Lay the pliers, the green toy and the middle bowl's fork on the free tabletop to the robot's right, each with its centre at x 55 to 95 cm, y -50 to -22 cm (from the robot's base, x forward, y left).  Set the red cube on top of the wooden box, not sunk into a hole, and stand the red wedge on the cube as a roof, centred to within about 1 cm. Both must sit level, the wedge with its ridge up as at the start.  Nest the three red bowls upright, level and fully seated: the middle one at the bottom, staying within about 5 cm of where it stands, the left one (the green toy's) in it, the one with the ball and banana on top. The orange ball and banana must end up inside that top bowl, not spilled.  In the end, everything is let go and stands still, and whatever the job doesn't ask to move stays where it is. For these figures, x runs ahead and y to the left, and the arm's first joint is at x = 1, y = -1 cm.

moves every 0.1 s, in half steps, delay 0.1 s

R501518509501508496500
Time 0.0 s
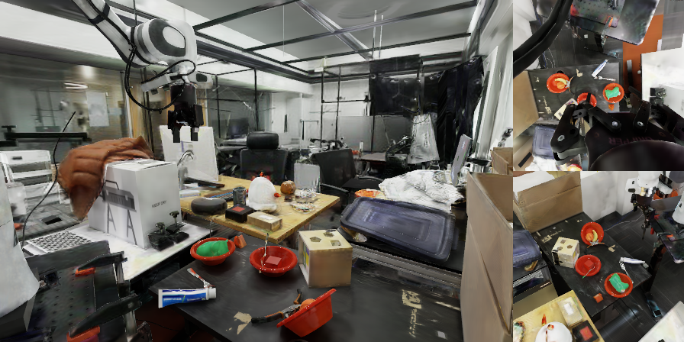C511 R446521437500599484424510564088e385413351

R502536518503514492500
R503562528505524487500
R502582532504528482500
R500592536505532479500
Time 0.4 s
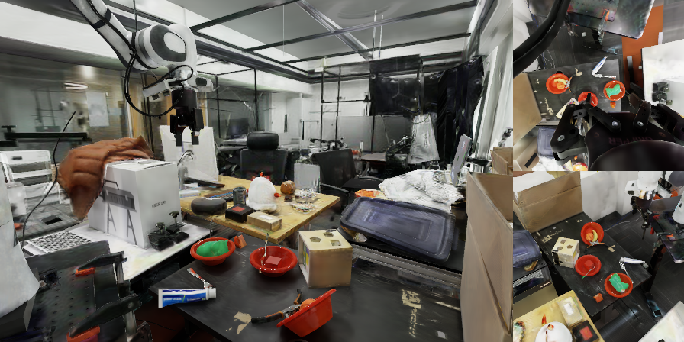C511 R446524439501599486428510568088e386413353

R500596538505534479500
R501594539505534479500
R503592539507534479500
R503590539507536479500
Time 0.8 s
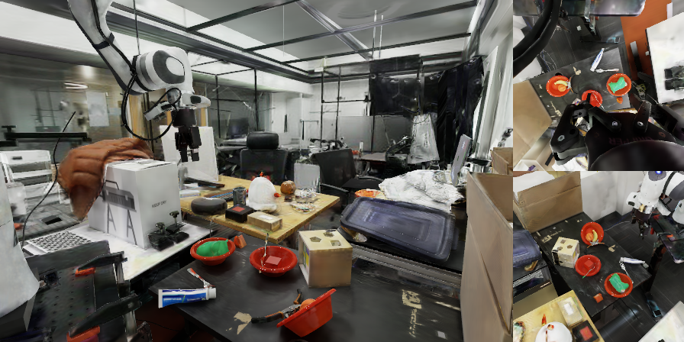C511 R447539445510599488443516581088e392415360

R503590539507536479500
R501590540507536481500
R502590543507536481500
R505588546508536482500
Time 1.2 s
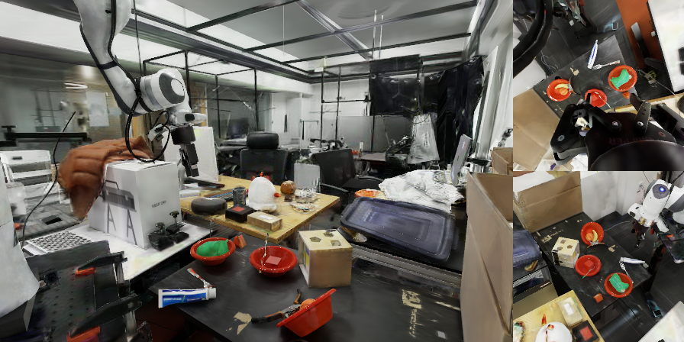C511 R447550449518598488458518589088e398418367

R511590548509536480500
R513590549509536480500
R513592549507534479500
R512592551507534479500
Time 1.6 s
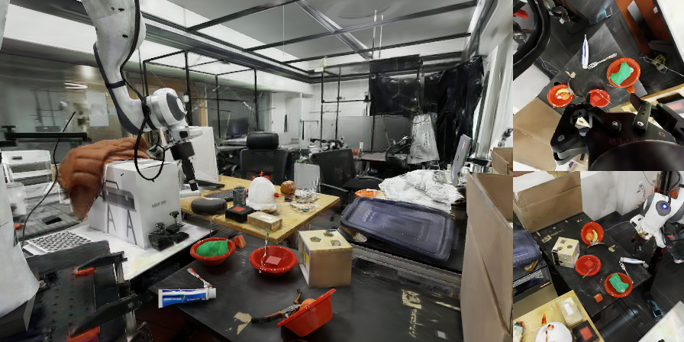C511 R447563455525596488476518595088e405424376

R512592551507536479500
R514594551507536479500
R514594551507536479500
R517594550508534477500
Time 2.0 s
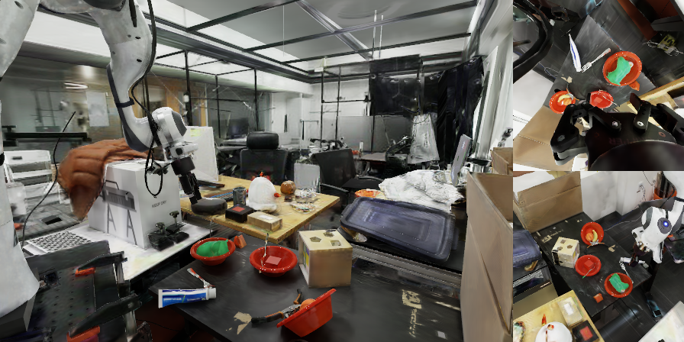C511 R447576461532594486495516599088e408432388

R517592548506534477500
R518592546504534476500
R518592546504536476500
R518592546505536474500
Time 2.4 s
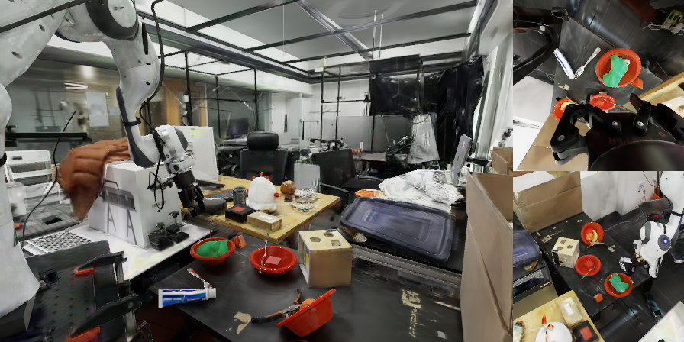C511 R447591468538591483516512598088e408444401

R518586544505534474500
R517566536503524480500
R519556532502520482500
R519546526501518484500
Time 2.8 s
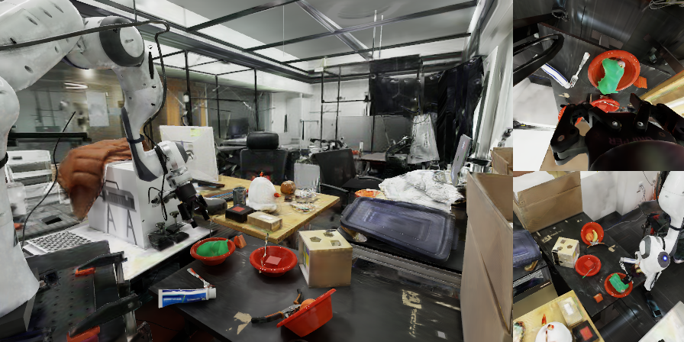C511 R448603473544588479532507595088e406457410

R517540523503518486500
R514538520502516488500
R510530514501514490500
R507526509499512491500
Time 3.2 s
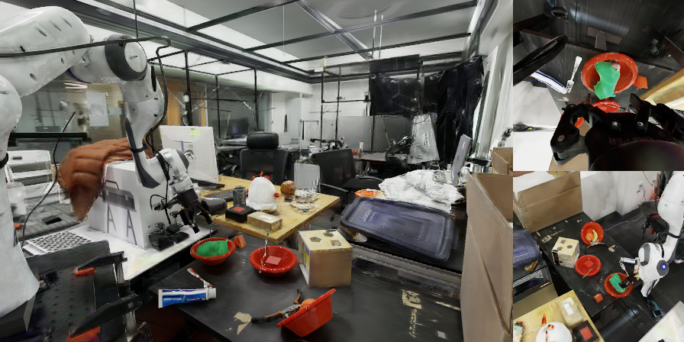C511 R449609477547586477539503592088e405464414

R506522506499512491500
R504520506498512493500
R504520506498510493500
R504520506500510494500
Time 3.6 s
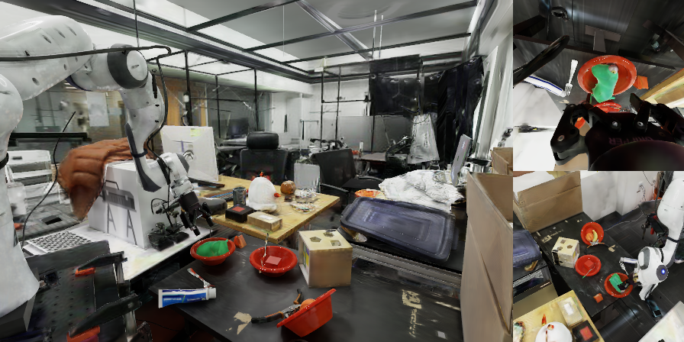C511 R450612478548584476543501590088e404468416

R503516503500510494500
R502512501499508496500
R503506497497506497500
R503502497
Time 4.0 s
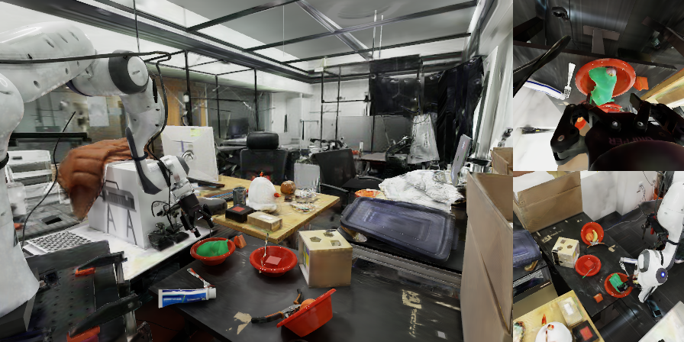C511 R450614479549584476545500589088e404471417

R502500494
R502500494
R500500494
hold
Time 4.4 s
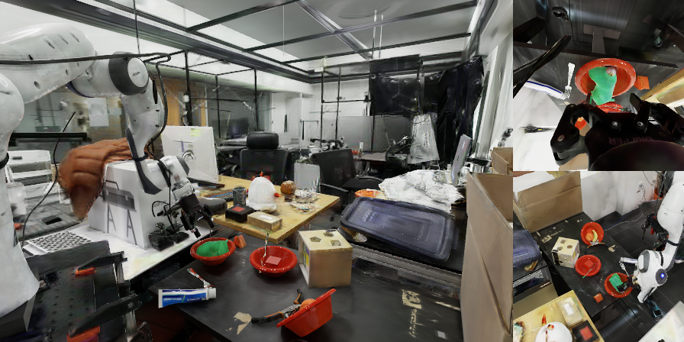C511 R450614479549583474547500588088e403472417

hold
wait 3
R508522494500504500500
R514544490500508500500
R523566483500508500500
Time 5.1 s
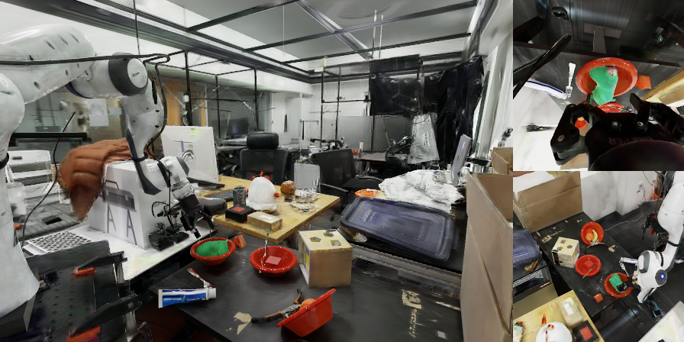C511 R450615478549583473548500588088e403473418

R530580481502508501500
R531578483502506501500
R531570490504504501500
R527558496506502502500
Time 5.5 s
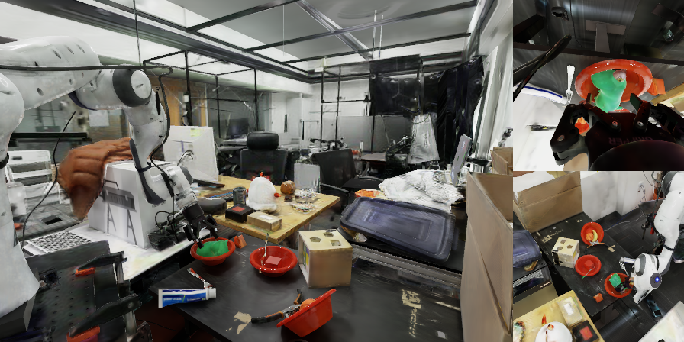C511 R454624474549581469551502586088e404480419

R523546502508500503500
R515530505508500503500
R507518509508500503500
R503510510506500502500
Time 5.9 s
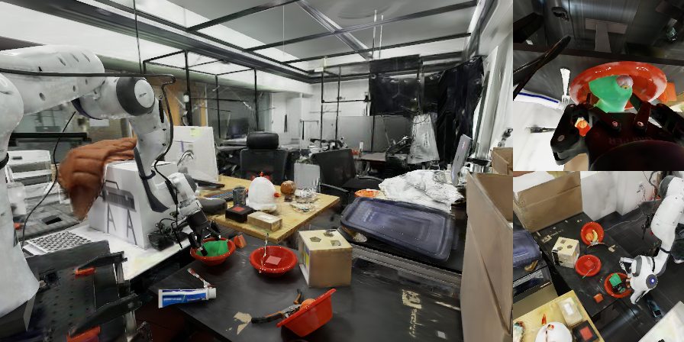C511 R458631472549582469551502586088e406486419

R501506509506500502500
R499506508506500502460
R498506506505500504460
R499506504503500503460
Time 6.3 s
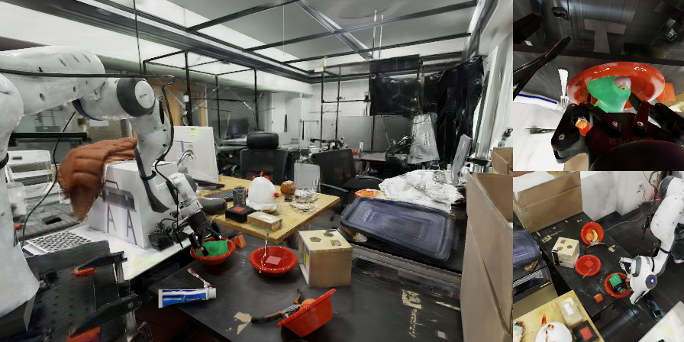C511 R458631473549582470551501586085e406486419

R500506500503500503460
R500504500502500501460
R498504499502500501460
R496504499500500500460
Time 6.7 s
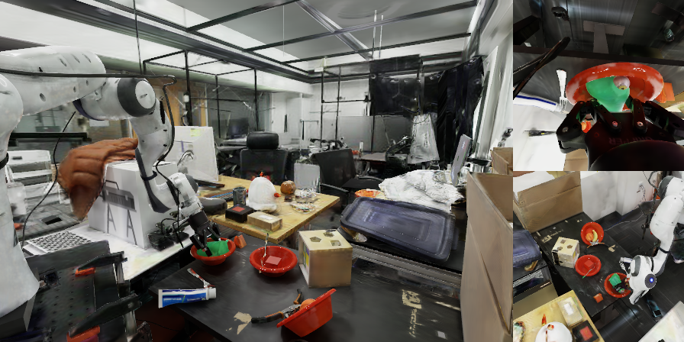C511 R458631474548583471551500586062e406486419

R496504499500500500460
R496504499500500500460
R496502499
R496502499
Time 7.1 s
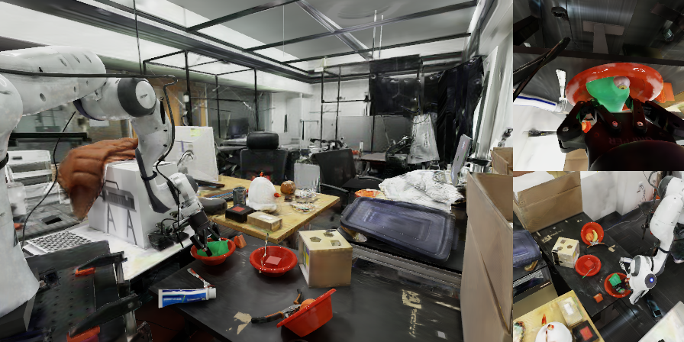C511 R458631474548583471551500586061e407486419

R496502499
R496502499
R494478498
R494454498
R494418498
R497382497
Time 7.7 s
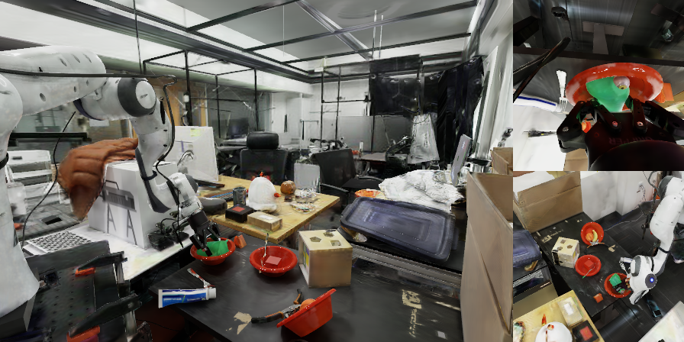C511 R458631474548583472551500586061e407485419

R522368480
R543366462
R563386441495496502490
R575408431497492503490
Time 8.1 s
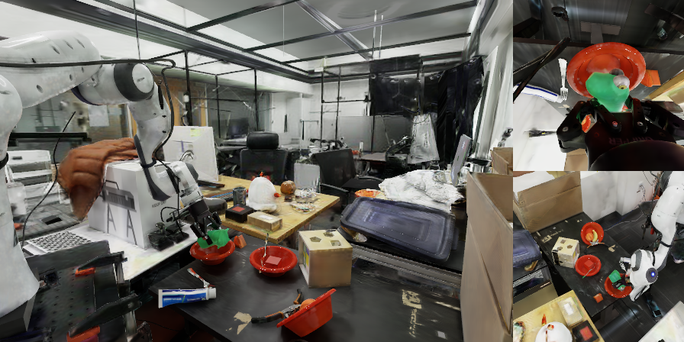C511 R460618475548583473552498585061e408475417

R580426428499488504490
R580436428501488504490
R579442432501486504490
R580442434501486504490
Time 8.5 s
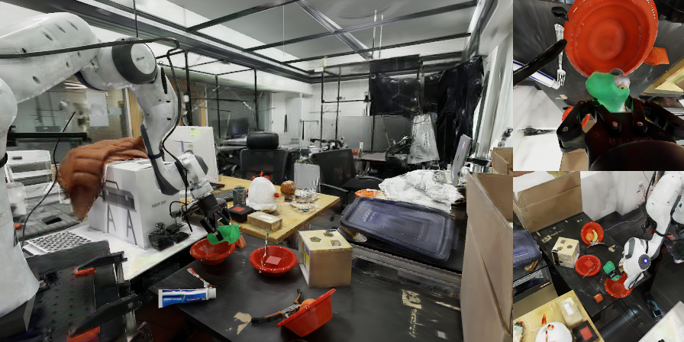C511 R472611467547585475550498587061e413467412

R578442438501488504490
R580442439501488503490
R582442441501488503490
R581444443501488503490
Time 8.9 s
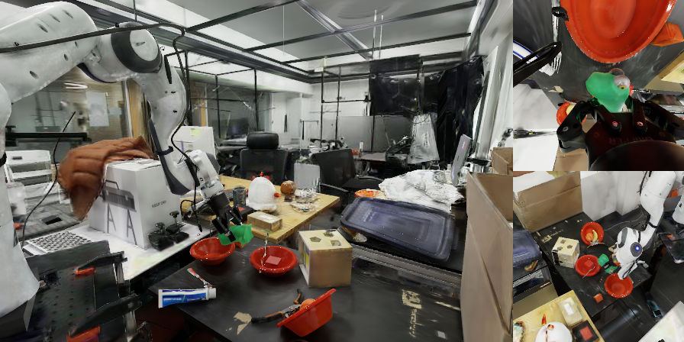C511 R482608460546586479547497588061e418462408

R582446441501488503490
R583446442501488503490
R582446441501488503490
R583446442502488501490
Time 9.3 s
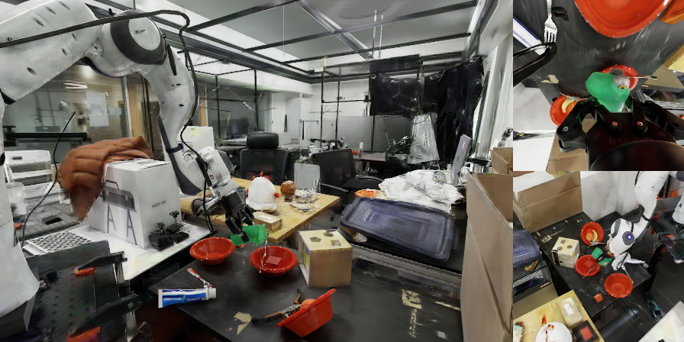C511 R494605452545587482543496590061e423460403

R583446442502488501490
R581446443502488501490
R583446444501488503490
R583446444499488502490
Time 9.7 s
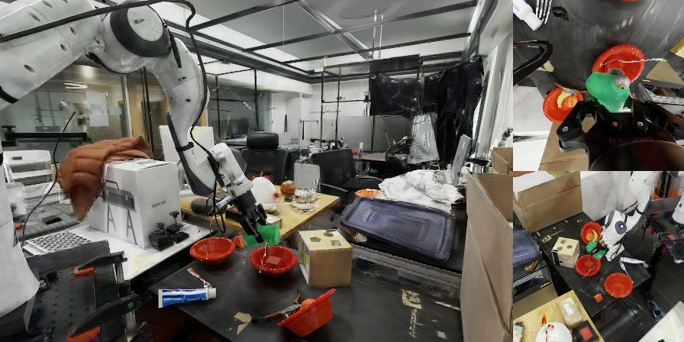C511 R507602444544589487540494592061e429458397

R583446444500488500490
R584448447502488501490
R587448450502488501490
R589450450502488501490
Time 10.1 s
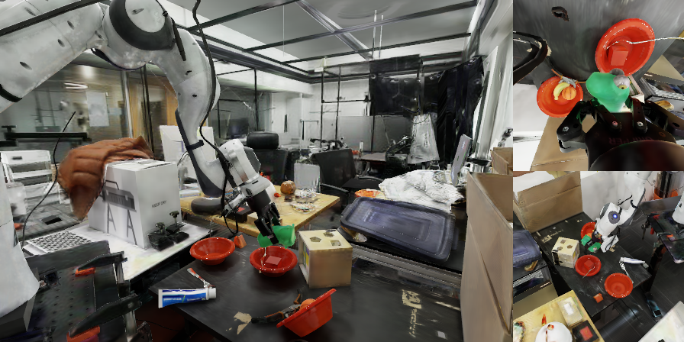C511 R519599435543590490536492593061e435457391

R588450452502488501490
R590452455502488501490
R587452456501490503490
R587454456501490503490
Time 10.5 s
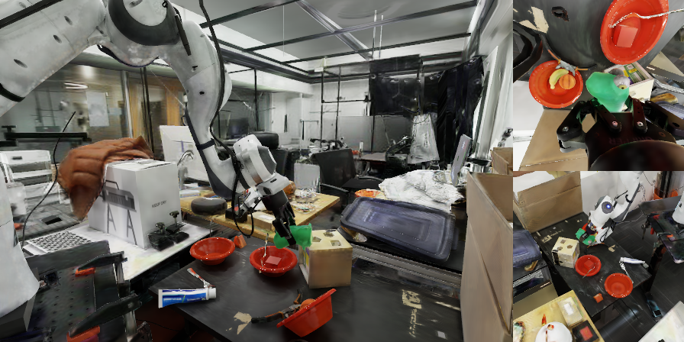C511 R531595427543590494532491594061e441457383

R590454455503490503490
R590456455504488501490
R590460455502488501490
R590466455502488501490
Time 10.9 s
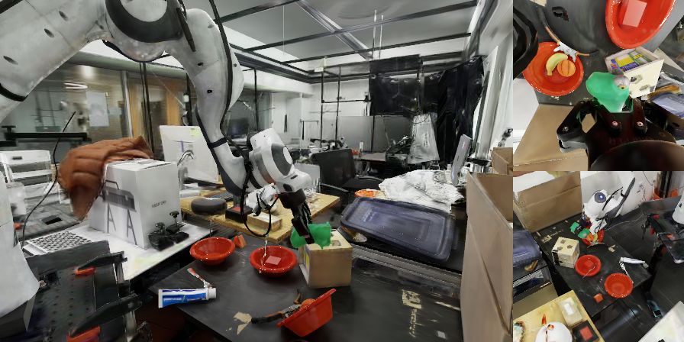C511 R543591420541591498529489595061e447457374

R589474457501488503490
R592480455503488503490
R592492454503488503490
R594500450501488504490
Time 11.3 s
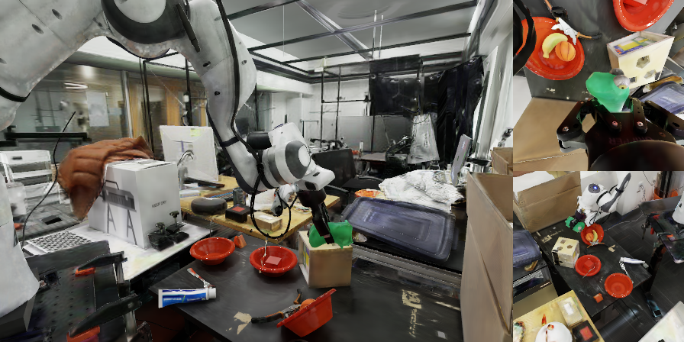C511 R553587414541591502525486596061e451459366

R590518453501488504490
R587532456501486504490
R576552465502486505490
R567570472502486505490
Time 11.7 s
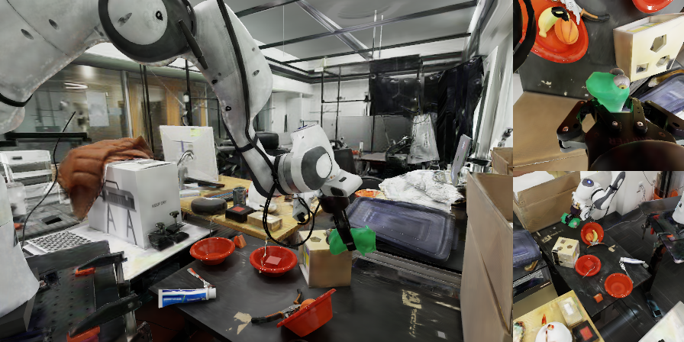C511 R566589406539592508520484597061e457467356

R550584483502488505490
R537594492501488504490
R525596500501488504490
R520596505501488504490
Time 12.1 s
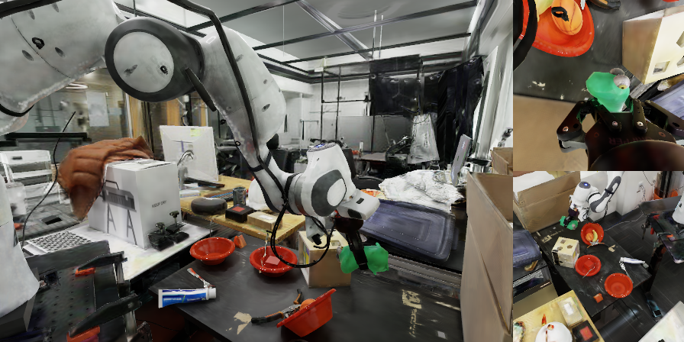C511 R571600402536592512517481597061e461479351

R520594505501488503490
R518588502499490502490
R519566500497492501490
R517556500497492501490
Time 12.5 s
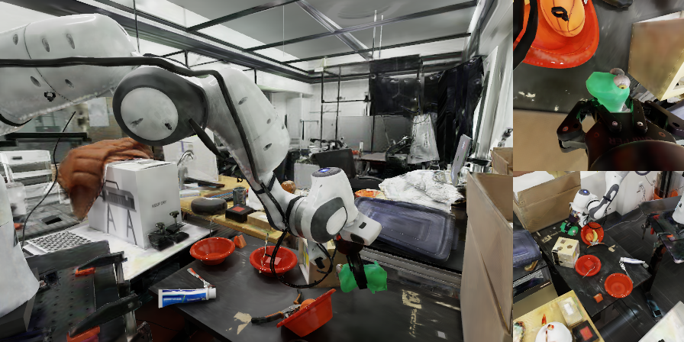C511 R571616403534593515513479597061e463494351

R516546501497492501490
R515542501497492501490
R511538499497492501490
R509534499497492501490
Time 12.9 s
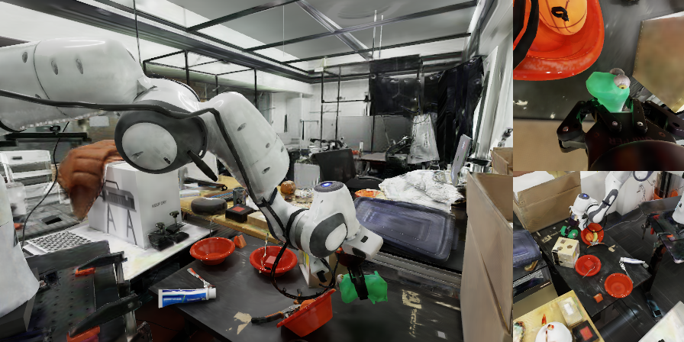C511 R572622403534593517512478597061e462502351

R509528499496492501490
R507524498495494502490
R506520500495494502490
R506518502495494502490
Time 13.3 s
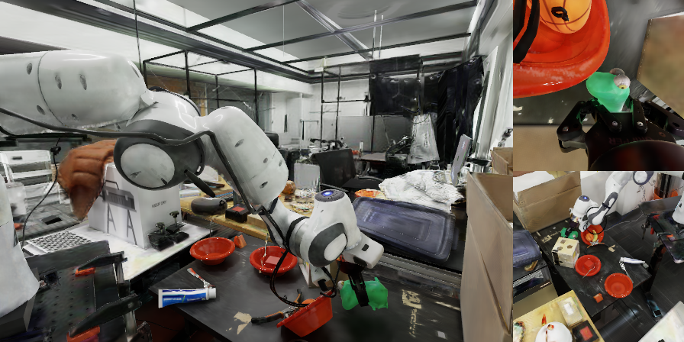C511 R573628402534592518511477597061e461509351

R506518502495494502490
R503514503495494502490
R503510503493494502490
R502504505493492502490
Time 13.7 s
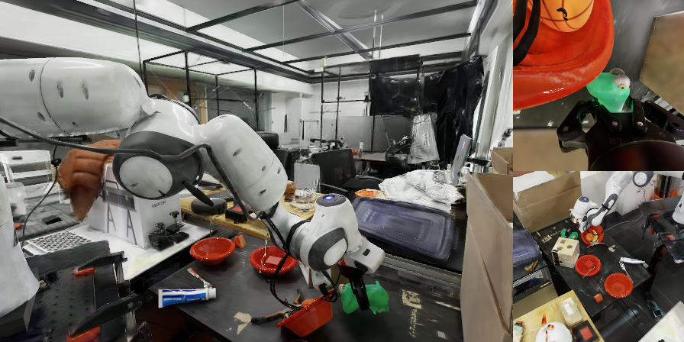C511 R573630402533592518512477597061e461512352

R502500505493492502490
R501500504493492502490
R501500504493494502490
R501500504496494501490
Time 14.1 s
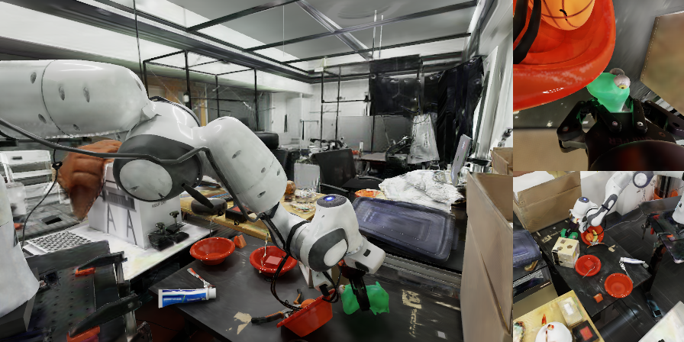C511 R573630402533593518511477597061e460513352

hold
hold
R501502492
R500502494
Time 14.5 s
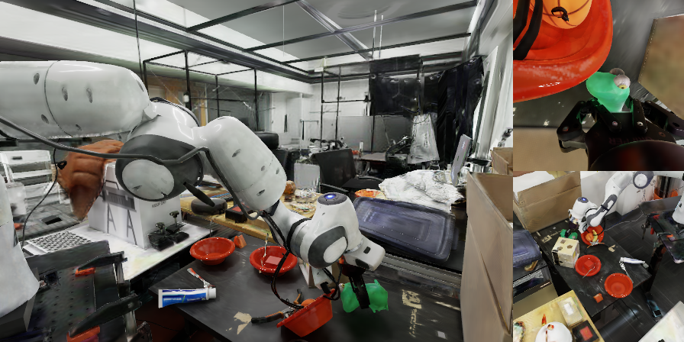C511 R573630403532593518508479597061e460513353

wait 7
R500504500
R498512499
R498518499
R498524499
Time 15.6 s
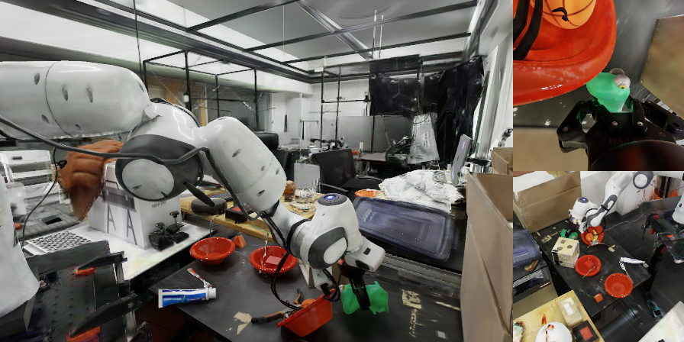C511 R573631403532593517508479597061e460513353

R502518501
R502514501
R503510499500500500522
R503506499500500500522
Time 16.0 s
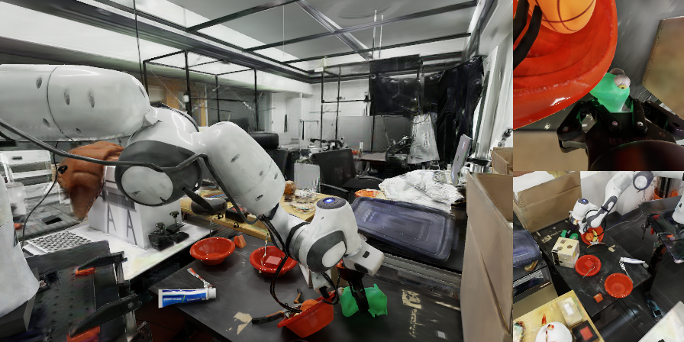C511 R573633403532593517509479597061e459515354

R503504499498500499522
R501506498498500499515
R501506498498500499507
R499506497
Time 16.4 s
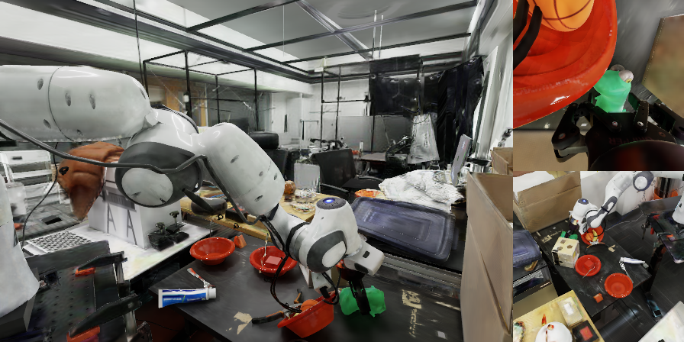C511 R573633403533593517509479597083e459516354

R499504497
hold
hold
hold
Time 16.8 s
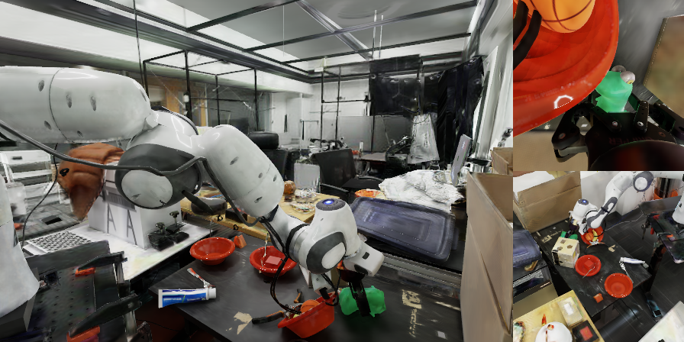C511 R573634403533593516509480598082e459516354

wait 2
R500472500
R499446502
R490406511499490502500
R476372521497482501500
R452354536494466504493
R432348544490454505493
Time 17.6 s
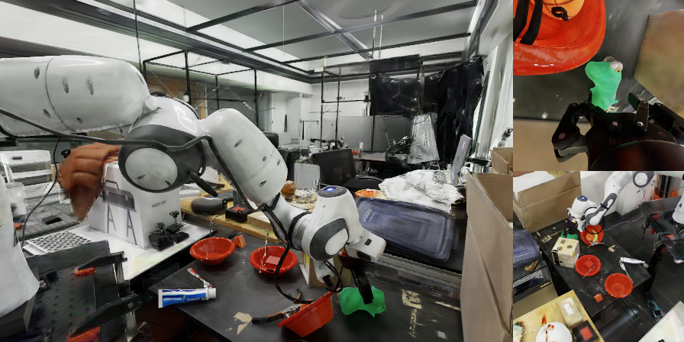C511 R575623406534593517505480598081e461508354

R412356552490448505491
R401364555487444506500
R394388555489448507494
R398408551489452507500
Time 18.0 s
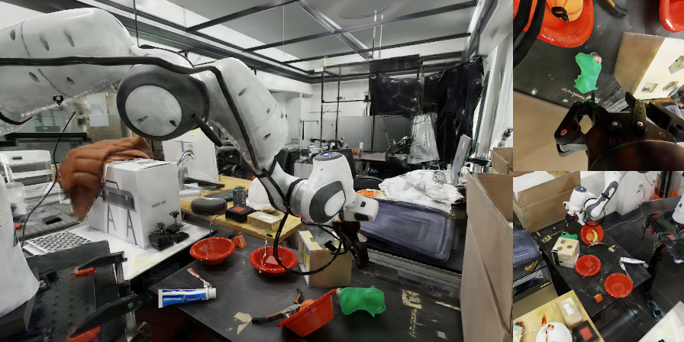C511 R570604415530593521482484597071e462488352

R400430552490456505500
R403446553490460505500e482416498
R409458555490458503495
R413464557489456502495
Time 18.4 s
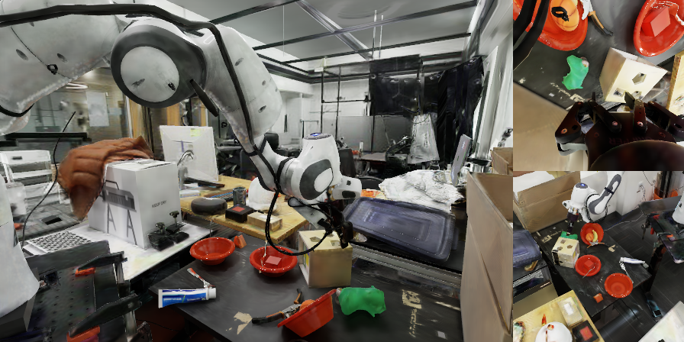C511 R559595424524594522464488592068e461477352

R415470562489454501493
R416474564489454501500
R418482565489454501495
R420486566490454499500
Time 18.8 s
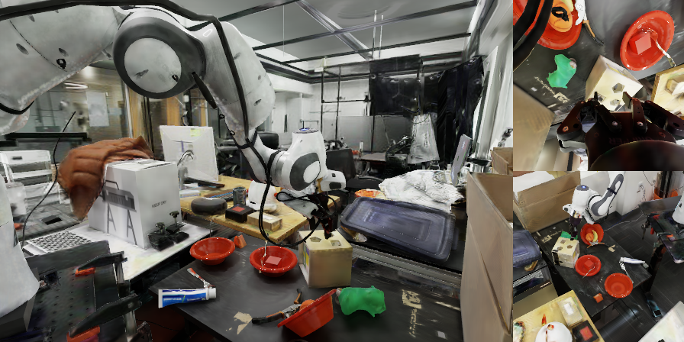C511 R549594434519596523446491583060e460474355

R425490565490456499495
R427494566490458499500
R428498566492458499495
R430502569492460497500
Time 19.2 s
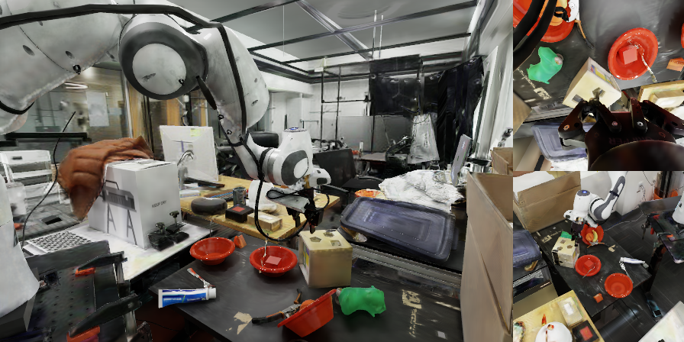C511 R539595445514597521430494571054e459474359

R431506571494460498500
R433510572494462498500
R435512573494462498495
R440512575494462498495
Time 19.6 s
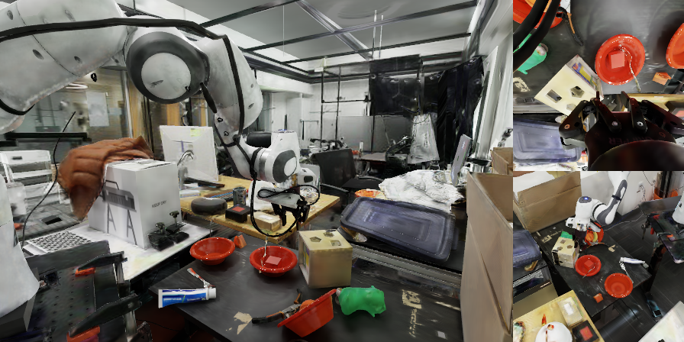C511 R529597455510598520418497558051e458475364

R444512576496462499494
R449510575497464497500
R466506556499474497500e491516531
R472504550499476497500e492514529
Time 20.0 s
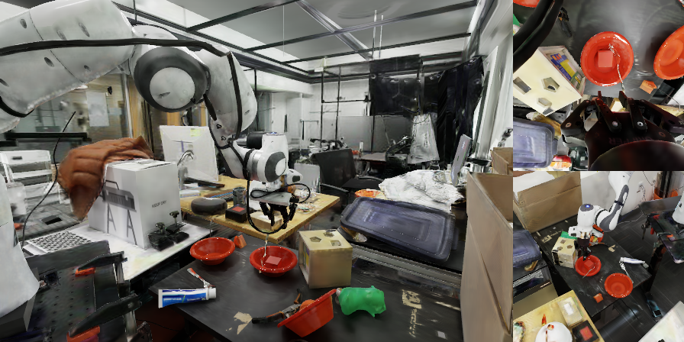C511 R519600465506598518410498543044e457477369

R477502543499478497500
R478502539497480497500
R479502537499482497500
R488498528499486497500
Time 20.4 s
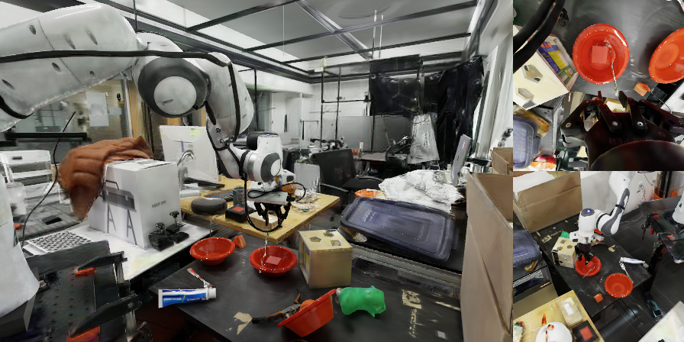C511 R515602470505598518406499534044e456479373

R492496525499488497500
R493496521499490497500
R493496521501490498500
R490496522501490498500
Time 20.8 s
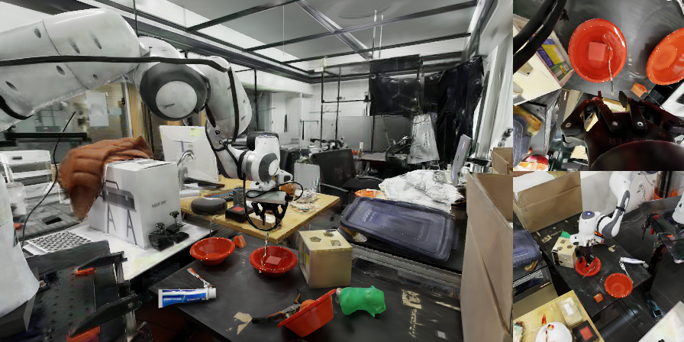C511 R513603473505598517405499530044e455481375

R490496522500490500500
R490496524498490499500
R493494521500490500500
R493492519501492498500
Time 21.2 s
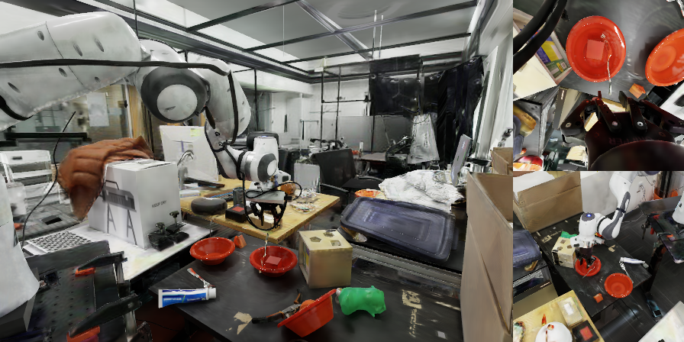C511 R511604475504599516404500527044e454482377

R497492514503494499500
R499492510
R501490511
R501490511
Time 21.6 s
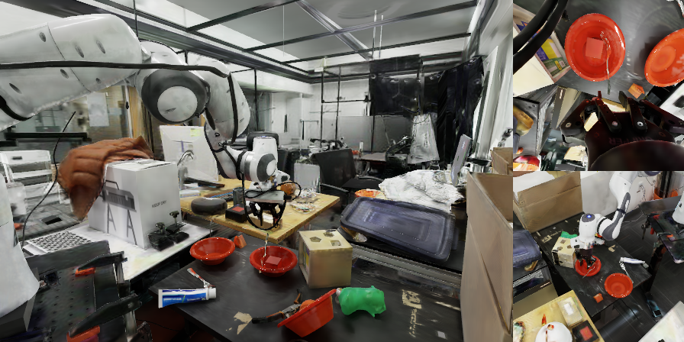C511 R511604476504599516403500526044e454482377

R499490510
R497494508
R499496504
hold
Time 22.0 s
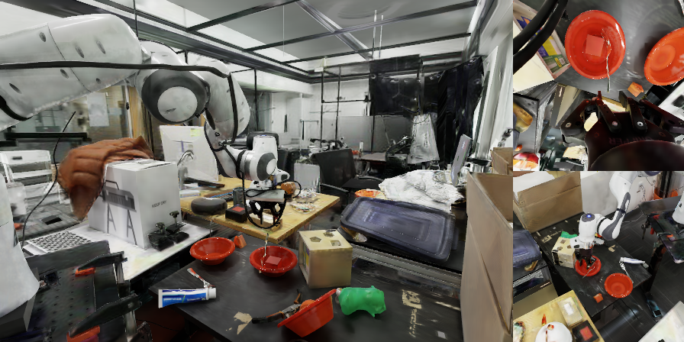C511 R511603477504599517403500524044e454482377

hold
hold
hold
hold
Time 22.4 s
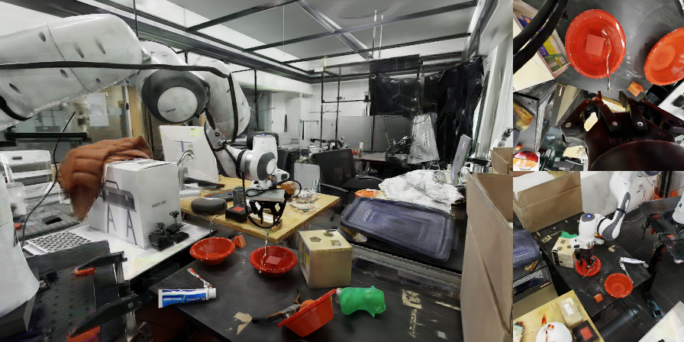C511 R511603477504598517403500524044e454482377

hold
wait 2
R495524502500504500500
R492548504500508500500
R493572508500510500500
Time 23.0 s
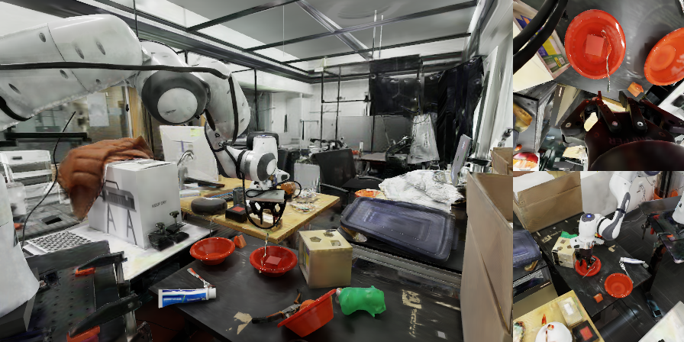C511 R511603477504598517403500524044e454482377

R499588515499512497500
R508588520499510496500
R513580524502508494500
R517564525502508494500
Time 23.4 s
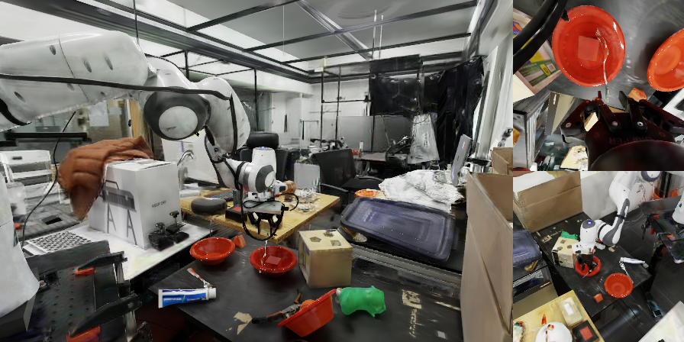C511 R508615477502599516404497526044e454491379

R520552522503506492500
R522532516501504492500
R521518514501504492500
R518506510501502492500
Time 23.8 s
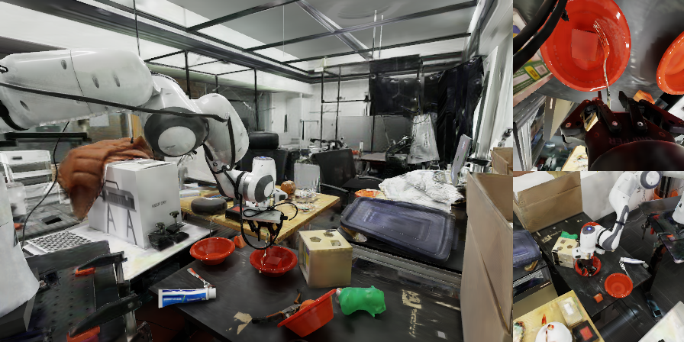C511 R508623478502599516404497528044e452498382

R516502510500502494500
R513502506500502494500
R511502506
R507504505499502496460
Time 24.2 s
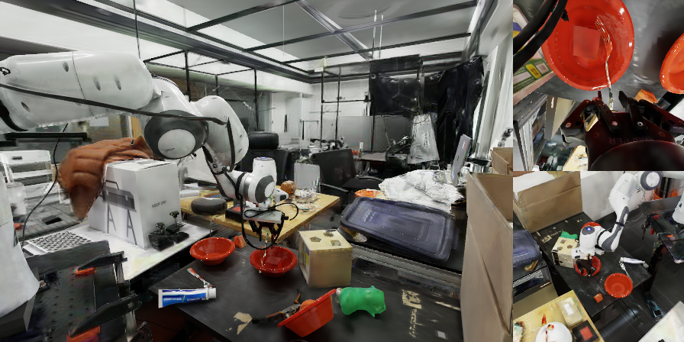C511 R509623479503599516404498529044e452499383

R503502503501502498460
R501502503501502498460
R500500500502502501468
R498500499502502501477
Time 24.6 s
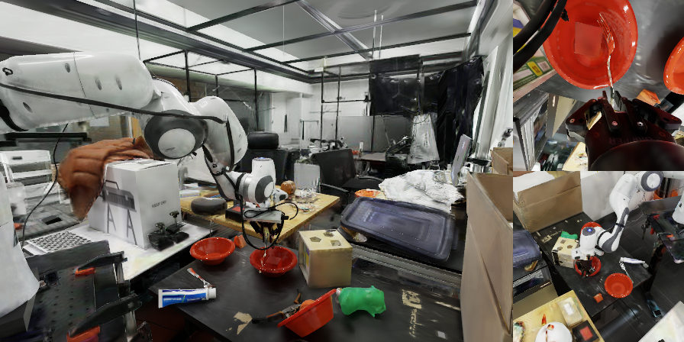C511 R510623480505599516404501528019e451500384

R498500499501502503486
R496500499501502503495
hold
hold
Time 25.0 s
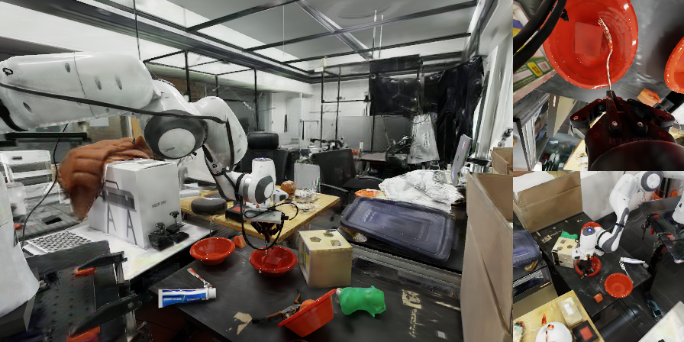C511 R510623480506598516404501529004e451500384

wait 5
R496476499
R496452499
R497414497
R498380495
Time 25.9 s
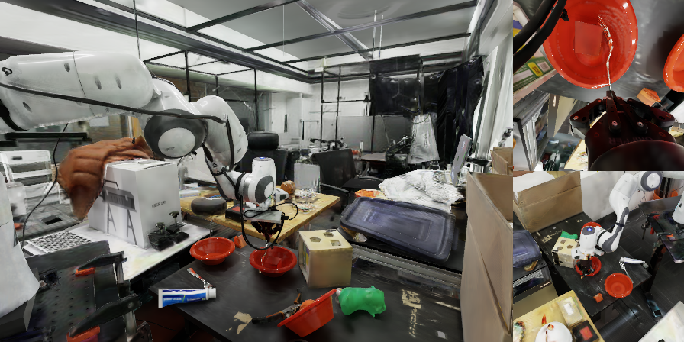C511 R510622480505598517405500530004e452498383

R508356471494490498497
R517344445491484495497
R526350414487476494497
R533358393486468491497
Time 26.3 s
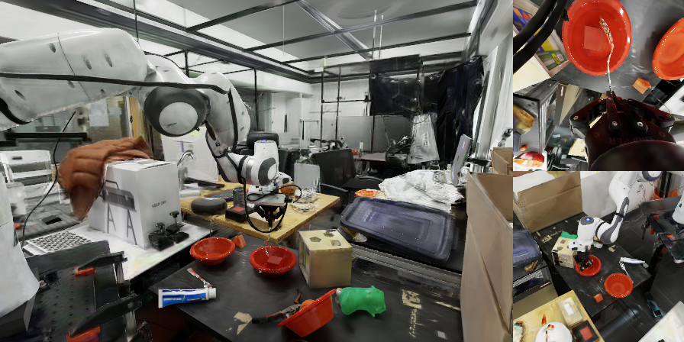C511 R515604480507598519404501528004e454486379

R532376388486466491497e498372427
R529392392486466491497e493386434
R521412402486468493497
R519426409487472494497
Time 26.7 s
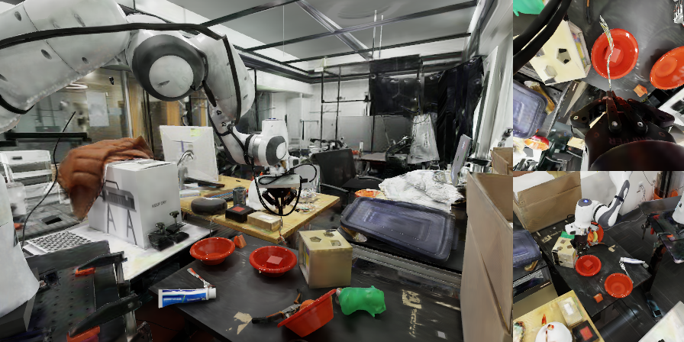C511 R523587466510598516401507516004e455471369

R519438415489472494497
R522446417489474494497
R527454414489472494497
R532458414490472492497
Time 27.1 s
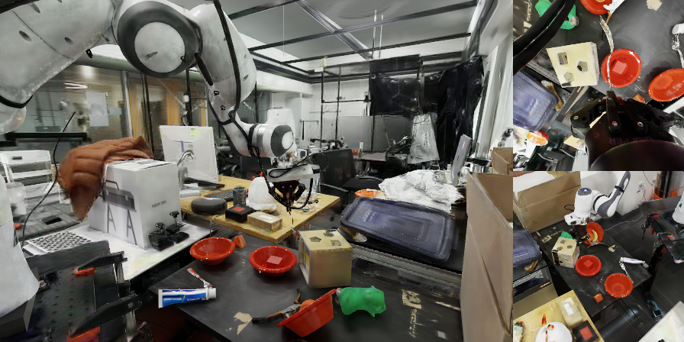C511 R529581453512598514401511505004e455464362

R536464415490470492497
R538468416490470492497
R539474416491470490497
R539478416491472490497
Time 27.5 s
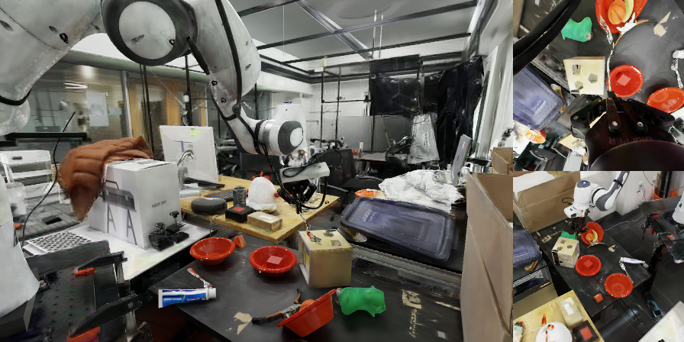C511 R535578441513598513401514494004e455461355

R541482419491472490497
R542484421491472489497
R546490423491472489497
R547494425493472489497
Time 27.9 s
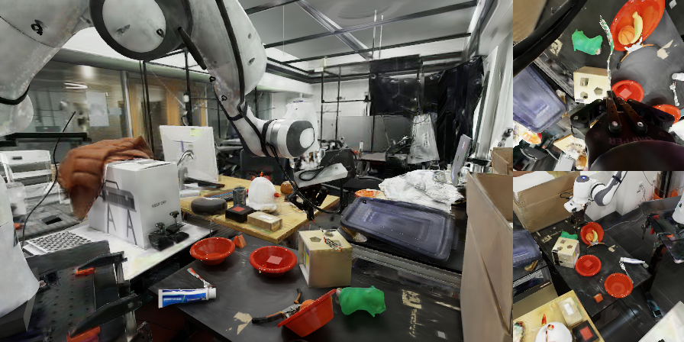C511 R542579427515598511403517483004e456461349

R548502428494472487497
R549510430494472487497e505508472
R550522435494470487497
R549532437494470487497
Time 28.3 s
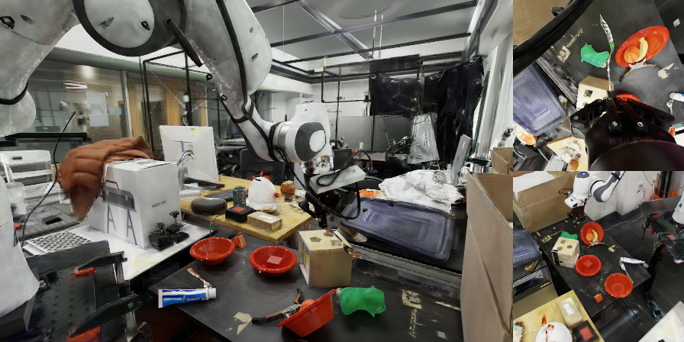C511 R548580416517598509405519474004e456461344

R553538440494470487497
R556544441496472488497
R559550444496472488497
R560554449496472488497
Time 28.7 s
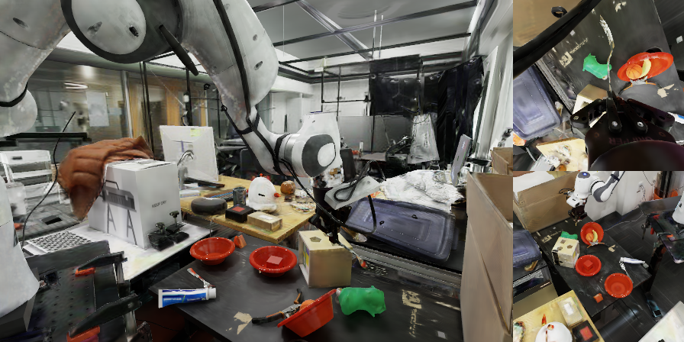C511 R553587404520598509410522461004e458465339

R559560453494472485497
R557564456494472485497
R555570462494474485497
R555574464494474487497
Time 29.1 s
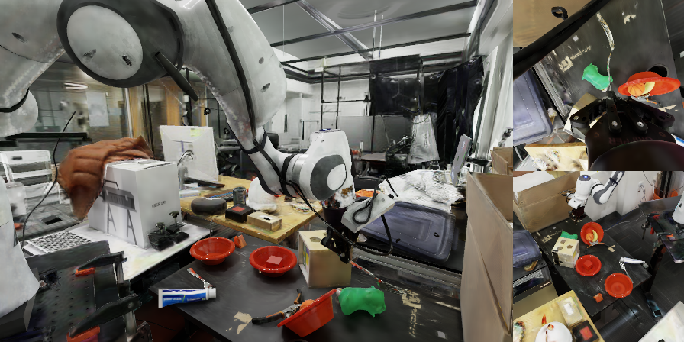C511 R558597395523597509416524451004e460473336

R554574466496474488497
R553576468496474488497
R554578466494474485497
R554578466494476485497
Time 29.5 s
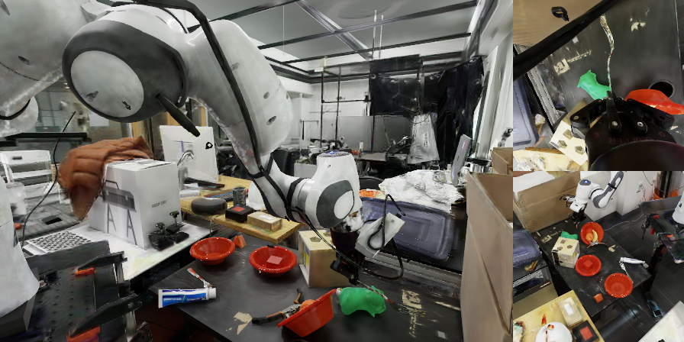C511 R562608389524596510422526443004e462483334

R552580465494476485497
R552576467494476487497
R546556476496480488497
R543548481496482488497
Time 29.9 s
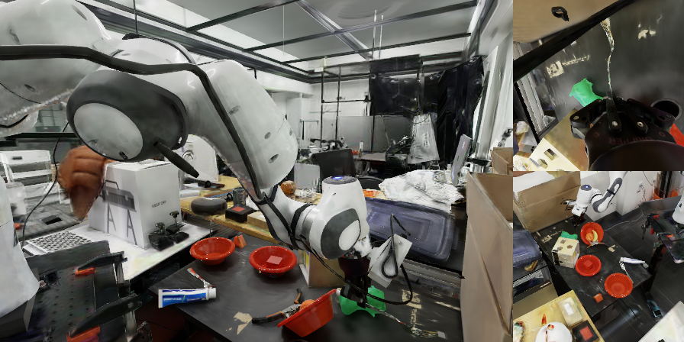C511 R566620383527596511429527435004e463494333

R539542484495484490497
R537538485495484490497
R534534488495486490497
R529528495497490490497e496546524
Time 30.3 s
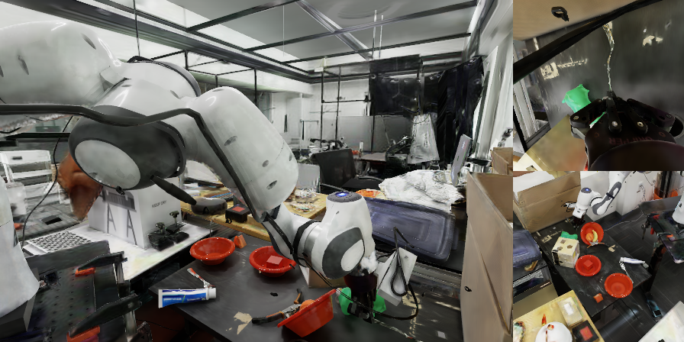C511 R568627380528595511433528431004e462502334

R527524501498492493497e497538527
R525520502498494495497
R522516503496494494497
R522516503496494494497
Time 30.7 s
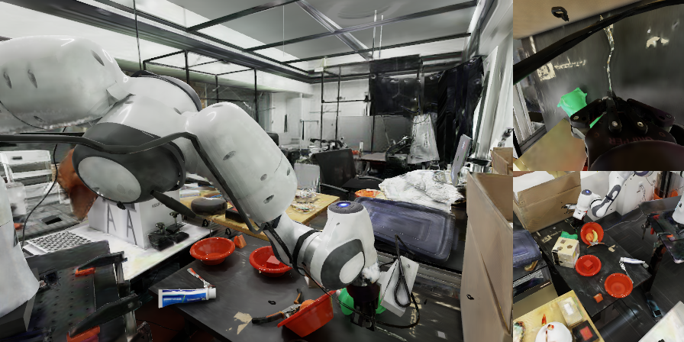C511 R569631379529595512435529430004e462506335

R521518501498494495497
R519514500498496495497
R517508500498496495497
R516502501497496497497
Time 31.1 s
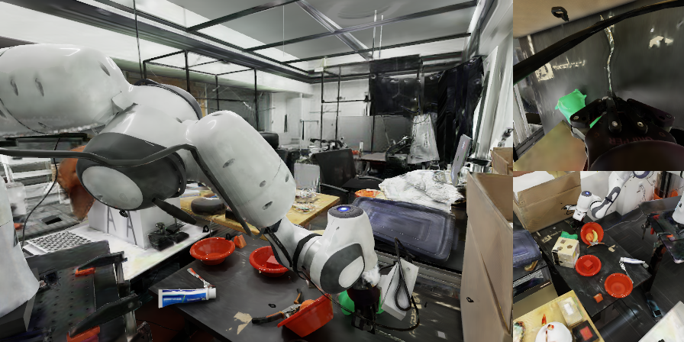C511 R570634379530595512435529429004e462509336

R516498501497496497497
R516498503497496497497
R514498503497496497497
R510500501
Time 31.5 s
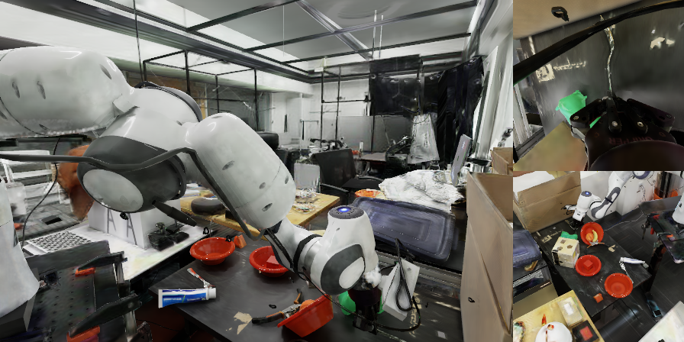C511 R571633379531594512436529429004e461510337

R506502500
hold
hold
hold
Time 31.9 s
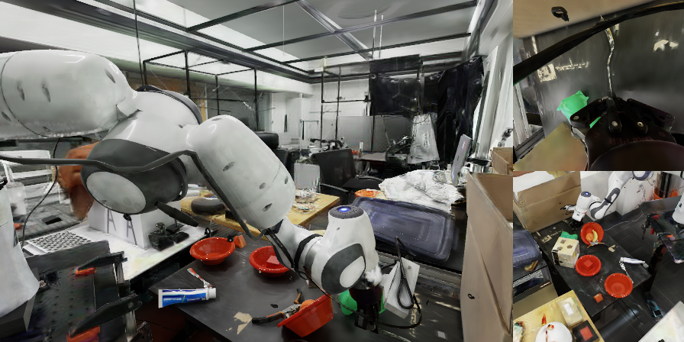C511 R572634379532594511437530428004e461511338

hold
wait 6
R497506501
R497512501
R497518501
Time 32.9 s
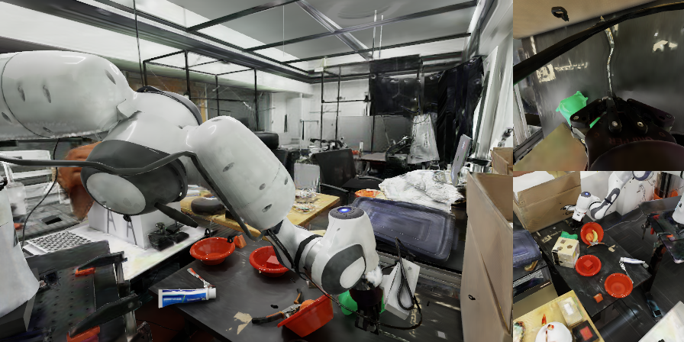C511 R572634379531594511437529428004e461512338

R500522500
R502518501
R504512501
R506506502501498498523
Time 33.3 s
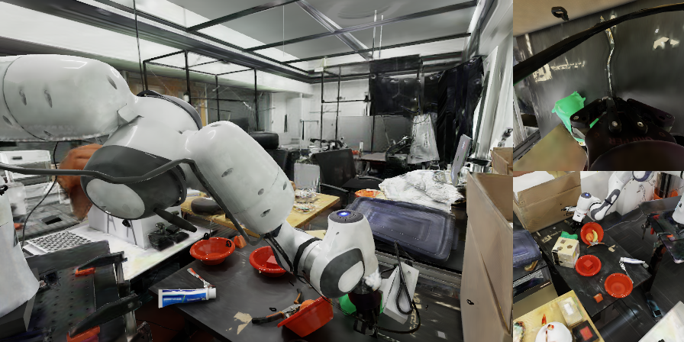C511 R571636379531595511437529428004e461513338

R506502502501498498523
R506502502501500498521
R503502503501500498512
R501502504
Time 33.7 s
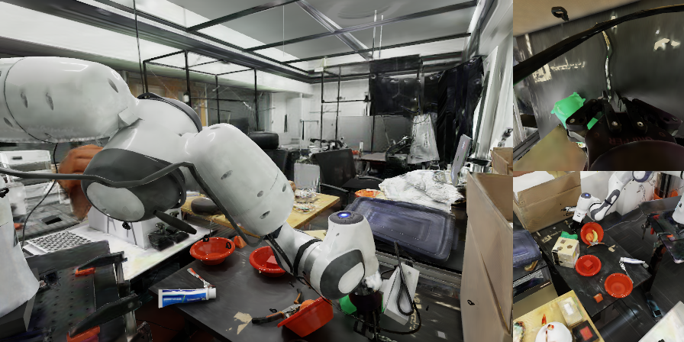C511 R572637379531594511437529428025e461514339

R501502504
hold
hold
hold
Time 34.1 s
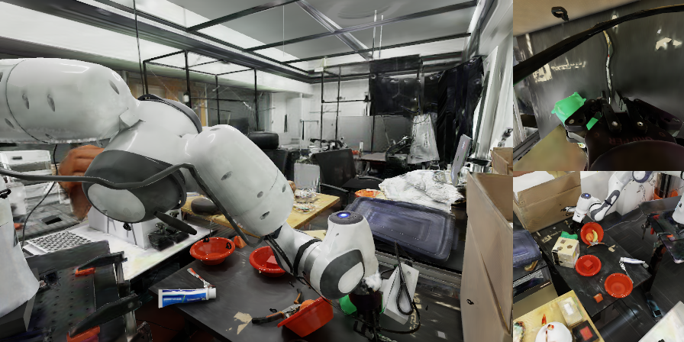C511 R572637379531594511437529428027e461514339

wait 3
R497476501
R497450501
R491420501501510503500
R479396499501518504500
R468392495502532507500e517344493
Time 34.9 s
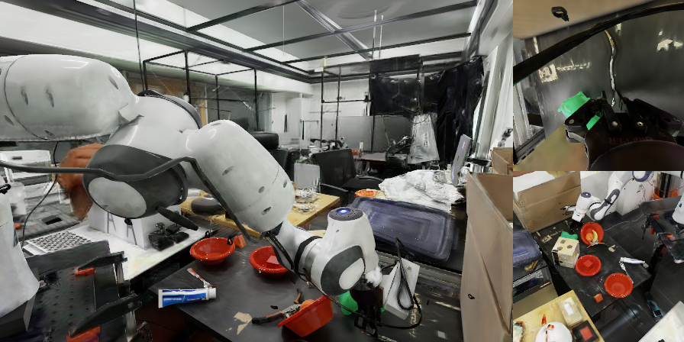C511 R573633381533594512437531429027e461511339

R455396489499542508500e511338504
R443408482499550510500
R437414480499556510500
R435416480499558510500
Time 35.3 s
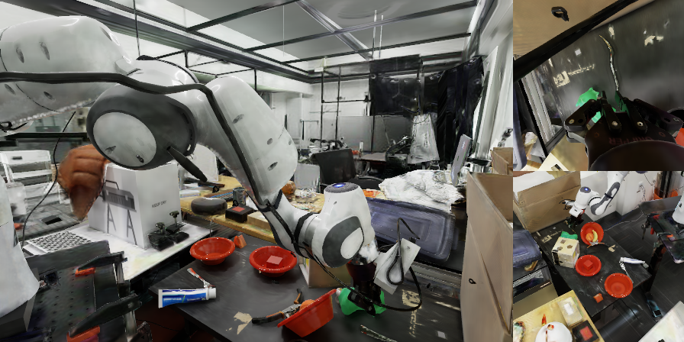C511 R573621383534594509426532441027e463498340

R435416480499558508500
R435416480499558508500
R433418479499558508500
R431424478499560508500
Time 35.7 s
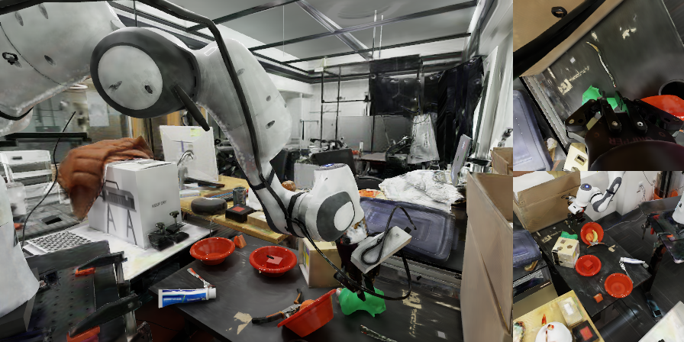C511 R567611384532595502411531467027e462482344

R429428478499560508500
R425434478499560508500
R422438480499560510500
R418444480499560510500
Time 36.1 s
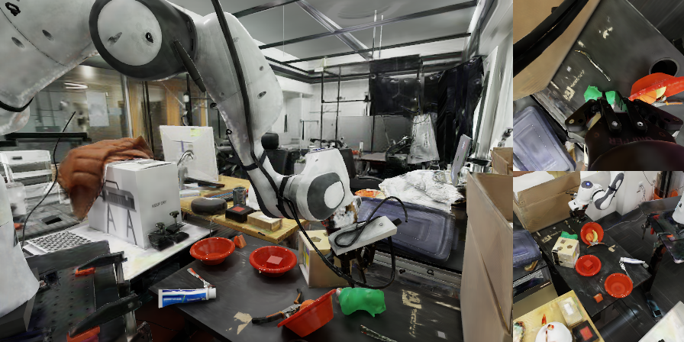C511 R562605385530595497405529490027e460473348

R417448482497560509500
R413456483497560508500
R410460484497560508500
R408468485497560508500
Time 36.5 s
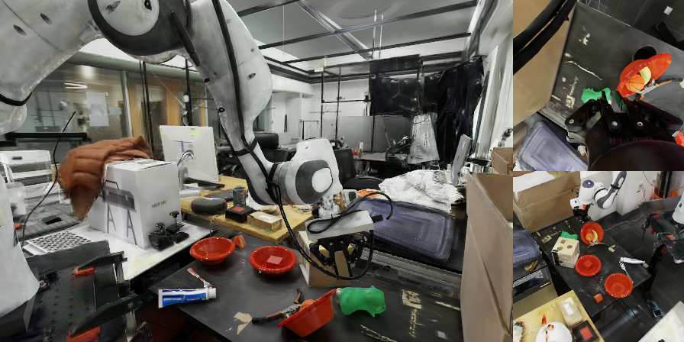C511 R553600387525597492405526517027e457465353

R406472484497560508500
R406478484497560508500
R406484484497560508500
R408490485498560506500
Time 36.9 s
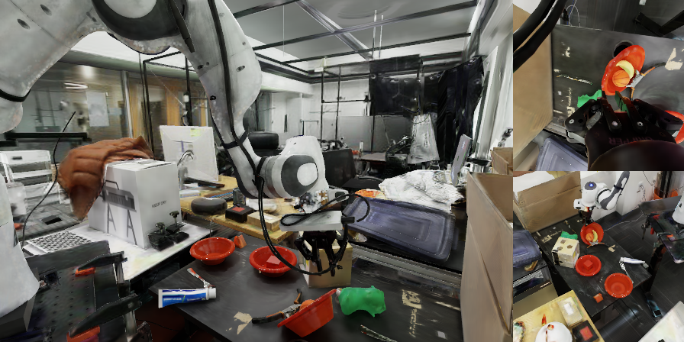C511 R542600389518598488414522546027e453459358

R407494487498560506500
R410500486498558506500
R413504489498558506500
R420506487498560506500
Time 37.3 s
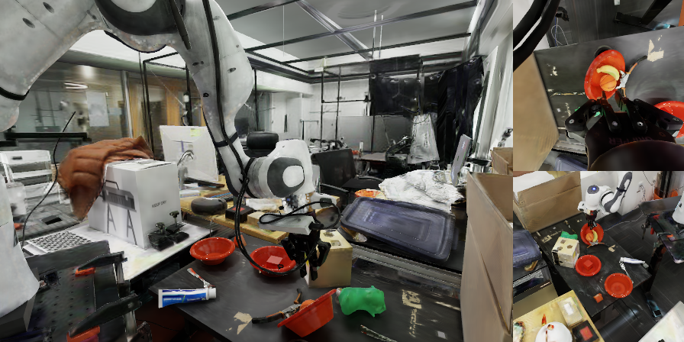C511 R531604391511598486429518568027e451457362

R428506488498560506500
R432508487498560506500
R437512487498558506500
R437520487498558506500
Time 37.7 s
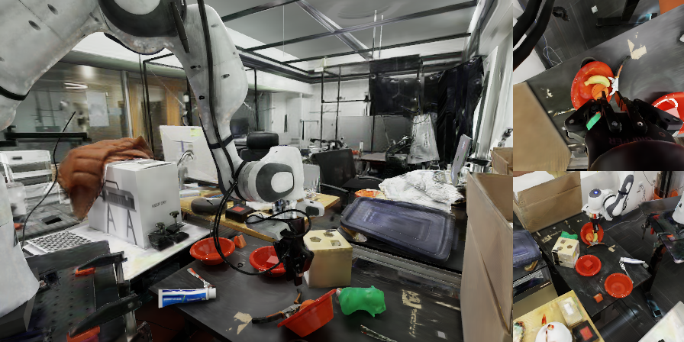C511 R522608392504599485450515585027e450457366

R443524489498554506500
R454518486499542504500
R462516487499536504504
R469512487497532501500
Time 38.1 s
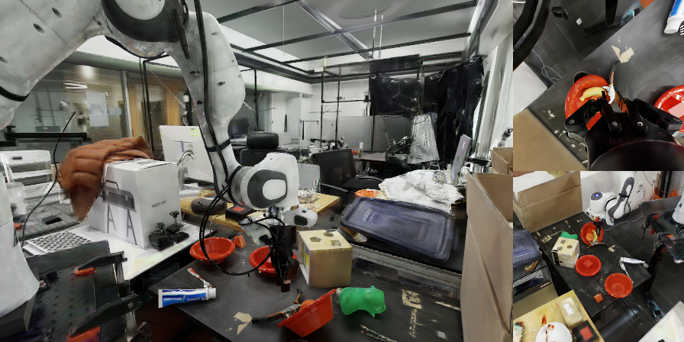C511 R515612393498599486471513595027e450458368

R472510488497530501500e492498516
R475508492498526499500
R477506492498522499500
R479506493498520499500
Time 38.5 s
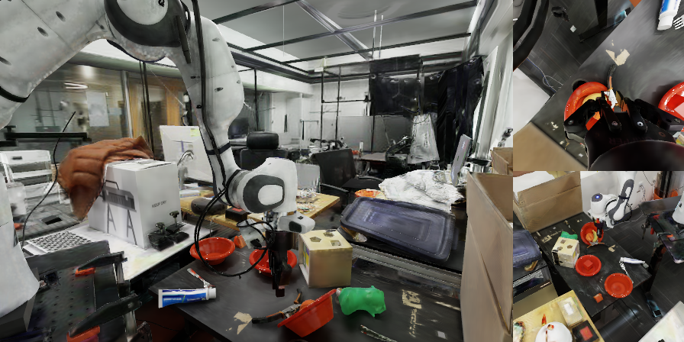C511 R512615392495599487482512598031e450459369

R480506491498520499500
R481506489498520499500
R483502488498518499500
R486498487498514499500
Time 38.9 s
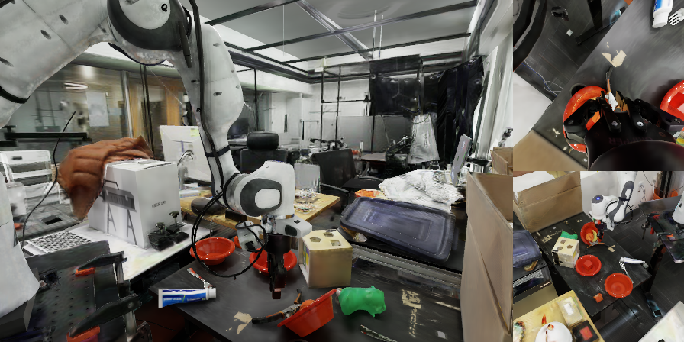C511 R510618393494599488490511599031e450460370

R489494488498510499500
R492490487498506499500
R492490487498506499500
R492490487498506499500
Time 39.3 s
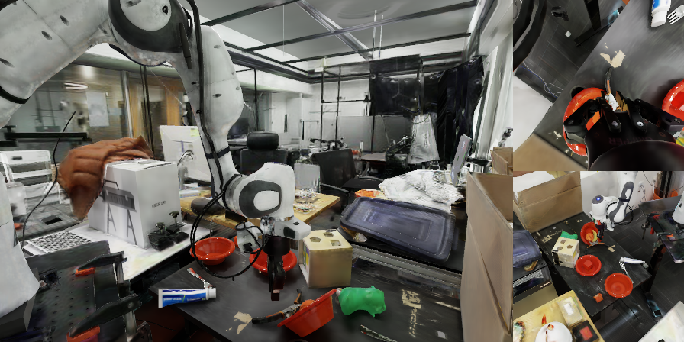C511 R509618393494599488492511599031e450461370

R491490489
R492488493
R493488495
R496488499
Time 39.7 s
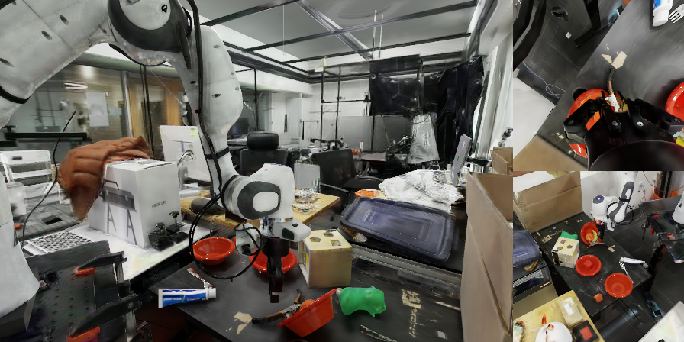C511 R508618392494599488495512599031e450460370

R497490501
R498494499
hold
hold
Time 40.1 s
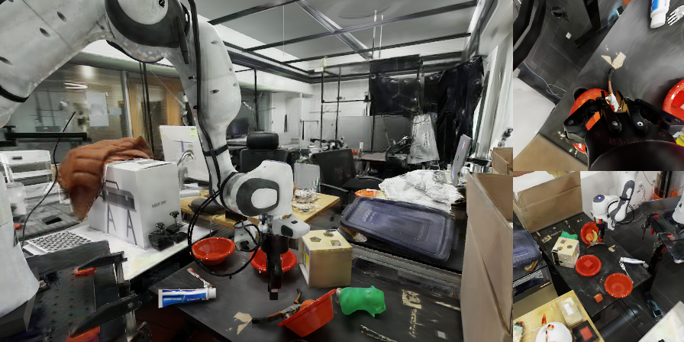C511 R508617392494599488495512599031e449459370

hold
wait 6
R499526504499498502500
R497550508499496502500
R495576507
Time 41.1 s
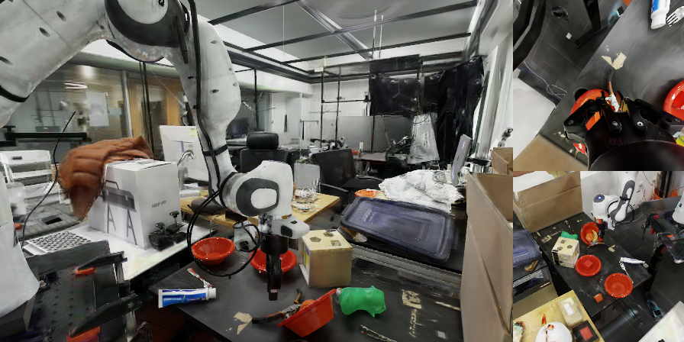C511 R507617391494599487495512599031e450459370

R497596508500494500500
R504598506501494498500
R509594503
R515578501
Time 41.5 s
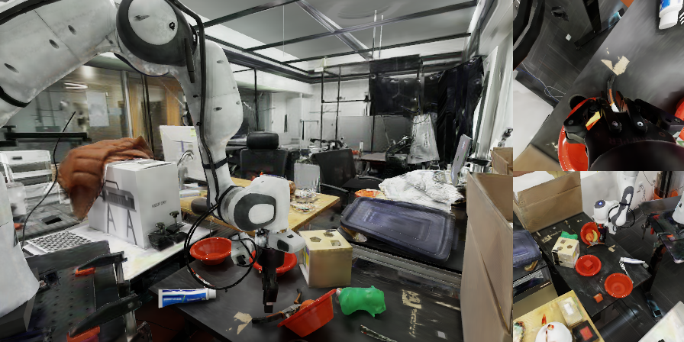C511 R505626392492599487494512599031e452465372

R517564500
R518544502
R518528504
R515518505
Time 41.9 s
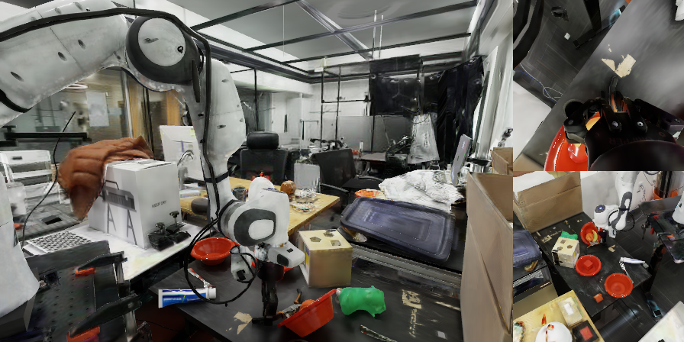C511 R504635391492599487494512599031e454473373

R513512505
R511512504
R509512503
R506510500501496498470
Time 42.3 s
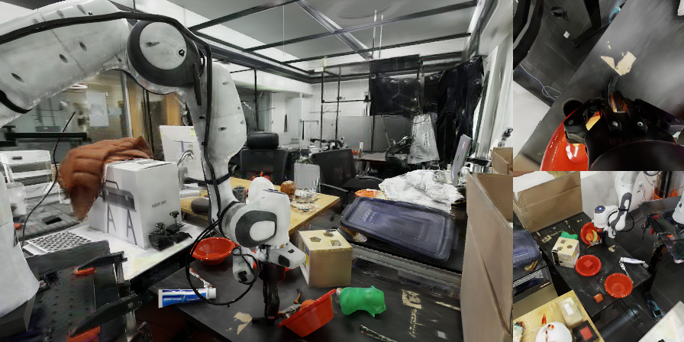C511 R506636392493599487493512599031e454474373

R503506499501498498470
R501502498500498500472
R501500498500500500481
R501498498500500500485
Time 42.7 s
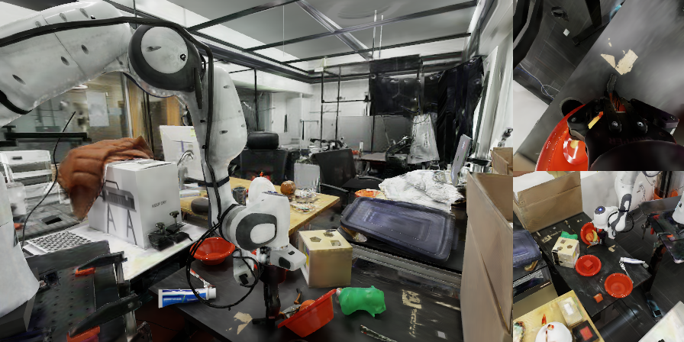C511 R506637392494599487492512599015e455476373

R499498497500500500486
R499498497500500500486
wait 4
R498474499
R498450499
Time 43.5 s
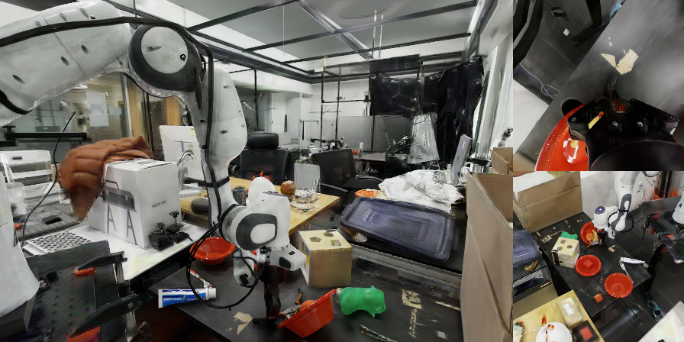C511 R507637391494599487492512599014e454475373

R497412501
R496376501
R490366499
R482368496
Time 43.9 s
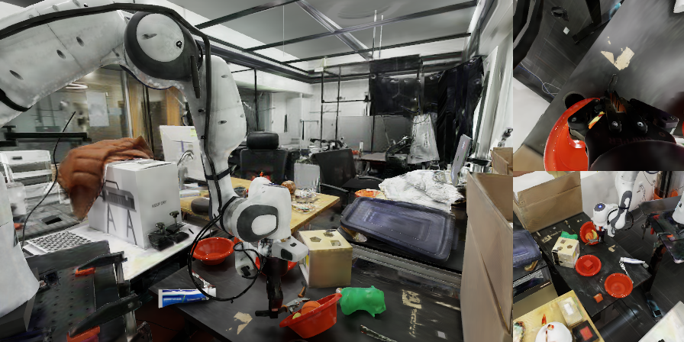C511 R509630392496599488492512599014e453470373

R477404494
R474438495498500506490
R473466497500500506490
R477480500500500506490
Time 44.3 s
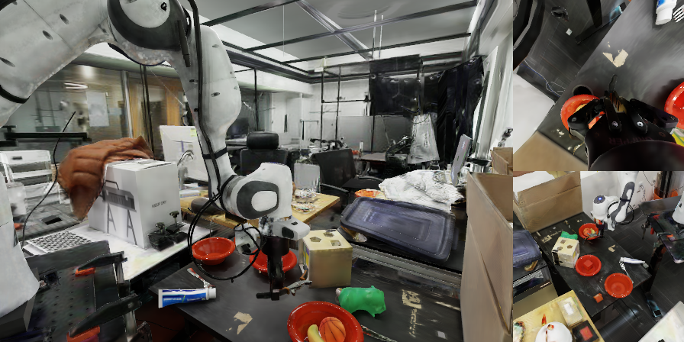C511 R509618392496599487493512599014e450460371

R480484502
R484482503
R488482504
R492484504
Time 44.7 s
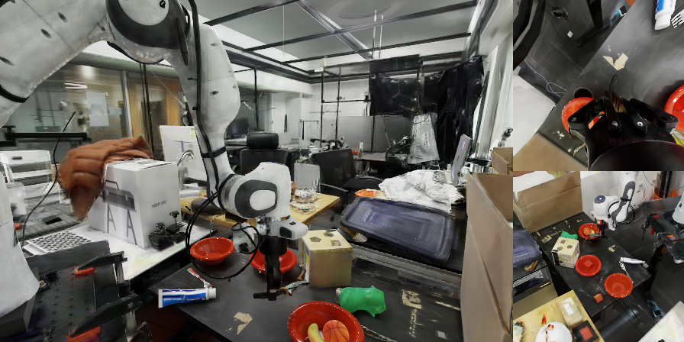C511 R507617391495599487492513599014e449459371

R496488501
R498494499
hold
R500504500
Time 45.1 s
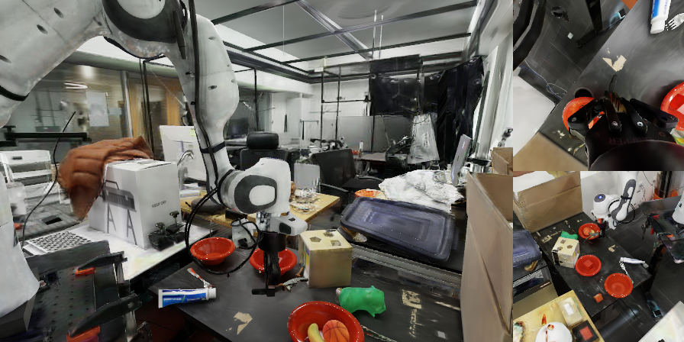C511 R506615391494599487492512599014e449457370

R499506502
R501504503
R503504503
R504504501
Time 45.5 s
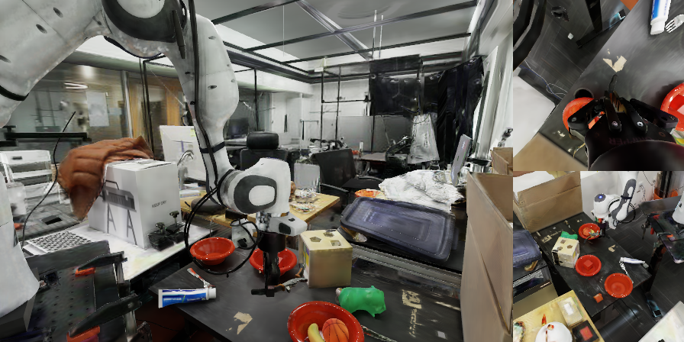C511 R506615391493599487492512599014e449457370

R504504501
R504504501
R504504501
R520504486501504498490
R535502467501508498490
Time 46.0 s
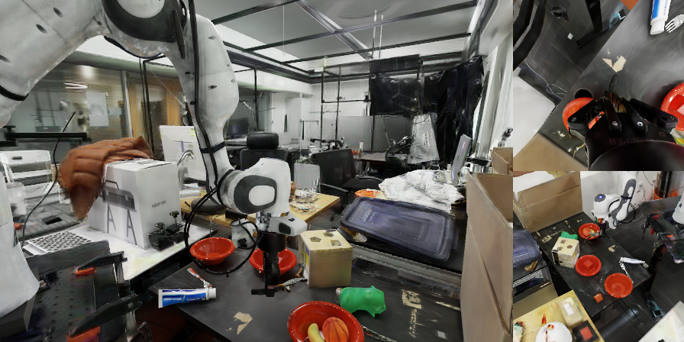C511 R506615391493599487492512599014e449457369

R554502449503514497490
R567502434503516497490
R574504428503516497490
R574506428503516497490
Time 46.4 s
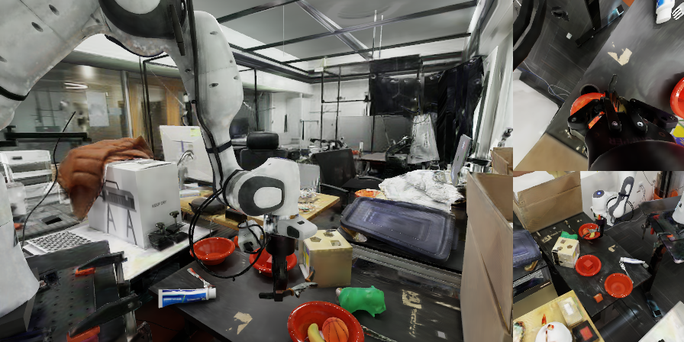C511 R511614386494599489498511599014e450457366

R572508434503518497490
R570508438503518499490
R569508441503518499490
R571508442503516499490
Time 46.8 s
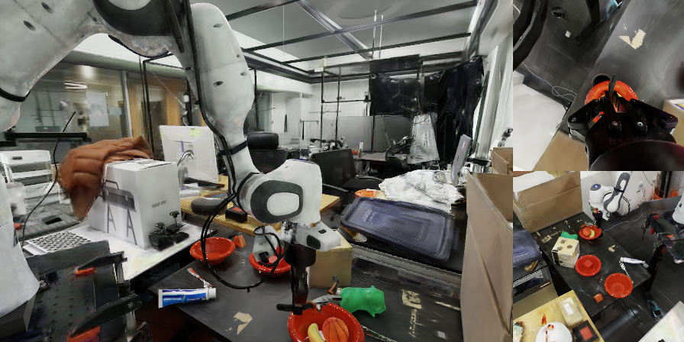C511 R522613372495599491509509599014e453459359

R573508443503516497490
R573510441503516497490
R571510440505518498490
R571510440504518499490
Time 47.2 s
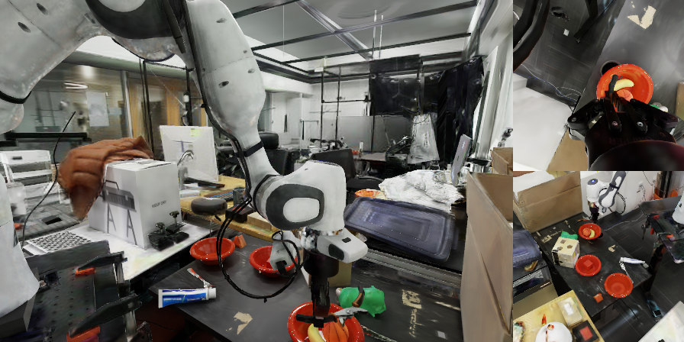C511 R532612362496600493518508598014e456462353

R573512441505518498490
R575514441505520498490
R575518441505522498490
R573520441505524498490
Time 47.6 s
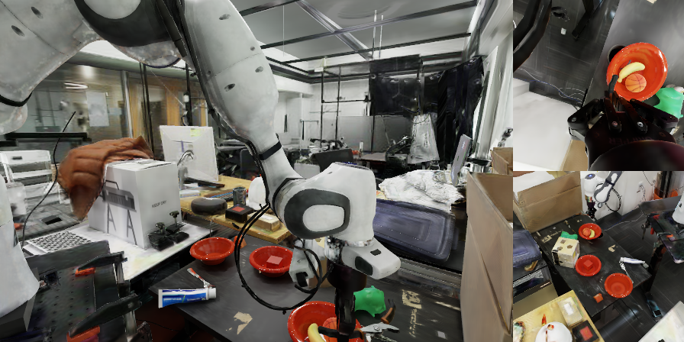C511 R541612353497600495527505596014e458466348

R575526441505522498490
R575532443505520498490
R564554455505518498490
R553574468505518498490
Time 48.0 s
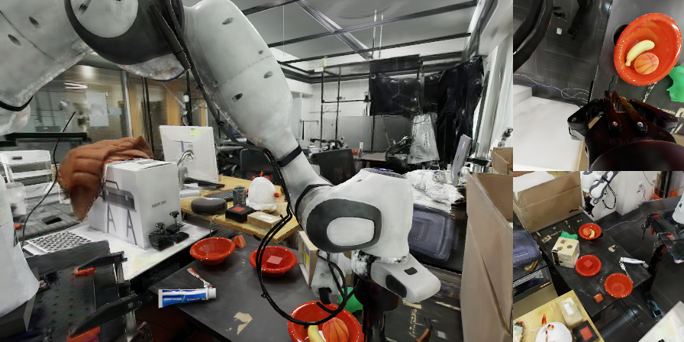C511 R551613342498600498539503592014e460473342

R537590485503514497490
R524594498503512497490
R517582506501510498490
R518570508501508496490
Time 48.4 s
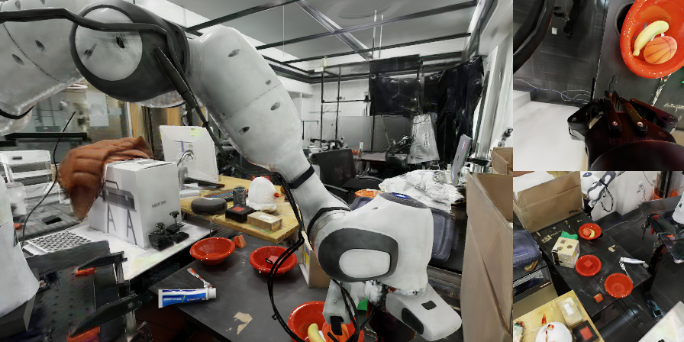C511 R554623338498600501544501590014e462484340

R519556507499506496490
R520546505499506496490
R518538502499506496490
R516532503499504496490
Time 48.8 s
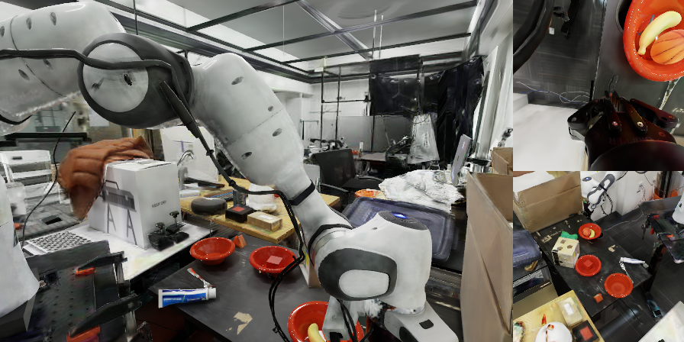C511 R555630338498600501545500589014e463491340

R512530502
R510530501
R510532501
R510532501
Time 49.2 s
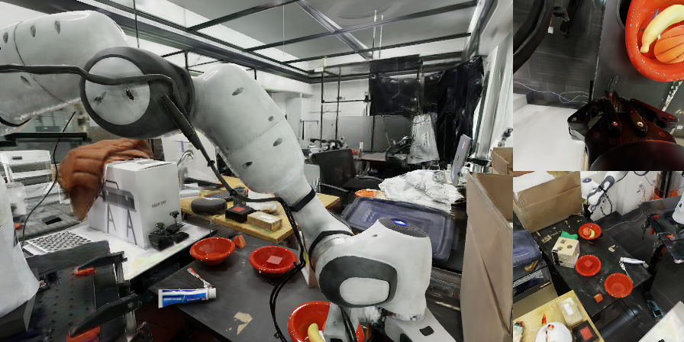C511 R555633338498600501545500589014e463495340

R509526503
R509520503
R508516503
R508512503
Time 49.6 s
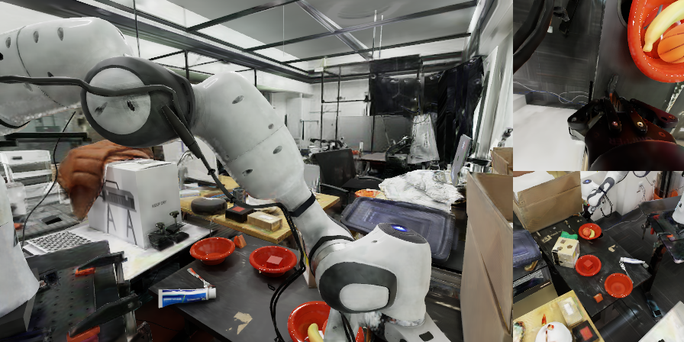C511 R556635338498600501545500589014e463497340

R508512503
R506512502
R506512502
R504510499
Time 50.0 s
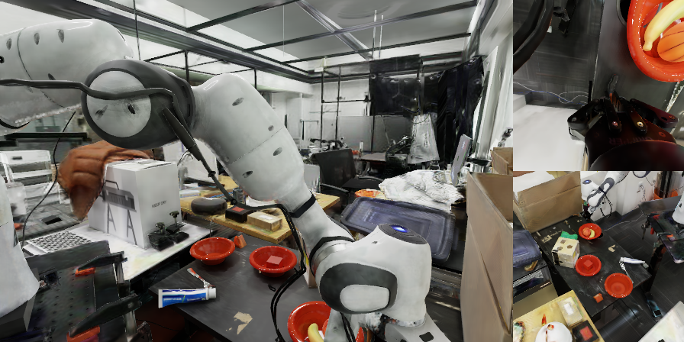C511 R556636339499600501546499589014e463498340

R504506499
hold
hold
hold
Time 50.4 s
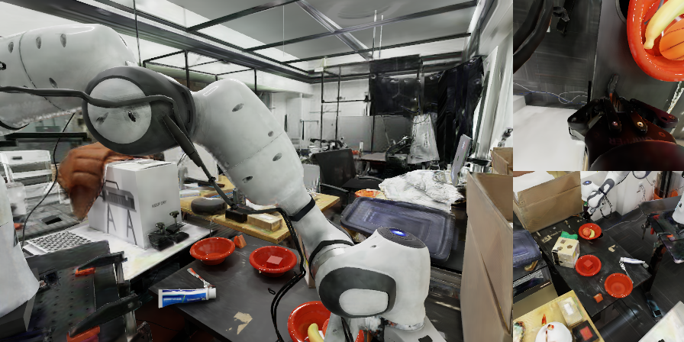C511 R557637339500600501547499588014e463499340

hold
hold
hold
hold
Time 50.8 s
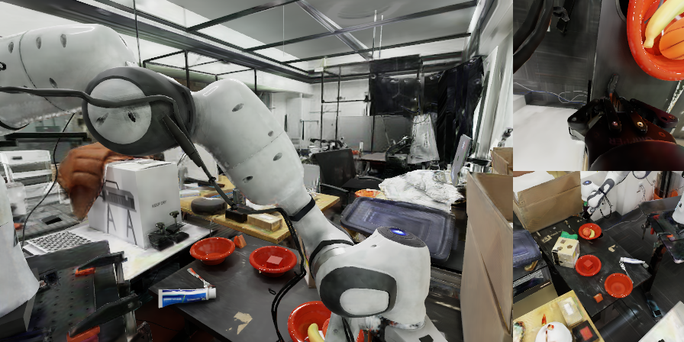C511 R557637339500600501547499588014e463499340

hold
hold
hold
R497498501499500502522
R497498501499500502522
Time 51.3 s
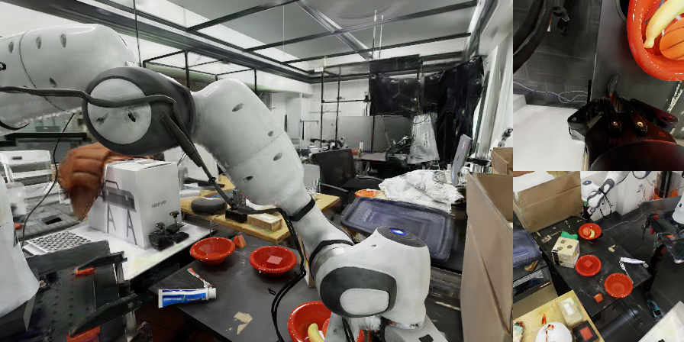C511 R557637339500600501547499588014e463499340

R497498501499500502522
R496500501499500502514
R496500501499500502506
R496500501
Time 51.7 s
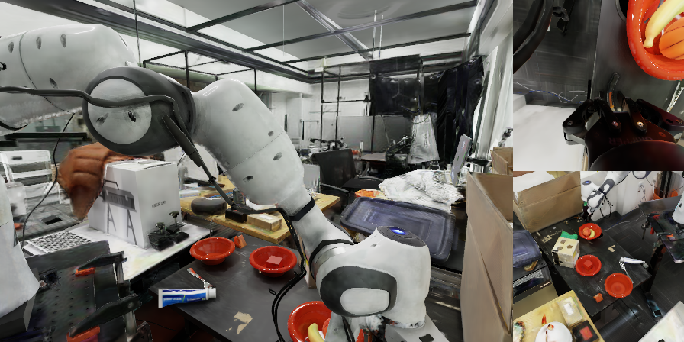C511 R557637339500600501547499588036e463499340

R494500498
R494500498
R494500498
R494500498
R496500499
hold
R498472499
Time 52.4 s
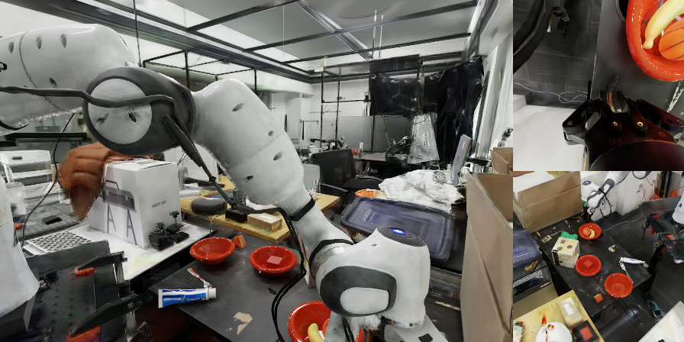C511 R557637339499600501547500588036e463499340

R498446499
R489410519498500499500
R477382541497500497500
R461376571
R448380590496500494500
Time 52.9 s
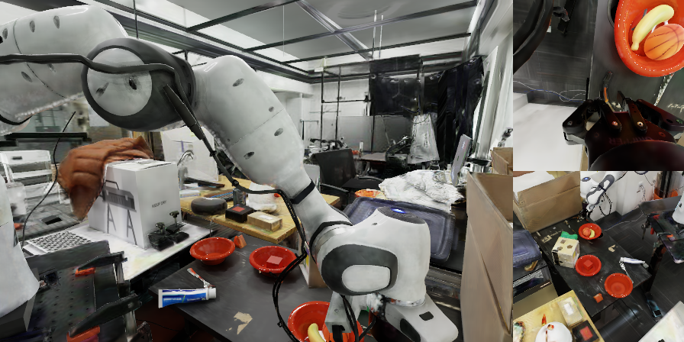C511 R558627342500600501547499588036e463490342

R441400590494500494506
R441418579494500494506
R444438570496500492506
R451448563496500492500
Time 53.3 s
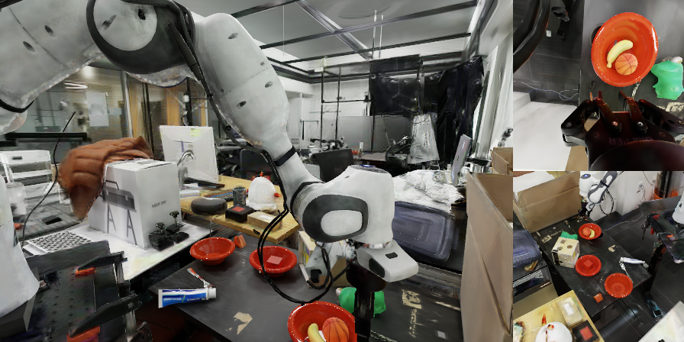C511 R552612358502600499547500588043e460473350

R455460563496500492500
R460466567496500492500
R463474572497500490500
R466478575497500490500
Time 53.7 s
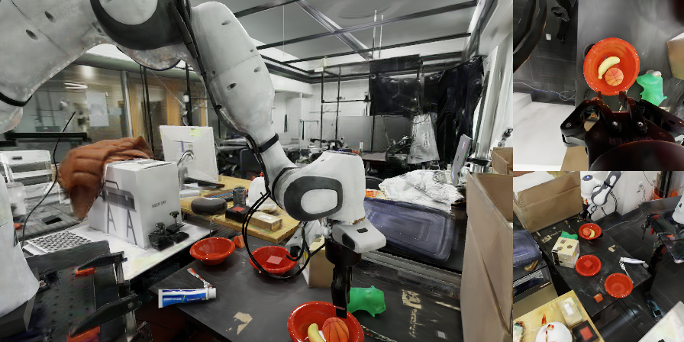C511 R545607369503600497547501588045e456465356

R468484576495500490505
R469486576496500488505
R471490577496500488506
R471494577498498489500
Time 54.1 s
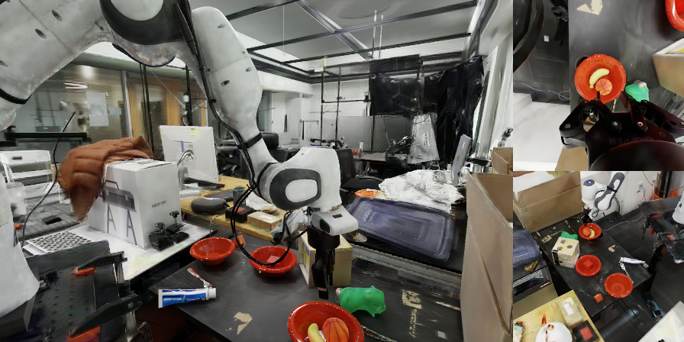C511 R539606382506600495547501588050e453461365

R473498578498498489500
R473500578498498489500
R475502578498500489500
R477506579497500490500
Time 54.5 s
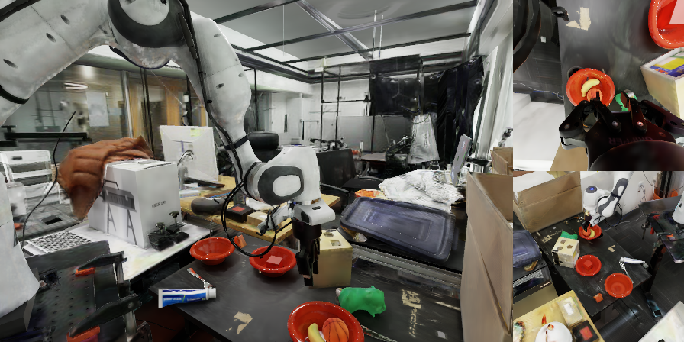C511 R534607394509599494546501589052e449461373

R479508579499498491505
R481512580499498489505
R483518581499498489505
R483522581498498489500
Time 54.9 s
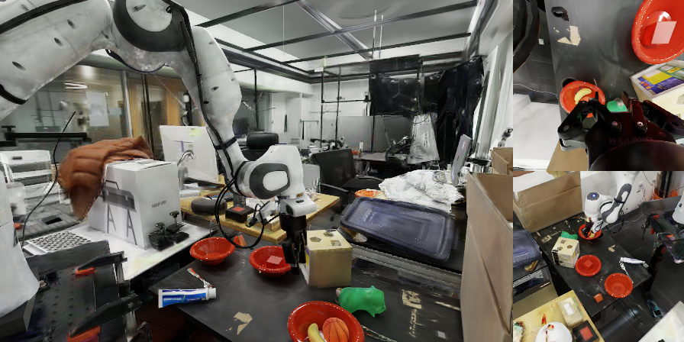C511 R528607407511599492547502588057e445461381

R484524583498498489500
R487526587498498489500
R490526590499498489500
R494526591499498489500
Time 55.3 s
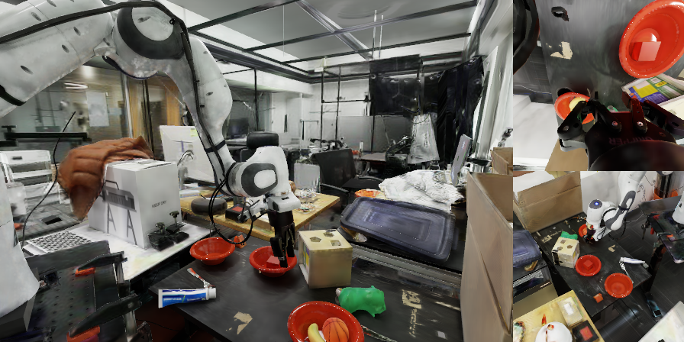C511 R521609419514599490547502588058e440462389

R496526592499498489506
R496526592498498489506
R494528591498498489506
R493528588497498490500
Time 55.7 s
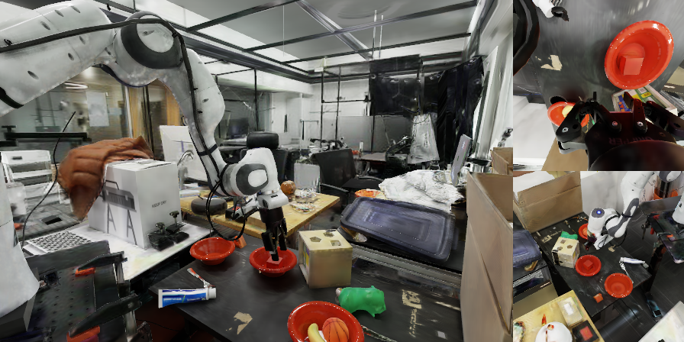C511 R517611432517598490547501588064e436466396

R499524565498498493500
R503522558498498493500
R506518551498498493500
R506518549498498495500
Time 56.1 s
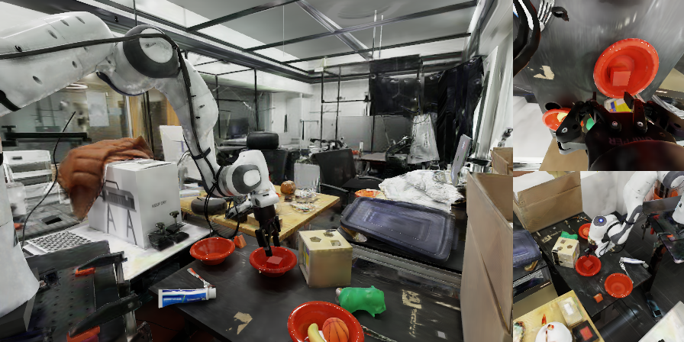C511 R513613441519598489547501589065e432469401

R505516548
R508516537
R510514533
R511514529
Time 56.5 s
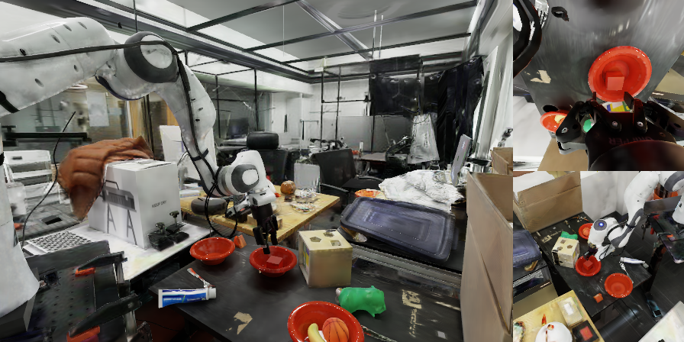C511 R512614446520597488547501588065e430472404

R509514529499498496500
R507514530e487530519
R504514531
R503516533
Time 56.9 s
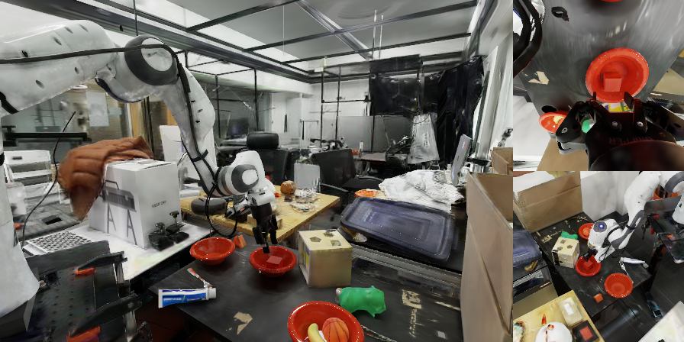C511 R511615448521597488546501589065e429473405

R504514531
R507514523
R509512518
R509512516
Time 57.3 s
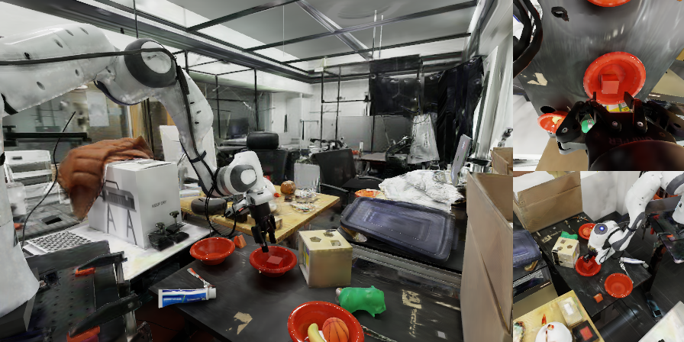C511 R511615450522597487546501589065e428474406

R509510516
R509510516
R506510513
R505508510
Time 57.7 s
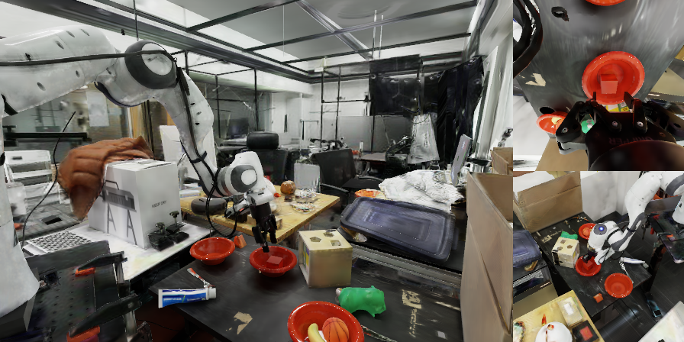C511 R511616451522597488547501588065e428475406

R502506505
hold
hold
R501496498
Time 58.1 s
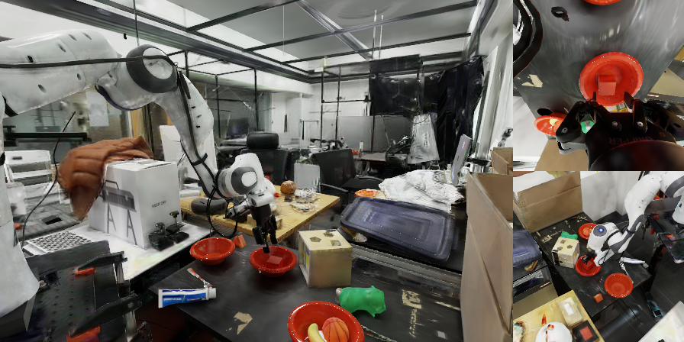C511 R512617453523597488547500589065e428477407

R499496497
R499498497
R496498499
R496498499
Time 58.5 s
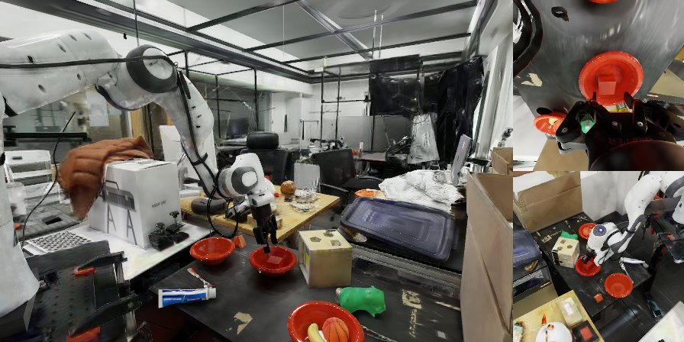C511 R512617453523597488546500589065e428478407

R496498499
R496498499
R496498499
R501518496500496500500
R506540496500494500500
R511564493
R518582496
R525582500
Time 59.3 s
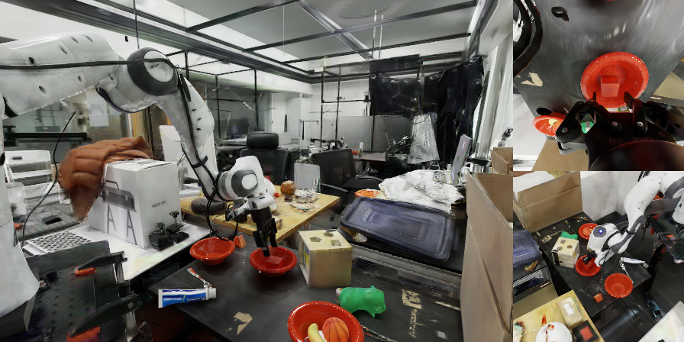C511 R512619451522597487544502590065e428479407

R527576507505498498500
R525564513507498498500
R521556514507498498500
R510554501
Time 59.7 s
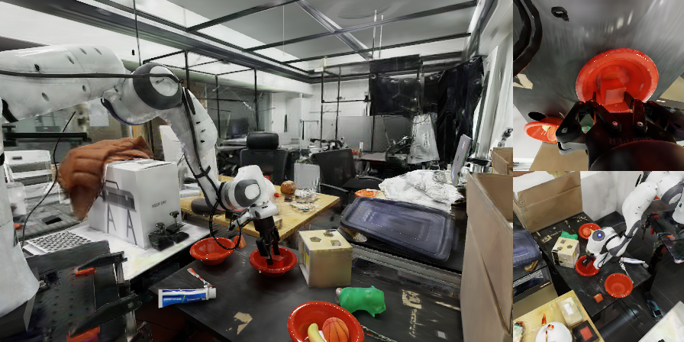C511 R515628451523596487544501590066e430487407

R504548495
R503536503
R504520512
R507512517506498500460
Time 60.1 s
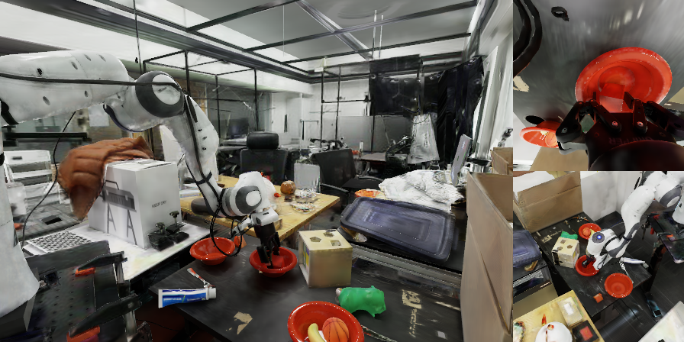C511 R515633449523596486544503590066e431491407

R506510515506498500460
R505510510504500499460
R505510504503500499460
R502508501501500498460
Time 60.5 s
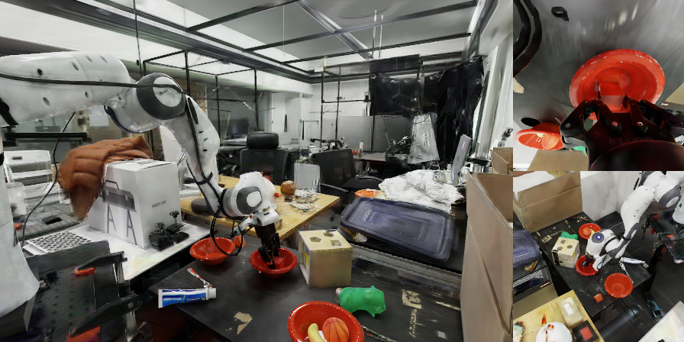C511 R516633451523597488543501590047e432492406

R498508499500500500460
R496508499500500500460
R496508499
R496508499
R496508499
R496508499
R496484499
R494460498
R494422498
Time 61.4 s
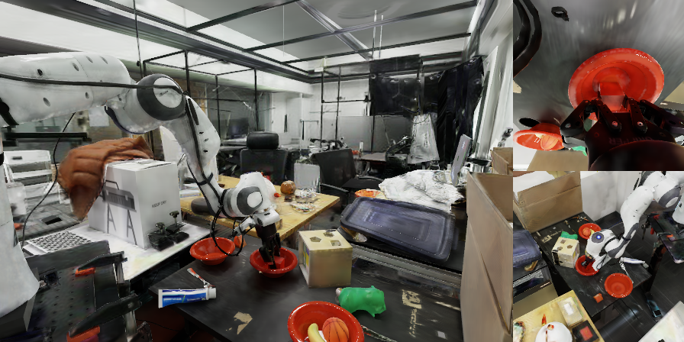C511 R516633451523597489543500590047e432492406

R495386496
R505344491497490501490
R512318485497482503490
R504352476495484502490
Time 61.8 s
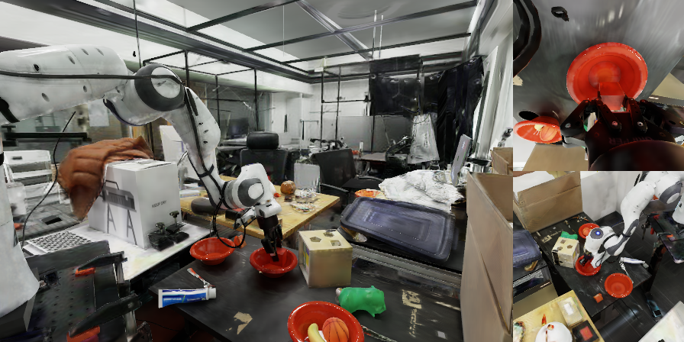C511 R518626453525597491542498591047e432488406

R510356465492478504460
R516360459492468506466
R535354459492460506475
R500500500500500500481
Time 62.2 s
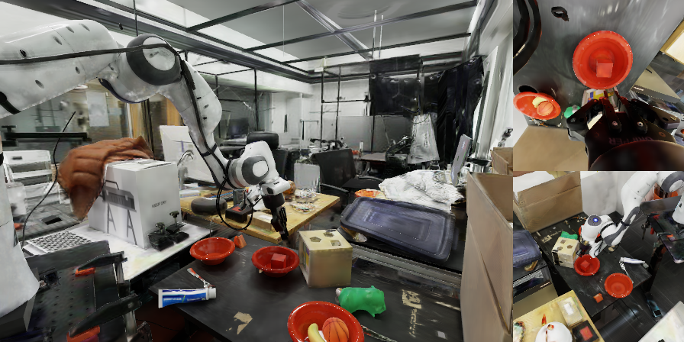C511 R526604453527596495528497596014e433473402

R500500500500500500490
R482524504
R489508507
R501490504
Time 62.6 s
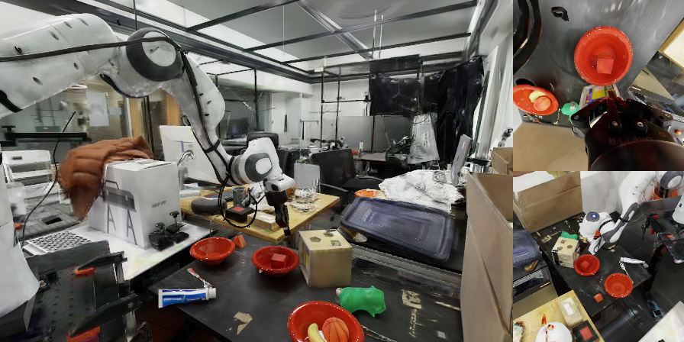C511 R527604453526596496525497597000e434471400

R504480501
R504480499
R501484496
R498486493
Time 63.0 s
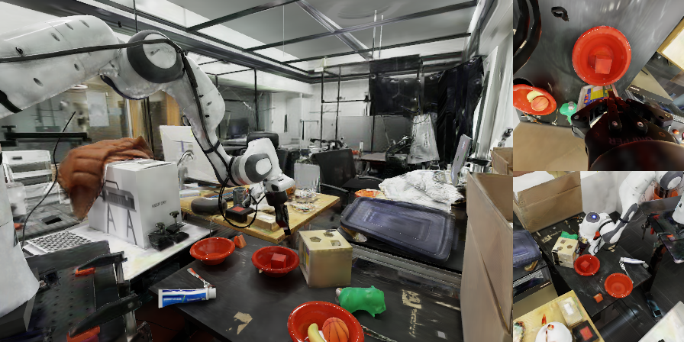C511 R527603454527596497524496597000e434472400

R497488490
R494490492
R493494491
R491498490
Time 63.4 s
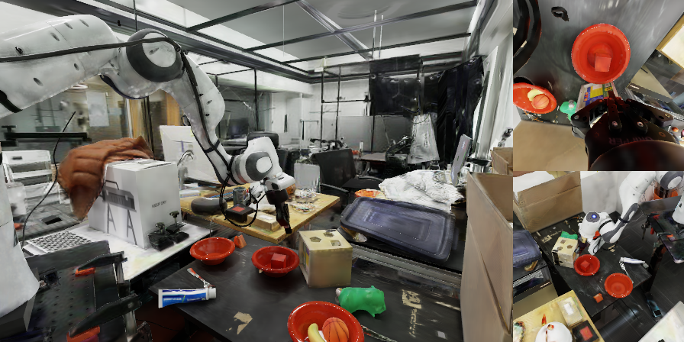C511 R528602454528596496525496597000e434471400

R492500493
R496500494
hold
hold
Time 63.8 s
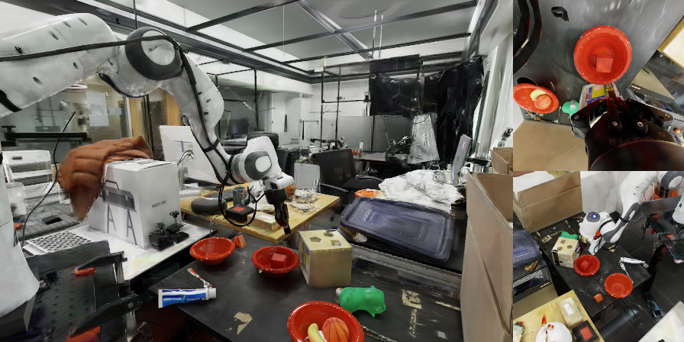C511 R527602453527596495525497597000e434471400

hold
hold
hold
R486520504499502502522
R470540507499504502522
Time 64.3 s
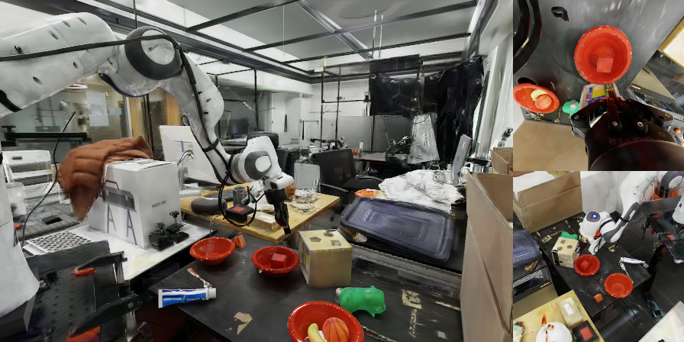C511 R527602453527596495526498597001e433471400

R460556512499506502540
R459562513499506502537
R468560514500506500528
R481552512500504500520
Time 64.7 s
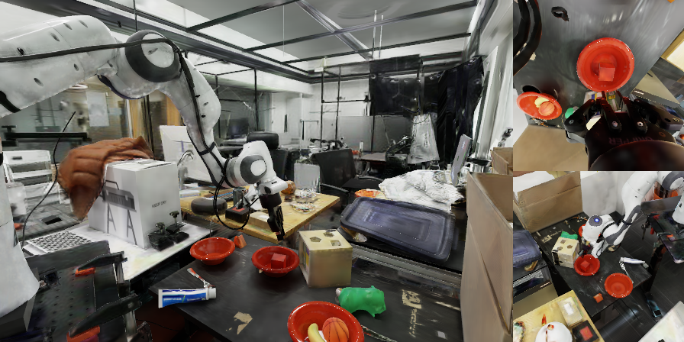C511 R520607453525597493528500596033e432472402

R490542511501504498531
R499536510503504499523
R502532511503504497520
R502530513503504497514
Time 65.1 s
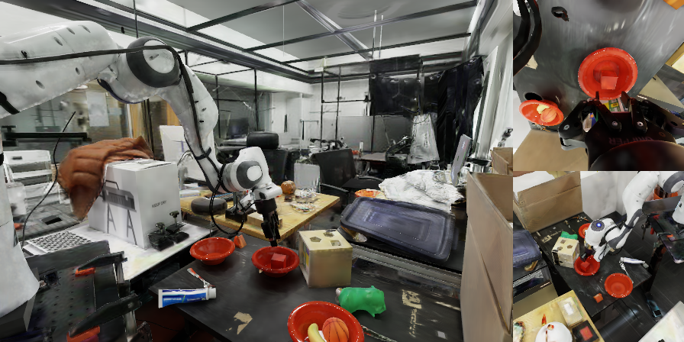C511 R516612453524597491530501595058e431474404

R501530515503502497506
R500532517
R502532518
R507526515
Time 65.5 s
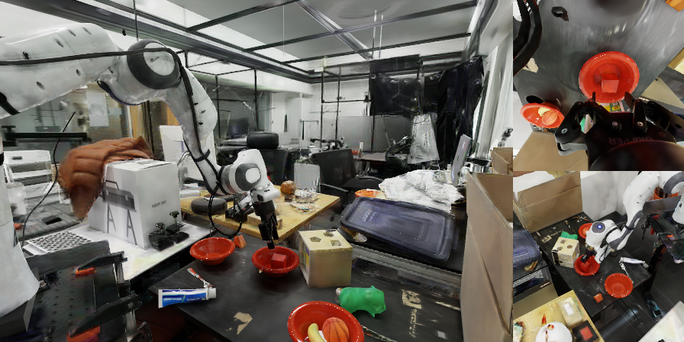C511 R515614453523597490531502595068e431475404

R512522515
R516518516505502498500
R516516516506502496500
R516516516505502498500
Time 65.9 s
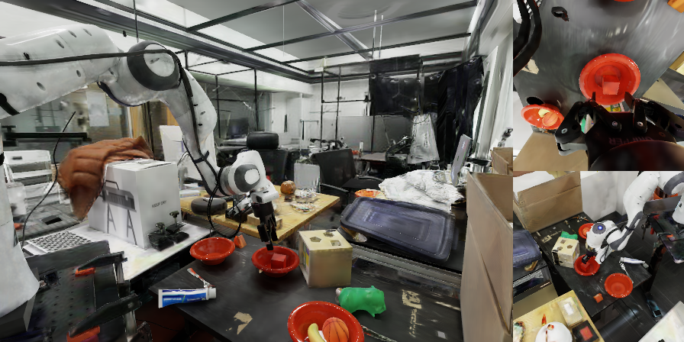C511 R514615453523597490531503595068e430476405

R512516515
R509514511
R506510508
R503504503
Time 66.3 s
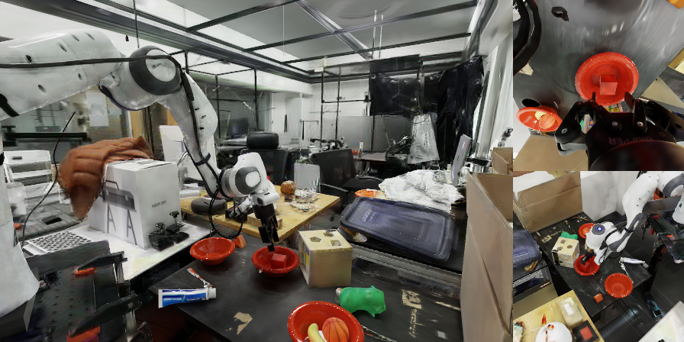C511 R515617455524597492532500595068e431478405

hold
R501496498
R499494497
R497496497
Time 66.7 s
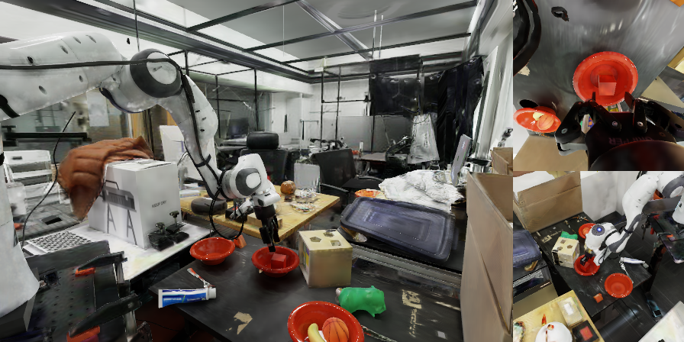C511 R516617456524597492532500595068e431480405

R497496497
R497496497
R497496497
R497496497
R497496497
R501518496
R506538496500502500500
R512562496
R518582498
R522584503
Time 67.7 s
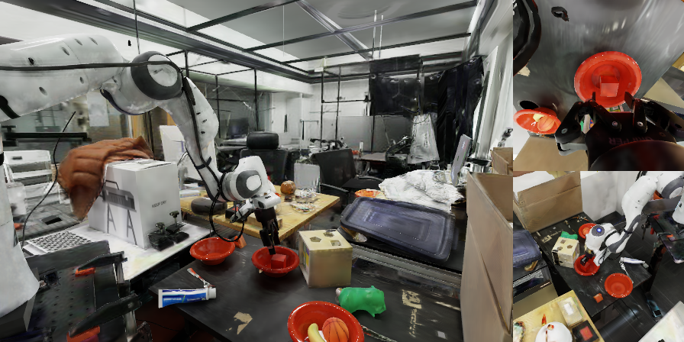C511 R516619454524597491533500595068e431481405

R523578506
R521566512
R519556513
R514540515
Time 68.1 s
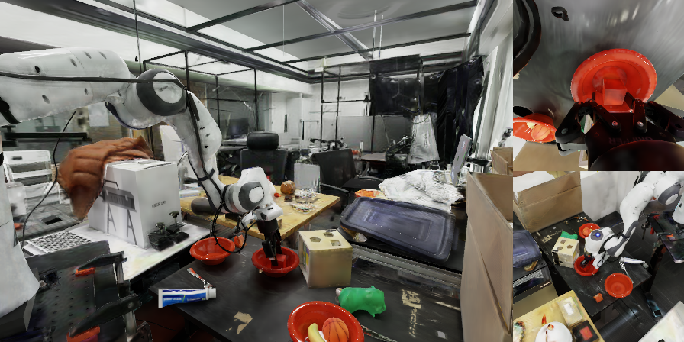C511 R518630452524597490533502594068e433490405

R509528516
R506520515
R504514514
R502512511502502501460
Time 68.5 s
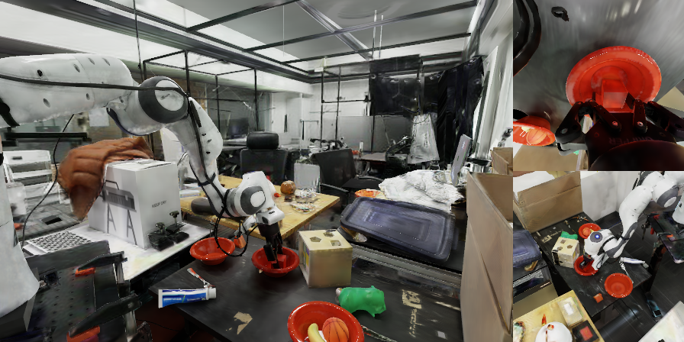C511 R519632453525596491532501595068e434494405

R501514511502502501460
R499514508502502501460
R499512504501502503460
R499506502499502502460
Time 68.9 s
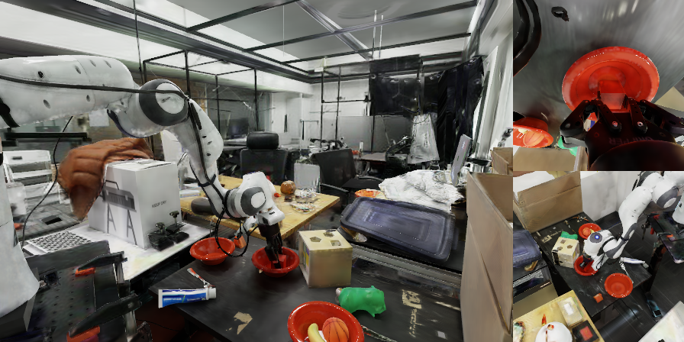C511 R520633454525596492532500595047e434496404

R496506499499502502460
R496506499500502500460
R495506496
R495506496
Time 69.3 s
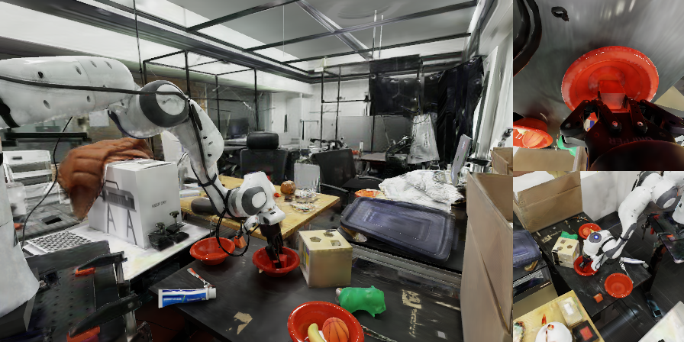C511 R520633455524597492533500594047e434496404

R495506496
R495506496
R495482496
R494458498
R495420496
R495382496
R502340494498492499490
R498360489497490501490
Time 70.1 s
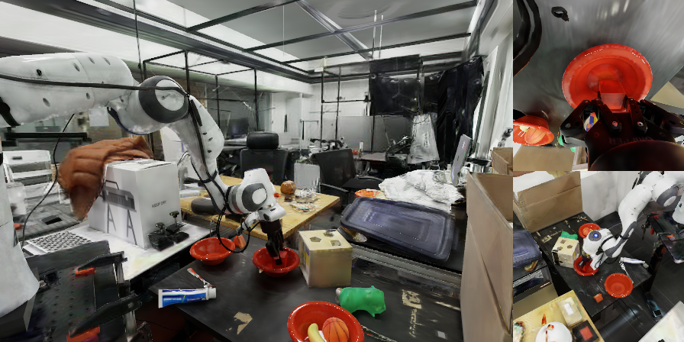C511 R521628456525597493534498594047e434492404

R499348478495482502490
R503342472495472502490
R511328468495462502490
R505362468495470502490
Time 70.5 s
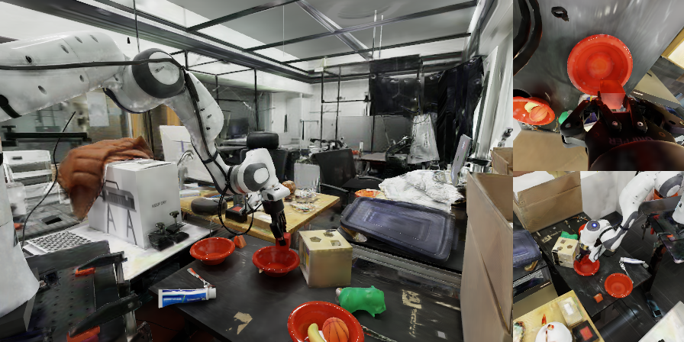C511 R525610457526596495527498596047e434478402

R510358465495466502490
R516354465495458502490
R531364464497456503490
R545372461497458503490
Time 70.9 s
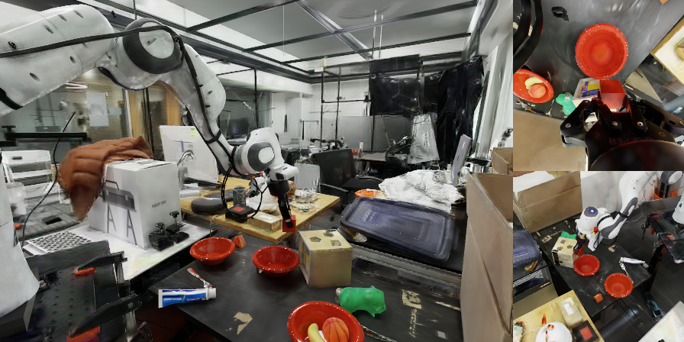C511 R529595455527596498513498599047e435467398

R559406457497462503490
R568438458496466501490
R576472465496466501490
R582496471496466499490
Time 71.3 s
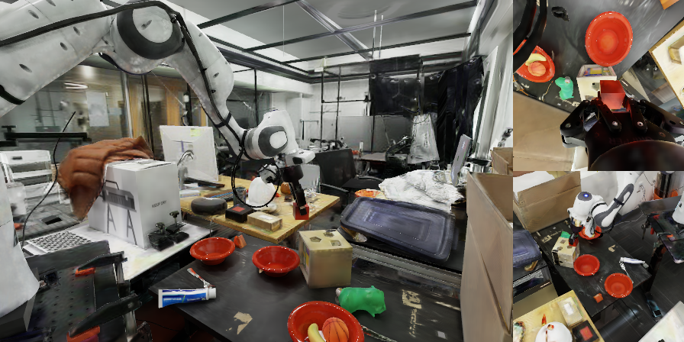C511 R540581450525597503495498600047e440461388

R581522479497466497490
R579538485497470497490
R560532491497476497490
R549532498497478497490
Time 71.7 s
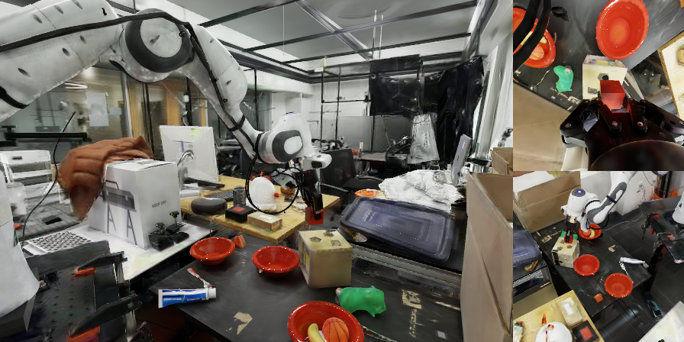C511 R549584446524597506483498598047e446467384

R541526504497480497490
R537520504497480497490
R534516501498482495490
R527512501498486495490
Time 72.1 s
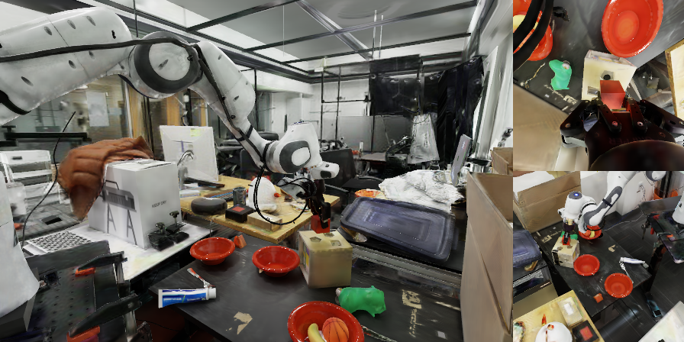C511 R554591445523597508476498597047e450476383

R522508499497488497490
R518504502497490497490
R514502503497492497490
R515500501497492497490
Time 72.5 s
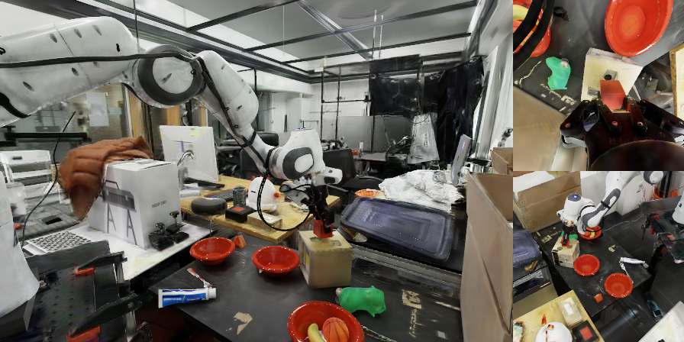C511 R557595444523597509473498596047e451481382

R513502500495492496490
R511496499495492496490
R511490499495492496490
R509486499495492496490
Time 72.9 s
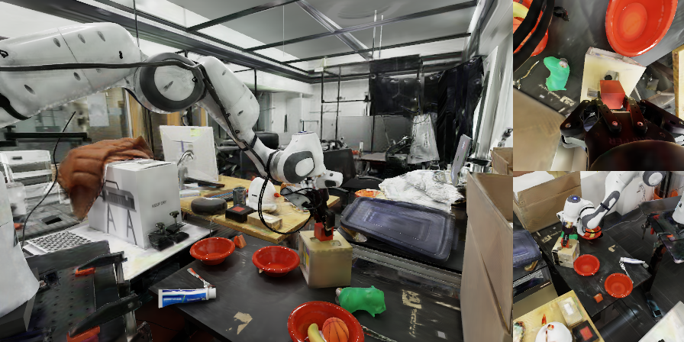C511 R557598445523597509472498596047e452484382

R509482499495492496490
R507482498495492496490
R507482498495492496490
R505484498497494497490
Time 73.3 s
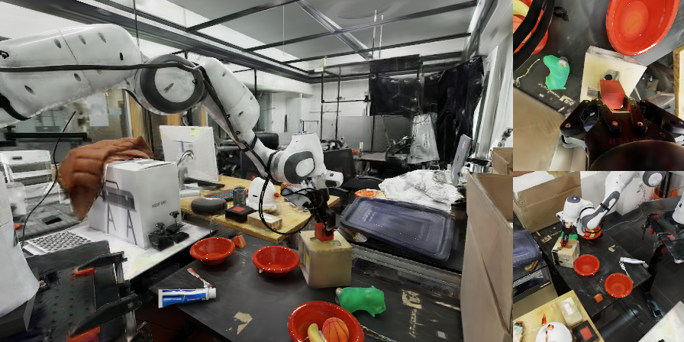C511 R558598445524597509471499596047e452485382

R501488498
R499492497
R497492497
R497494497
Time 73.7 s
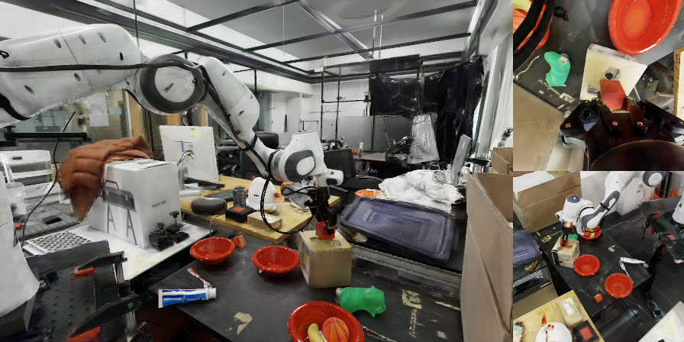C511 R559597445525597508469500595047e452485382

R495494496
R495498496
R493500495
R493502495
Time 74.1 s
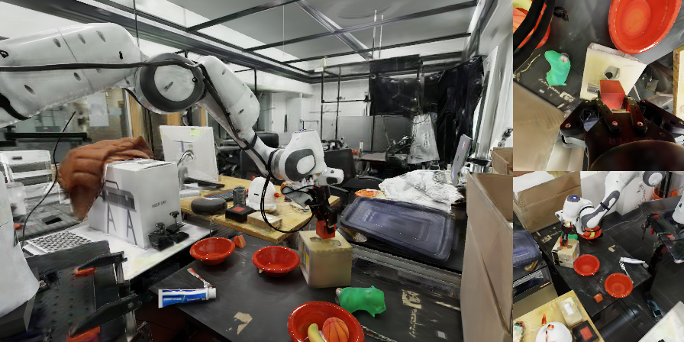C511 R559596445525596508469500595047e452484382

R495502496
hold
hold
hold
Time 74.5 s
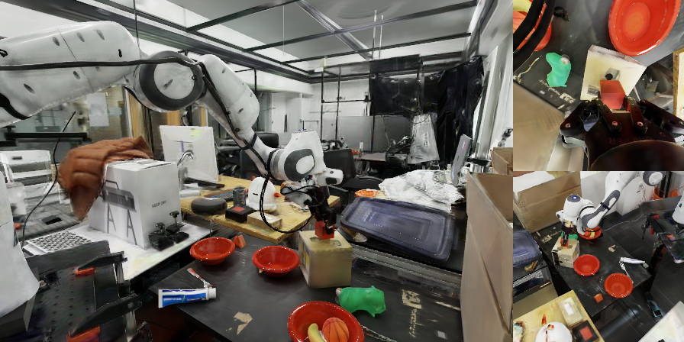C511 R558596444524597508469500595047e452483382

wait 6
R501506504
R501512504
R498520506
R498524506
R501522504
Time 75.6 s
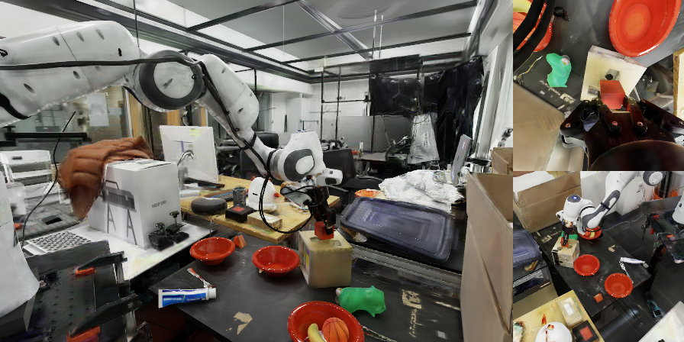C511 R557597444524597508469500595047e452483382

R502520505
R505516504
R507512505
R507510505501502498526
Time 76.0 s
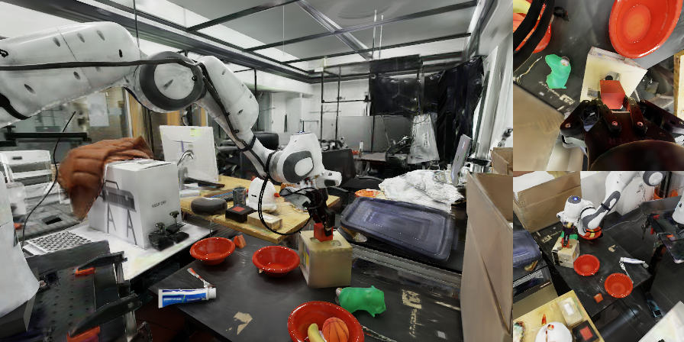C511 R557598444524597508468500595047e451484383

R507510505501502498526
R506510506503502499526
R506508506503502499519
R507506505502502501511
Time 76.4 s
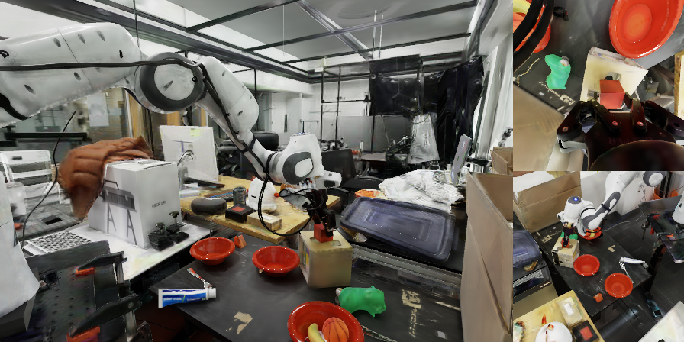C511 R557599444524597508469500595061e451484383

R505502504
R503500503
hold
hold
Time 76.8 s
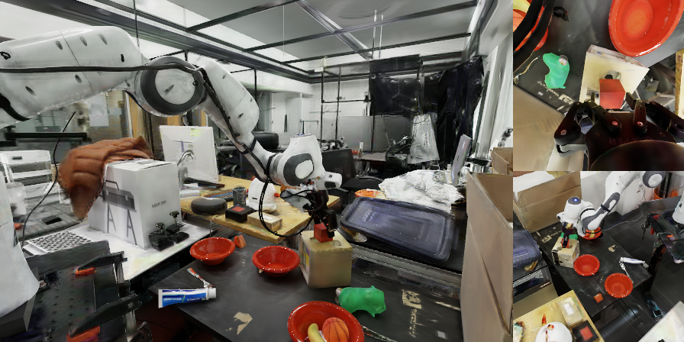C511 R558599445525596508469500595072e452486383

hold
R496500499
R496500499
hold
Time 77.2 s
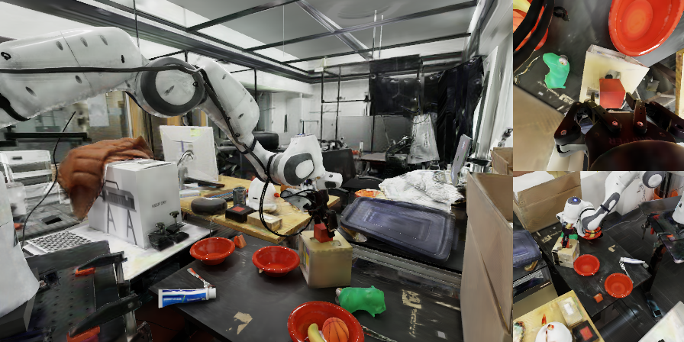C511 R558599445525597508469500595072e452486383

R496474501
R495448502
R473426510497498501500
R450412517495498502500
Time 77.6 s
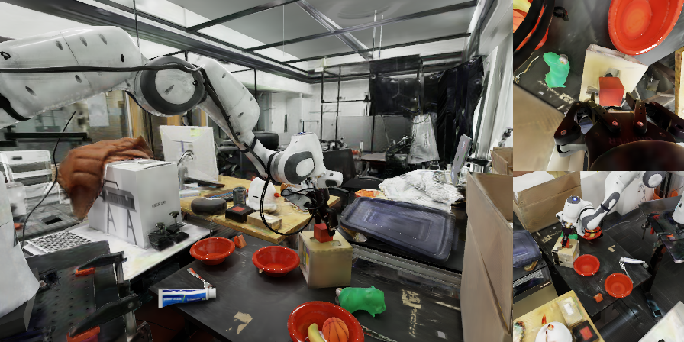C511 R559598445525597508470500595072e452486383

R420424523490496503500
R399442522488494504500
R390460517484494503495
R389470508483496500495
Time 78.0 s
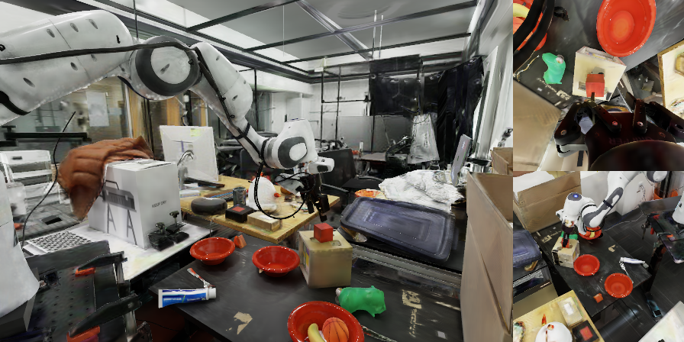C511 R551588453524597508468500595072e448476386

R393478503483496500495
R396482502485496499500
R399486503486496497500
R401488504488496498500
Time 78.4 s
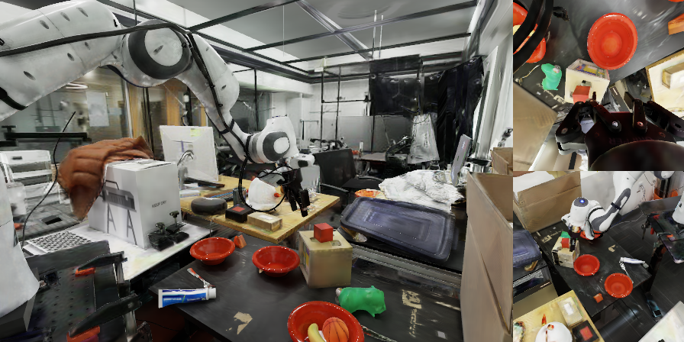C511 R537587459522598503465505594066e442468390

R404492507488496498500
R406496510486494497500
R408500508486494497494
R408502508484494497494
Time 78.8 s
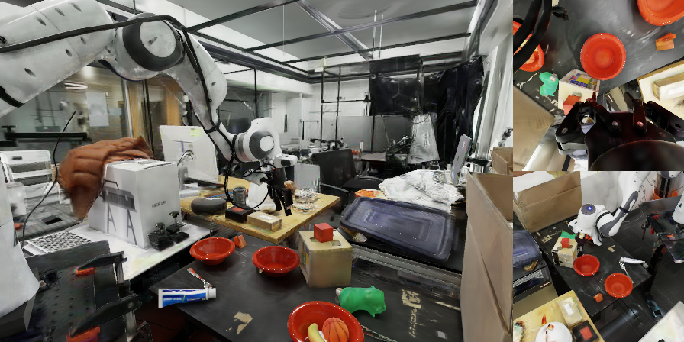C511 R523588464521598498463509593066e436464395

R410504509484494497494
R412506510484494497500
R412506510484494497500
R415508509484494497500
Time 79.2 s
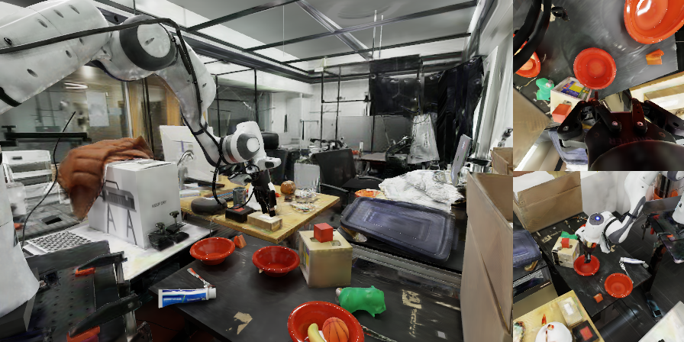C511 R511591469521598494461514591058e431463399

R418510510486494497500
R420512511486494497500
R422516511486494497495
R423518514487494495495
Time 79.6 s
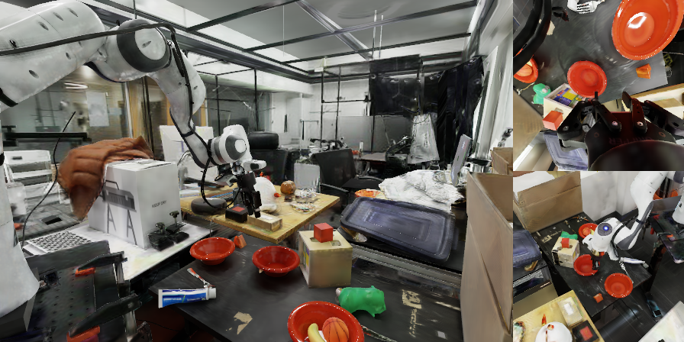C511 R496595474520597488458520589058e424463404

R425522516487494495494
R426526519487494495500
R428528519487492495500
R433526523489492496500
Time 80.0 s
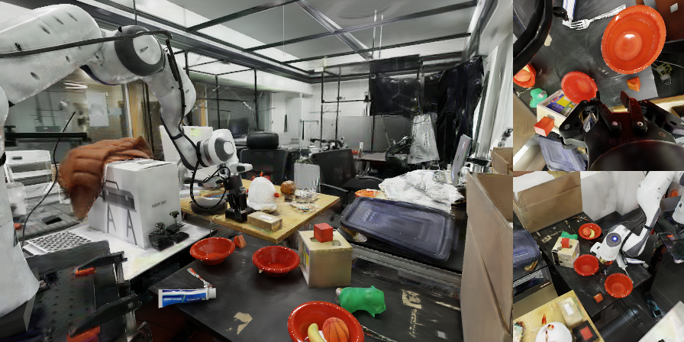C511 R484598478520597484456524587051e420464407

R436526527489492494500
R436526531489494494500
R434528532489494494495
R433528534489494496495
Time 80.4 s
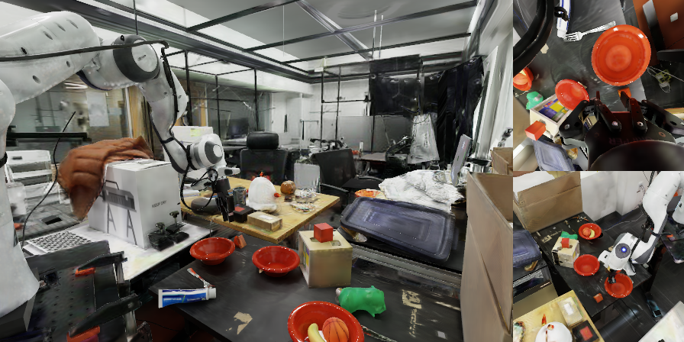C511 R471602482520596479453528584051e414467411

R433530536489494496495
R432530538489494496500
R432532538489494496500
R434532538491494497500
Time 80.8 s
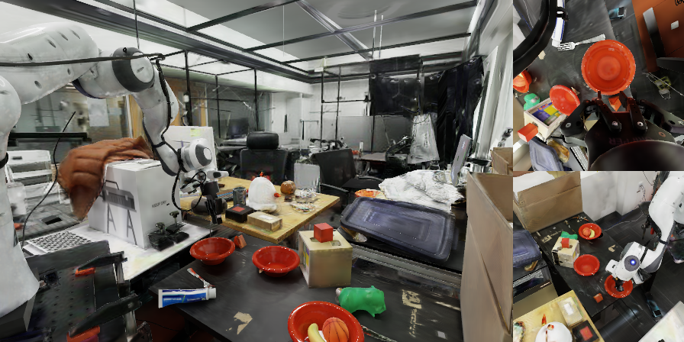C511 R459606487520594474451533581045e409472415

R454524529492494497500
R462522525494496498500
R469518521494496498500
R471516522
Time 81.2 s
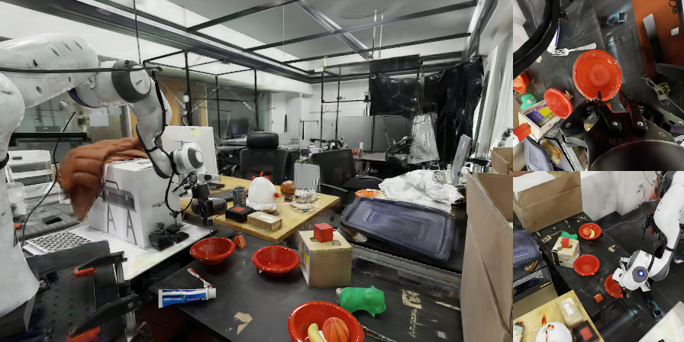C511 R448611492521593470449537578045e404478419

R472514520
R482510515
R485508512497498497495
R488508511497498497495
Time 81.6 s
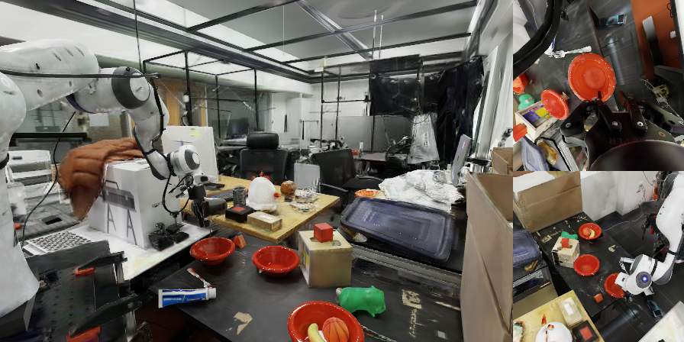C511 R444612494522593469448538576044e402482420

R486508510
R485508512
R484508509498498499500
R484506509
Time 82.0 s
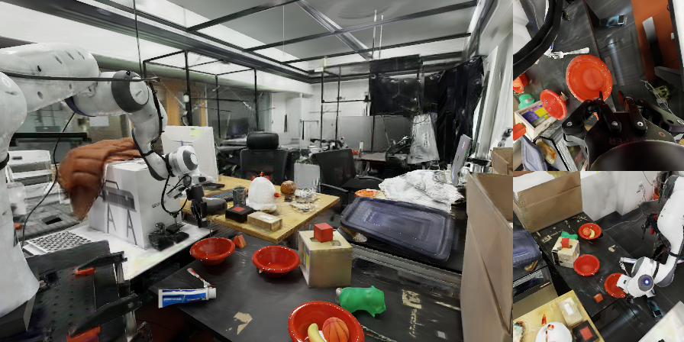C511 R442613495522592468448539576040e401484420

R489506509
R494504506
R497502503
hold
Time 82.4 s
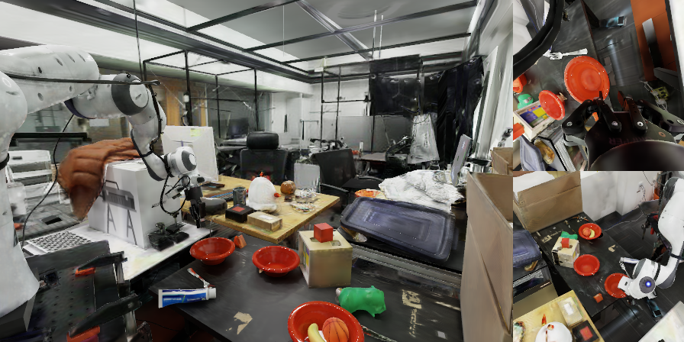C511 R440614496522592468447539575040e400485421

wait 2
R505520493
R510540484
R517562476
R524576474
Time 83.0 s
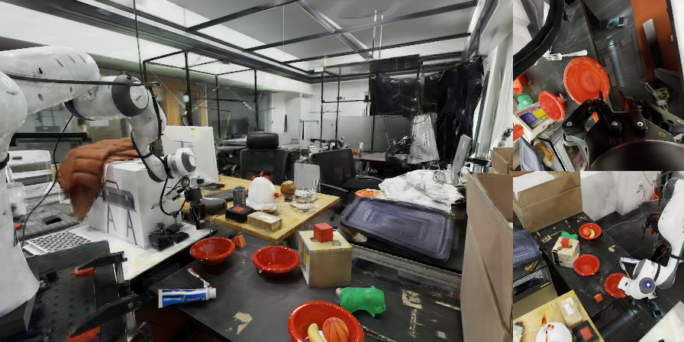C511 R440616495522592467447540575040e401487421

R526572481
R528562486
R525548494
R524538498504498495500
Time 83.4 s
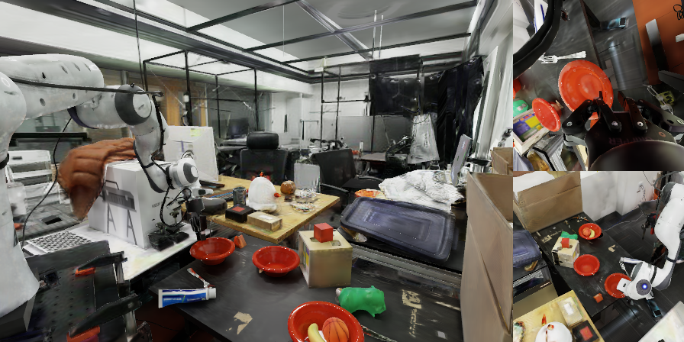C511 R441627490521592466447540575040e402492421

R522524503504498495500
R519514507504496495500
R518506510504496495500
R516502510503496497500
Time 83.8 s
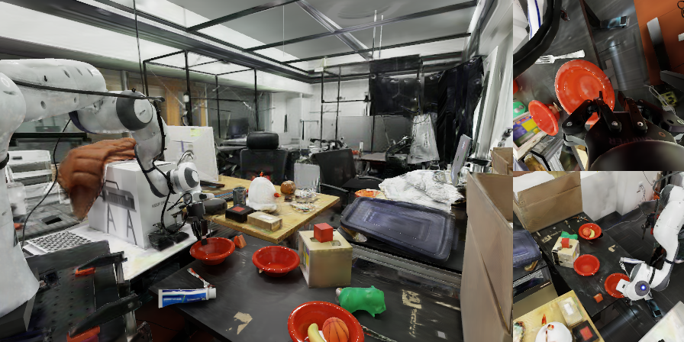C511 R442630489521591465448540575040e402495421

R516502508503498497460
R515502505503498497460
R514502503503498497463
R508502501503498499472
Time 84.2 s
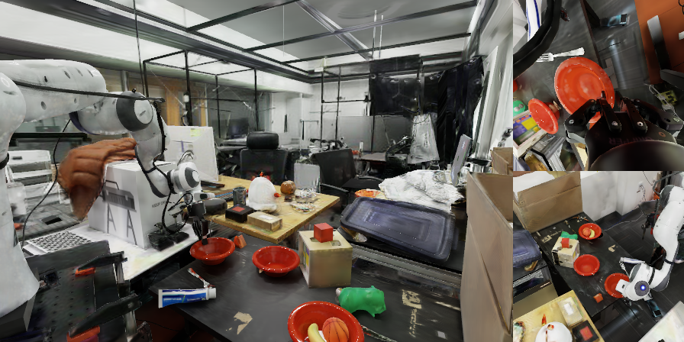C511 R443630490522592466448540575023e402496421

R504502499503498499481
R498504499502500501484
R498504499502500501484
R498504499502500501484
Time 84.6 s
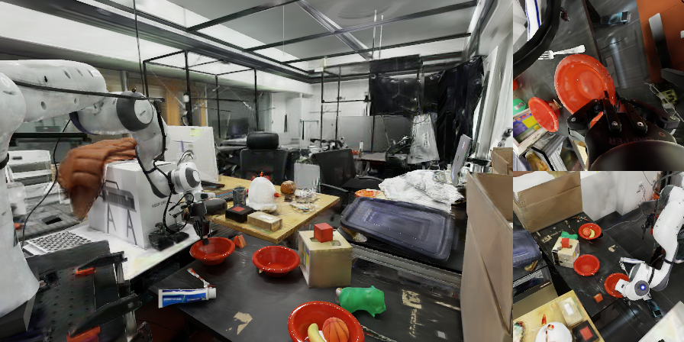C511 R444630490523591467448540575017e403496421

R498504499
R498504499
R498502499
R496502499
R496484499
R496466501
R496440501
R495416496
R507398486
R517386474
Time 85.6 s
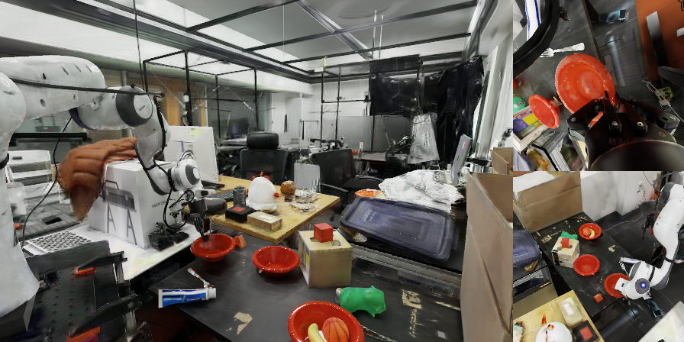C511 R445626493523592470447538576016e403492420

R539402461494496500490
R556420447493492502490
R569442441492488504490
R574458439492486504490
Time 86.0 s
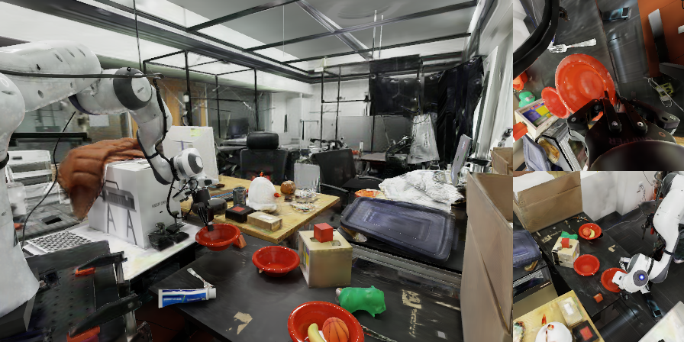C511 R452615491525592470447539576016e405482419

R575464441494484504490
R574466445494484504490
R571466448494484504490
R572466451494486504490
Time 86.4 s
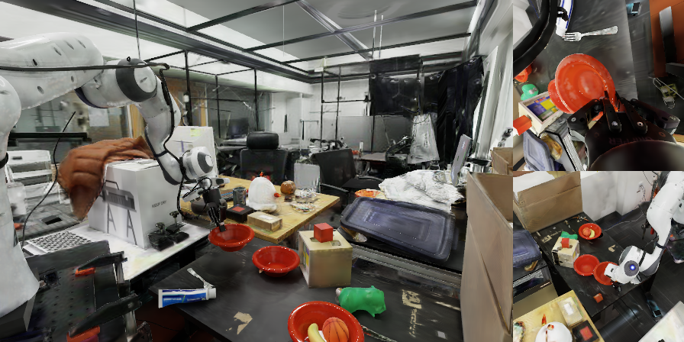C511 R463613485526592471443539573016e409478417

R571468453495486502490
R573470455495484502490
R573476455495484502490
R573478455495484502490
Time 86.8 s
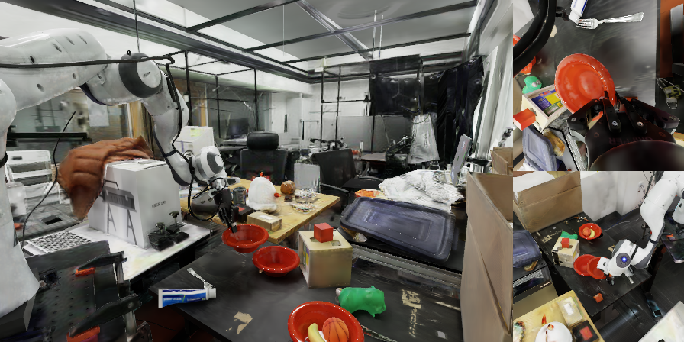C511 R476612479528592473439539569016e415476414

R574482456495484502490
R572486457495486502490
R549486468495490502490
R543490473495490502490
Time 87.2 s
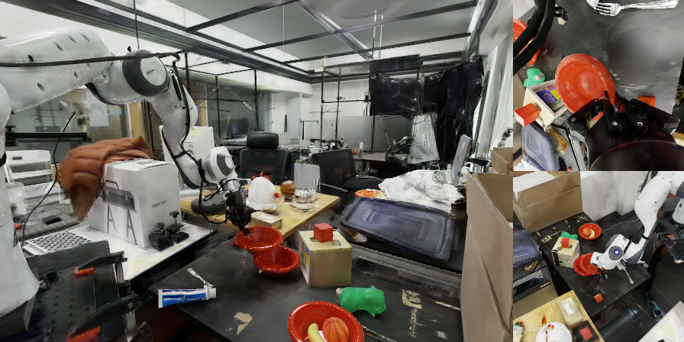C511 R489612472530592474435539565016e420476411

R537494479495490502490
R536496481495490502490
R534498482495492502490
R532500486495492502490
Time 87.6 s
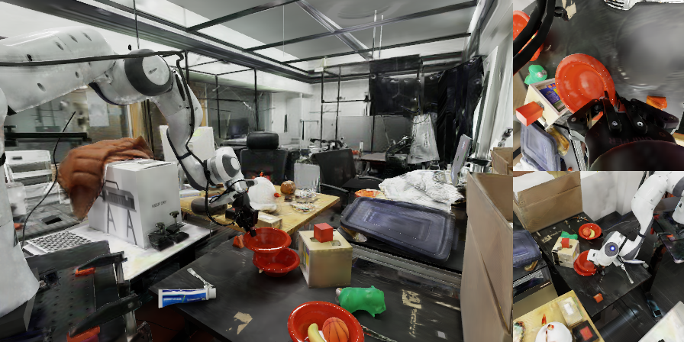C511 R495612469530592475433539563016e423476410

R529500489496492501490
R525500494496494501490
R525500496496494501490
R524500498496494501490
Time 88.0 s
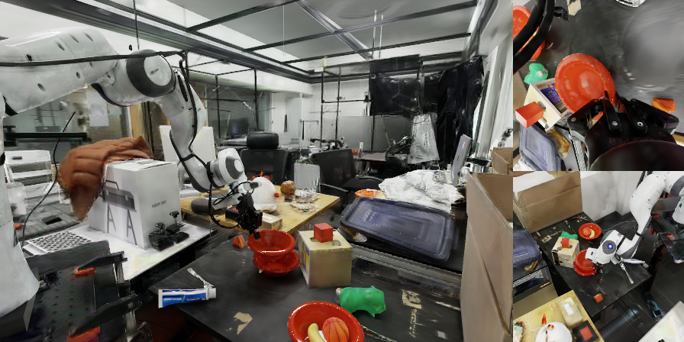C511 R498613466530592475432539562016e425477409

R526500498496494501490
R526498498496494501490
R521496501496494501490
R516494503496496501490
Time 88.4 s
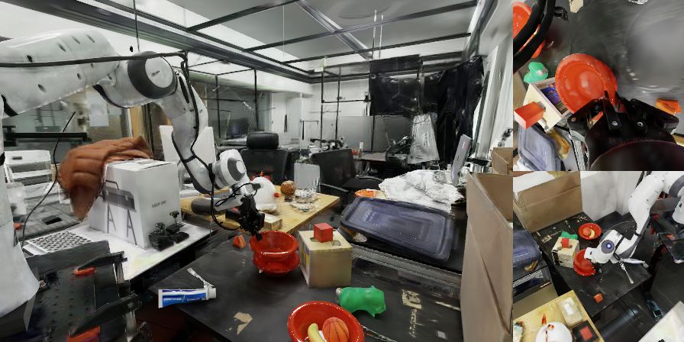C511 R500614466530592476431539561016e426478408

R511492504496496501490
R509492505496496501490
R509492505496496501490
R508494503
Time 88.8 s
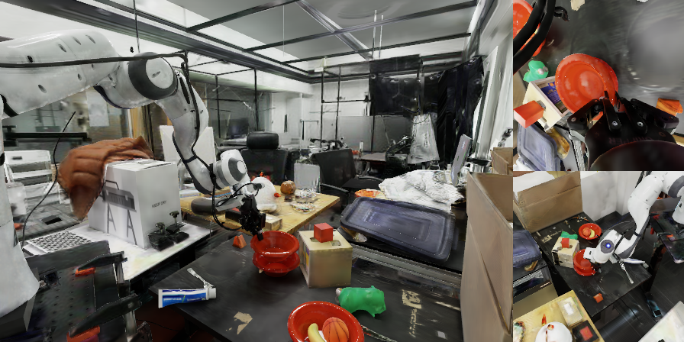C511 R501614466530592476430539560016e426478408

R505496498
R501498496
hold
hold
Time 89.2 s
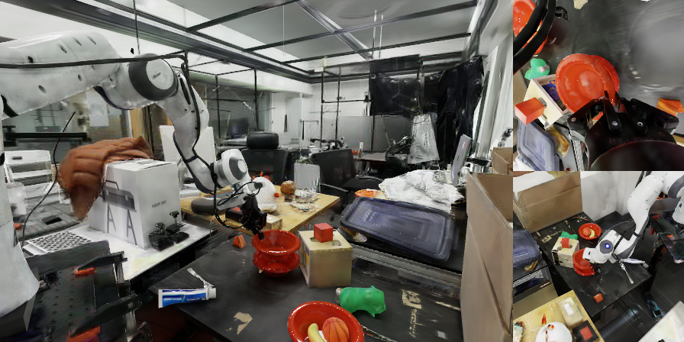C511 R502613466531592475430539559016e426479408

hold
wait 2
R498520499
R500542500
R500556500
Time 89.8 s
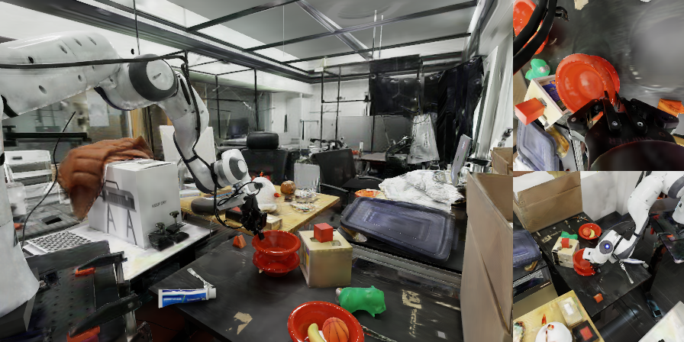C511 R502614466530592474429540559016e427480408

R502562501
R504554506
R506544508
R505536510
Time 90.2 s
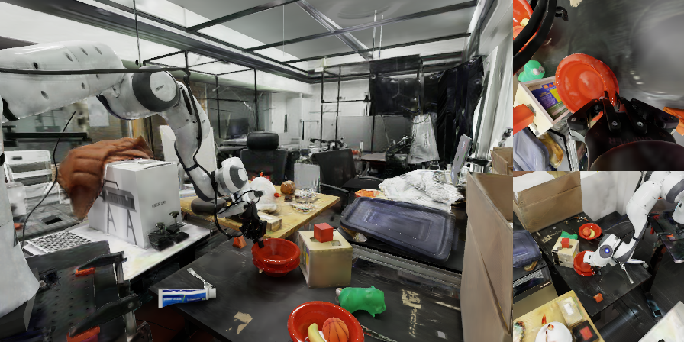C511 R502622464530591473429540558016e427486409

R505532510
R503522510
R503516510
R500514506504502499518
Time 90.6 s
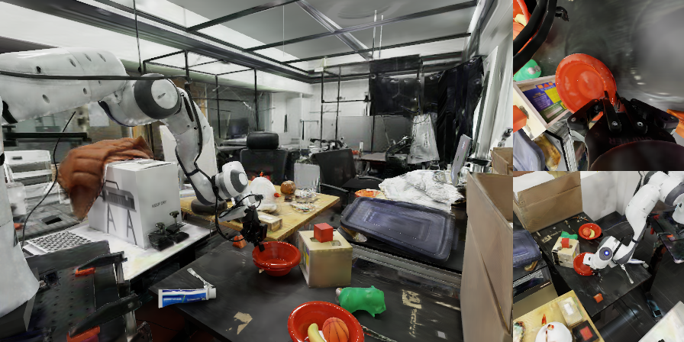C511 R502625465531591473429541557016e427490409

R501510504504502499518
R499510504504502499518
R499508504504502499510
R501506504
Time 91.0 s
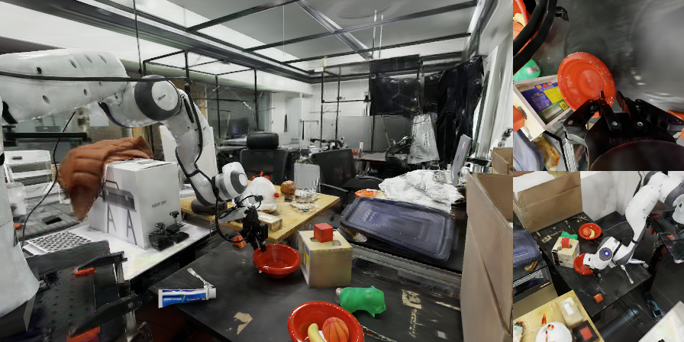C511 R502626465531591473429541557034e428491409

R501502504
hold
hold
hold
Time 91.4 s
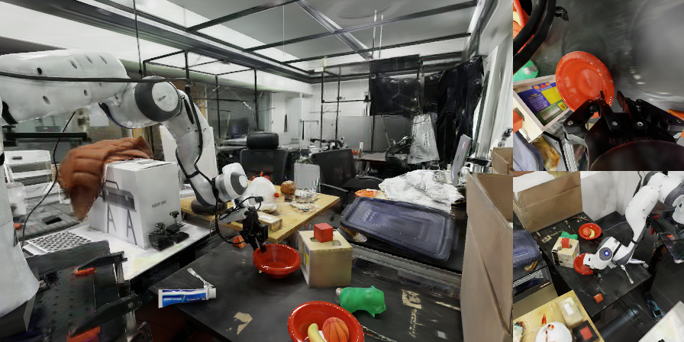C511 R503627466530592475429540558034e428491409

hold
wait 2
R492474504
R486450510
R473436524
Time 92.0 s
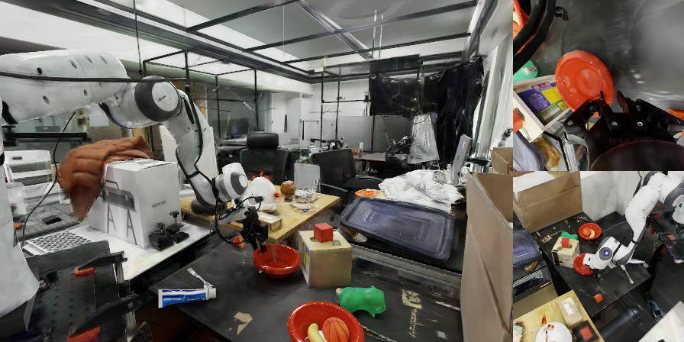C511 R503627466531592475429539559034e428491409

R459428534
R448444535497506501500
R442462533497510503500
R448480522504524501504
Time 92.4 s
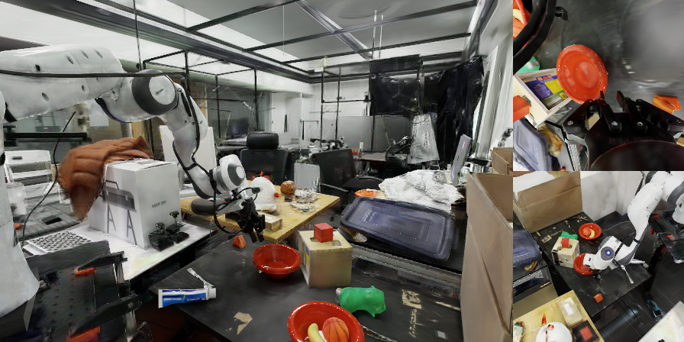C511 R500619474532592477430539560034e425487410

R459490515510536501500
R471492511516544501507
R478492509519546500500
R479490512520548498507
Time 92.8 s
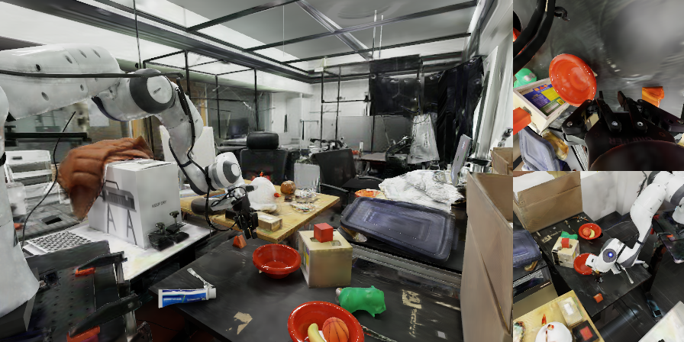C511 R494619478528594479442534574040e423486412

R478490516522548497500
R474490519522548497506
R473490518522546497500
R469492517522546497507
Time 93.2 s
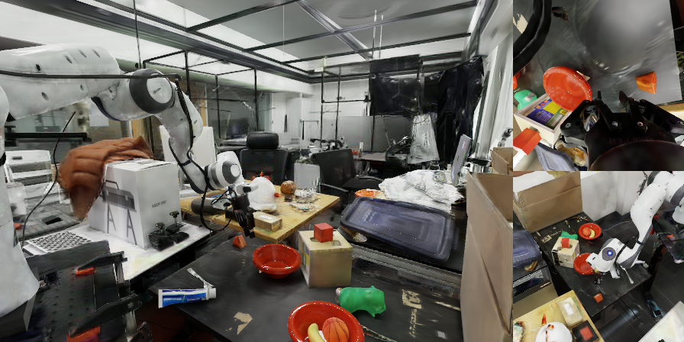C511 R492619482525596484463525590047e422486412

R469492515522548499500
R468492514520548498506
R468490514520548498500
R468490514520548496507
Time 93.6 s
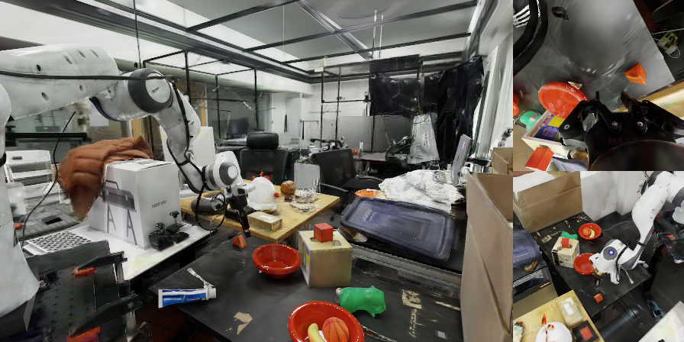C511 R490619486523597490484514598053e421486413

R465490515520548496500
R465492515520548496506
R465492515522548499500
R464492517522548499506
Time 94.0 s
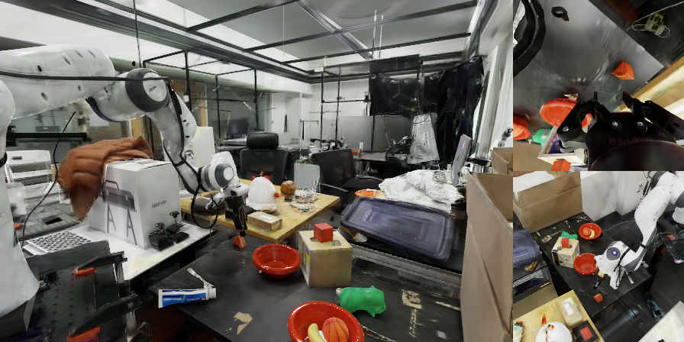C511 R486619490524597496509502600061e418486414

R464494517522548499500
R464494517520546498506
R466496518518542498500
R471496511513534498500
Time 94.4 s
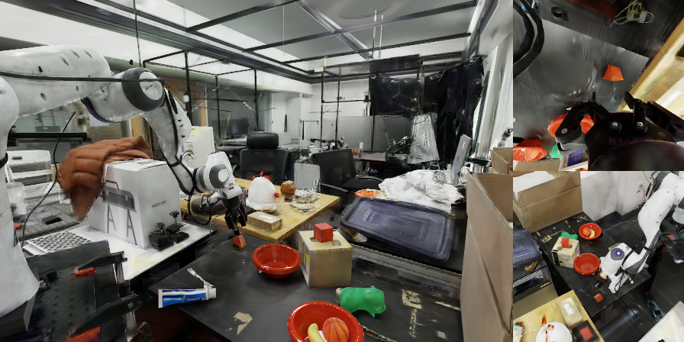C511 R482619496525597503536488593069e414486416

R476498509511528498500
R479502505509524499500
R482504504509522499500
R482506504509520499500
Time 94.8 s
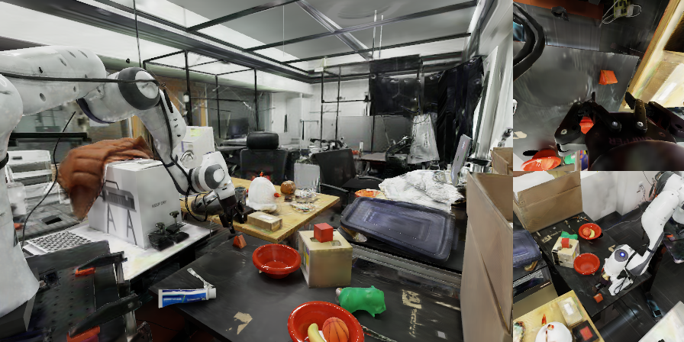C511 R479618499526596506549481585070e410486418

R482506504509520499505
R482506504507520498505
R485504501504514499500
R488504498502508501500
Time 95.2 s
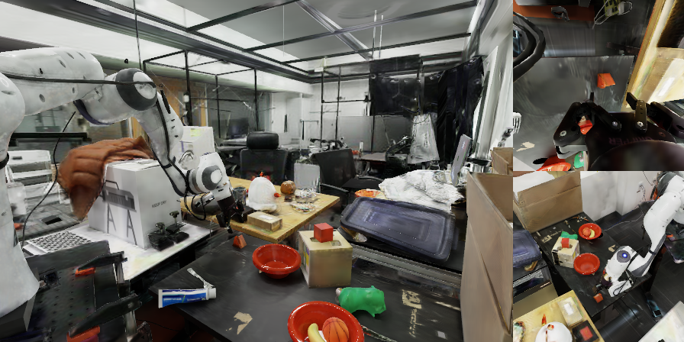C511 R478618500528596509557476578075e408486419

R491504495
R494504494
R494504494
R492504493
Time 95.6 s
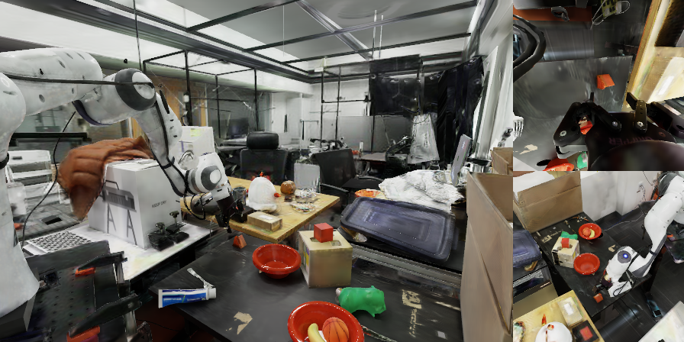C511 R477618501528596509559475577075e407486419

R492504493
R493502495
R494500498
R496498499
hold
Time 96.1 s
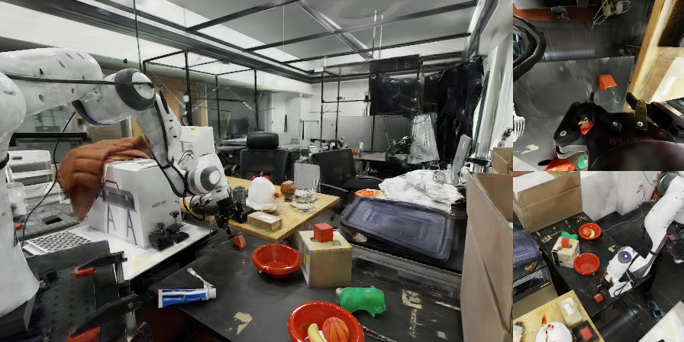C511 R476619500528596508559476577075e407486419

hold
hold
hold
hold
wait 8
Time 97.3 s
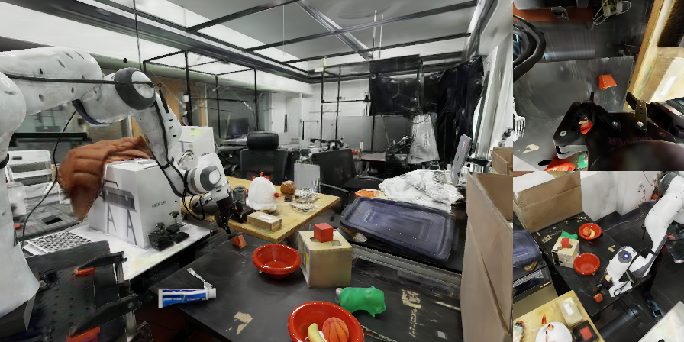C511 R476619500528596508560476577075e407487419

hold
R504522508498494499500
R507542515498490499500
R512564519498490499500
R519584524500490500500
R523588525500490500500
R526584524500492500500
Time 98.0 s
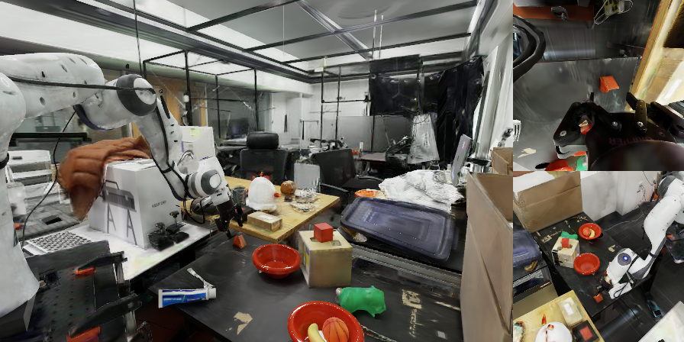C511 R477623500528596508558476578075e407490419

R524572523500494500500
R519562524500494500500
R513544524500494500500
R508530520
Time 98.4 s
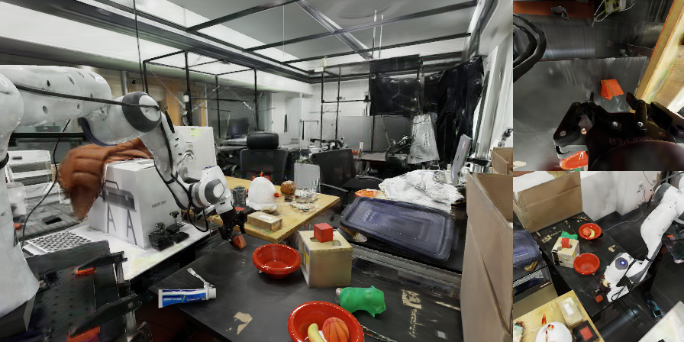C511 R480633501529595509557476578075e410501418

R505522516
R504516512
R503516510
R504516508
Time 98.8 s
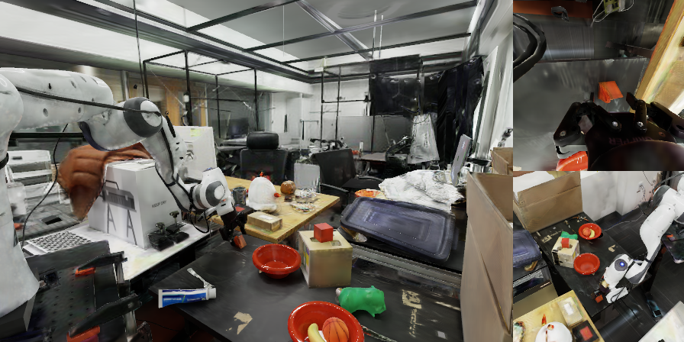C511 R480634502529595509557475578075e411504417

R503514510499496502460
R502506513502496501460
R501498515502496501460
R500494513502498501460
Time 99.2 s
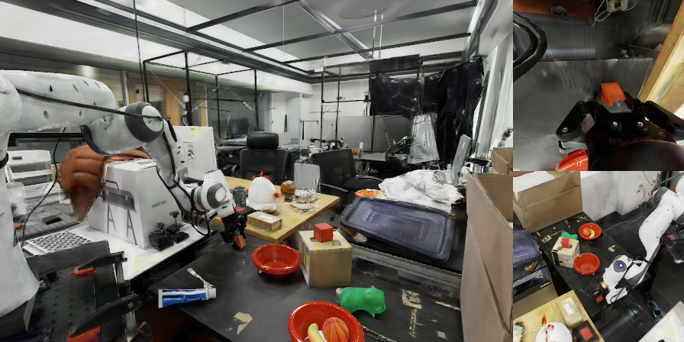C511 R480637502528596508556476579063e411507417

R499494508502498501460
R496500501500500500460
R497502497500500500460
R499500497500500500460
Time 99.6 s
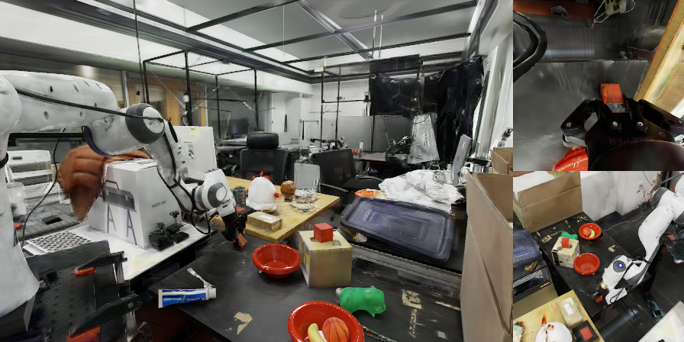C511 R481636504528596510555476580043e412508416

R499500497500500500460
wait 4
R499476497
R499452497
R508418488
R518388479
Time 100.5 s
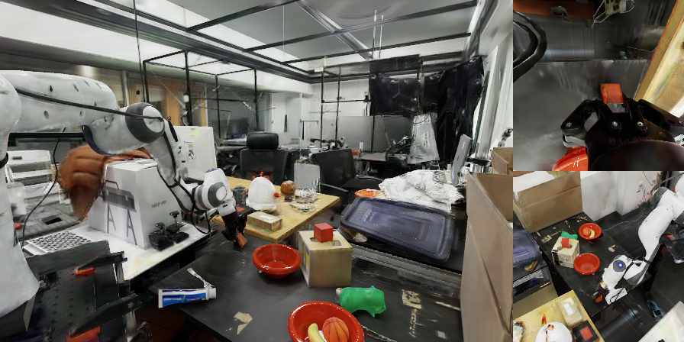C511 R481634504528596510555475580043e412506416

R540370457496492501490
R558362435493484502490
R573364417490474503490
R577368406490466505490
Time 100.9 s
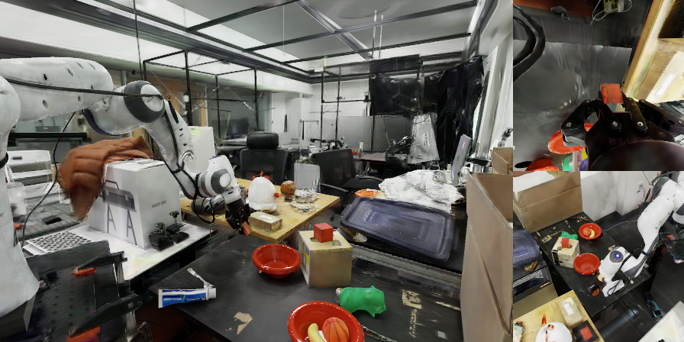C511 R487621502529595510552476582043e414494417

R575372405490464505490
R572374408490464505490
R569374412490466505490
R566376413490468505490
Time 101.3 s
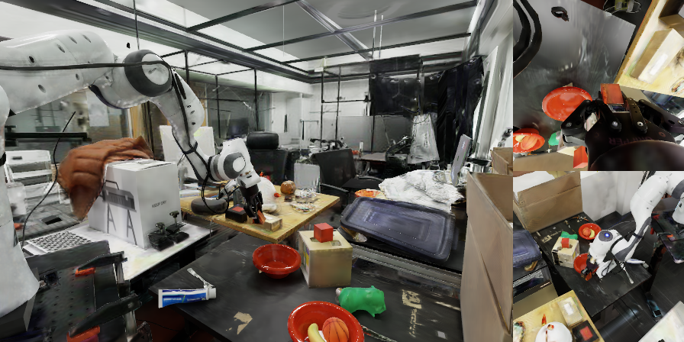C511 R502604490527596510537480591043e423477410

R567378411489468507490
R567380411489470507490
R565390415490470505490
R562400420490472505490
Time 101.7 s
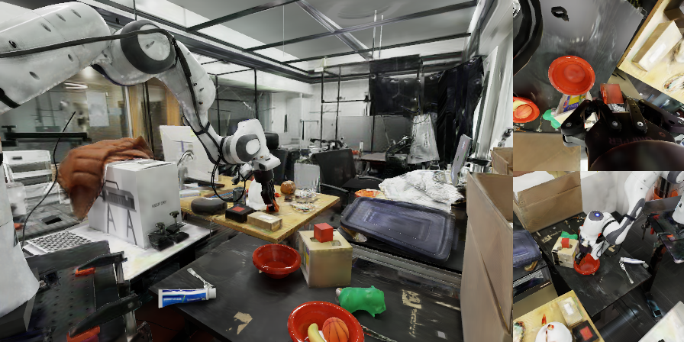C511 R518586478524597510519485597043e430464400

R553416427490474505490
R548428434490474505490
R549440437490474503490
R554446441490474503490
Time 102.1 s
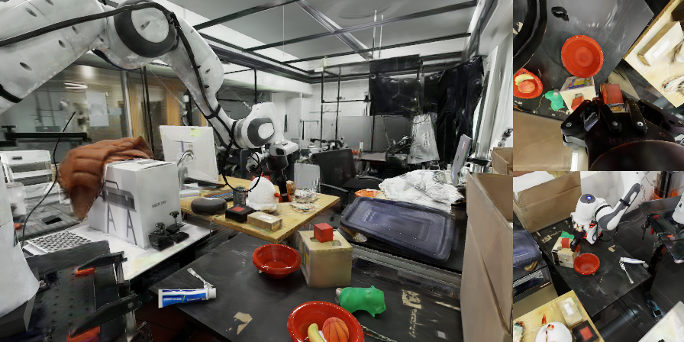C511 R528574468521597509505490599043e435458392

R561454439492476504490
R568462439492478504490
R572478438493478502490
R574494439493480502490
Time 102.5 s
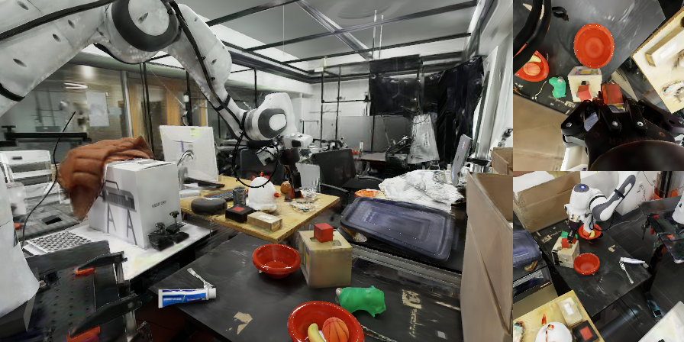C511 R536568459519598508491494599043e439456386

R571522446493480502490
R569544452493482502490
R567564460495482502490
R565570465496484501490
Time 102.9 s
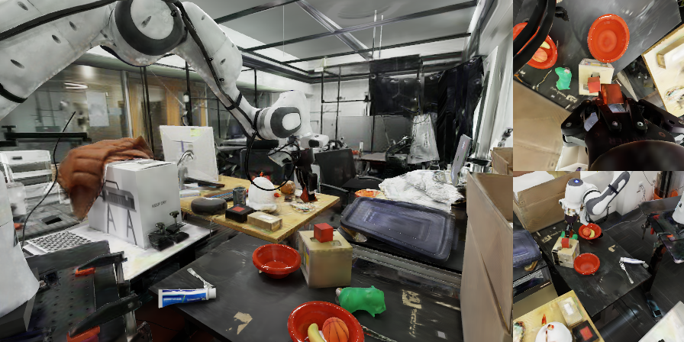C511 R545570450518598507481497598043e443460382

R552554478496488501490
R546546484496490499490
R540536488498490499490
R535532491497492501490
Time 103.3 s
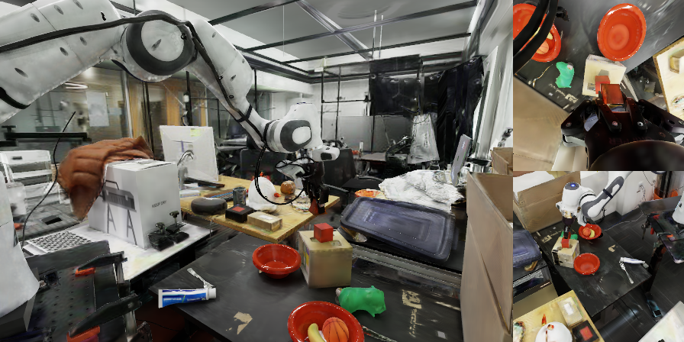C511 R551578445517598506474499597043e448468381

R532530488497492501490
R527520490
R522518493
R516516495
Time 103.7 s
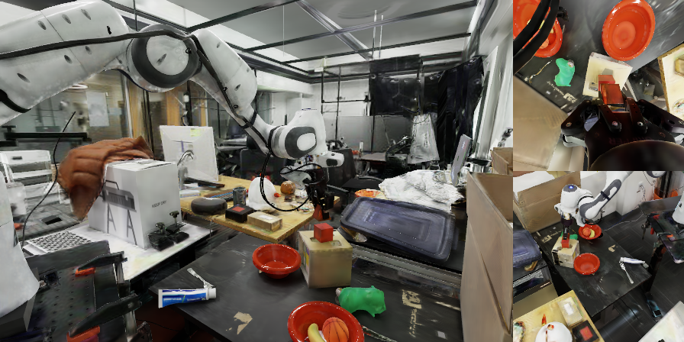C511 R554583444516598506469499595043e450473381

R514518496
R514518496
R514520496
R515520494
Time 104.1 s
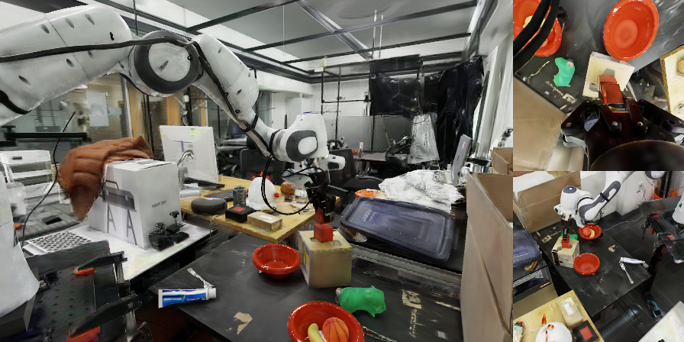C511 R555586444516599506469499595043e451476381

R513514494
R512508496
R512502496
R511500498
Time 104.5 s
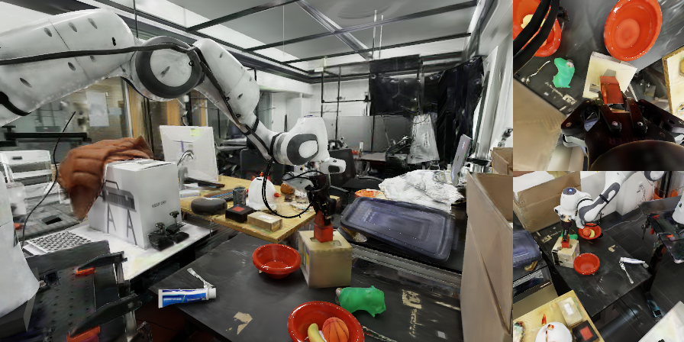C511 R556588443516599506469499595043e451478381

R510500497
R510500497
R508502496
R505502498
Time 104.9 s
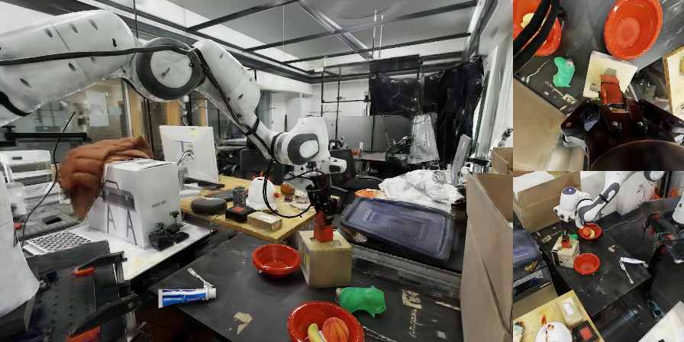C511 R556588443516599506469499595043e451478381

hold
hold
hold
hold
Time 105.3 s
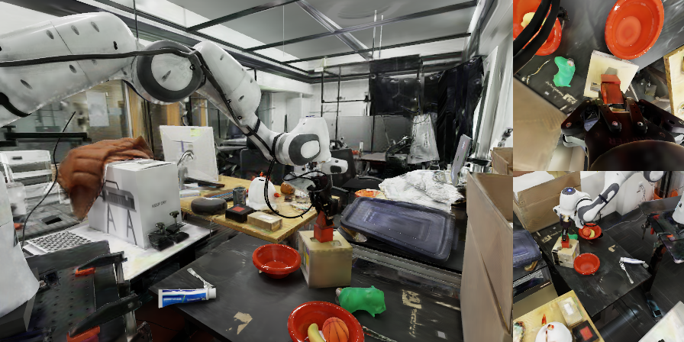C511 R557588443516599506469500595043e452480381

hold
R497506501
R496512505
R495518507
R495522509
R497516509
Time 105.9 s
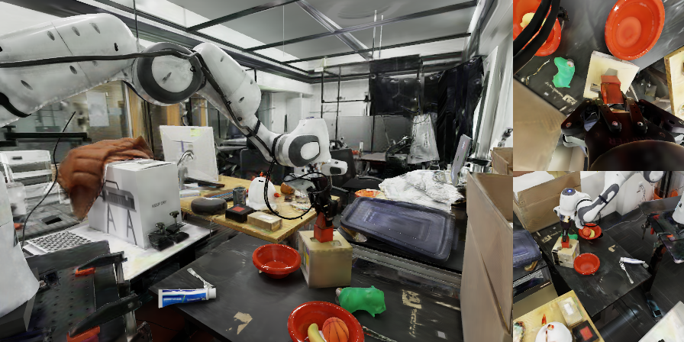C511 R557589443516599506469500595043e452480381

R499510508
R498508506
R499508504
R497508503500502500527
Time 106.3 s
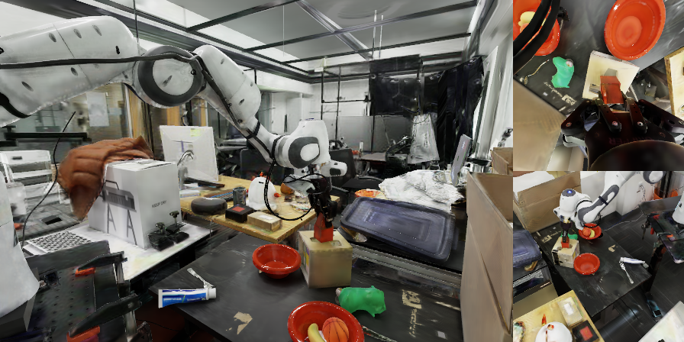C511 R557590443516599506469500595043e452481381

R497508503500502500527
R497508503500502500527
R499504502501502498521
R504496501501502498512
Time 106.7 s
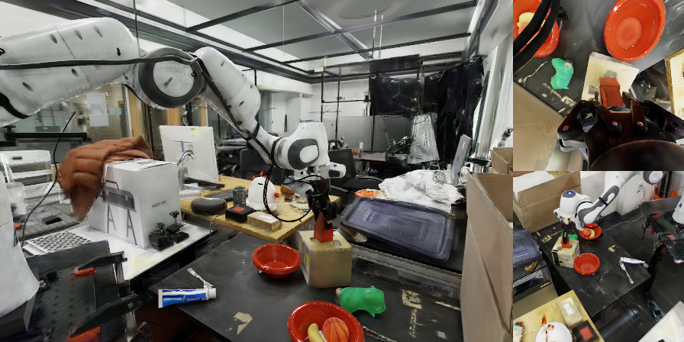C511 R556592444515599505468500595058e452482382

R508490501
R507490498
R505494498
R501498496
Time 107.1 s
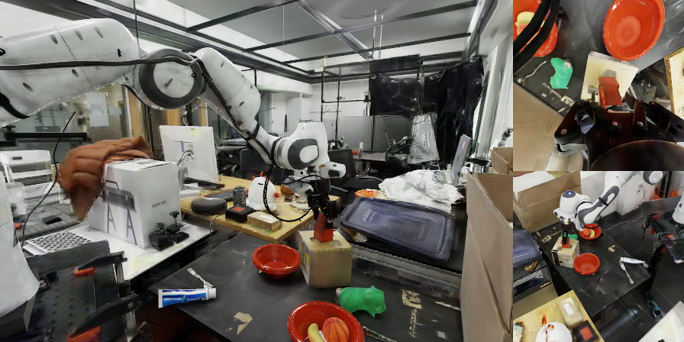C511 R556591445516599506469500595070e452482382

R501498496
hold
hold
hold
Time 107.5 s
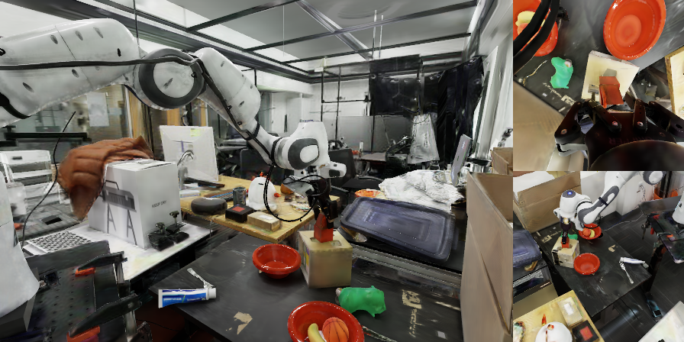C511 R557591444516599506469500595070e452482382

R496472499
R496444499
R484408480494500500500
R468380457489500502500
R447400433484500505495
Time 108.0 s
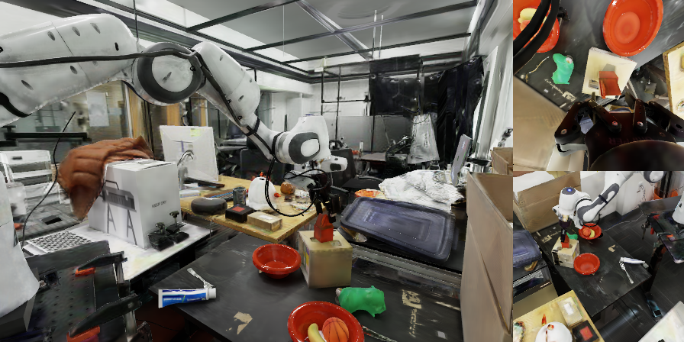C511 R558584444519598506469500595070e451478381

R432426415480500508495
R422478407480500508493
R418518406480500508500
R422546414478500507493
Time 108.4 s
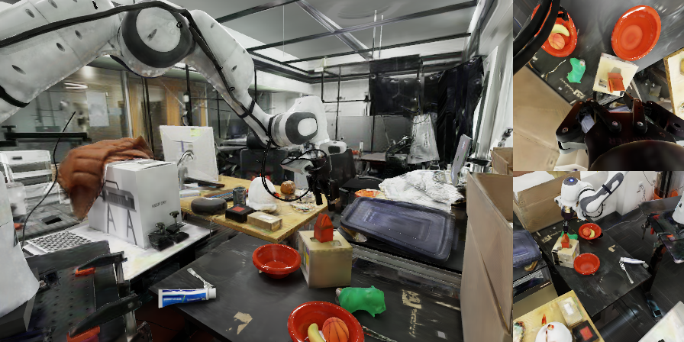C511 R554574435518598498470507595063e448465379

R429558423477500505500
R437562432476500502493
R443562438476498502500
R448560442478498501494
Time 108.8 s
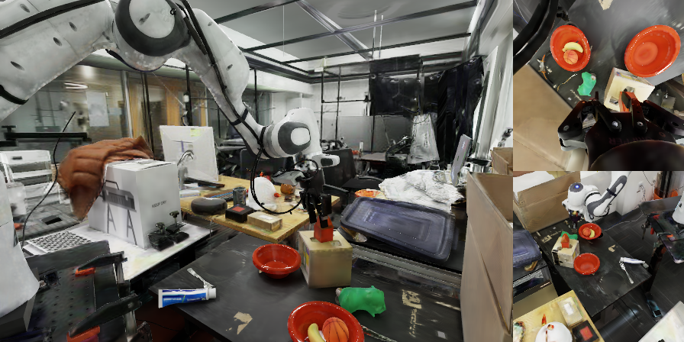C511 R546584423515598487470517594055e446461380

R455562446480498502500
R459568448483498500494
R463574449483498500500
R464578450485498501495
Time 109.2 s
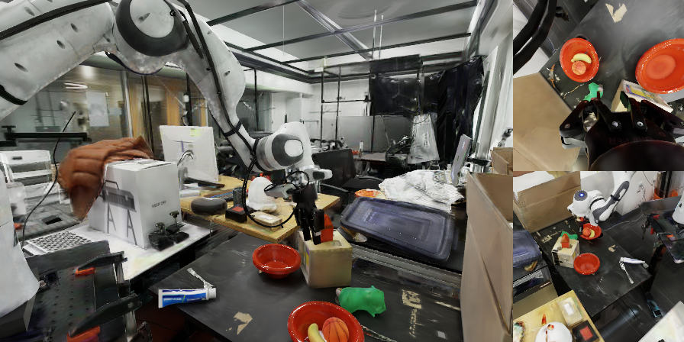C511 R539593414514596477470527591049e445462382

R466578452485498501500
R475556468489498501500
R479548474490498499500
R482542479492498499500
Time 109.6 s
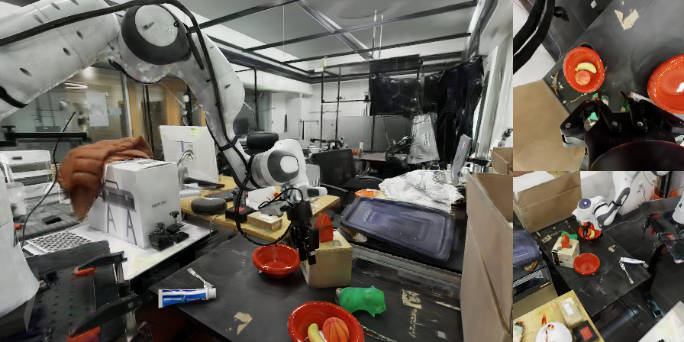C511 R535604406513594470470533589045e445466385

R482538479492498499500
R483536481492498499500
R486532485494496500495
R487528489494496500495
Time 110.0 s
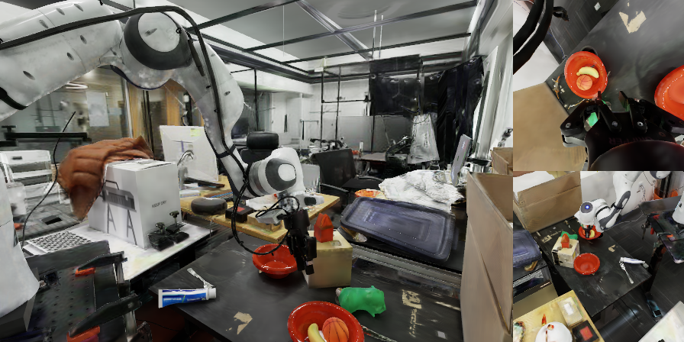C511 R532609403513593466470537588044e445468386

R488524492
R490522492
R490522492
R490522492496498499500
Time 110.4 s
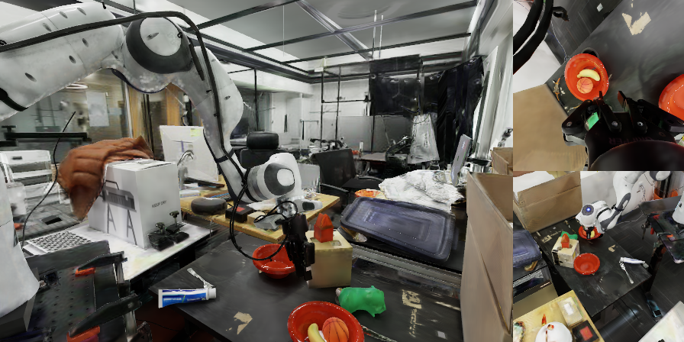C511 R531612401513592464469538587040e445470387

R492520493
R492514497
R493510502
R495506502
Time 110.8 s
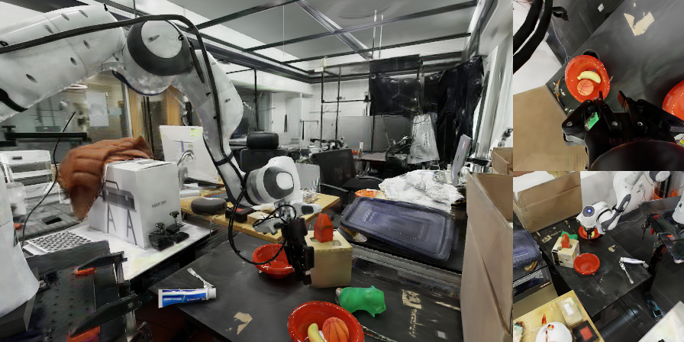C511 R531613399513592463469539587040e445471388

R495506502
R495506502
R495506502
R497504503
hold
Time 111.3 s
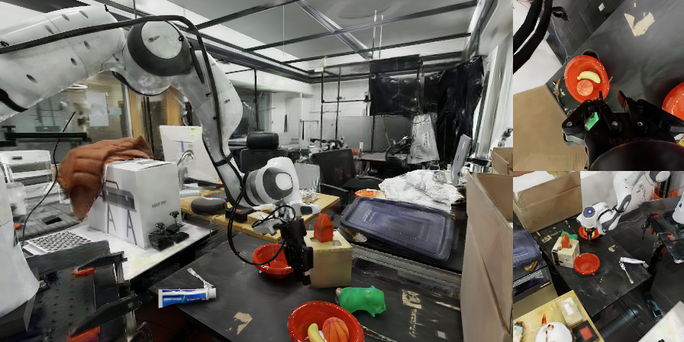C511 R530614400514592463469540586040e445471388

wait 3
R505520491
R509540480
R514560473
R517576468
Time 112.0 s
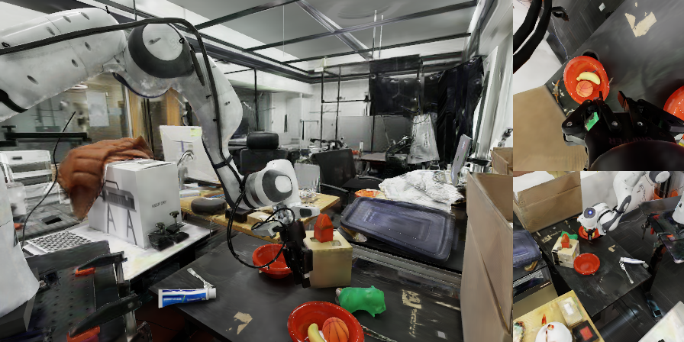C511 R530616398514592462468540586040e445473388

R522574474
R522566478
R524552487
R522542491
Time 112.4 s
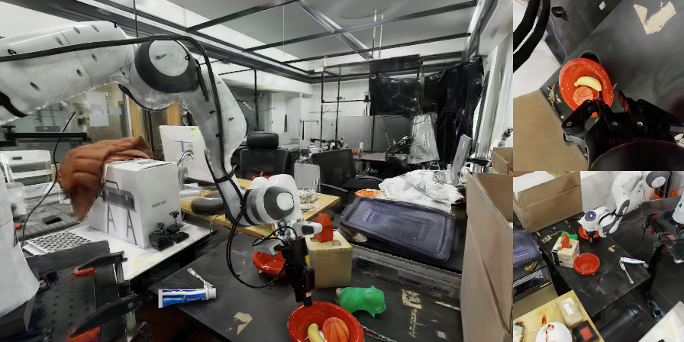C511 R530626394514592462469540586040e448479387

R520526498
R516516501
R514508503
R514504503
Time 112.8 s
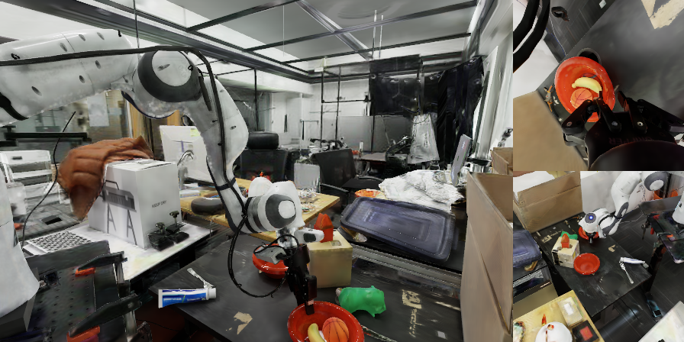C511 R531630392514592462469540586040e449484387

R510502501501500503460
R504502499499500502460
R500504500499500502463
R493502502499500504472
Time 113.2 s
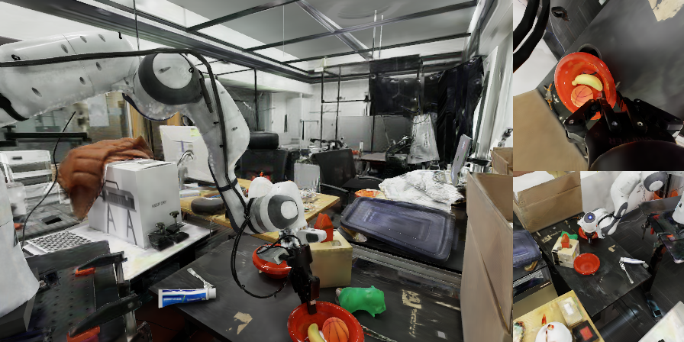C511 R533631392515592463469540586023e449485386

R493502502499500504481
R493500502499500504485
R493500502501500503485
R496500501501500503485
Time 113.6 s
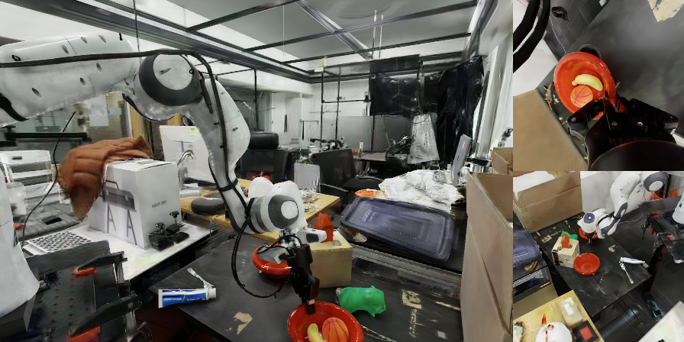C511 R533631392514591462469541586016e449485386

R496500501
R496500501
R496500501
R496500501
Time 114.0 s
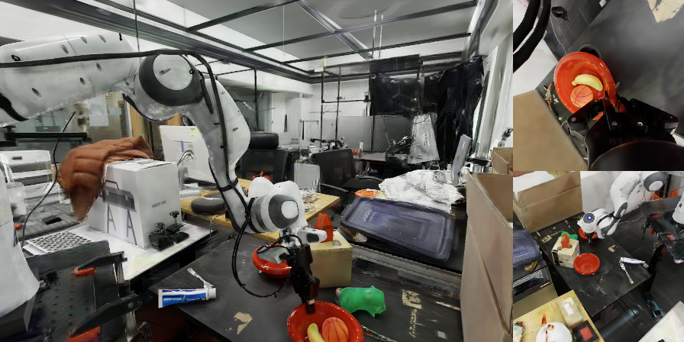C511 R533631393514592462469540586016e449485386

R496482501
R495462502
R495434502
R494408500
R487374506500498500490
R480350514498496499490
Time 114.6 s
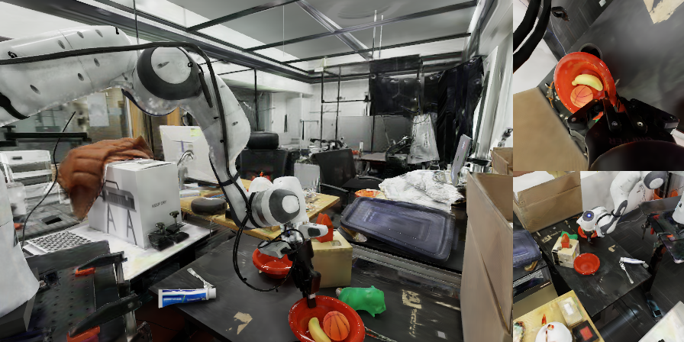C511 R534625394514592463468539586016e449481386

R464338538497490501490
R451336557496484501490
R440354568496482501490
R438374570496482499490
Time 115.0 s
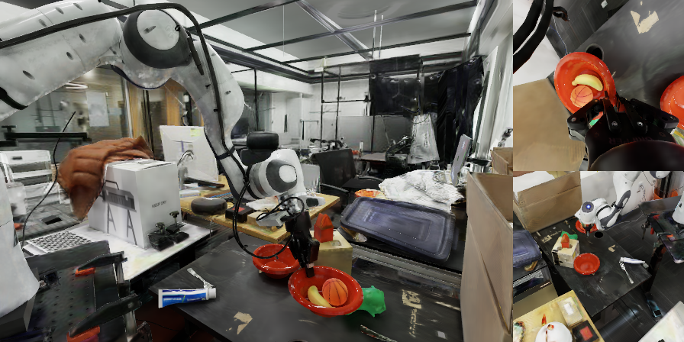C511 R533606401516592465463538585016e444466386

R442402565496482499490
R448422558496484499490
R453440558496484499490
R456452559496484499490
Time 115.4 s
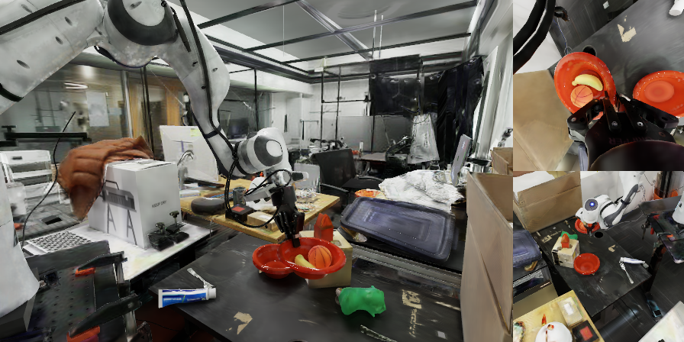C511 R526593413518592466456538581016e437456388

R459462564497484497490
R459468569497486497490
R461476571497486497490
R462482574495486496490
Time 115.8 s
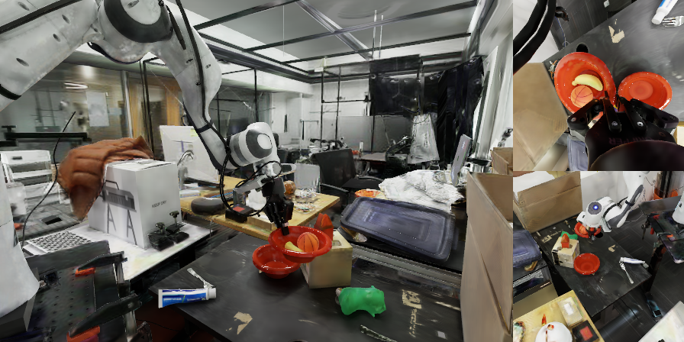C511 R519589427520593469448537577016e433453391

R468492574496488494490
R474500576496488494490
R480516576496488492490
R485530575496488492490
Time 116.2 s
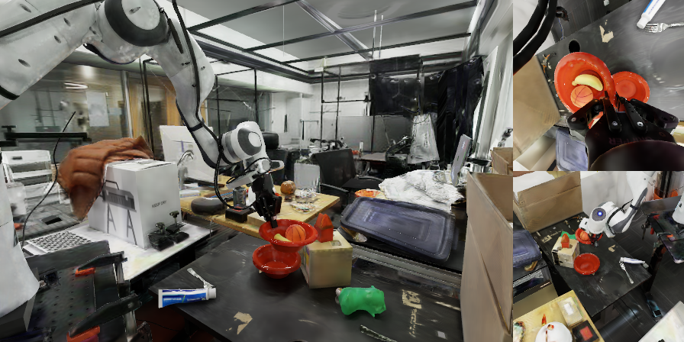C511 R511589439522593470441537572016e430454394

R488544572496488492490
R488552572496488492490
R491558569496488492490
R494560568499488491490
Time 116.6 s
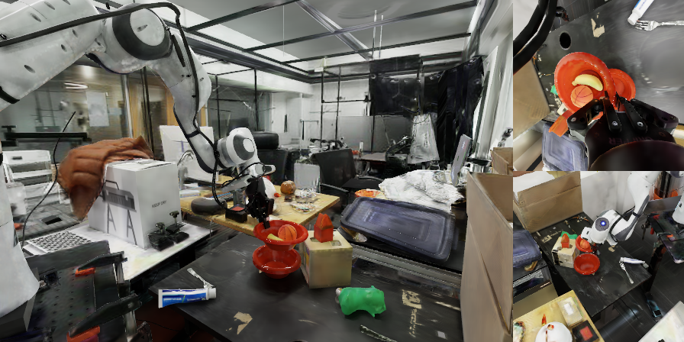C511 R506595449524593472436537567016e428459399

R504544550499490491490
R508540545499492491490
R512536540499492489490
R510534539501492490490
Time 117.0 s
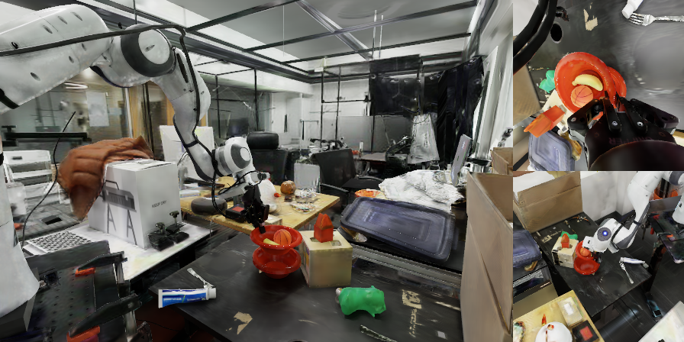C511 R503603456525593472432537563016e428467403

R509530535501494492490
R508528532501494492490
R511522529501496492490
R512518525501496492490
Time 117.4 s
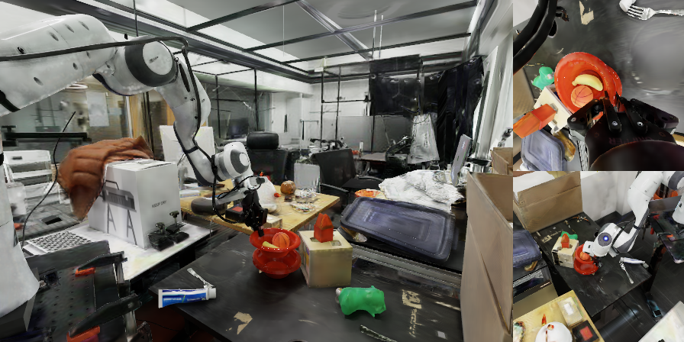C511 R502608460526593473430537561016e428471405

R511516523501496492490
R511514523501496492490
R509514522501494492490
R510514520501494492490
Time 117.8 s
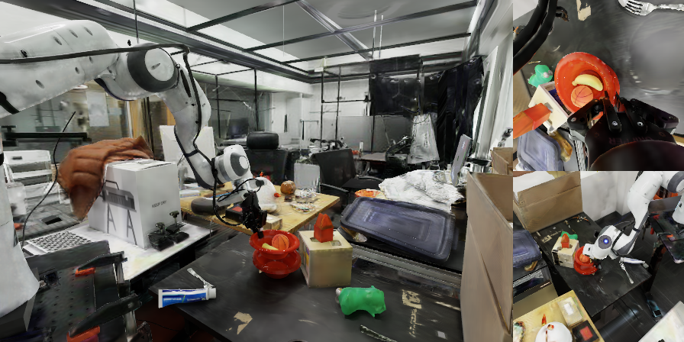C511 R501610462526593474430537560016e428474406

R511510517501496492490
R512504515501496492490
R513502513501498492490
R513498511501498492490
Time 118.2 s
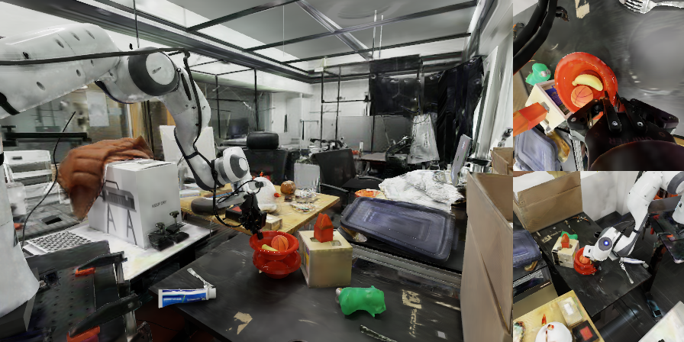C511 R501612463527593474429537560016e428476406

R513498511501498492490
R511498510501498492490
R510500508501498492490
R509500503500500494490
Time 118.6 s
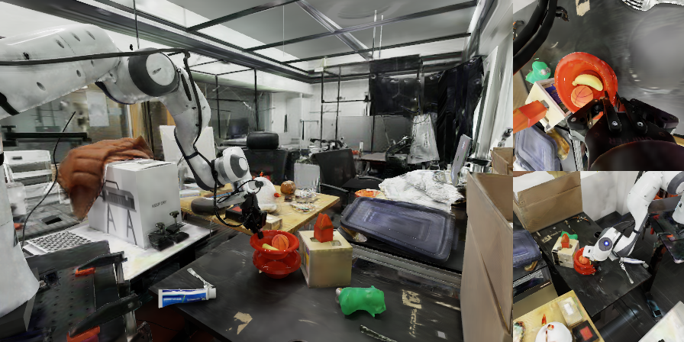C511 R502612464528593474429538559016e428476406

R508500501
R506500500
hold
hold
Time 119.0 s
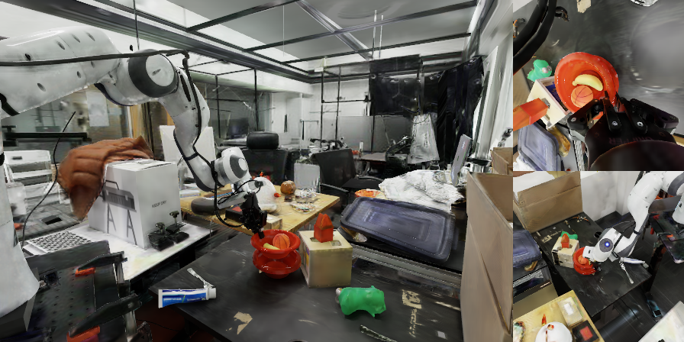C511 R503612464530592474429540559016e427477407

hold
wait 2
R499520497
R501542498
R501556498
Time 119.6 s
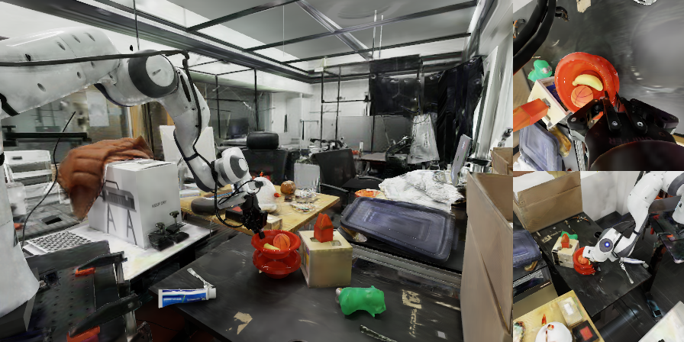C511 R503612464530592474430540559016e427478407

R503562499
R504554501
R507542505
R507534505
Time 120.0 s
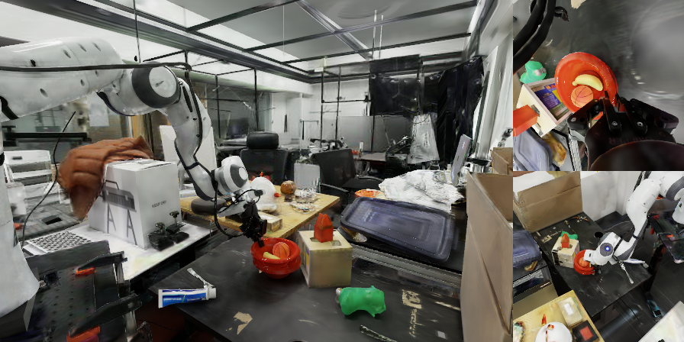C511 R502621463530592474430540559016e428484408

R507530505
R505520504
R506512502
R504510499502500501519
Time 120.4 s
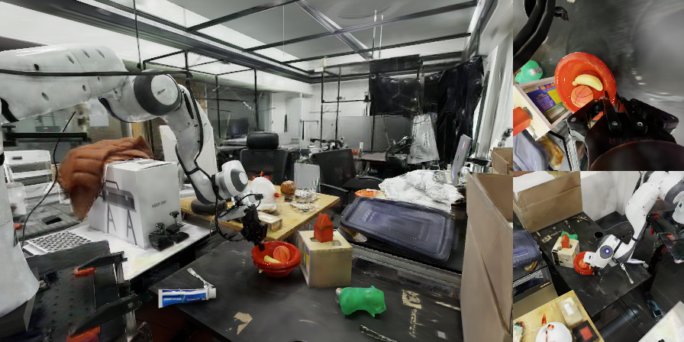C511 R503624464531592474430540559016e428487408

R501508498500500500519
R501508498499500502519
R501508498499500502510
R501506498
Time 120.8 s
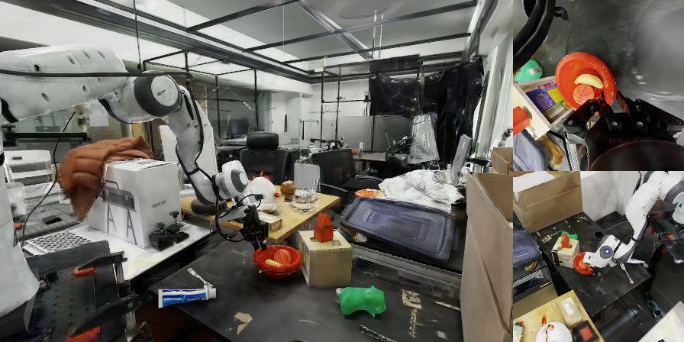C511 R503625464531591474430540558033e428488408

hold
hold
hold
hold
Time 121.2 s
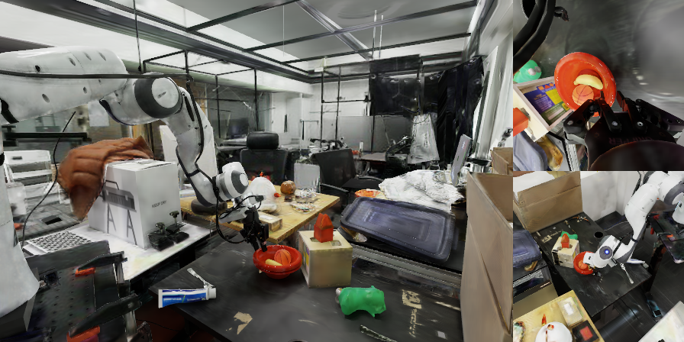C511 R503625464531591474430540559034e428489408

R496498499
R494500498
R494500498
R494500498
R486476504
R480452510
R469416510
R458386505
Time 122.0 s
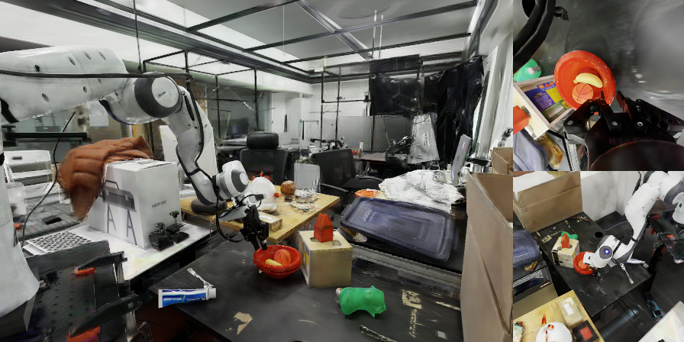C511 R503624466531592475430540559034e428487408

R448362486
R439348468
R441362456
R446382449
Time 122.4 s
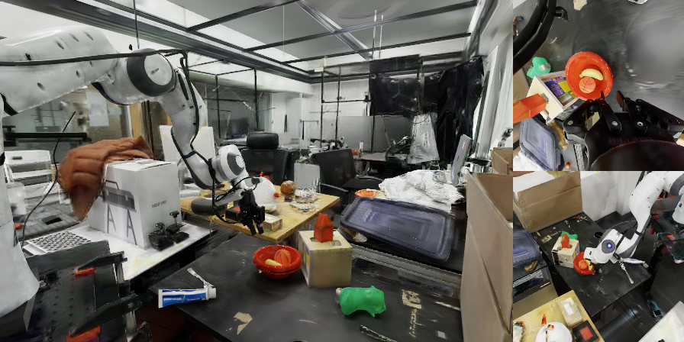C511 R500607469531592476429540559034e425474408

R457422453
R467456461
R477478469
R484490478
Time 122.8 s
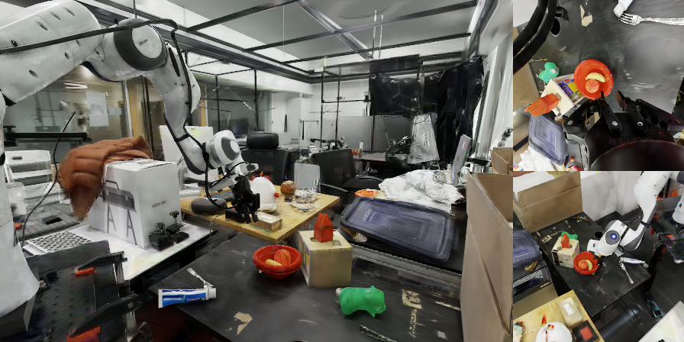C511 R496596466530592475429539559034e422462405

R491492484
R496494492
R501494498
R504496501
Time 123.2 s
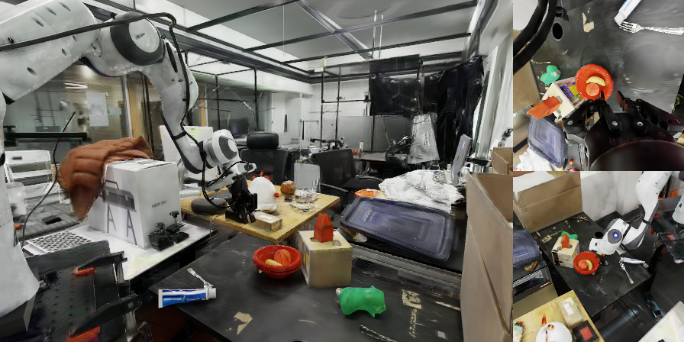C511 R493595462530592474429540558034e421459404

R505500504
R505502504
R505504504
R503504503
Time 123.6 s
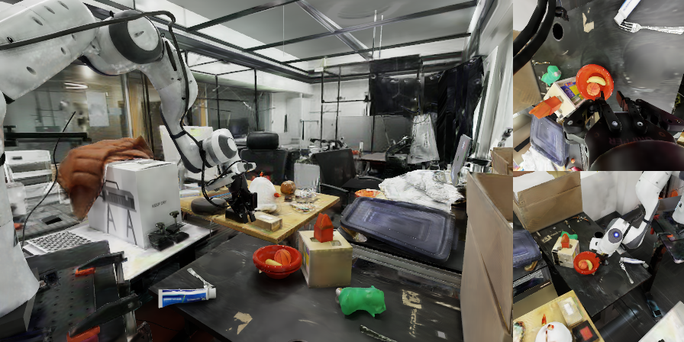C511 R493594462530592474429540558034e421459404

R503504503
R501504503
R501504503
R501504503
R502504501
R502504501
R502504501
R501504503
R501502503
hold
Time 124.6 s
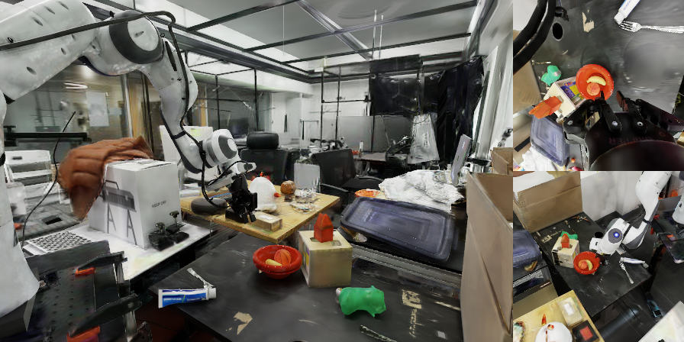C511 R493595462530592474429540558034e421459404

R503500503
R503500503
R503500503
hold
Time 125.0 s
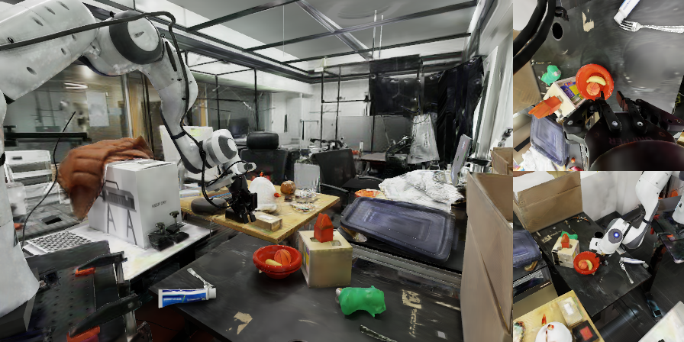C511 R493595462530592474429540558034e421459404

done
